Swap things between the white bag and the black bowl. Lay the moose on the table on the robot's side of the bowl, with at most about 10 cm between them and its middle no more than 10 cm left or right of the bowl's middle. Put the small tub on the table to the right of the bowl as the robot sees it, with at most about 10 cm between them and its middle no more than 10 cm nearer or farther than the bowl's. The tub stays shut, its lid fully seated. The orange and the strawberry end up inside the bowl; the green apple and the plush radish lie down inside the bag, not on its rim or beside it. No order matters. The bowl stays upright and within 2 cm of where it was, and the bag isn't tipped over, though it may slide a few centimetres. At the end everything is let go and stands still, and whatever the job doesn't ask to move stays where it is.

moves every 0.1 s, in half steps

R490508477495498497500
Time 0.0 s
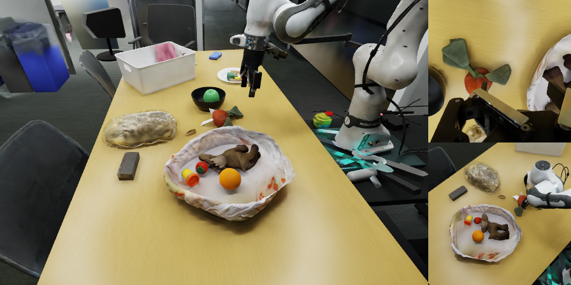C538 R532613472492600497524499403084e646499471

R480516452488498494500
R470522429484496492500
R459526418480496490500
R451526414480494490500
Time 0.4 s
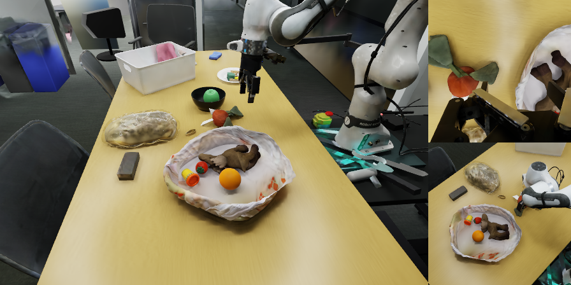C538 R530616463495599490524492403084e641500470

R448526414480494488500
R449526415480494488500
R452526413479494486500
R452526413479494486500
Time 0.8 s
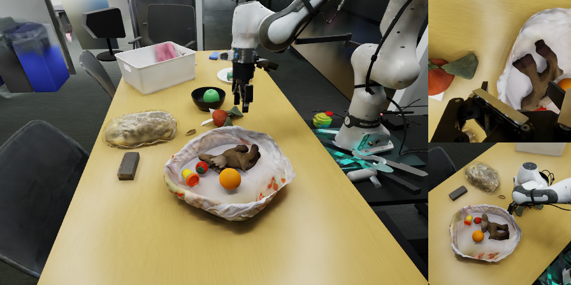C538 R524621451500598481525481405084e631501468

R454526412477492487500
R454528412477492487500
R455528413477492487500
R465520439484494490500
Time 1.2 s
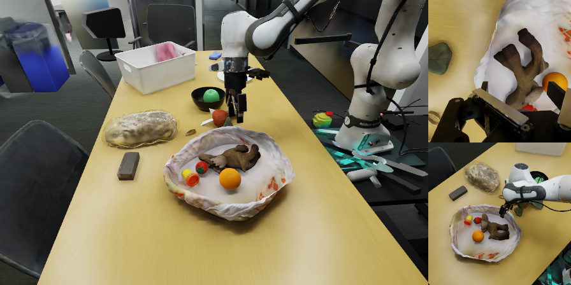C538 R520625440505596472526472408084e621504465

R468518443485494491500
R472516448485496491500
R474514447484496492500
R478510456487496493500
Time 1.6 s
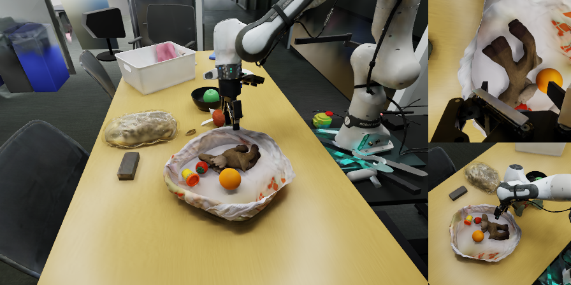C538 R517629432509594466526465410084e614507463

R480510462491496495500
R484510467492496496500
R487508470492496496500
R488508471492496496500
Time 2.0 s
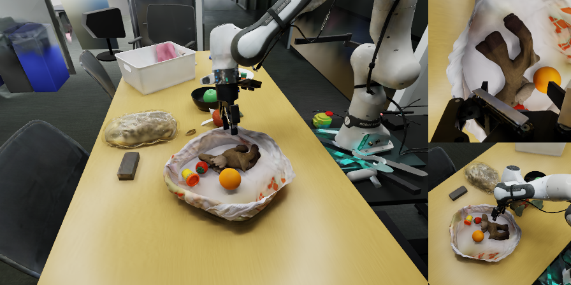C538 R515631429510593464526463411084e611508462

R489508473492496496500
R489508473493498498500
R490506475493498498500
R490504477493498498500
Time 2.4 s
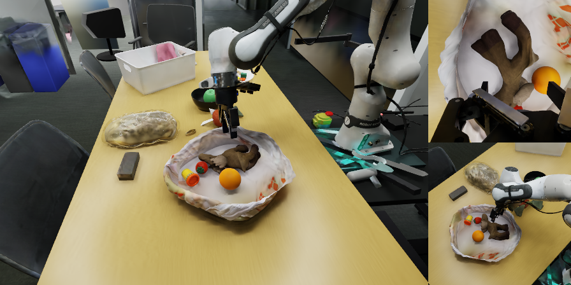C538 R515633426511592463526462411084e609509461

R489500483494498499500
R490498487
R491496489
R491494489
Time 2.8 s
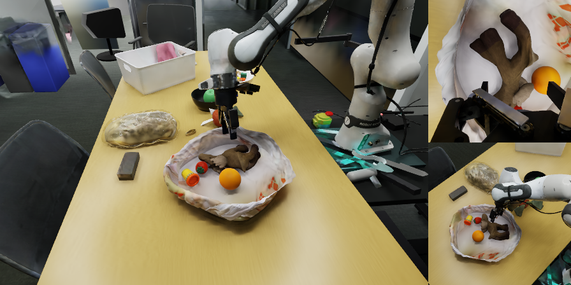C538 R515633426511592463526461412084e608510461

R491494489
R493496491
R497498492
hold
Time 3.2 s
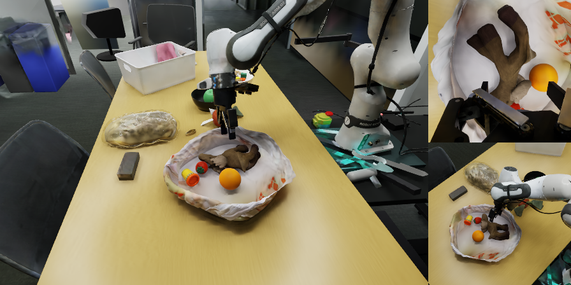C538 R513633424511592461526460412084e608510461

hold
hold
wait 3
R501518494
R499536486
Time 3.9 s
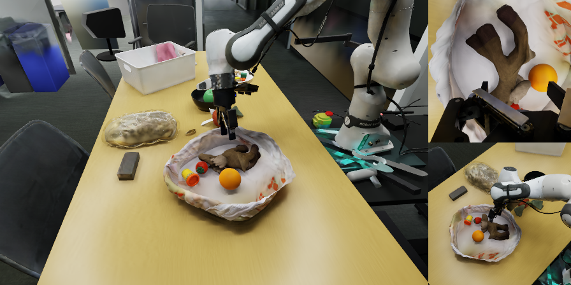C538 R514633424512591461526459413084e607511460

R498556478
R495568474
R492558481
R492552483
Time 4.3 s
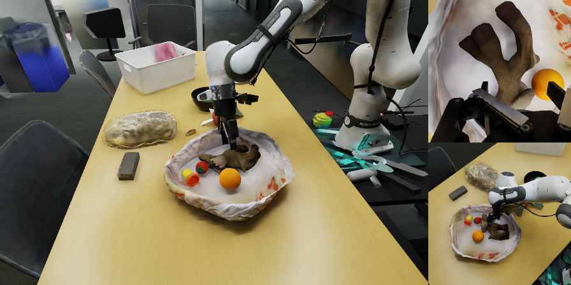C538 R515642420514591461526458413084e603513459

R492544486
R490538487501504504500
R491534489
R491524492
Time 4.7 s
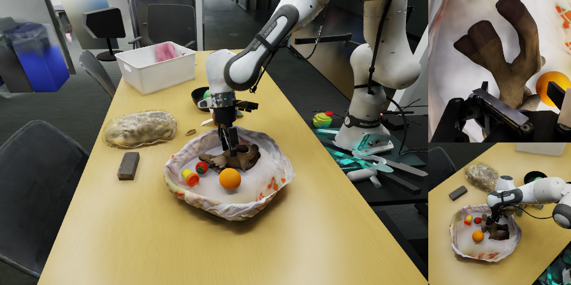C538 R515647418514591460525458413084e600515458

R492520493
R492518493
R492520493
R493522495
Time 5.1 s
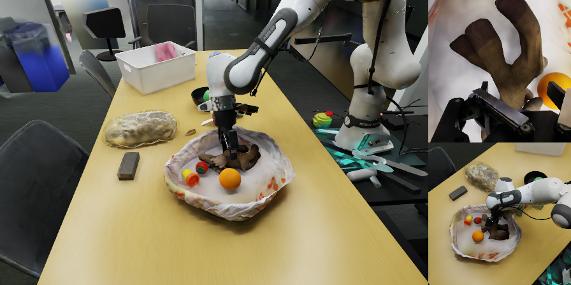C538 R515649417514591460525458413084e599516457

R493524495
R493520498
R493514498
R492508499
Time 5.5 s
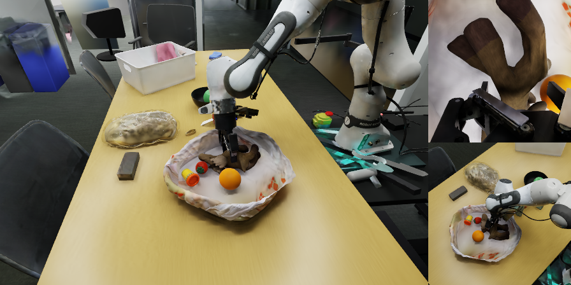C538 R516651416514591460525458413084e598517457

R490504500
R490504500
R491504502
R496504501
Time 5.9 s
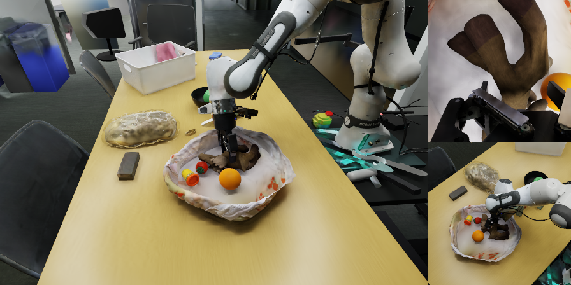C538 R514651416512591461525459413084e598517456

hold
hold
hold
R504500502
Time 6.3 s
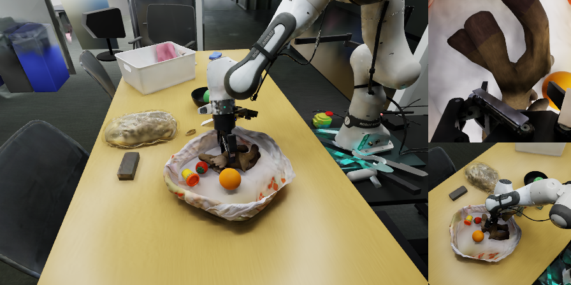C538 R514652416512591461525459412084e598518456

R504500502
R504500502
R504500502
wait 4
R500496500500500500460
R500496500500500500460
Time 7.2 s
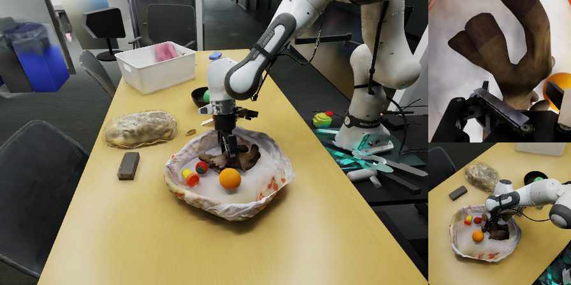C538 R514652416512591461525459412077e598518456

R500494500500500500460
R500494500500500500460
R500494500500500500460
R502494499500500500460
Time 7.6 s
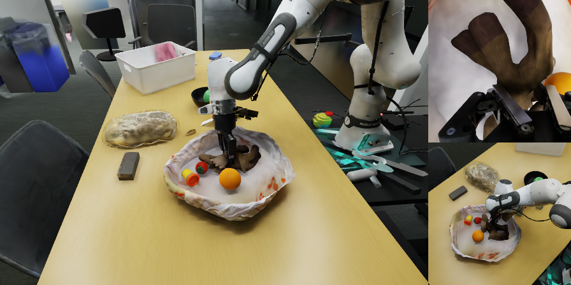C538 R514652416511591461525459412045e598517456

R503468500500500500460
R503444500500500500460
R504418502502500499460
R511402504
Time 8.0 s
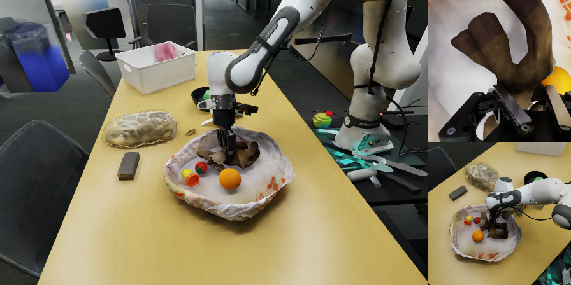C538 R513645415510591460526459413044e600515457

R513424507
R514454512503500495490
R515484516505500493490
R515502516505500493490
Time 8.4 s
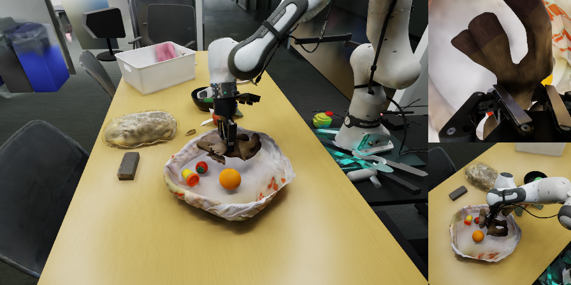C538 R513637415509591459527458413044e605512458

R512506516505500493490
R510504513505500493490
R506500511503500495490
R501498504
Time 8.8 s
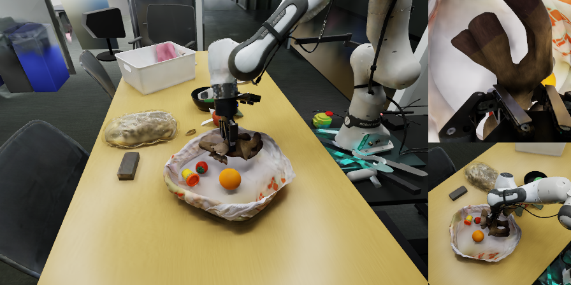C538 R515638417511591460526459413044e605512458

hold
R496496498
R495496497
R495496497
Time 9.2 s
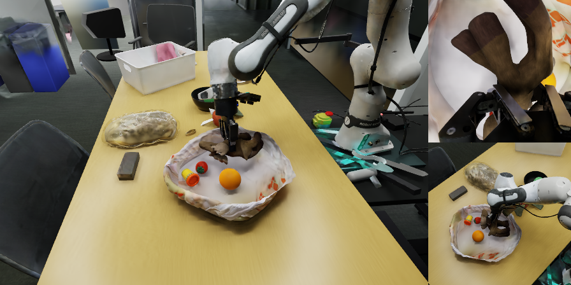C538 R515638417512591461526459412044e605512458

R496498498
hold
hold
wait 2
R500476500
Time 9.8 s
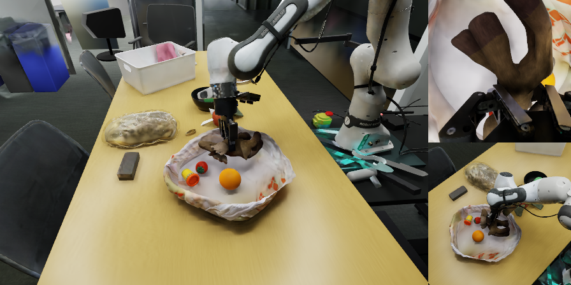C538 R515637417512591461526459413044e606512459

R501450502
R506432521
R512424539
R521436562
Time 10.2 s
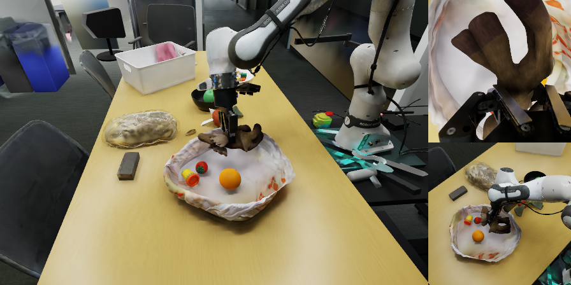C538 R514629419512591461526459413044e609510460

R529454579
R536474588
R542488592
R544496592
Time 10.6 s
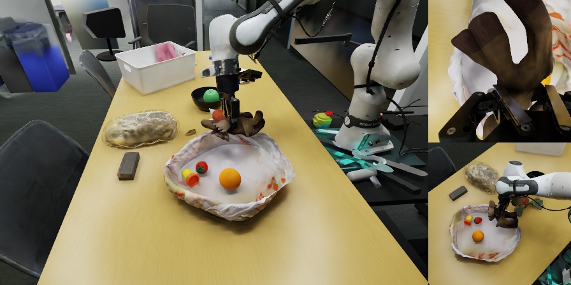C538 R517624432512591461524459412044e614507464

R543500591
R543502591
R542502589
R542502589
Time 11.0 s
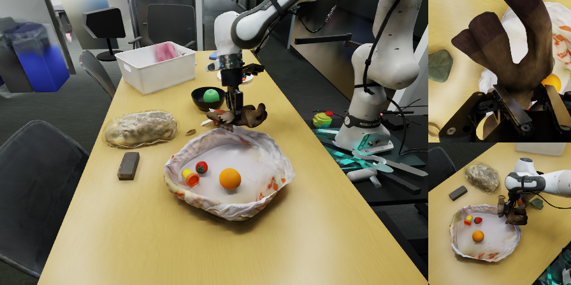C538 R521624446513591461523459412044e617505467

R541502588
R541502588
R539502586
R539502586
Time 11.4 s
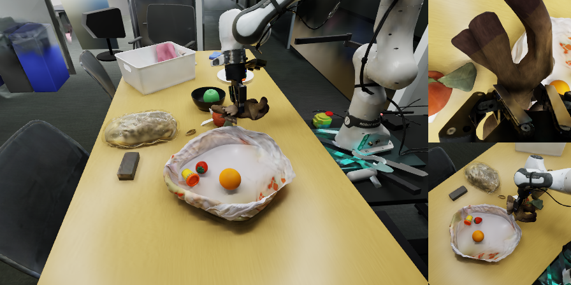C538 R525625458513591461523459412044e620504469

R539502586
R539504586
R538504584
R538504584
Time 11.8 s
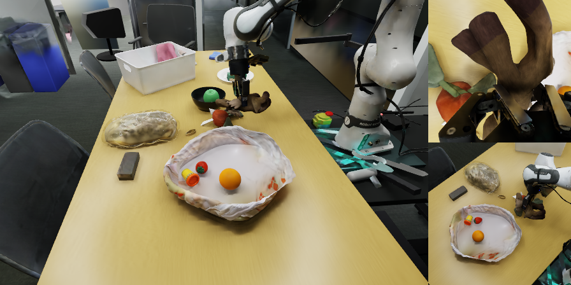C538 R530626473513591461523459412044e621504473

R537502583
R537502583498496504490
R535502584499496506490
R534502582499496506490
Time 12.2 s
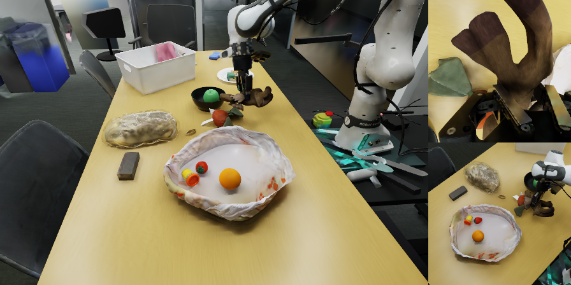C538 R534626487513591461523460411044e622504475

R534502582498496504490
R534502582498496504490
R530504583498496504490
R527504586498494504490
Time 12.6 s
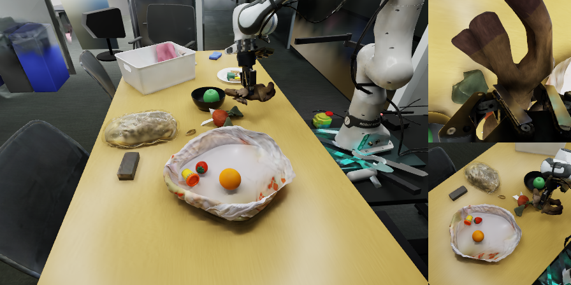C538 R539627498512591461523460411044e623504477

R524506588498494504490
R522510590500494503490
R519514592
R518522590
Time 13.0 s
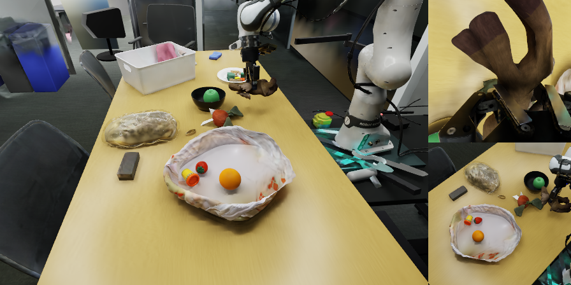C538 R544627513511592461523460411044e622505480

R516526592498494501490
R515536590498494501490
R515542590498494501490
R513556581498494501490
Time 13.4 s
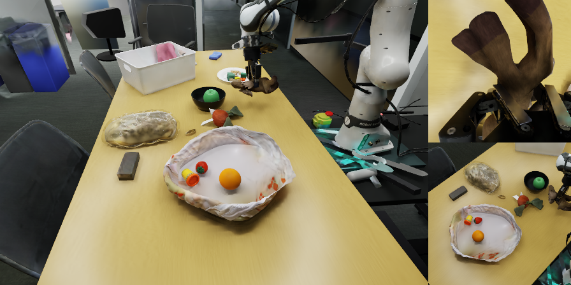C538 R548631526511592462523460411044e618507483

R508566572498494501490
R500554548497496502490
R490560533498496504490
R483562521498498507490
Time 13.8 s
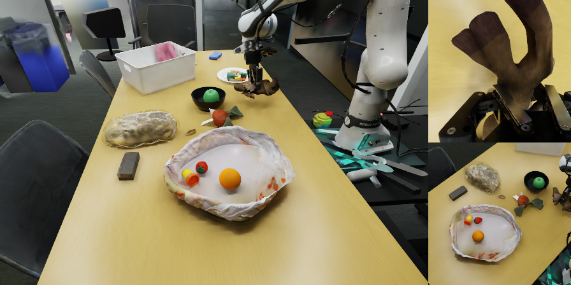C538 R552638532514591462523459412044e612510486

R481562515498498507490
R483554514499498508490
R481548512499498508490
R480542510497498510490
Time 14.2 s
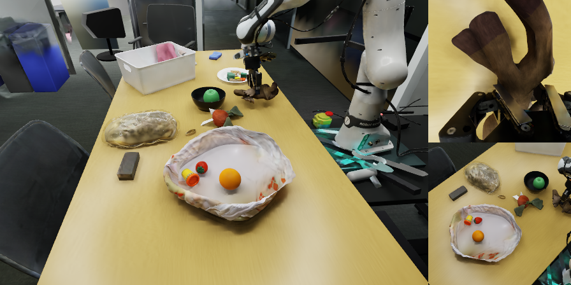C538 R552644533515591462524459412044e608513487

R479538509497500510490
R479538509497500510490
R479536509499500508490
R479536506500498510490
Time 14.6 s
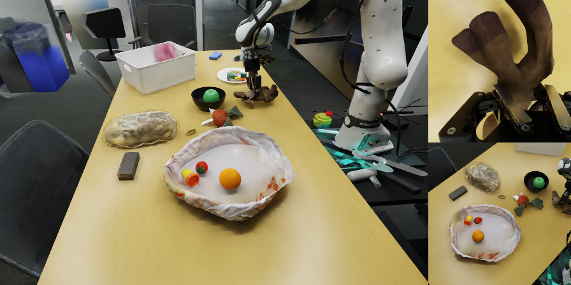C538 R552647533515591461523459412044e606514488

R479536506500498510490
R481532505499500511490
R481526505497500510490
R482522504497500510490
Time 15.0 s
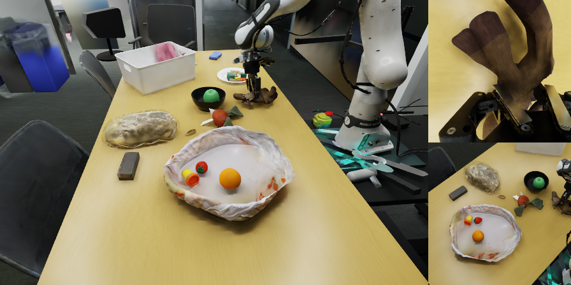C538 R552649534515591462524459412044e605515489

R481518505497500510490
R481516505497500510490
R481516505497500510490
R487514505499500508490
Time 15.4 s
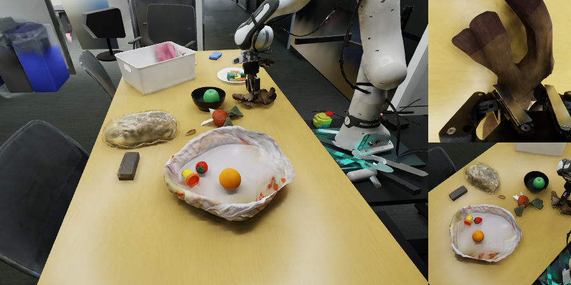C538 R550650534513591461524459412044e605515489

R491510505
R496506501
hold
hold
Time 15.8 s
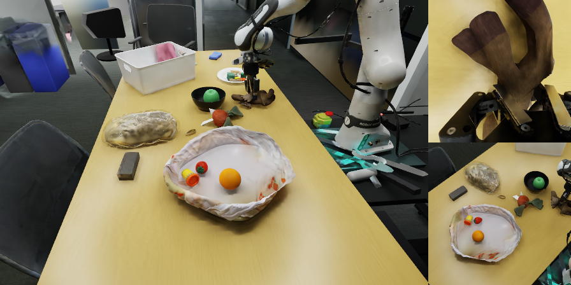C538 R549652534511591461525459412043e604516490

hold
hold
hold
R502498499502500499540
R502496499502500499540
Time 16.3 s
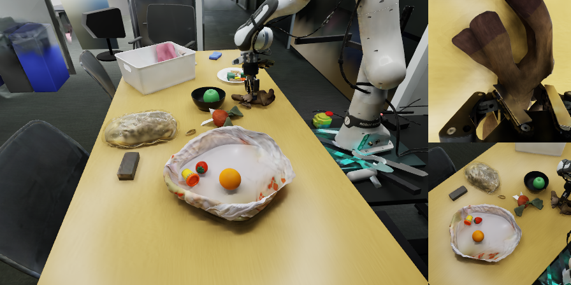C538 R549652534511591461525459412047e604516490

R502496499502500499540
R502496499502500499533
R499472508502500499525
R496448518502500499516
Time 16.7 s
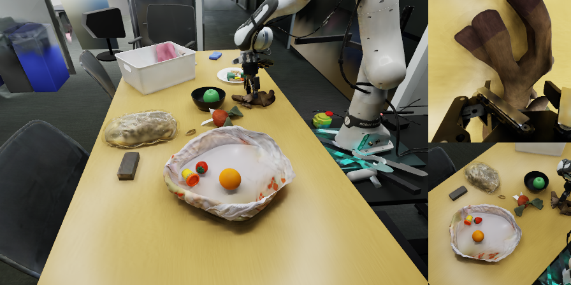C538 R548651535511592461526460412080e604516490

R483428524503494500507
R477416526504490499500
R461422518508482501500
R447434511512474503500
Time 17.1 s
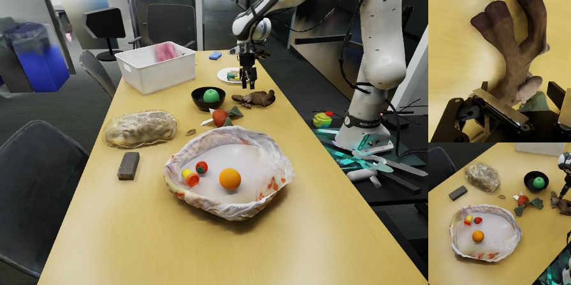C538 R542640539509593465532464412084e606514489

R436452499515468503500
R427466491517464505500
R424476491518462506500
R421484496519460508500
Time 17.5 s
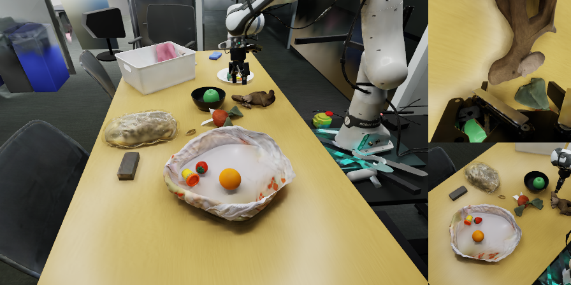C538 R530634537509596474548473416084e606514486

R419490497520460510500
R416496500520460510500
R414502501522460508500
R414506501521462507500
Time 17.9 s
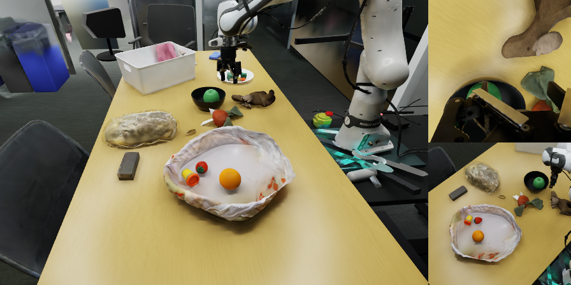C538 R518631535506598483562483423084e604515484

R440510504515472503500
R444510506515474503500
R448510508515474503500
R449508507515476503500
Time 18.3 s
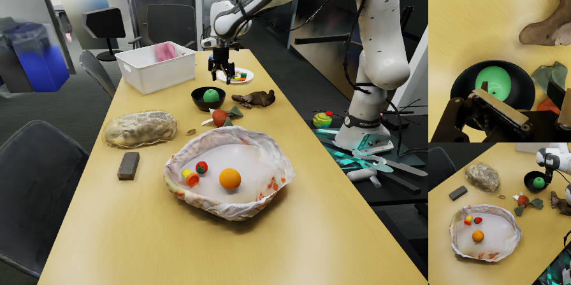C538 R508631534503600491573492432084e600517483

R460508504511480501500
R465508504510482500500
R471508508510484500500
R473508508510486500500
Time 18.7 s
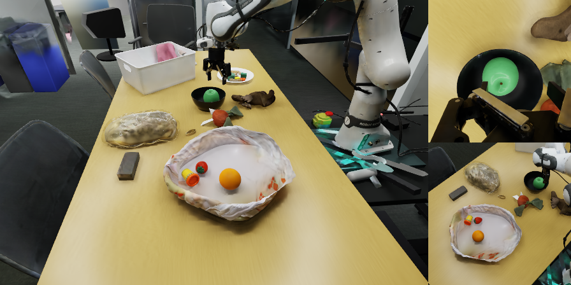C538 R503630533501600495578496437084e599518482

R475508507508488501500
R477510506507488499500
R477510506507488499500
R477510506509488498500
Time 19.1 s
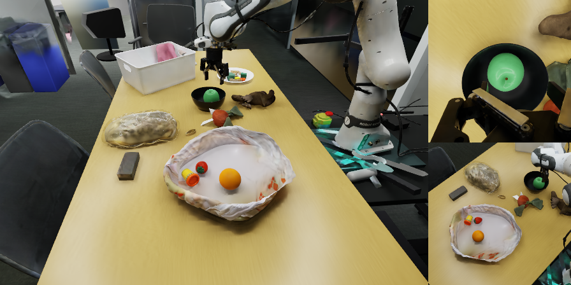C538 R500630533499600497580499440084e598519482

R482510506509490498500
R488510507506492498500
R492510506506494498500
R496510508505494496500
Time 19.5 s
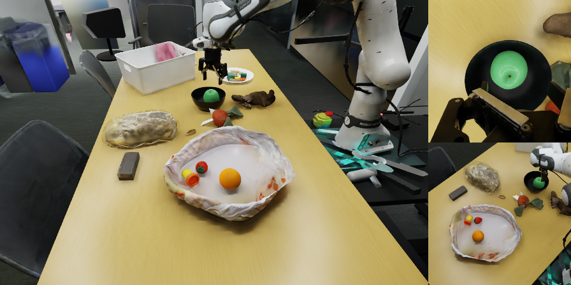C538 R498630533499600498581500442084e597519482

R496510508505494496500
R498512507505494496500
R497510505
R498508504
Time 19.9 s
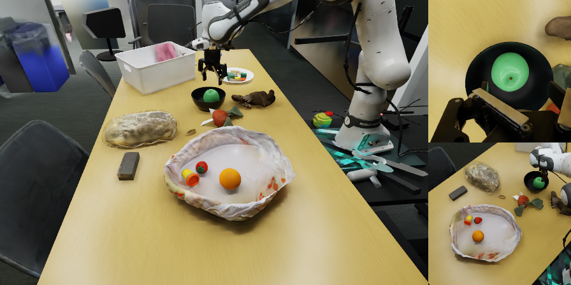C538 R498631534500600500583500444084e596520482

R498504501
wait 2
R501496502
R503498500
R503498500
R504498502
R504498502
R503498500
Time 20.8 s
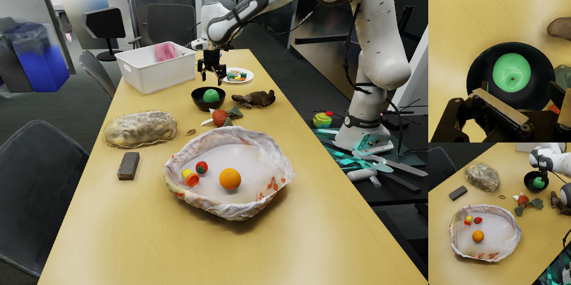C538 R497631534500600501583500444084e595520482

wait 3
R500518497
R500536497
R499558498
R496572498
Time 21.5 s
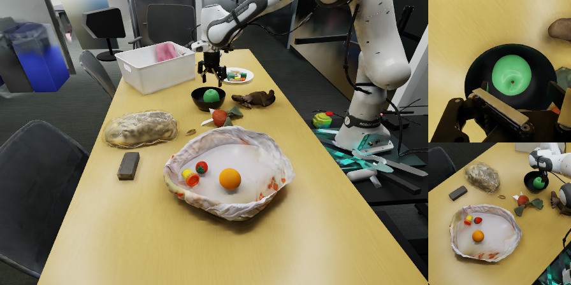C538 R498635534502600501583499444084e594522482

R495564497
R493558495
R492550493497502505500
R493542491497502505500
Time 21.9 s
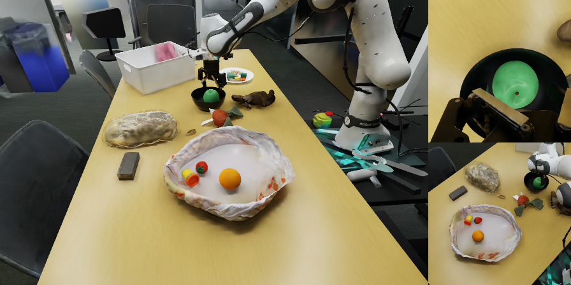C538 R498642535503600502583499445084e591525483

R493538491495502507500
R494530489495502507500
R494526489494502505500
R495526491494502505500
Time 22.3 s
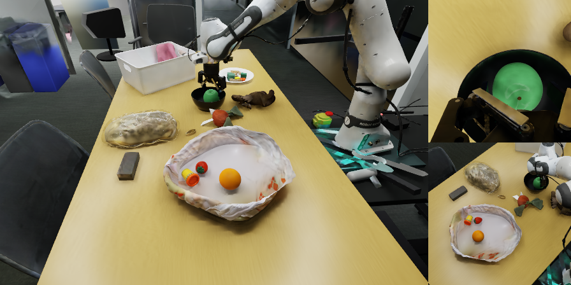C538 R498646535503600502583499445084e590526483

R494528489494502505500
R493530491495502507500
R494530492495502507500
R494524492495504507500
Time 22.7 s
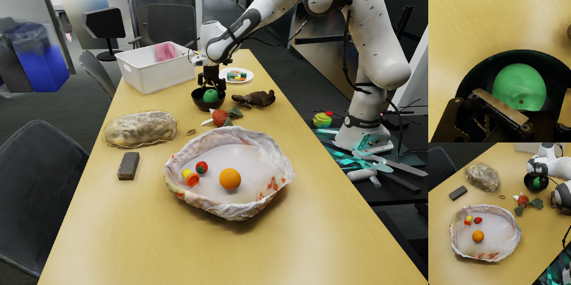C538 R498649535503600503584499445084e589527483

R495518491494504505500
R495512491494504505500
R495508491494504505500
R495508491494502505500
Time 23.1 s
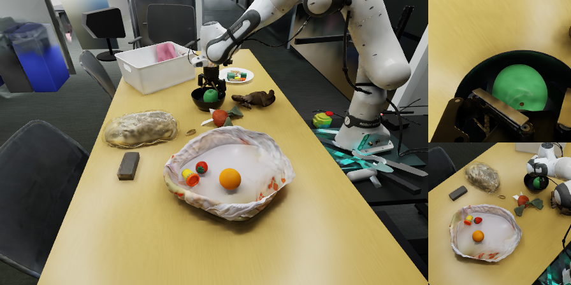C538 R498650535503600502583499445084e588528483

R495508491494502505500
R495508494497502505500
R498506497
R500504497
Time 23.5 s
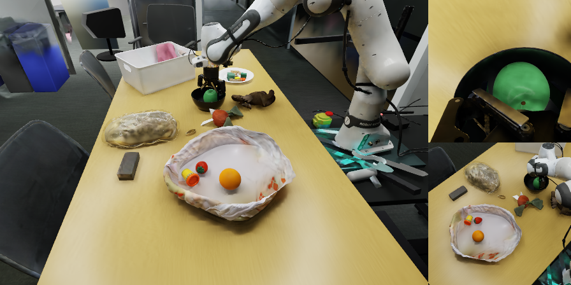C538 R497651534500600501583500444084e588528484

hold
hold
hold
hold
hold
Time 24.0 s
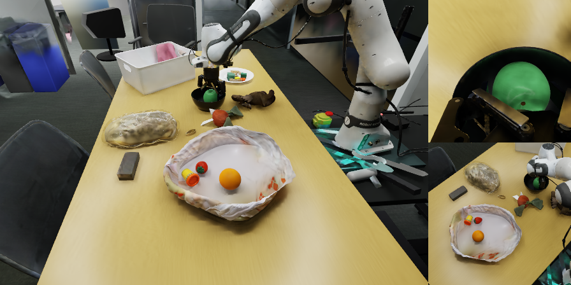C538 R497651534500600501583500444084e589528484

R503498500500500500460
R503496500500500500460
R503496500500500500460
R503498500499500498460
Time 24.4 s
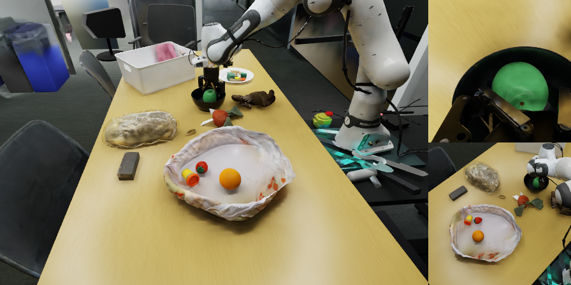C538 R497651534500600501583500444072e589528484

R503498500499500498460
R503498500499500498460
R503470500499500498460
R503442500
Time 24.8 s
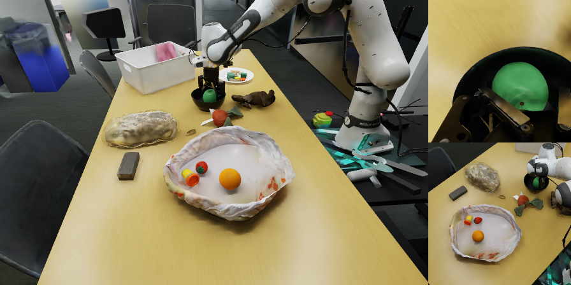C538 R497650534500600500583501444072e589527484

R505416496
R508398491
R508420494
R510448497
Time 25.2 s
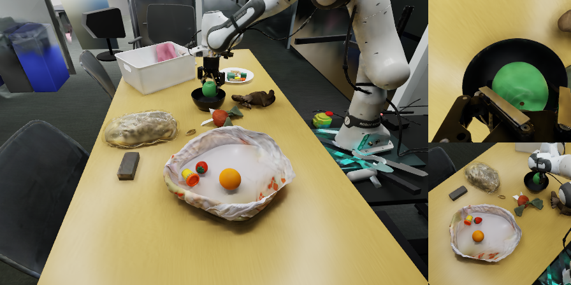C538 R496638533498600498583501444072e593523483

R511478501503500495490
R512496503505500493490
R514502505505500493490
R511500504505500493490
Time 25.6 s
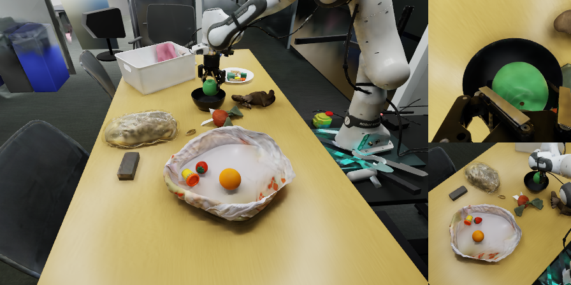C538 R497637533498600499583500444072e594522483

R508498504503500495490
R504496502
R500496500
R497496500
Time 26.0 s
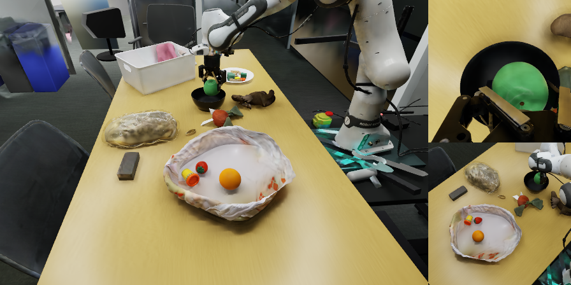C538 R498637533500600500583500445072e594522483

R496496501
R497496502
R497496502
R497498502
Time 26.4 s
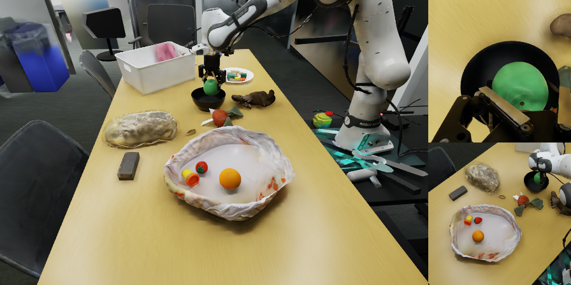C538 R498637533500600500583500444072e594522482

hold
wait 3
R505478483
R511456466
R521444443
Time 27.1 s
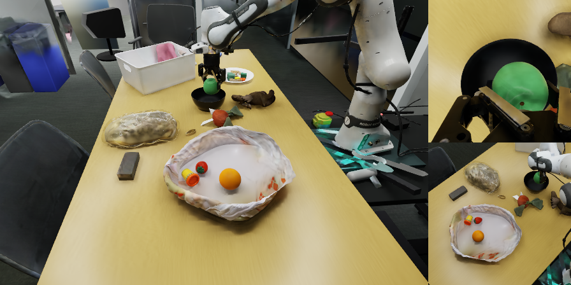C538 R497634531501600500583499444072e595520482

R529442424
R541454409
R550466405
R555480401
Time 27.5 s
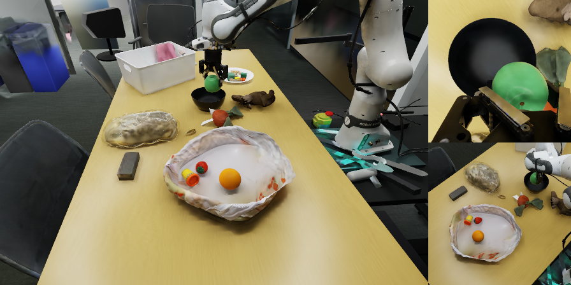C538 R500626520501600500583499444072e602515477

R555486401
R553492402
R550496402
R547498402
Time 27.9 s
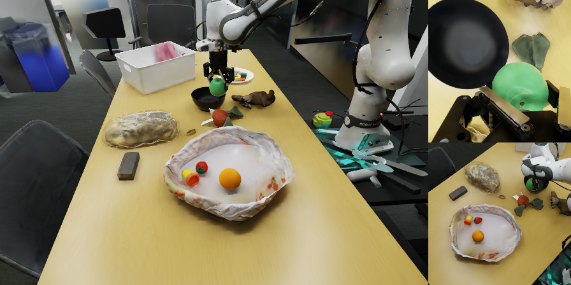C538 R506625506503600500583497444072e609510474

R545500401501500507490
R543500403501500507490
R543498403501500507490
R544498404501500507490
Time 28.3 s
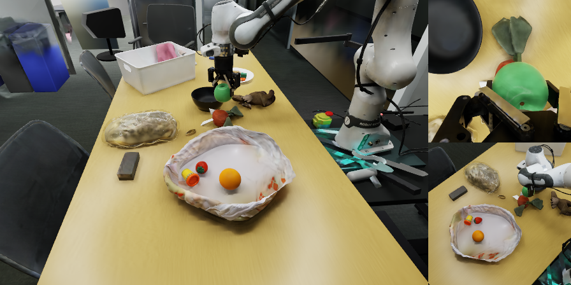C538 R512625492503600500583497444072e615506471

R543498405501500507490
R543498405501500507490
R543498405501500507490
R541498407501500507490
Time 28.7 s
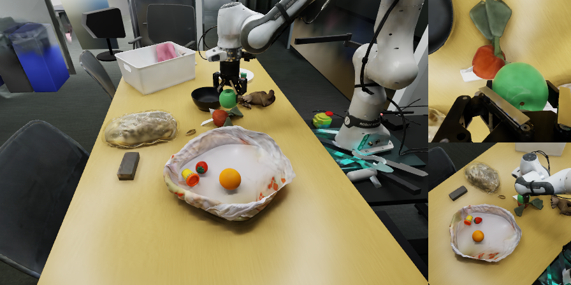C538 R517624478503600500583497444072e621504469

R541496407501500507490
R541496407501500507490
R540496408501500507490
R540498408501498507490
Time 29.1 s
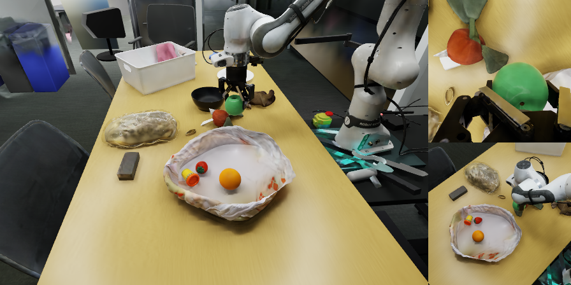C538 R522624464503600501582498443072e626502467

R540498408501498507490
R540498408499500508490
R540498408498500507490
R538500409498500507490
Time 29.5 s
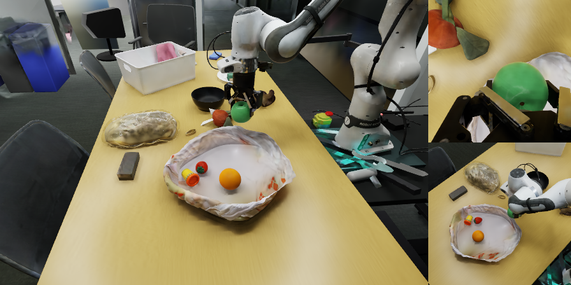C538 R527623450503600501583498444072e629501466

R538500409499500506490
R537504408498500507490
R537508408498500507490
R538514409498500507490
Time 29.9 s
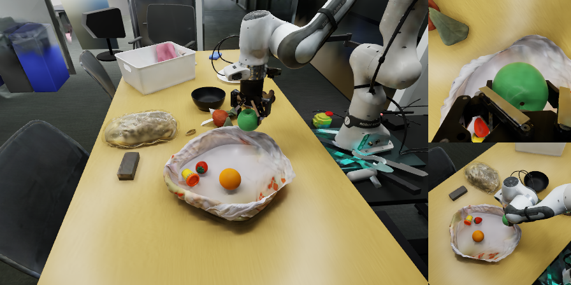C538 R532624436503600501583498444072e632501464

R536520410498500507490
R535532414498500507490
R533544418
R527564431
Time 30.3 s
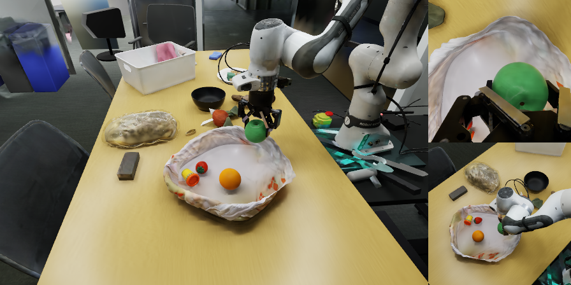C538 R538627423502600501583499444072e631501462

R518580442
R509568463
R503570478
R497566487
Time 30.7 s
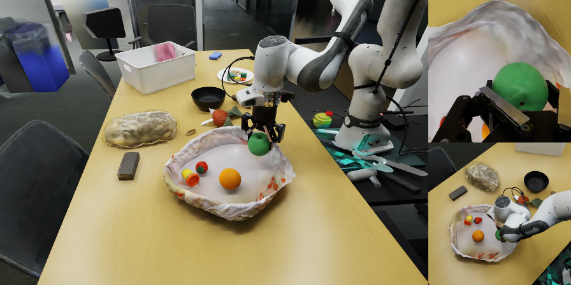C538 R540636418502600501583499444072e627502459

R497562490
R498552491
R498546491
R498540491
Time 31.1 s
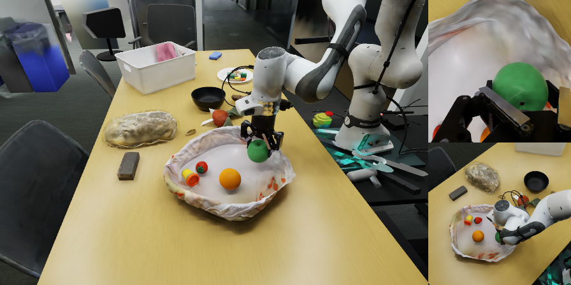C538 R540643418502600501583499444072e622504458

R499534493
R498532494
R498530494
R499530496
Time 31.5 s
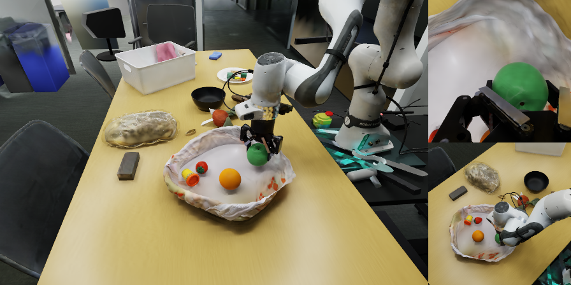C538 R540646418502600501583499444072e620505457

R499530496
R499526496
R499520496
R499514496
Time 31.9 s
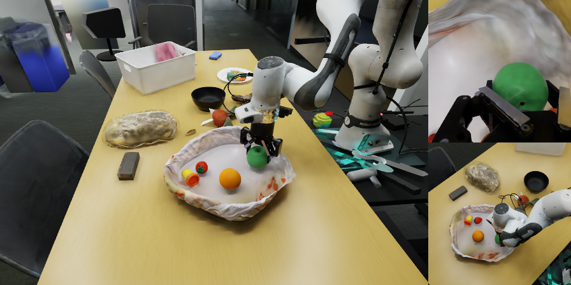C538 R540649417502600501583499444072e618506456

R498510497
R498510497
R500508497
R502508499
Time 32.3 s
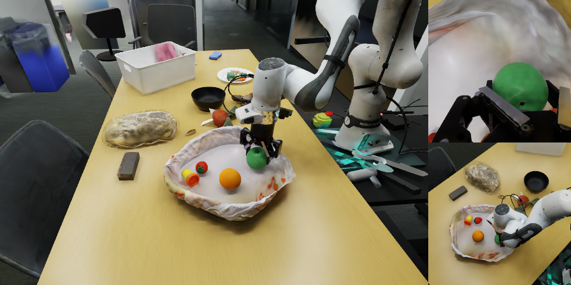C538 R540650417500600500583500444072e617506456

R503504500
hold
hold
hold
hold
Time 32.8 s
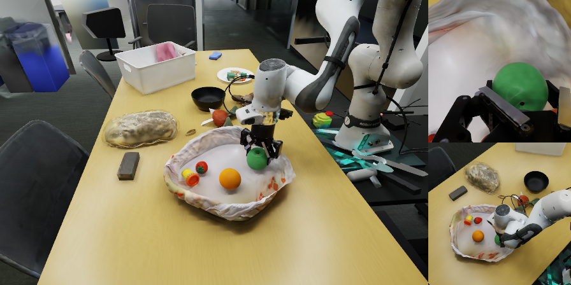C538 R540650417500600500583500444072e617506456

R500498500500500500514
R500496500500500500512
R500496500500500500512
R500496500500500500507
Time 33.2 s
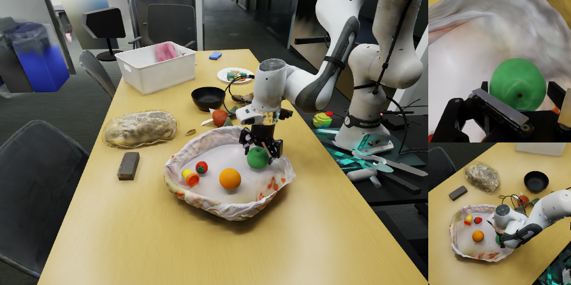C538 R540650417500600500583500444084e617506456

R499472498
R499448498
R485432487
R476426476
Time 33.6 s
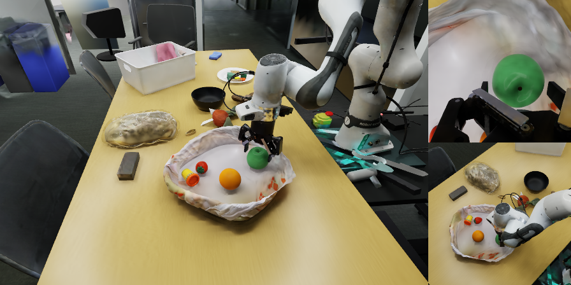C538 R539647417498600500583501444084e619505456

R464432460
R455446449
R450460443501500494500
R446472438501500492500
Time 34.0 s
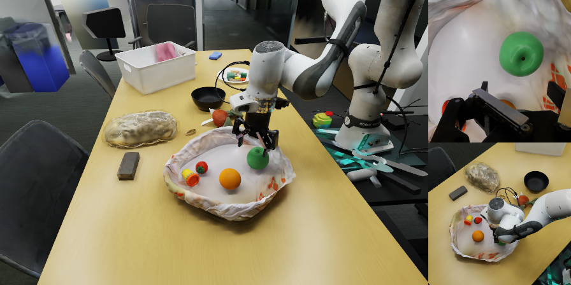C538 R532636410497600500583503444084e620505456

R443482433501500492500
R438490431501502492500
R454500447501502492500
R457502452501500492500
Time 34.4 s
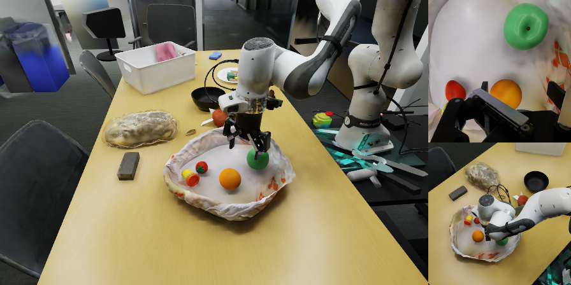C538 R524633403497600500583502444084e615507453

R461504457502500493500
R464500457502500493500
R470500462502500493500
R474502467502500493500
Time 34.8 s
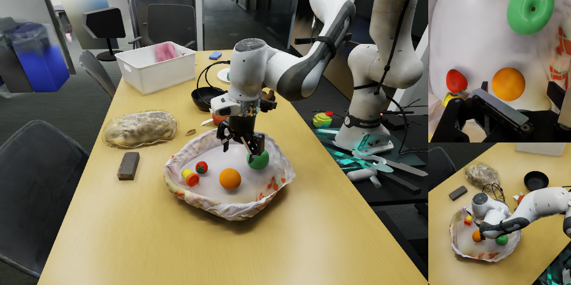C538 R519632398498600499583501444084e611510451

R478504472
R480504475
R483504475
R484504477
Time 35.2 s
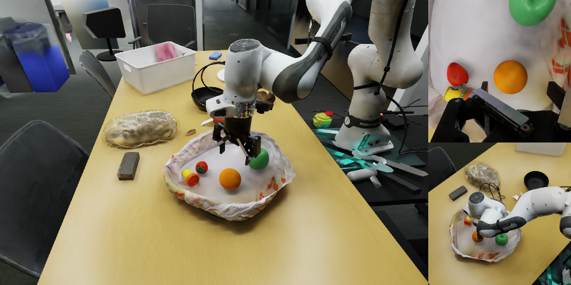C538 R517632396498600499582501443084e609511450

R484502477
R486504478
R489504483
R495506487
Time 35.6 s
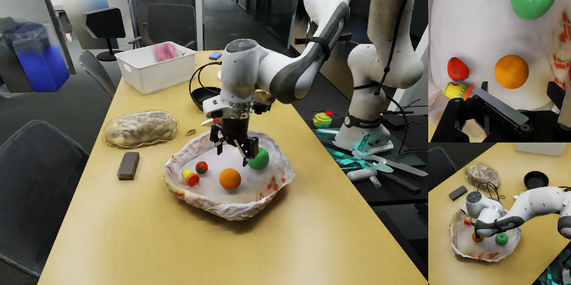C538 R515631394498600499582501443084e607512449

R497506490
R499506493
R501506492
R501506492
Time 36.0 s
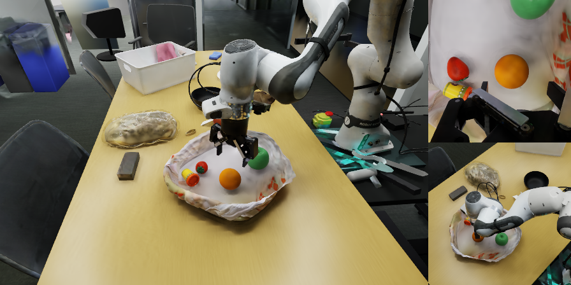C538 R515632393499600500582500443084e607513449

R499504493
R498504494
hold
hold
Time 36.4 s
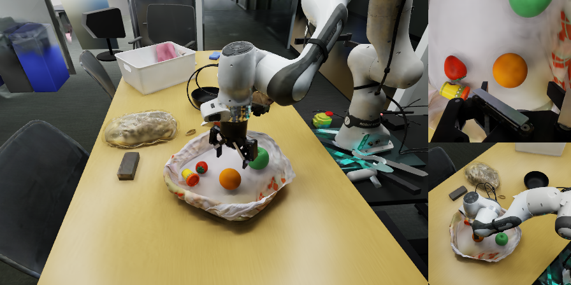C538 R514632392501600500583500444084e606514448

hold
R501498504
R501498504
R501498504
R501498504
hold
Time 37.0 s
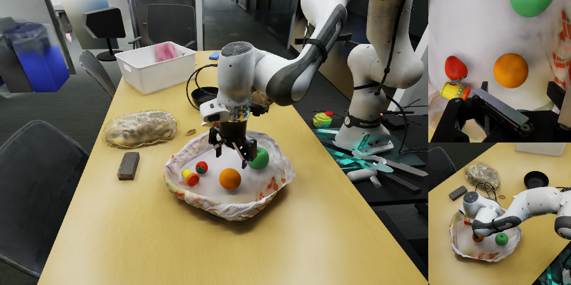C538 R514632393501600500582500443084e605514448

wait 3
R501518502
R501536502
R500560503
R498574501
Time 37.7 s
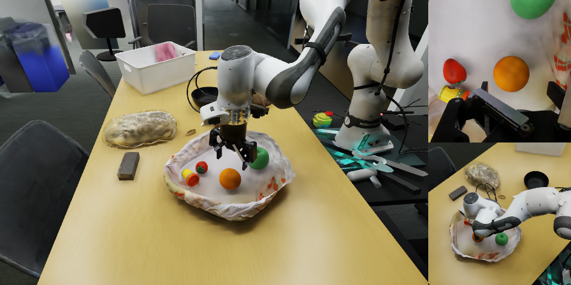C538 R515636393502600501583499444084e604515447

R496566498
R495560497
R493552495
R493546495
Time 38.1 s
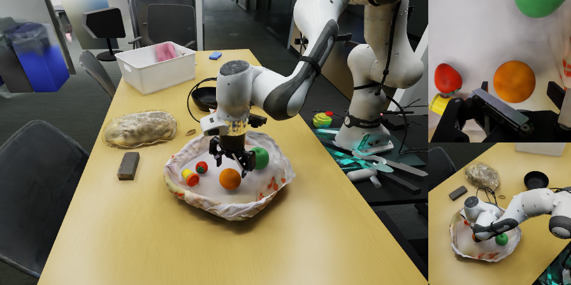C538 R515644393502600501583499444084e601517446

R495542497
R496532495
R496528495
R496526495
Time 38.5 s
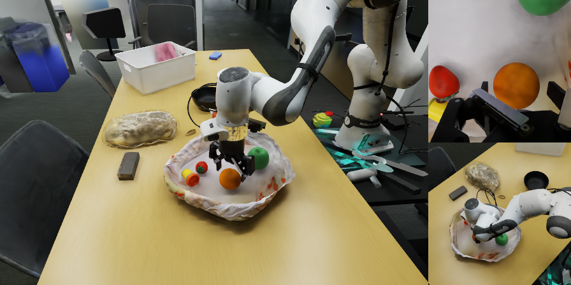C538 R515647393502600501583499444084e599519445

R496528495
R496530498
R496532498
R498526497
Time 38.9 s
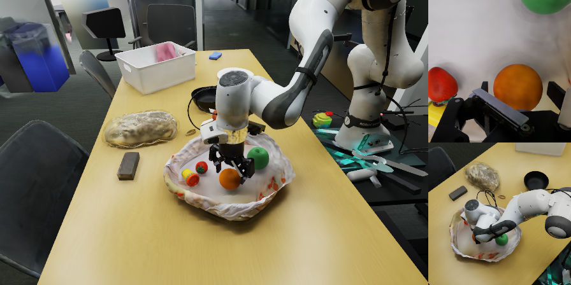C538 R514650393502600502583499444084e598520445

R498520497
R498514497
R498510497
R498508497
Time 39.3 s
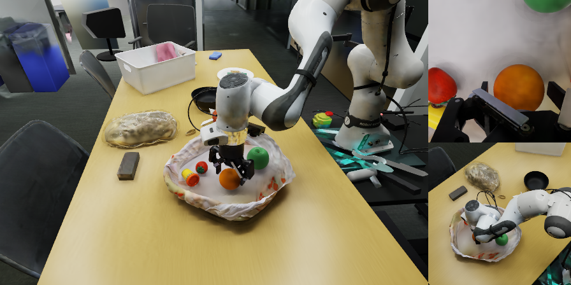C538 R514651393502600501583499444084e598520445

R499508498
R499506498
R500504500
hold
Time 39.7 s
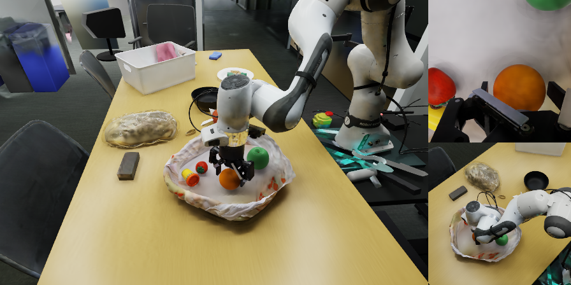C538 R514652393501600500583500444084e598521445

hold
hold
hold
R500498500500500500460
R500498500500500500460
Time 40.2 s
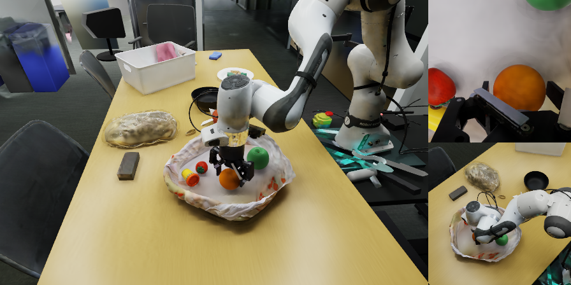C538 R514652393501600500583500444077e598521445

R500498500500500500460
R500498500500500500460
R500498500500500500460
R500498500500500500460
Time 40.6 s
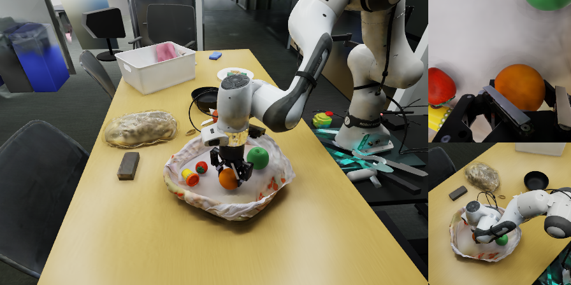C538 R514652393500600500583500444064e598520445

R500472500500500500460
R500444500
R501418504
R503398508
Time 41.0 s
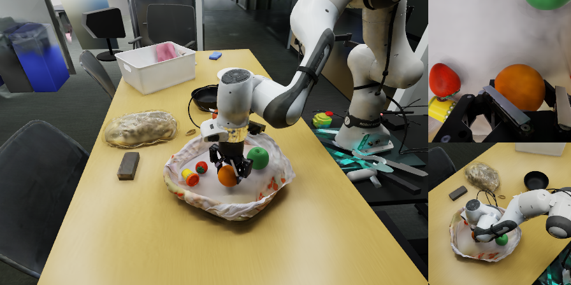C538 R513649393499600500583501444064e599519445

R507418509
R509444505
R512472503
R514490502
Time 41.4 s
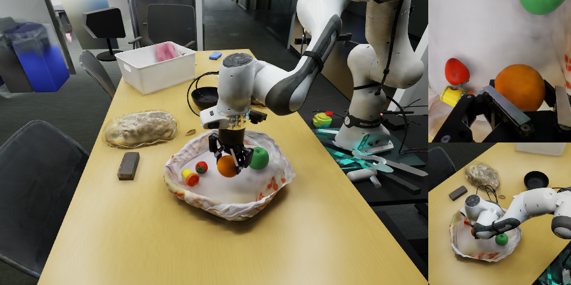C538 R512639394498600501582502443064e603515447

R513496500498498494490
R513496500
R510494500
R509494498
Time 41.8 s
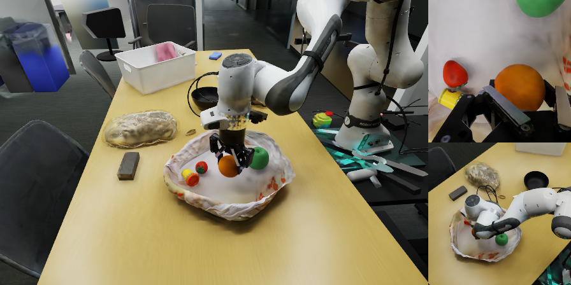C538 R513639394499600501582501443064e603515447

R504494499
R503494500
R500494500
hold
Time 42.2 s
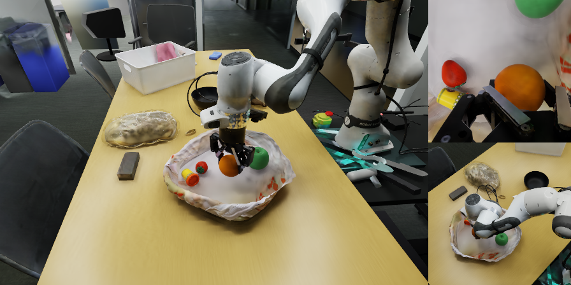C538 R514638394500600500583500444064e603515448

hold
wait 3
R499480518
R497456535
R494444558
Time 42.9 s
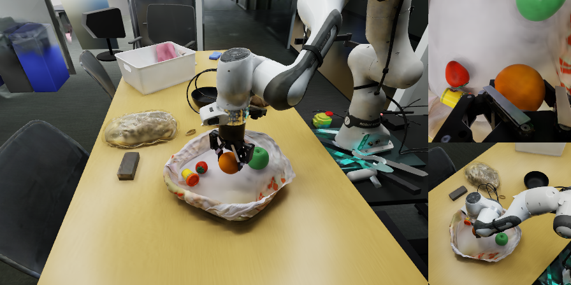C538 R513635396501600500583499444064e605514449

R494440573
R495452585
R496464589
R497478594
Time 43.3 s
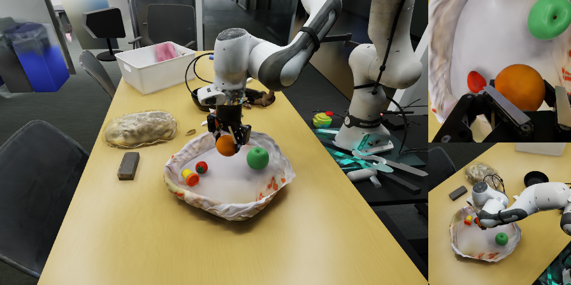C538 R512628408501600499583499444064e609510454

R496486595
R494490596
R493494595
R493494595
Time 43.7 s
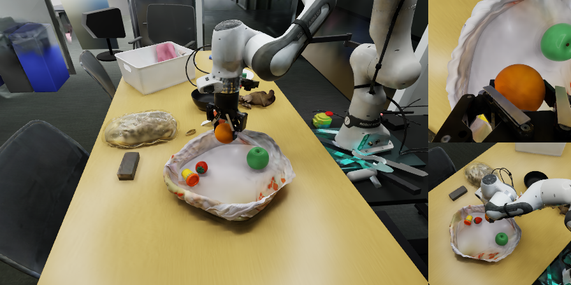C538 R510626423501600500583499444064e611508458

R492496593
R492496593
R490496591
R489496593
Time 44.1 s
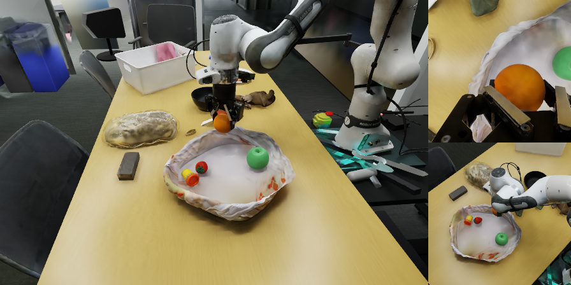C538 R509626437502600500583499444064e613507461

R488496591
R488496591
R486496592
R486496592
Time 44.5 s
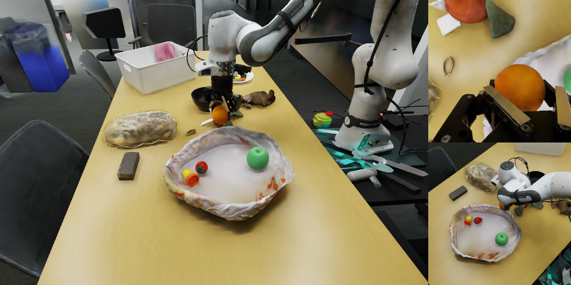C538 R508626451502600500583499444064e613507464

R486496592
R486496592
R485494591
R483494592
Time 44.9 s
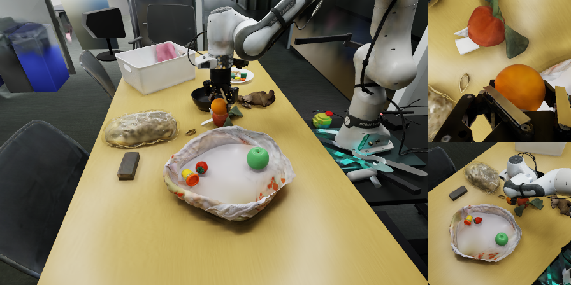C538 R507625465501600500583499444064e613507467

R480494592
R479494593
R474492594
R472494593
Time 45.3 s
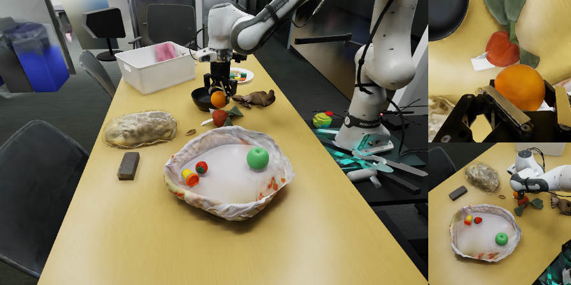C538 R506625478501600499583499444064e613507470

R470496595
R470500595
R468504596
R467506597
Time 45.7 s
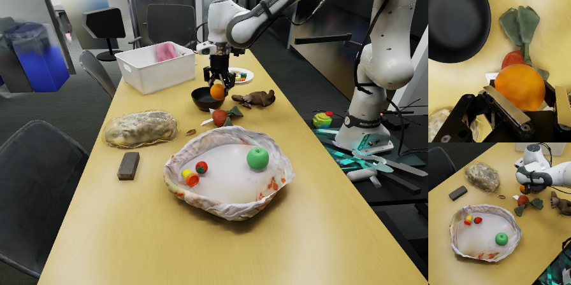C538 R505623493500600499583500444064e612508473

R464506597
R463508598
R464508600
R464512600
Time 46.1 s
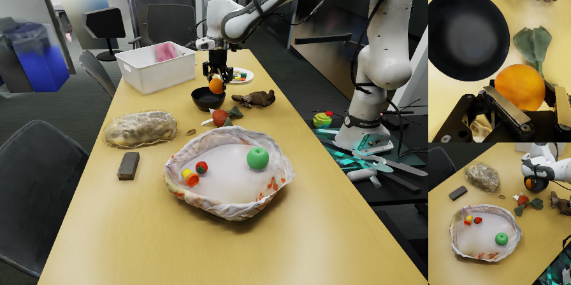C538 R504623507500600499583499444064e609510476

R463516602
R464524600
R464530600
R466542596
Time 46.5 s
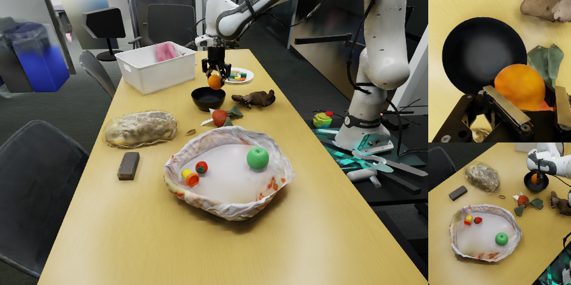C538 R502625521500600499583499444064e605513480

R465554591
R466570580
R466582567
R467566549
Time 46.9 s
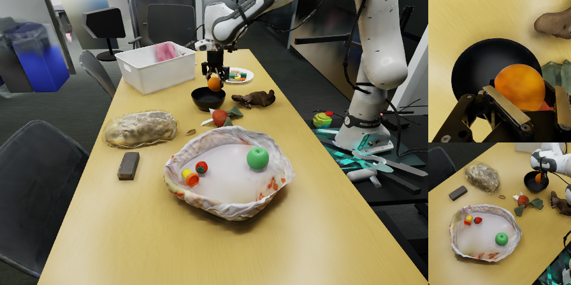C538 R502633530502600497583497444064e599518484

R466566534507500502490
R467562526505500503490
R469560519505500503490
R471550518505500503490
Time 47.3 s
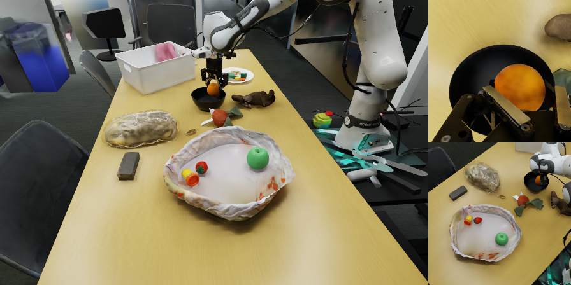C538 R501641532502600498583497444064e595521485

R472544519505500503490
R472538517505500503490
R472536517504500505490
R474534515504500505490
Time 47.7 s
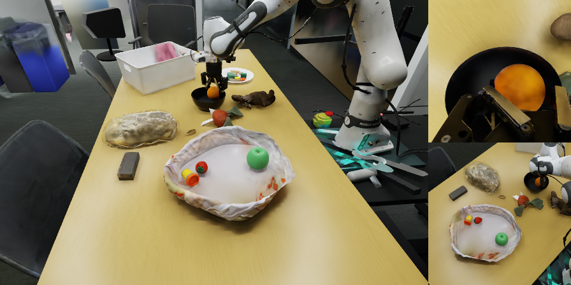C538 R501645532502600498583497444064e593523486

R474534515504500505490
R474532515504500505490
R474532515504500505490
R474528515504500505490
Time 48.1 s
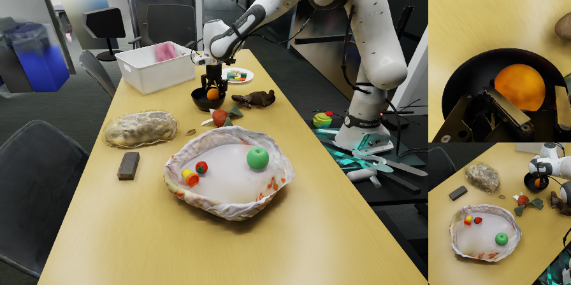C538 R501648532502600498582497444064e592524486

R474522515505500503490
R474518515505498503490
R474514515505498506490
R476514514505498506490
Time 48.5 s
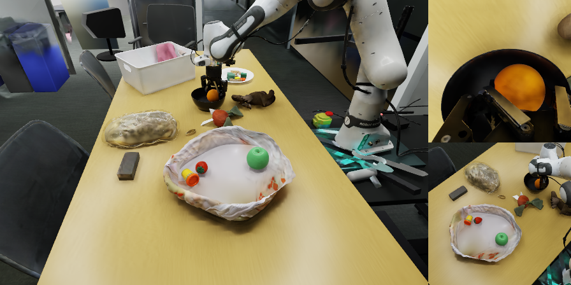C538 R500649532502600498583498444064e592525486

R477514513504500505490
R482514509
R486510508
R489504506
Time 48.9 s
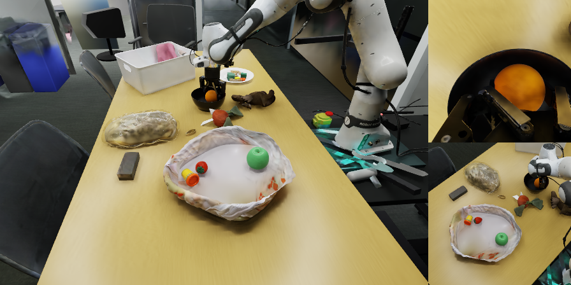C538 R498651534500600500583500444064e590527487

R495500504
hold
R502496499
R503498498
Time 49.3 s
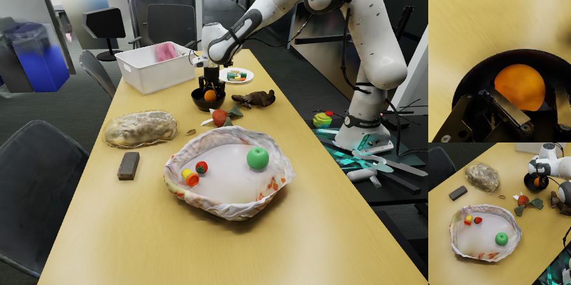C538 R497651534500600500583500444064e590527487

R503498498
R505498496
R505498496
R505498496
R505498496
R505498496
R503498498500500500516
R503498498500500500516
R503496498500500500516
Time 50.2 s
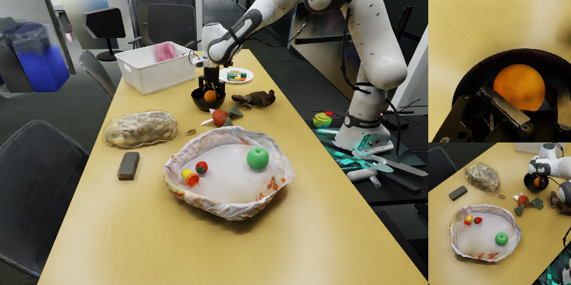C538 R497651534500600500583500444073e590527487

R504496499500500500512
R504470499
R506442498
R509424485502508499500
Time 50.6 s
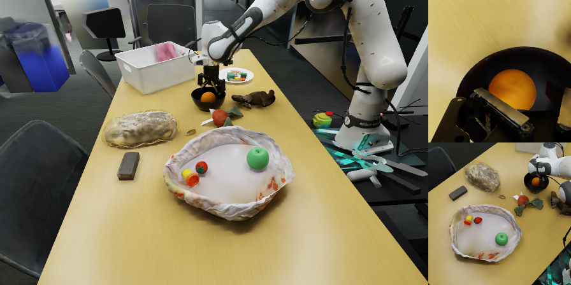C538 R497649534499600500583501444081e591527487

R515416473500516497500
R521428456500530497500
R528446442502542496500
R532464434503548495500
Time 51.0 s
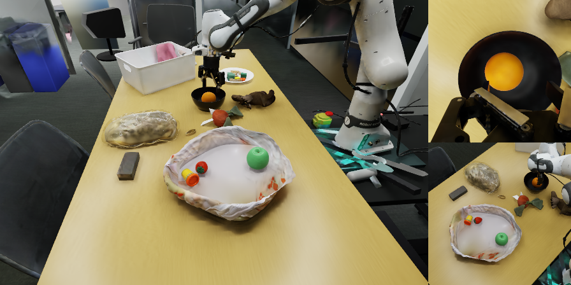C538 R497637528498600498573500431081e596520484

R537476430503552495500
R538482432503554495500
R538484435503554495500
R536486439505554496500
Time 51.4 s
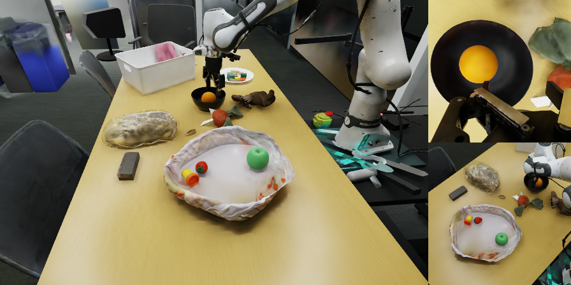C538 R500634516499600497551498414081e600516479

R534488440506554495500
R533492441508554497500
R530494441509554498500
R530496441507554499500
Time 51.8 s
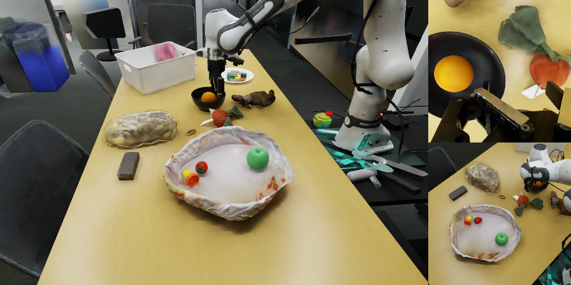C538 R503634505501600497525497403081e604513475

R528496442507554499500
R523496464507538499500
R519496470508534501500
R519496475508532501500
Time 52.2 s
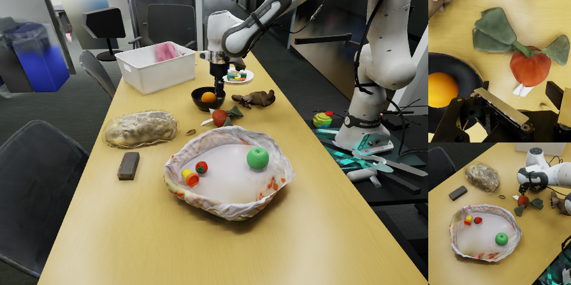C538 R506634496501600497503497400081e607511472

R517496474508532501500
R515496483508524501500
R512496486507520502500
R509496493506518501500
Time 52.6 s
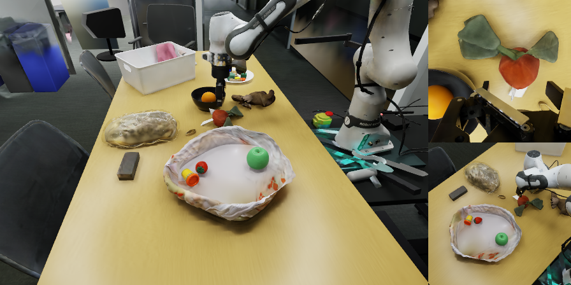C538 R507634491501600497490497401081e608510471

R509496493506516501500
R508496494507516499500
R508496491508514501500
R508496491508514501500
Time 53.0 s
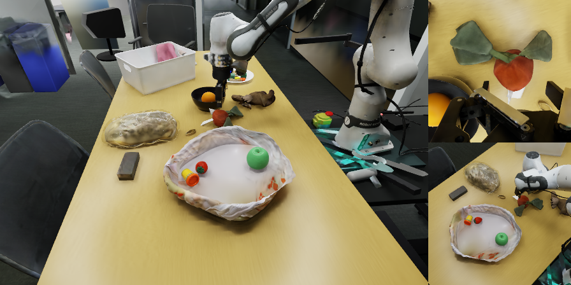C538 R508634488501600497482497402081e609509470

R508496494507512502500
R506496501506508501500
R505496506506504501500
R503496510506502501500
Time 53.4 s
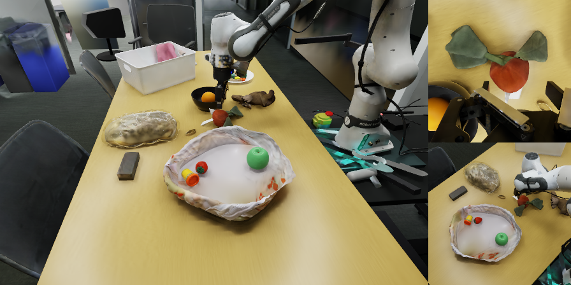C538 R509634487501600497478497402081e610509469

R503498510506502501500
R503498510506502501500
R502498509506500501500
R501496507506500501500
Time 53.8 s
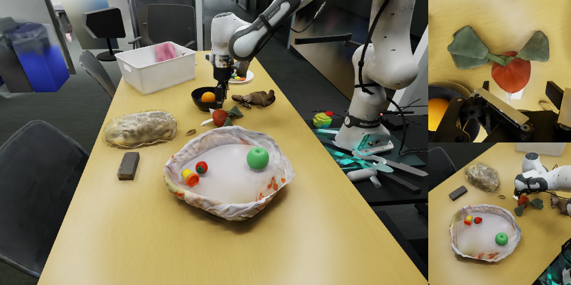C538 R509633488501600498477498403081e610509469

R501498504
hold
hold
hold
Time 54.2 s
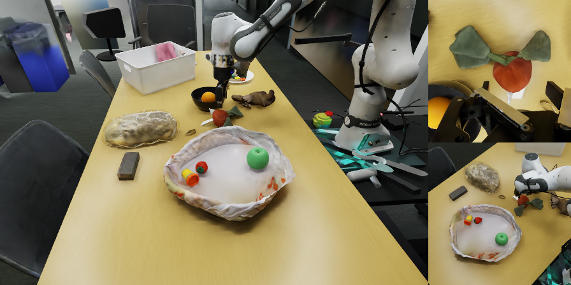C538 R509633488500600500477500403081e610508469

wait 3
R499518498
R498538497500498500500
R498560497
R496574495500496500500
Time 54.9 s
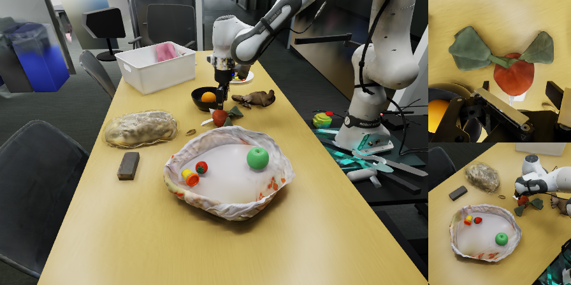C538 R510636488500600500477500403081e610509469

R493566495
R491562495
R489554493
R488550491
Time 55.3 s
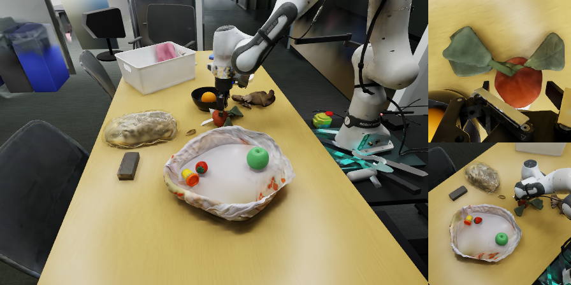C538 R510644489500600502478502402081e605511468

R488546491
R488536491
R489532493494496499500
R489530493494496499500
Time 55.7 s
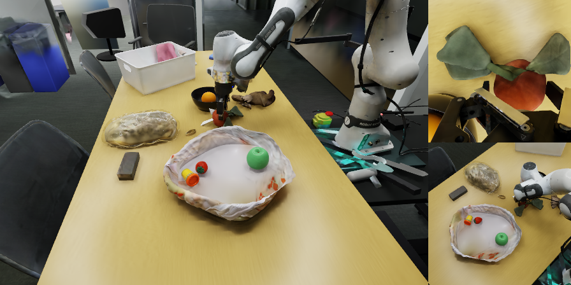C538 R510648488500600503478502402081e603513468

R489530493494498499500
R489532493494498499500
R489534493494498499500
R489530493494498499500
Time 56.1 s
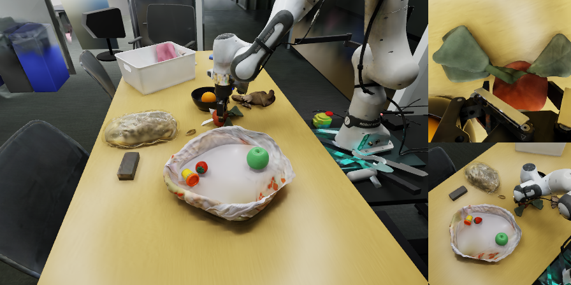C538 R510650488500600503478503402081e602513468

R488524494494498499500
R488518494493498501500
R488516494493498501500
R488514494493498501500
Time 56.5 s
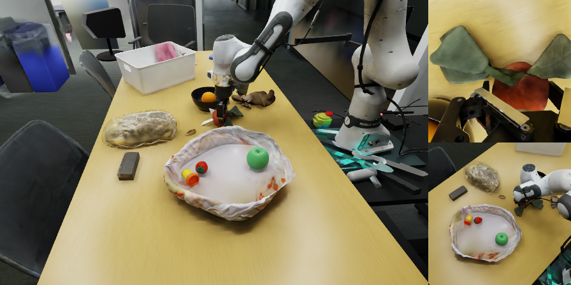C538 R510652488500600502478502402081e601514467

R489514496494498499500
R489512499
R488510501
R490506500
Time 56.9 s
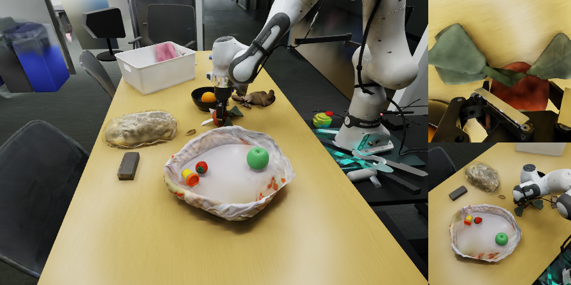C538 R509653487501600500479500402081e600515468

R493502501
hold
hold
R504496499
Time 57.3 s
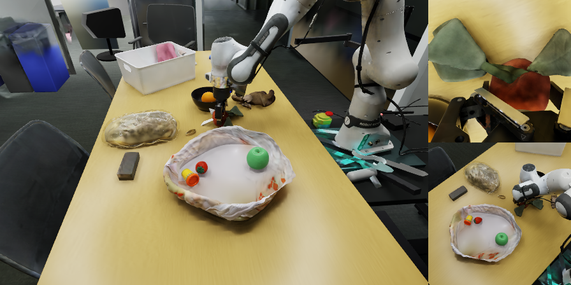C538 R508654488500600500479500402081e599516468

R504498499
R504498499
R504498499
R504498499
R504498499
R504498499
R504498499500500500460
R504496499500500500460
R504496499500500500460
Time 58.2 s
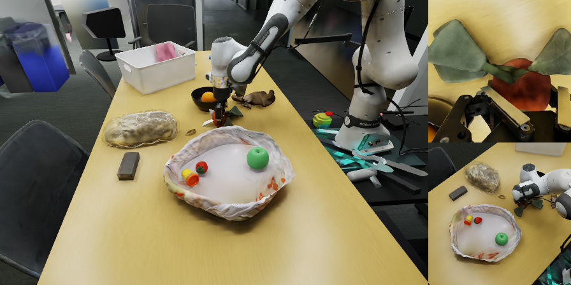C538 R508654487500600500479500402068e599516468

R504496499500500500460
R504496499500500500460
R504496499500500500460
R504468499500500500460
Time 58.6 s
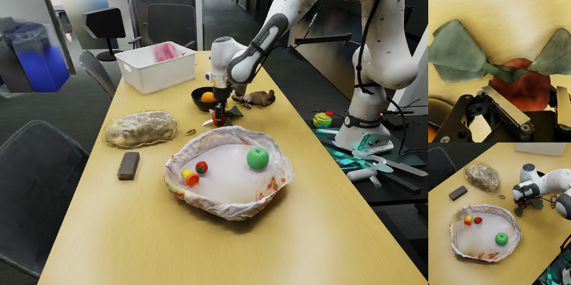C538 R508653487500600500479500402067e599516468

R504442499
R504418499
R503402500
R502426503
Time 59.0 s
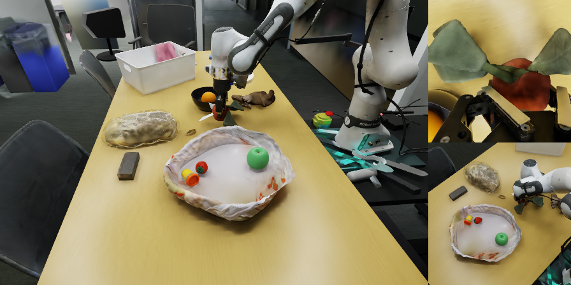C538 R509643486500600498480498402067e604512469

R502454506
R502482506
R503500508507502499490
R502506509507502499490
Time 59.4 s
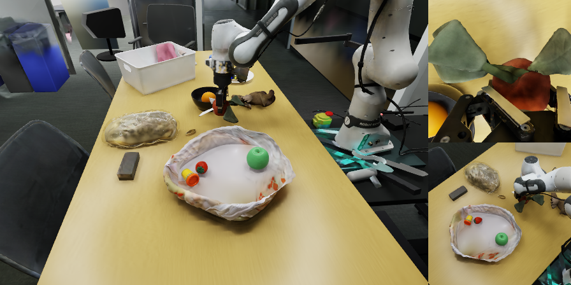C538 R509639486500600498480498402067e608510469

R501506507507502499490
R499504506
R497504502
R497502502
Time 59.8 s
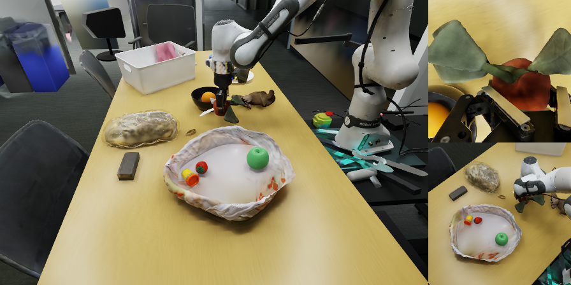C538 R509639487501600500479500402067e608510469

R495502504
R495502504
R496502501
R496502501
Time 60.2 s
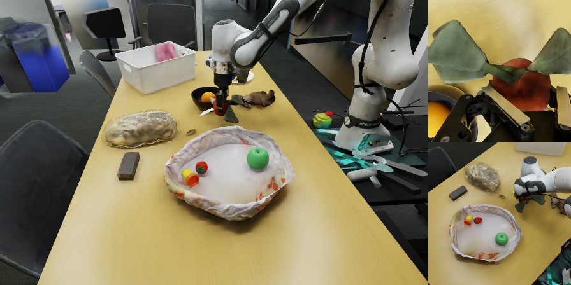C538 R509639487501600500479501402067e608510468

R496504501
R497504500
hold
hold
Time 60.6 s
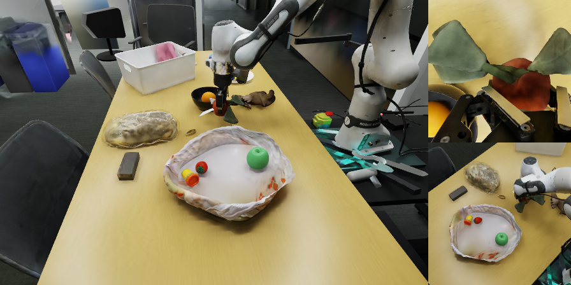C538 R509639487500600501479501402067e608510468

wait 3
R501472489497496500490
R501444479497494500490
R504426459499486498490
R510414441499482498490
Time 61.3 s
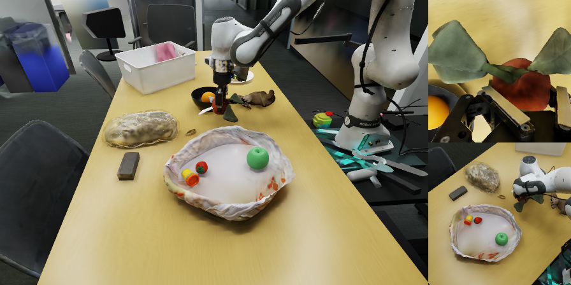C538 R508635484499600501482501402067e610509468

R515420425499478498490
R520432416498476497490
R525448412499476496490
R528462409499476496490
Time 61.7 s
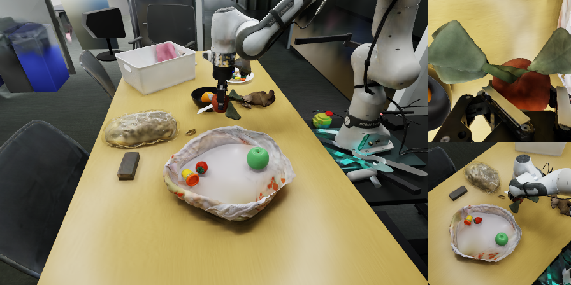C538 R508626472498600501494501400067e615506466

R529474411499476496490
R531480410499476496490
R532484411499476496490
R532486411499476496490
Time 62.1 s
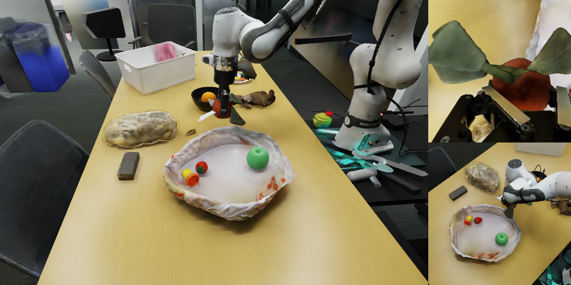C538 R509625457498600500505501400067e617506464

R530488413499476496490
R530488413499474496490
R529488414499474496490
R529488414499474496490
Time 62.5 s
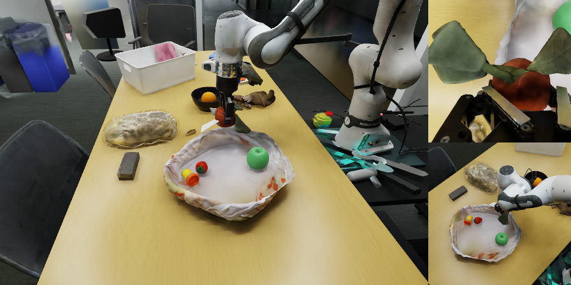C538 R511625444498600500515500401067e617505462

R527488415502474496490
R525490415502472496490
R522490414502472496490
R519492414501472494490
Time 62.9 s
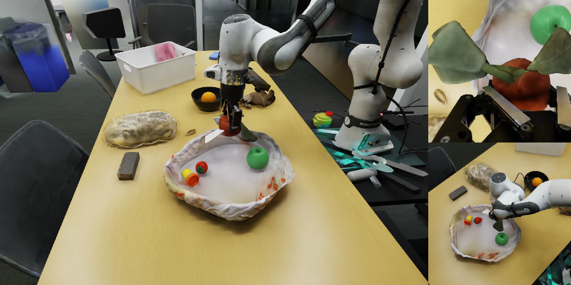C538 R514625430498600500527500404067e618505459

R515496415501474494490
R510502416502474496490
R507512415502474496490
R505520415502472496490
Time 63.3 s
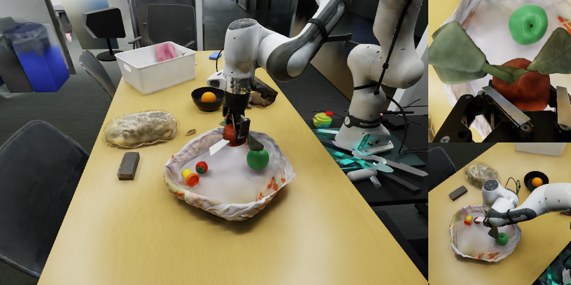C538 R517625415498600500540501408067e617506456

R501534418502472496490
R498544423502472496490
R492560435500476497490
R491572446499480498490
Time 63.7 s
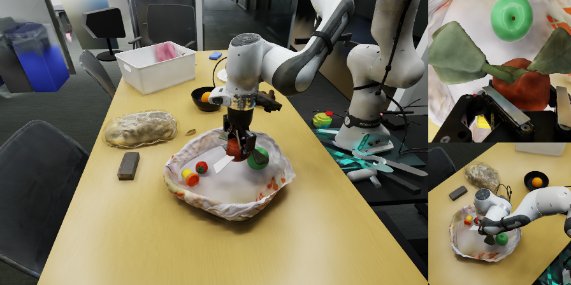C538 R519632404500600500550501413067e613509451

R488556466499486498490
R487556480499490498490
R486548488500492500490
R485546491
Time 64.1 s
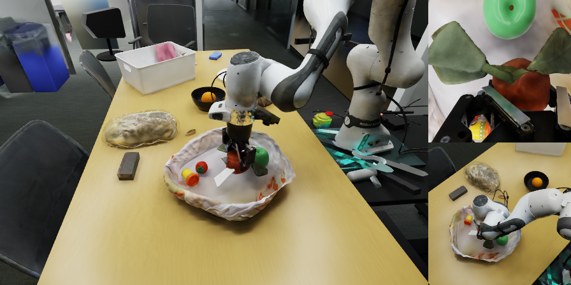C538 R519641401500600500553500415066e608512448

R488536491
R489532493
R491526495
R491522495
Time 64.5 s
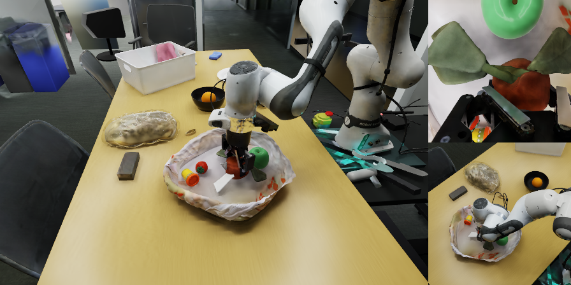C538 R519646401500600500553501415066e605514447

R491520495
R491518495
R492518496
R492518496
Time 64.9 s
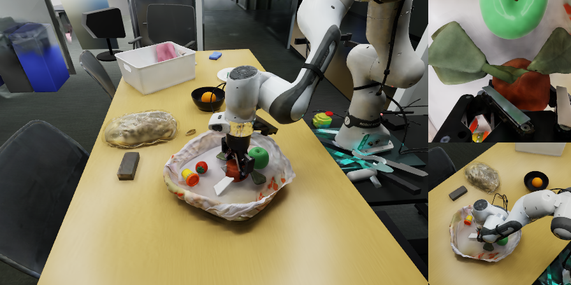C538 R519649401500600500554500416066e604515446

R492514496
R490510497
R490504497
R490500497
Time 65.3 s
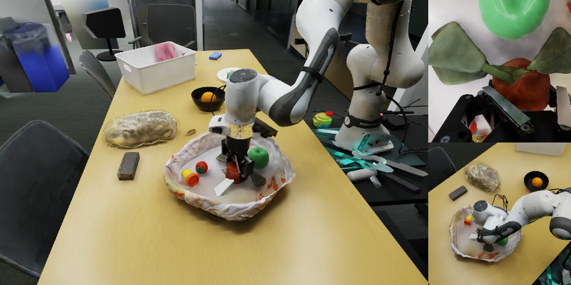C538 R519651400500600500554500416066e603516446

R490498497
R490498497
R492500499
R494502499
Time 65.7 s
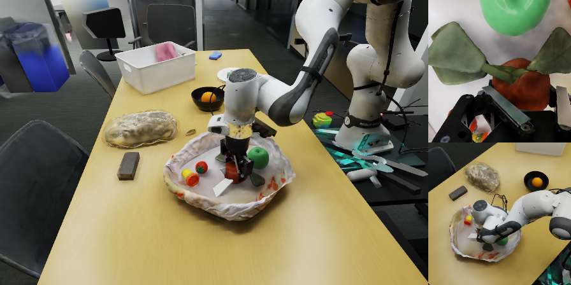C538 R518651400499600500554501416066e603516446

hold
hold
hold
hold
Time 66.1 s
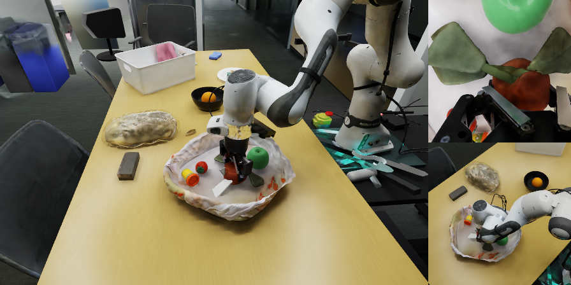C538 R517651400499600500555501416066e602517446

R502498503
R504498502
R504498499
R504498499
R504498499
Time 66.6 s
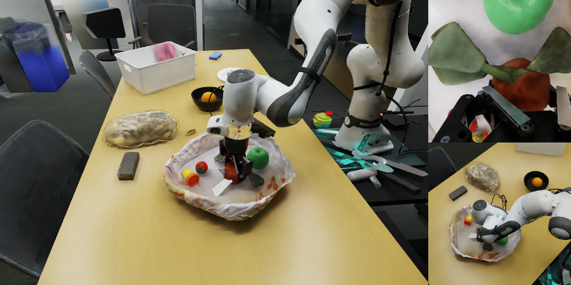C538 R517651400500600500555500416066e602517446

R503496500
hold
hold
R500496500500502500518
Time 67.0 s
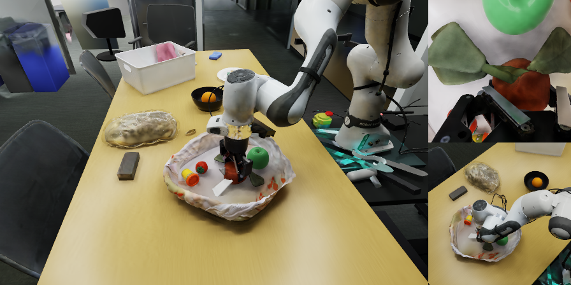C538 R518651400500600500555500416066e602517446

R502496499500502500518
R503496500500502500518
R503496500500502500512
R501470502
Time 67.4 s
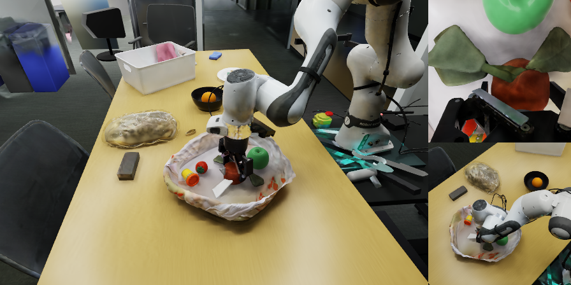C538 R517651400500600500555500416084e602516446

R500444500
R484426505500486500500
R472418509500472500500
R452428517500456500500
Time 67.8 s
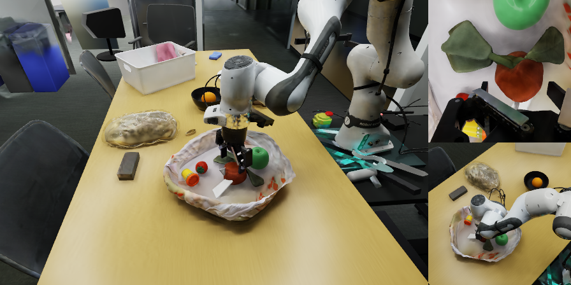C538 R515641401500600501561501421084e605514448

R439442523500450500500
R427460527499446498500
R423472525499446498500
R440490514499460498500
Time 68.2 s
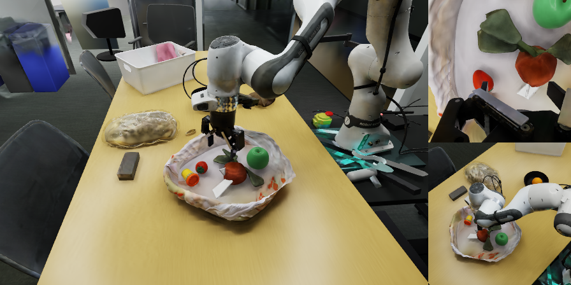C538 R506632406500600501579500439084e604514451

R442502507500464500500
R446510502500466500500
R446510502500466500500
R451510503500472500500
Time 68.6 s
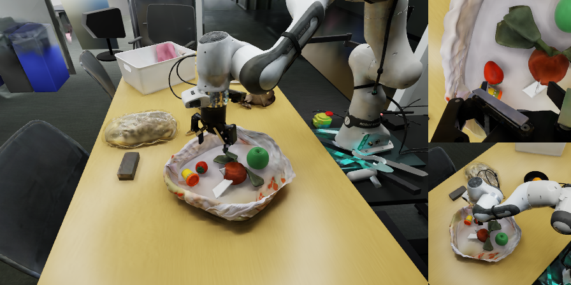C538 R499630407500600500588500452084e600516451

R456516502502478499500
R463520501502482499500
R466524499500486500500
R469526499500488500500
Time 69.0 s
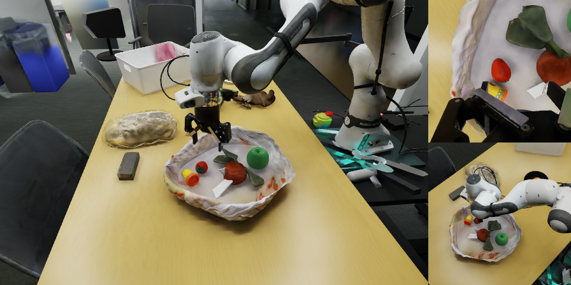C538 R496631409500600500591500459084e598519451

R469526499500490500500
R470524501500490500500
R473522498500490500500
R478520497500492500500
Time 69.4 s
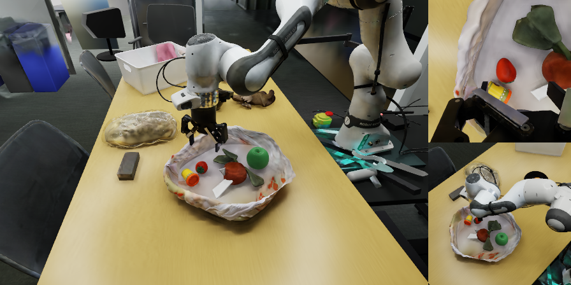C538 R493632409500600500592500462084e596520451

R483518495500494500500
R486516495
R489514496
R491514495
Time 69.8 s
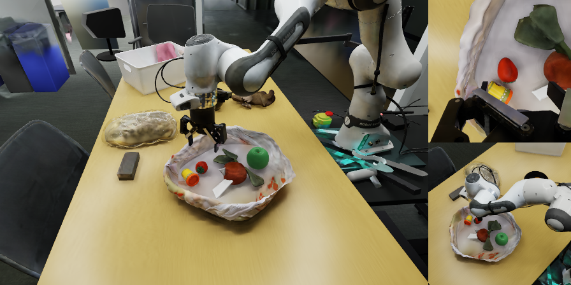C538 R492632409500600500593500463084e595521451

R491514495
R492514496
R492510496
R493506498
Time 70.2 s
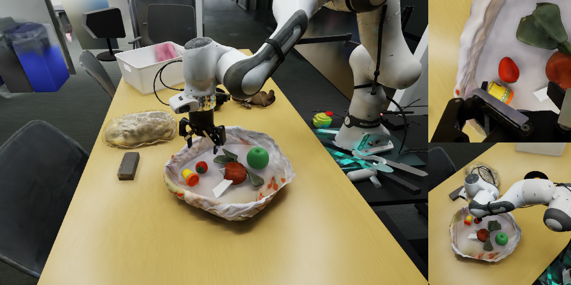C538 R492634409501600500593499464084e594522451

R496500498
hold
hold
hold
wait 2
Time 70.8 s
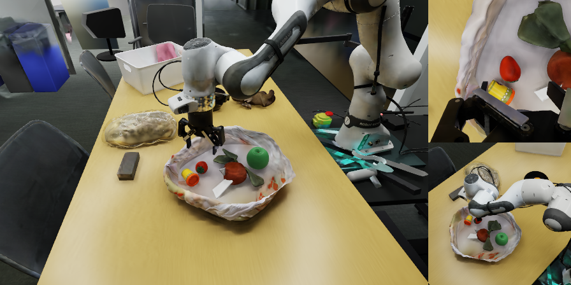C538 R491634409501600500593500464084e593523451

R501524504501494502480
R499550508501490502480
R498548507500490500482
R499560506498492501492
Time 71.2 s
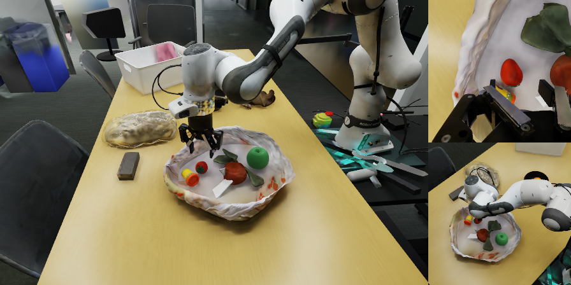C538 R491639409501600501595499468063e592524450

R498558504498492501500
R498554501500492503500
R500548500500494503500
R502542499
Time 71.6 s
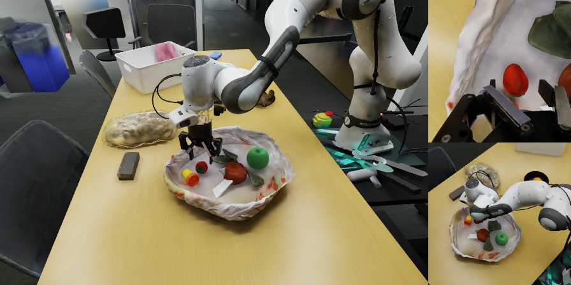C538 R490645410501600501596499471063e589527450

R503534500
R503528500
R503526500
R503524500
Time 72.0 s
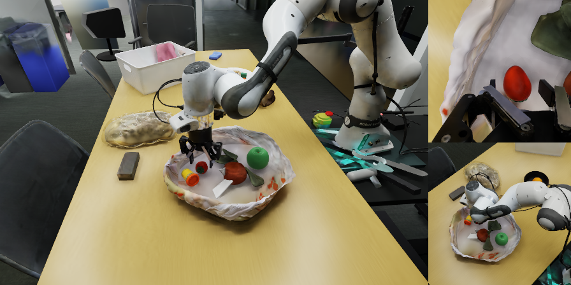C538 R490650410501600501596499472063e588529449

R504526502
R504522502
R504516502
R502512503
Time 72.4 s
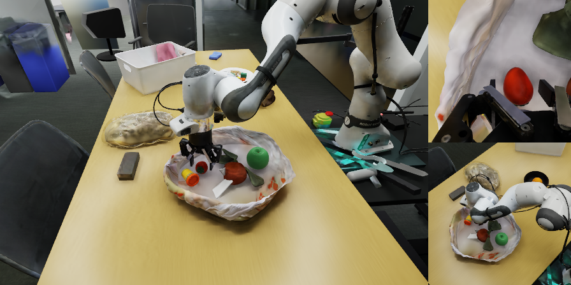C538 R490652410501600501596499472063e587530449

R502508503
R502506503
R502506503
R504504502
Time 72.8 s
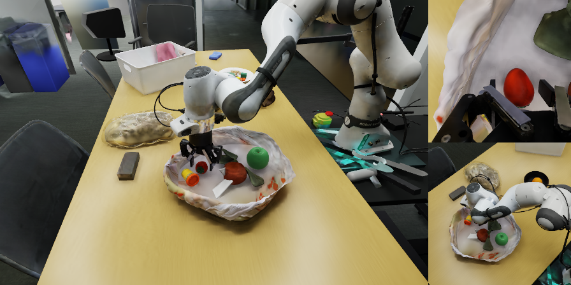C538 R490653410500600500596500472063e587530449

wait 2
R501496502
R500496503
R500496503
R501496502
R501496502
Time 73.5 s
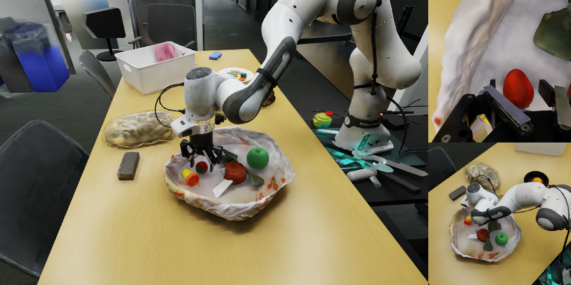C538 R491654410500600500596500472063e587530449

R501494502500500500460
R501494502500500500460
R501496502500500500460
R501498502500500500460
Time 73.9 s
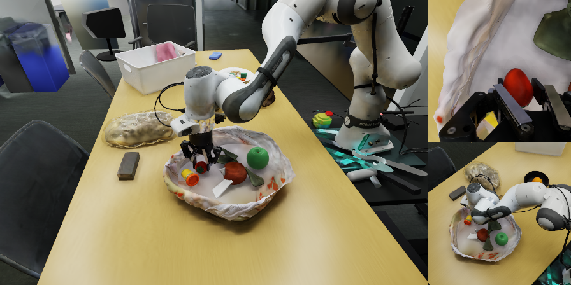C538 R490653410499600500596501472041e587529449

R504498502500500497460
R503498500500500497460
R503472500500500497460
R503446500500500497460
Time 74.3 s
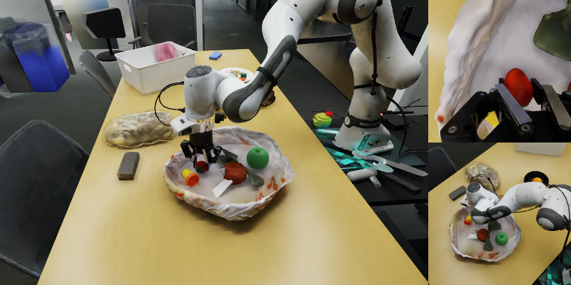C538 R490652410499600500596501472039e588529450

R502420503
R505404506
R505428503
R506458501
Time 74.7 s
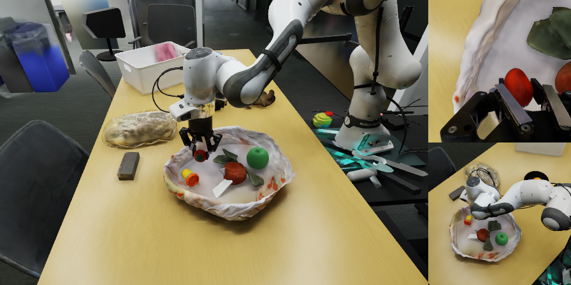C538 R490640411499600501596502472039e591524451

R506486498
R506504495
R506508495
R502506493
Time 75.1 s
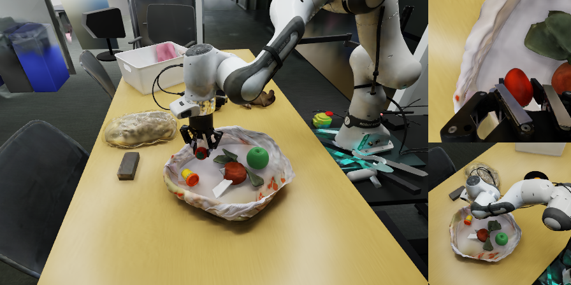C538 R491639412500600502596501472039e592523451

R499504493
R497502492
R495502494
R495502494
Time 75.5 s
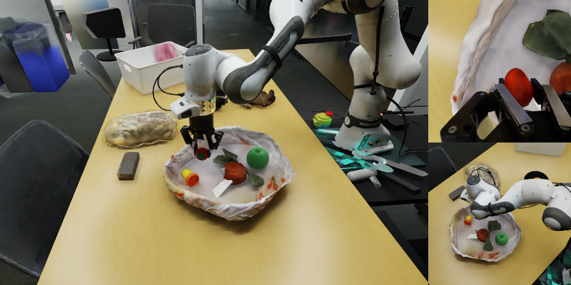C538 R491639411501600501596499472039e592523451

R493502495
R492500496
R493500498
R494498499
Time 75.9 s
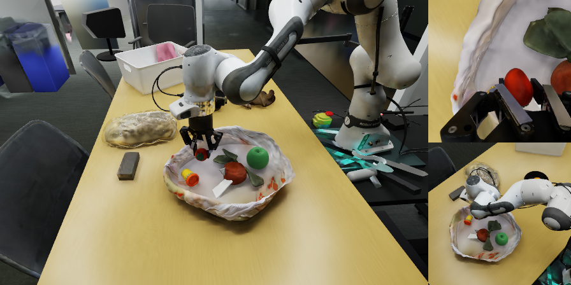C538 R491639411501600500596499472039e592524451

hold
hold
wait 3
R502478519
R503456536
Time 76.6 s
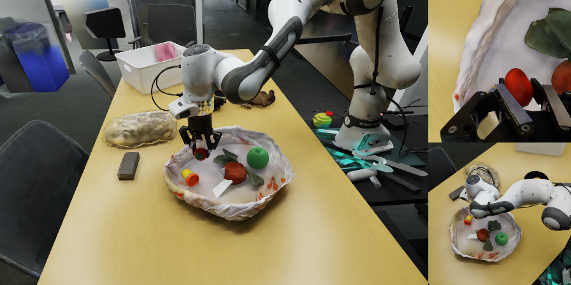C538 R490639411501600500596499472039e591524451

R503444559
R506436576
R511444588
R517456593
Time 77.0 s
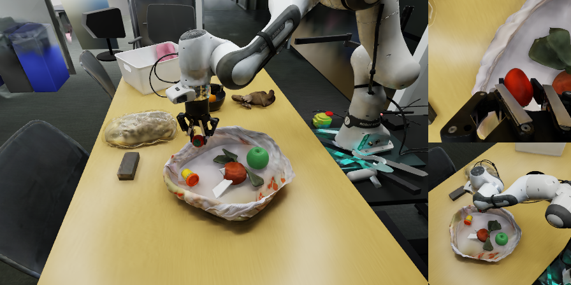C538 R488631422501600500596499472039e594521455

R523470597
R527480599
R528486600
R528488600
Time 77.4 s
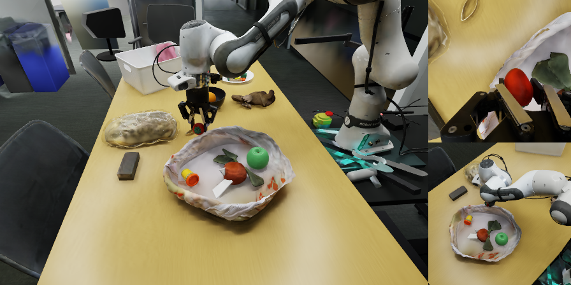C538 R488629436501600500596499472039e596519460

R525490600
R524490598
R521492598
R520492596
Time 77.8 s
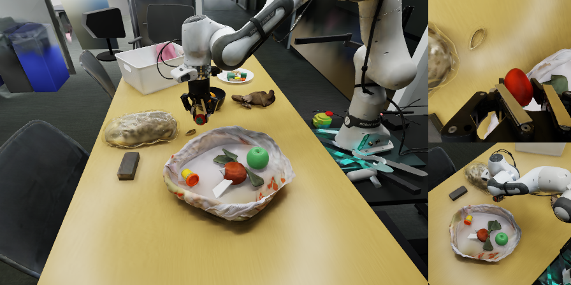C538 R489629451503600500596498472039e597517464

R520492596
R518492595
R518492595499500506490
R516492594501500507490
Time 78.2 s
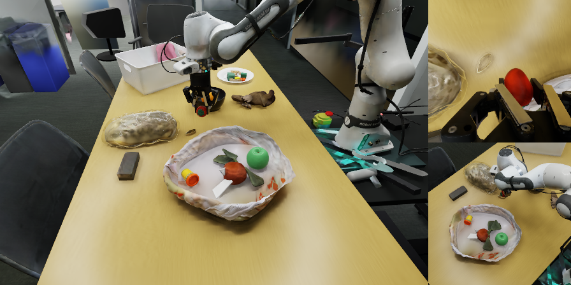C538 R489628465503600500596497472039e598516468

R516492594501500507490
R516494594501500507490
R514494593
R514494593
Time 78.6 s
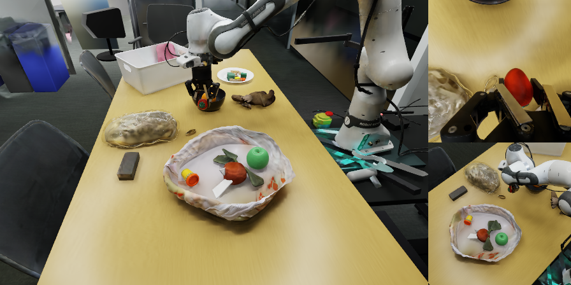C538 R490628480502600500596498472039e599516472

R513494594
R510492594
R507494593
R504496593
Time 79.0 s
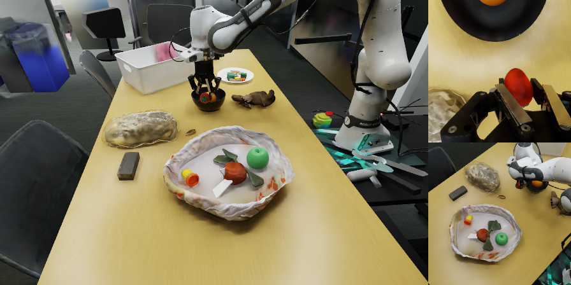C538 R491629494502600500596498472039e599516476

R502500593
R497506594
R494518593
R490528591
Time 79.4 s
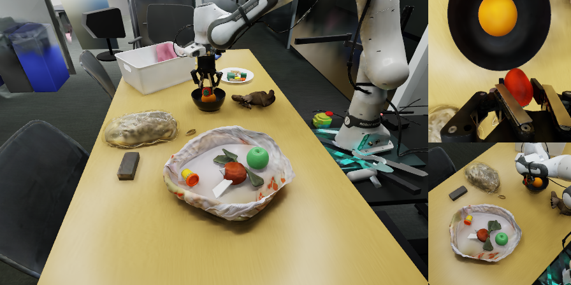C538 R493629506502600499596498472039e599517479

R488544585
R486556580
R486546554
R486550537
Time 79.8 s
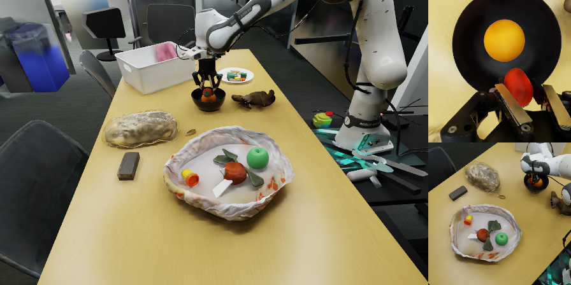C538 R493636518502600499596498472039e595521483

R484550522
R485548517
R488540514
R491534515
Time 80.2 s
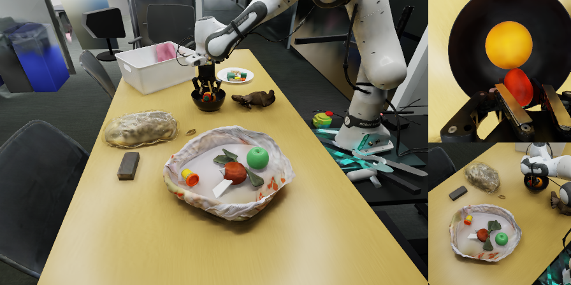C538 R493643519502600499596498472039e593524484

R491528515
R490524513
R491522512
R491520512
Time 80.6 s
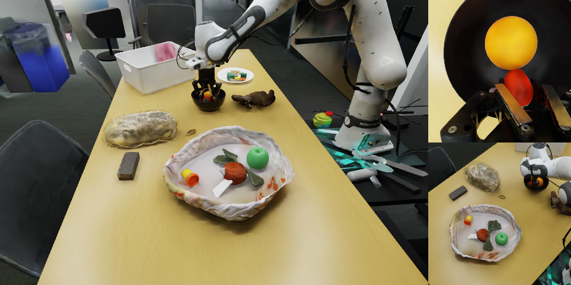C538 R492647519502600499596498472039e591525485

R491520512
R491520512
R493516511
R493510511
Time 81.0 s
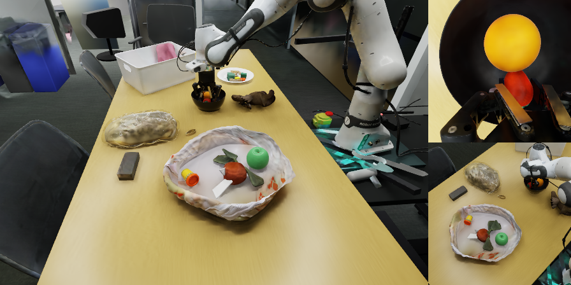C538 R492649519502600499596498472039e590527485

R493504511
R492502509
R492500509
R495500509
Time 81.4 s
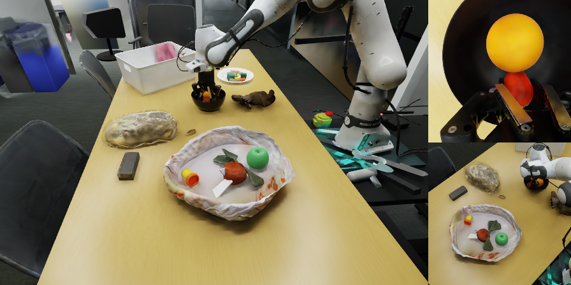C538 R491650520500600499596499472039e590527485

R498502507
hold
hold
R503500498
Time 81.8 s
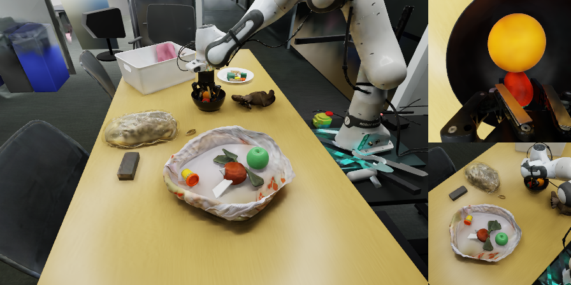C538 R491650521500600500596500472039e590527486

R502500496
R502500496
R503500498
R503500498
R504500499
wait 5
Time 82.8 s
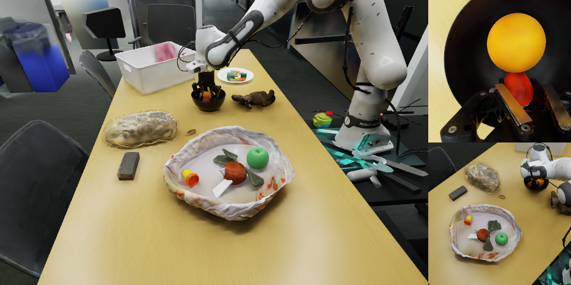C538 R491650521500600500596500472039e590527485

R502496499500500500518
R502496499500500500518
R502496499500500500518
R502494499500500500513
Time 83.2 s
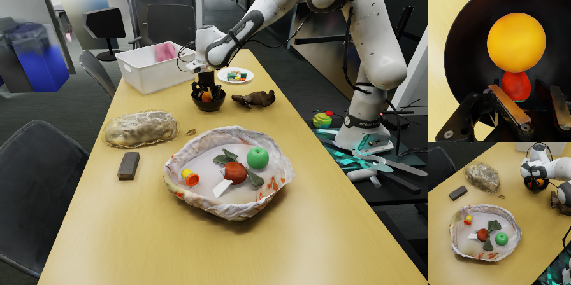C538 R491650521500600500596500472055e590527485

R502468499
R502442499
R502422483499498498500
R505414468499496496500
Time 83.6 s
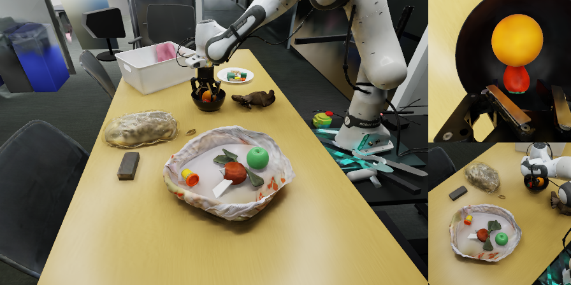C538 R490644520498600500596502472057e592524484

R505424445499490496500
R504440428499486496500
R507460415501484494500
R508474410501482494500
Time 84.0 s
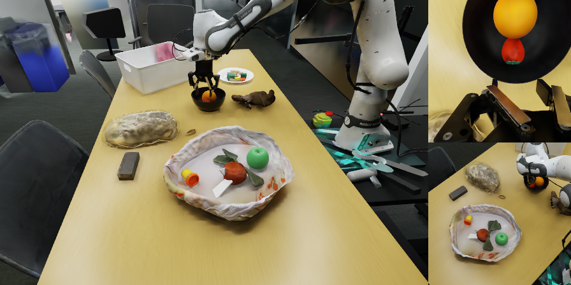C538 R488634509497600499598502478057e595520480

R508482410502482493500
R508486413502482493500
R507488415503482495500
R507490418503482495500
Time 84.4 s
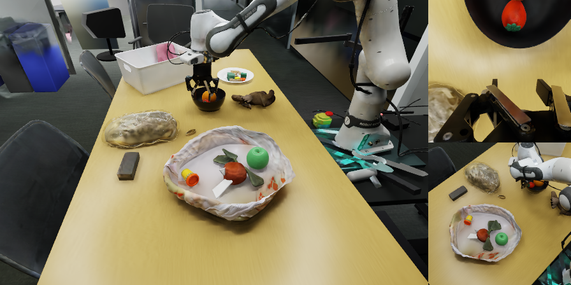C538 R487632494498600498599502488057e596518476

R507492418503482495500
R506492417506484495500
R504492418506484495500
R503492416506484495500
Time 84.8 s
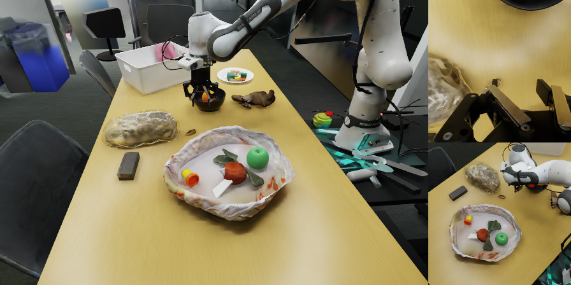C538 R487632480498600498600502497057e597518473

R503494416505484496500
R503494419505484496500
R501494420506486495500
R501492420506486495500
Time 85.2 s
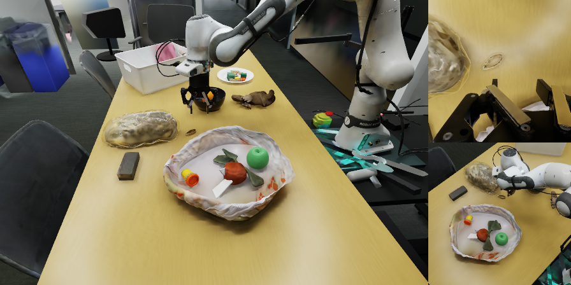C538 R486632466498600498600502507057e597517469

R498492420506486495500
R495492420505486496500
R491492421505486496500
R487492421508486497500
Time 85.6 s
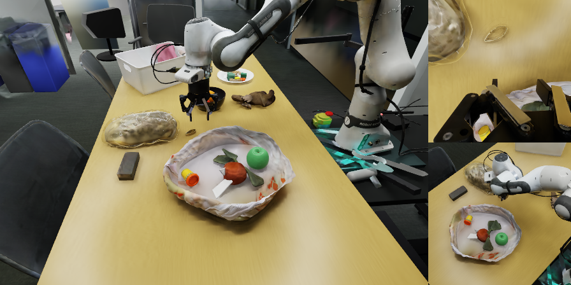C538 R487631451498600497599502516057e597517466

R484494421508486497500
R481496418508486497500
R477500416505486496500
R476504417505486496500
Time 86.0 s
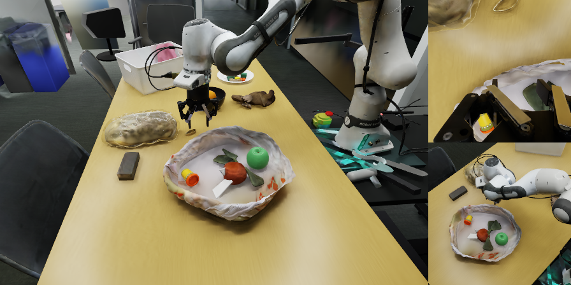C538 R487629437498600498597502525057e596518462

R474504419505486496500
R471506418508486497500
R471506418508486497500
R470506417506486498500
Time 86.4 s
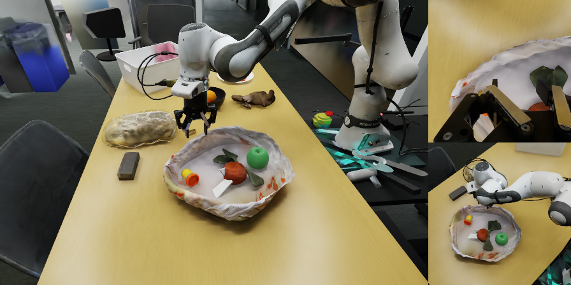C538 R486629423499600498594502534057e594521458

R470508417506488498500
R471508418506488498500
R472508445506492498500
R472510451506494498500
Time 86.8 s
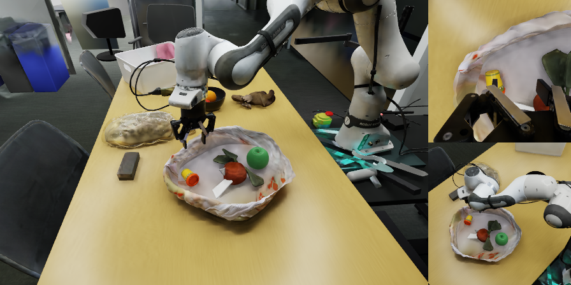C538 R485629411499600498591502541057e591524454

R472512458505494496500
R474512460505494496500
R474512467506496498500
R477514474506498498500
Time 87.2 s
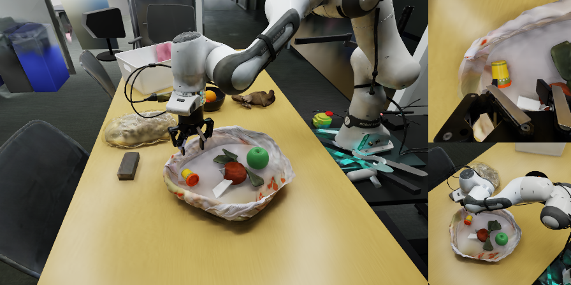C538 R484630404499600498589502545057e589527451

R478516482506498498500
R479518486506500498500
R480516488506500498500
R480516488
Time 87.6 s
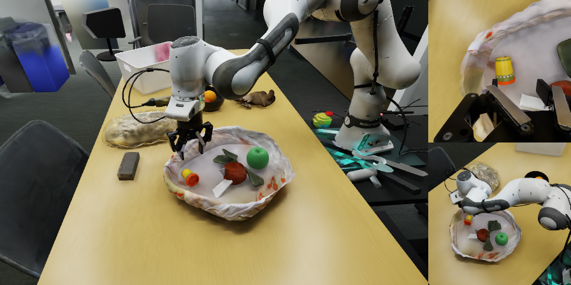C538 R483632401499600498588502547057e587529450

R481516489
R481516489
R482512494506502498500
R482510499506504498500
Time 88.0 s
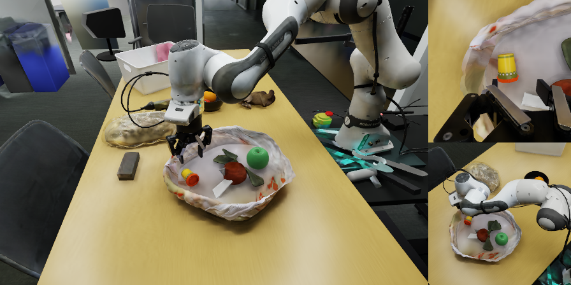C538 R483633398499600498588502548057e587530449

R482506504506504498500
R484506505504504499500
R484504505504504499500
R484504505504504499500
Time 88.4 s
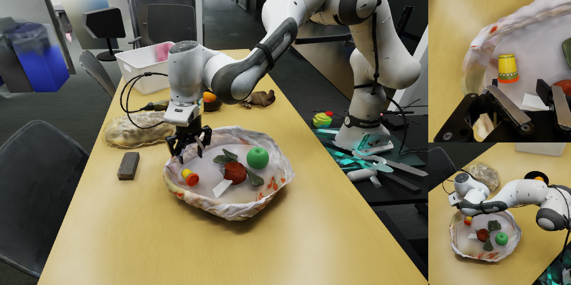C538 R483634398499600499588501548057e586531449

R485504504
R487502503
R491500502
R494498502
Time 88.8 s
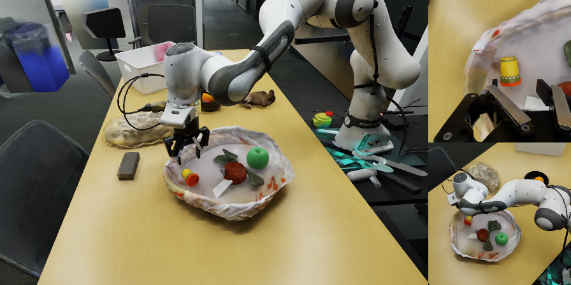C538 R481635399500600500589500546057e584533448

hold
hold
R503498498
R504500499
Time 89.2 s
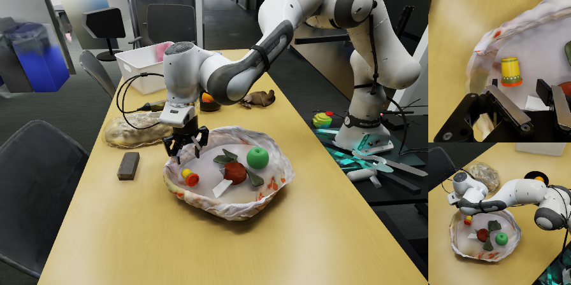C538 R480634399500600500589500546057e584533449

hold
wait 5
R501526502502496499506
R497550500502494499506
R497548500
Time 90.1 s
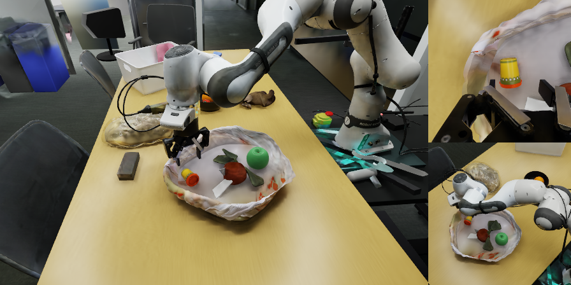C538 R481637399501600501588499547064e583534449

R493556498498494501500
R488554494498494504500
R486552495498492504500
R486546495498492504500
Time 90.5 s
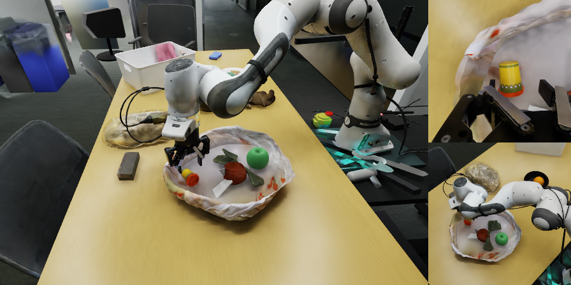C538 R482645399502600501588497548064e581537448

R486540495498494504500
R486532495497494505500
R485526497497496505500
R486524498497496505500
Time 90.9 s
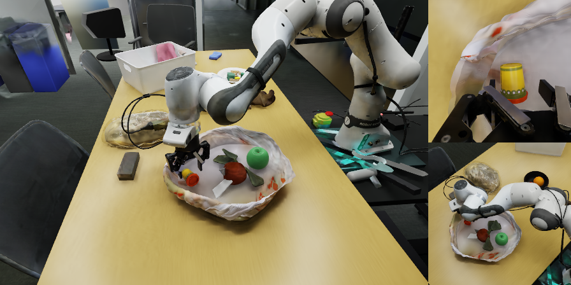C538 R482649399502600501588498548064e580539448

R487522500498496504500
R487524500498496504500
R486520501499496506500
R486516501499496506500
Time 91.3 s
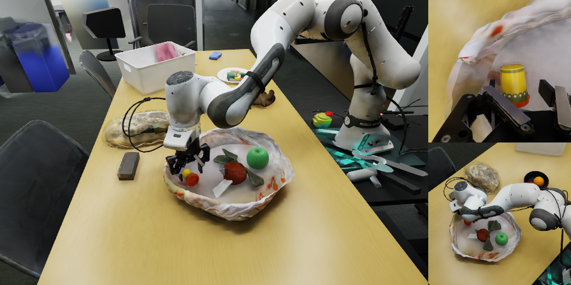C538 R482652399502600501587497549064e580540448

R486510501499496506500
R486506501498496504500
R487504500498496504500
R487504500498496504500
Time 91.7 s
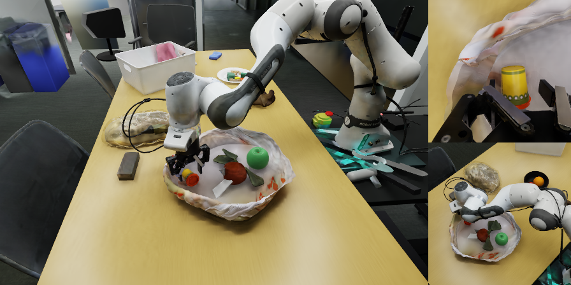C538 R481653399502600501587498549064e579541448

R489504499
R492504499
R496502498
hold
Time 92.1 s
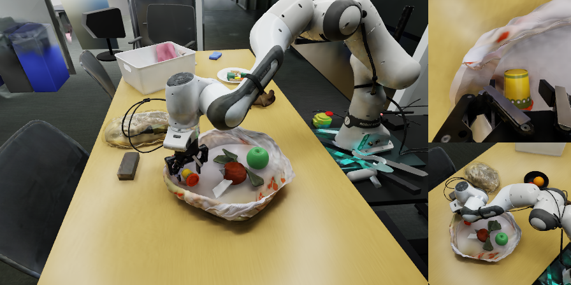C538 R480653399500600501586499550064e579541448

R499498496
R501498494
R499498496
hold
hold
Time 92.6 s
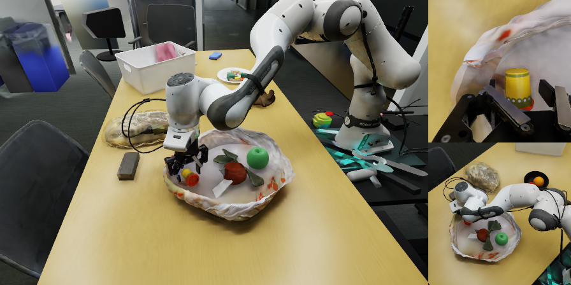C538 R480653399500600501586500551064e579541447

hold
hold
hold
hold
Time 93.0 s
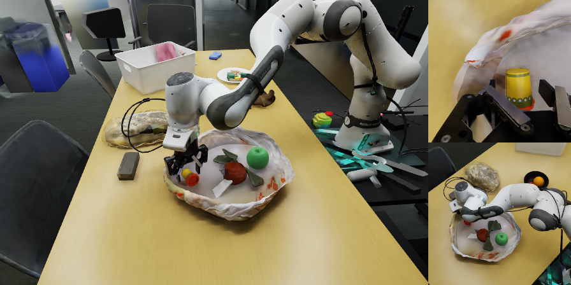C538 R480653399500600500587500550064e579541447

hold
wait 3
R503500500500500500460
R503498500500500500460
R503498500500500500460
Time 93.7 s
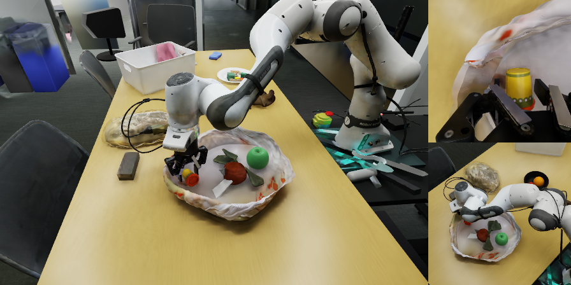C538 R480653399500600500587500550047e579541447

R503498500500500500460
R503498500500500500460
R503498500500500500462
R503470500500500500462
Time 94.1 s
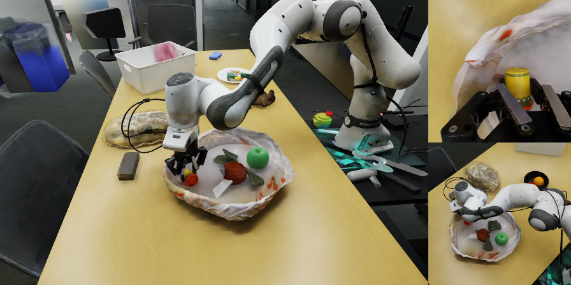C538 R480653399500600500587500550038e579541447

R503442500500500500462
R504416505
R506396511
R509416511
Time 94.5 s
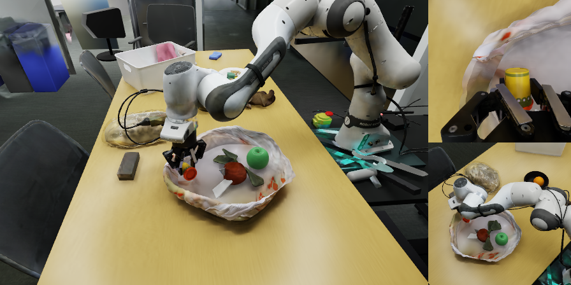C538 R479644399499600500587500550038e581538448

R510444510
R511474507
R512492506
R512498506
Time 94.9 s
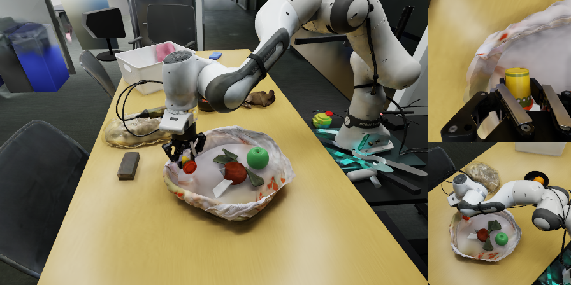C538 R479639399499600500587500550038e582536448

R509498505
R508496504
R505494503
R505492503
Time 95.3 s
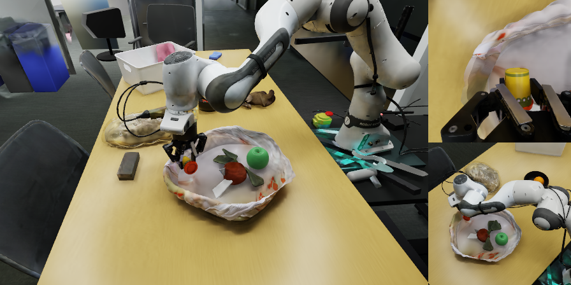C538 R480640400500600500587500550038e582536448

R504494502
R503496500
hold
hold
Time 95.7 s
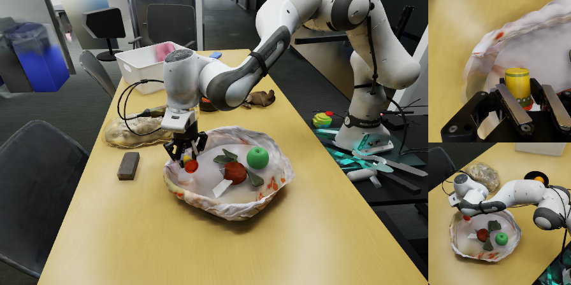C538 R480639400500600500586500550038e583535449

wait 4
R496476508
R497450515
R498442542501504502490
R501442566500506500490
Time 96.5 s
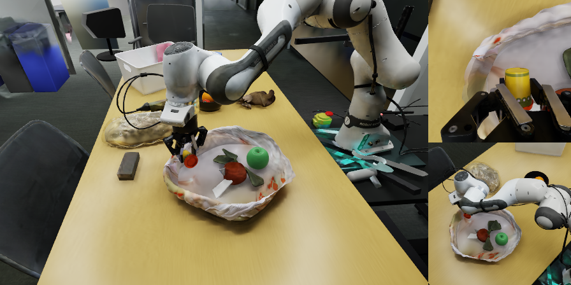C538 R480635401500600500587500550038e584533450

R503458584500508500490
R508474595499508498490
R511486595499508498490
R513492594497508500490
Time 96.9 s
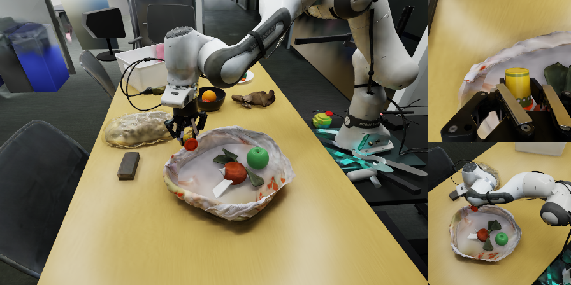C538 R480629417501600501589499546038e587528456

R510494591497510500490
R508496591497510502490
R503496592498510504490
R500496591498508504490
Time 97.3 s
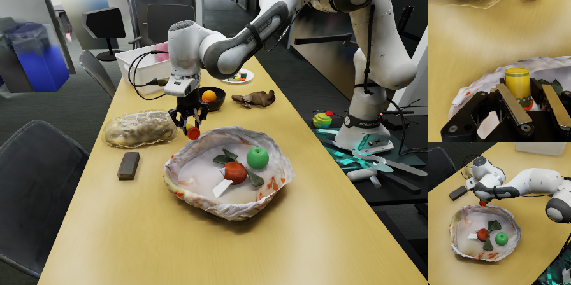C538 R481629430502600502591498542038e589524460

R500496591498508504490
R499496590497508505490
R499496590497510505490
R499496590497510505490
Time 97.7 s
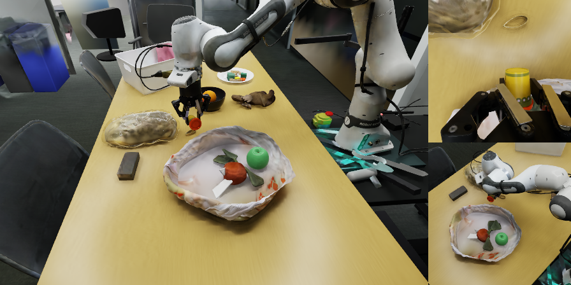C538 R482628447502600502593497537038e592522465

R498496591497508505490
R496496589497508505490
R496496589497508505490
R495496591497510505490
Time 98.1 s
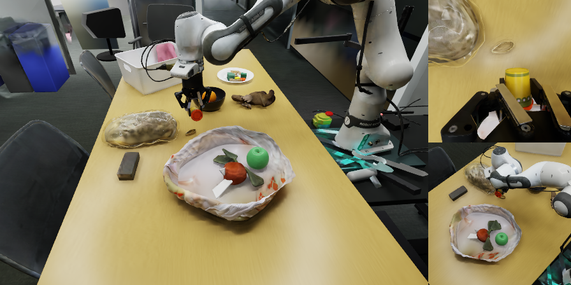C538 R482628462502600501594497533038e593521470

R494496589497510505490
R494496589498508507490
R494496589499508506490
R494496589499508506490
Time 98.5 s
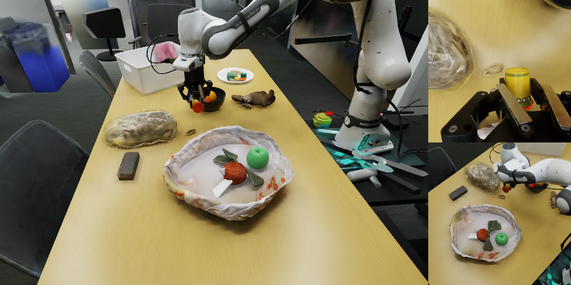C538 R483628475502600501596498529038e594520473

R492496590498508504490
R492496590497508505490
R490496591497510505490
R486494592497510505490
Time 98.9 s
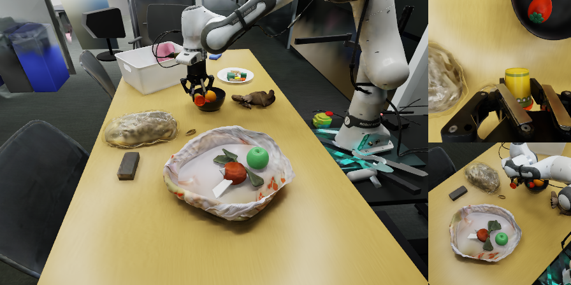C538 R484628491502600501597497524038e595520477

R483494592499508506490
R480494592499508506490
R479496593499508506490
R477498594498508504490
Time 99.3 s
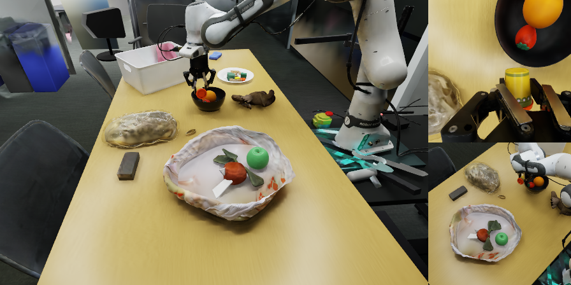C538 R486627505501600501598498519038e595520481

R476500595498508504490
R474504597497508502490
R476506595498510501490
R474506597498510501490
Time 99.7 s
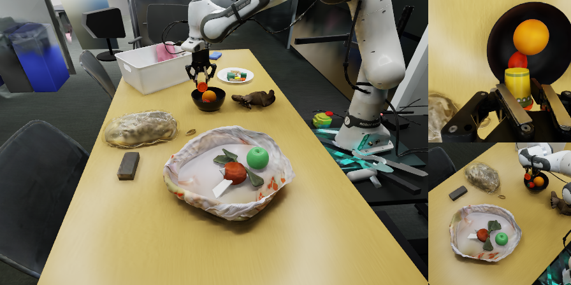C538 R486626520500600501599499515038e595522485

R474506597498508501490
R474506597496508501490
R474506597496508501490
R474506599498508501490
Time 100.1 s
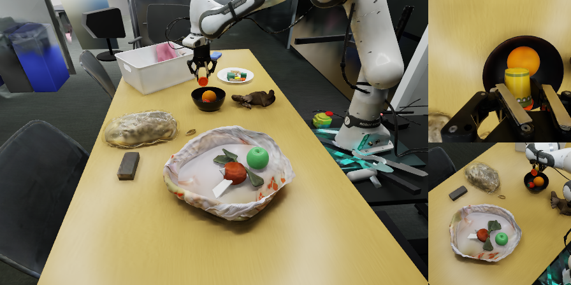C538 R487626534501600501600499510038e593525490

R472510601498508501490
R471514599498508501490
R473522598498508501490
R471530599498508501490
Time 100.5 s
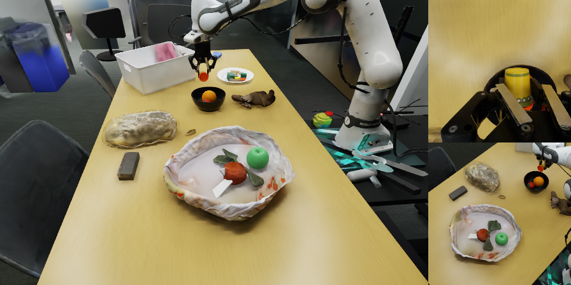C538 R487626549501600501600499505038e591531496

R473542595498508501490
R472552591498508501490
R472570578498506501490
R471582566500506503490
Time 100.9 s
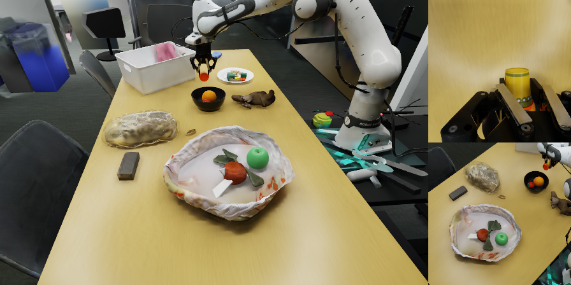C538 R487633561501600500600499501038e588539501

R471566543
R468566528
R466560519
R468558515
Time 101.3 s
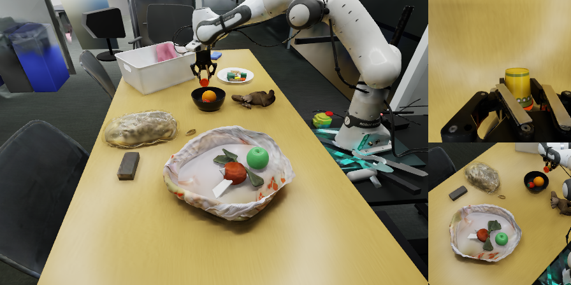C538 R487642564502600499600498499038e585545504

R470548513
R471544512
R473538514
R473534514
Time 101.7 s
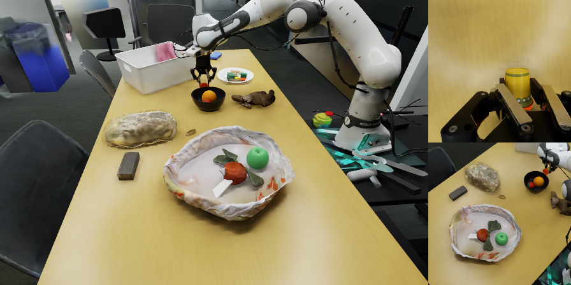C538 R487647564502600499600498499038e584547505

R474532513
R474532513
R474530513
R474532513
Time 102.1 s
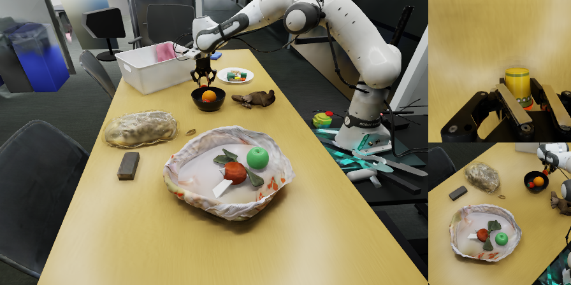C538 R487650564502600499600498499038e584549505

R474528513
R474522513
R474516513
R474512513
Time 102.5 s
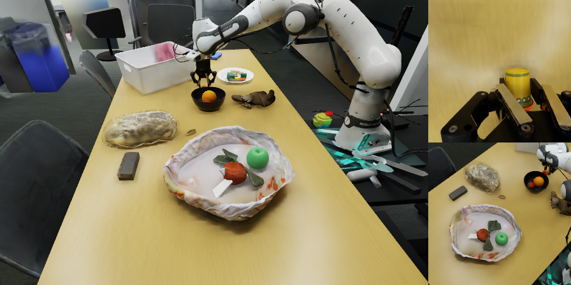C538 R486652564502600499600498499038e583550505

R474512513
R480512510
R486510508
R491506505
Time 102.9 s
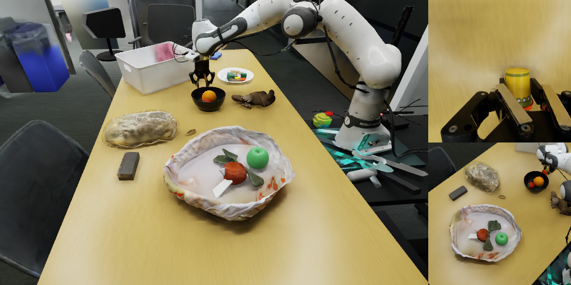C538 R484654566500600500600500499038e582552506

R496500501
R498496497
R502496496
R502498496
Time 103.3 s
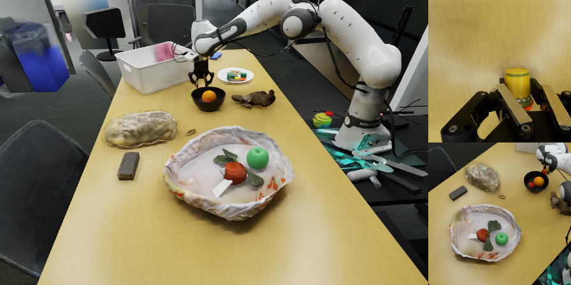C538 R483654566499600500600501500038e582553506

R503498498
R504498499
R504498499
R504498499
R503498498
R505498496
R505498496499500498519
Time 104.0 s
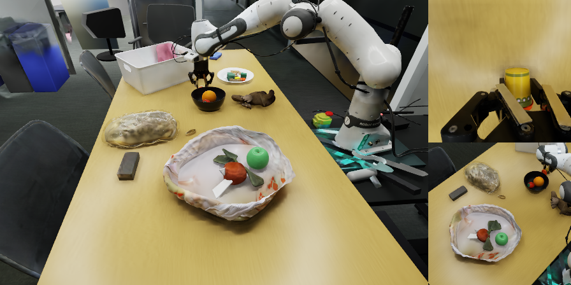C538 R483654566499600501600501500038e582553506

R505498496499500498519
R505498496499500498519
R505496496499500498513
R505474496499500498505
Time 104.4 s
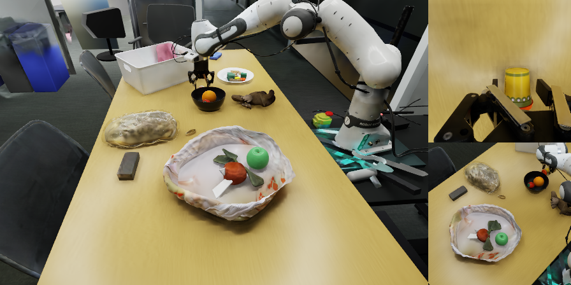C538 R483654566500600501600500500057e582553505

R505450496
R503426498
R503412498
R505410496
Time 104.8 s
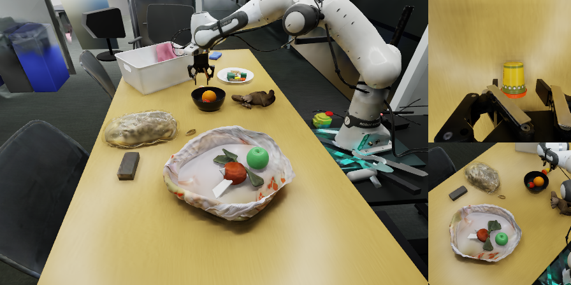C538 R483644566500600500600500500056e583549505

R509412495
R517418489
R526424485
R538430478
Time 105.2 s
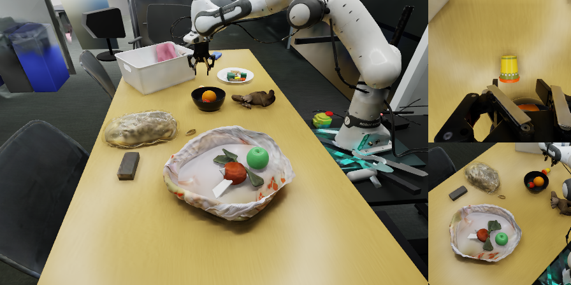C538 R484631565499600500600501500056e586543503

R549434472
R543456474
R535476480
R526494485
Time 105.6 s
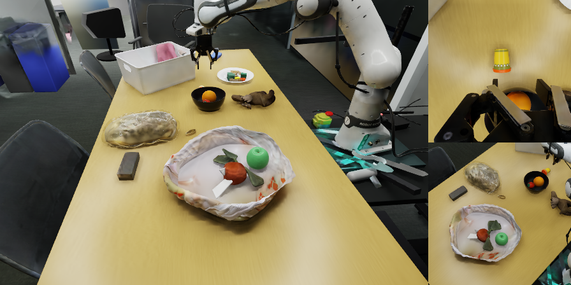C538 R488623563499600500600501500056e590535501

R517506489
R511508494
R502504499
R497500502
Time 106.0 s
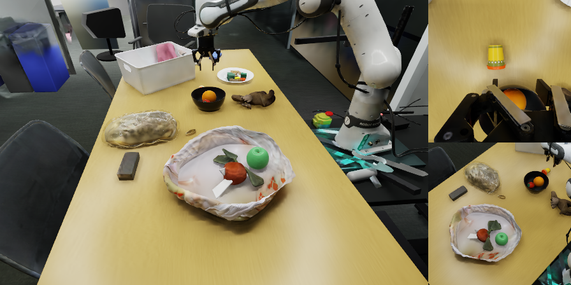C538 R491624561501600499600499500056e591534500

R494498505
R495498507
R497498505
R498500504
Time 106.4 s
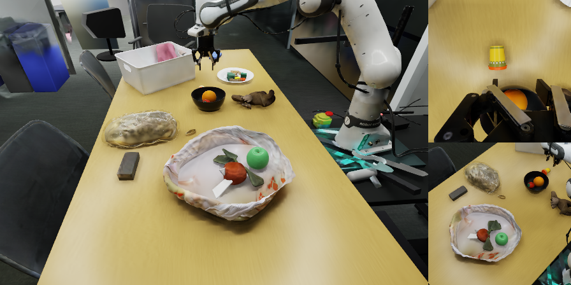C538 R490624562500600500600500500056e591533500

hold
hold
hold
hold
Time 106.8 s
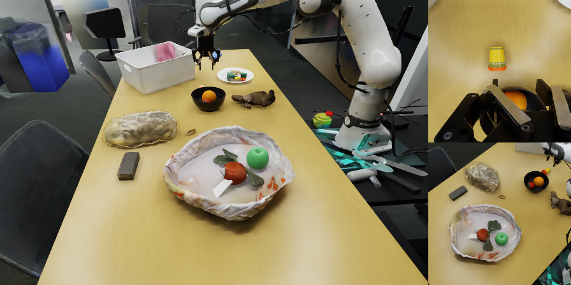C538 R490624562500600500600500500056e591533500

hold
hold
hold
hold
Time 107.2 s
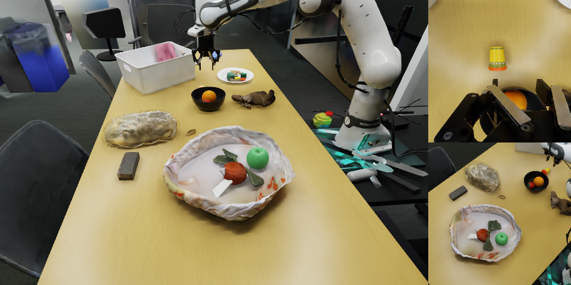C538 R490624562500600500600500500056e591533500

hold
hold
hold
hold
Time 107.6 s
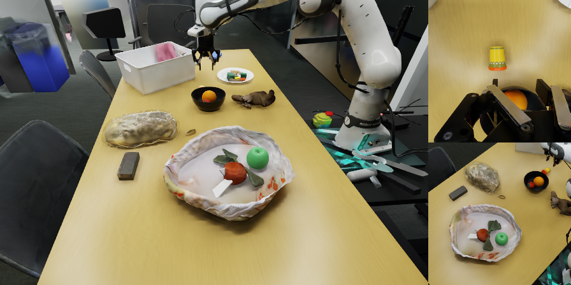C538 R490624562500600500600500500056e591533500

hold
hold
hold
hold
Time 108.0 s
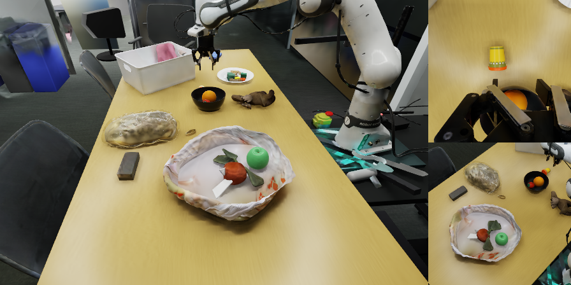C538 R490624562500600500600500500056e591533500

done
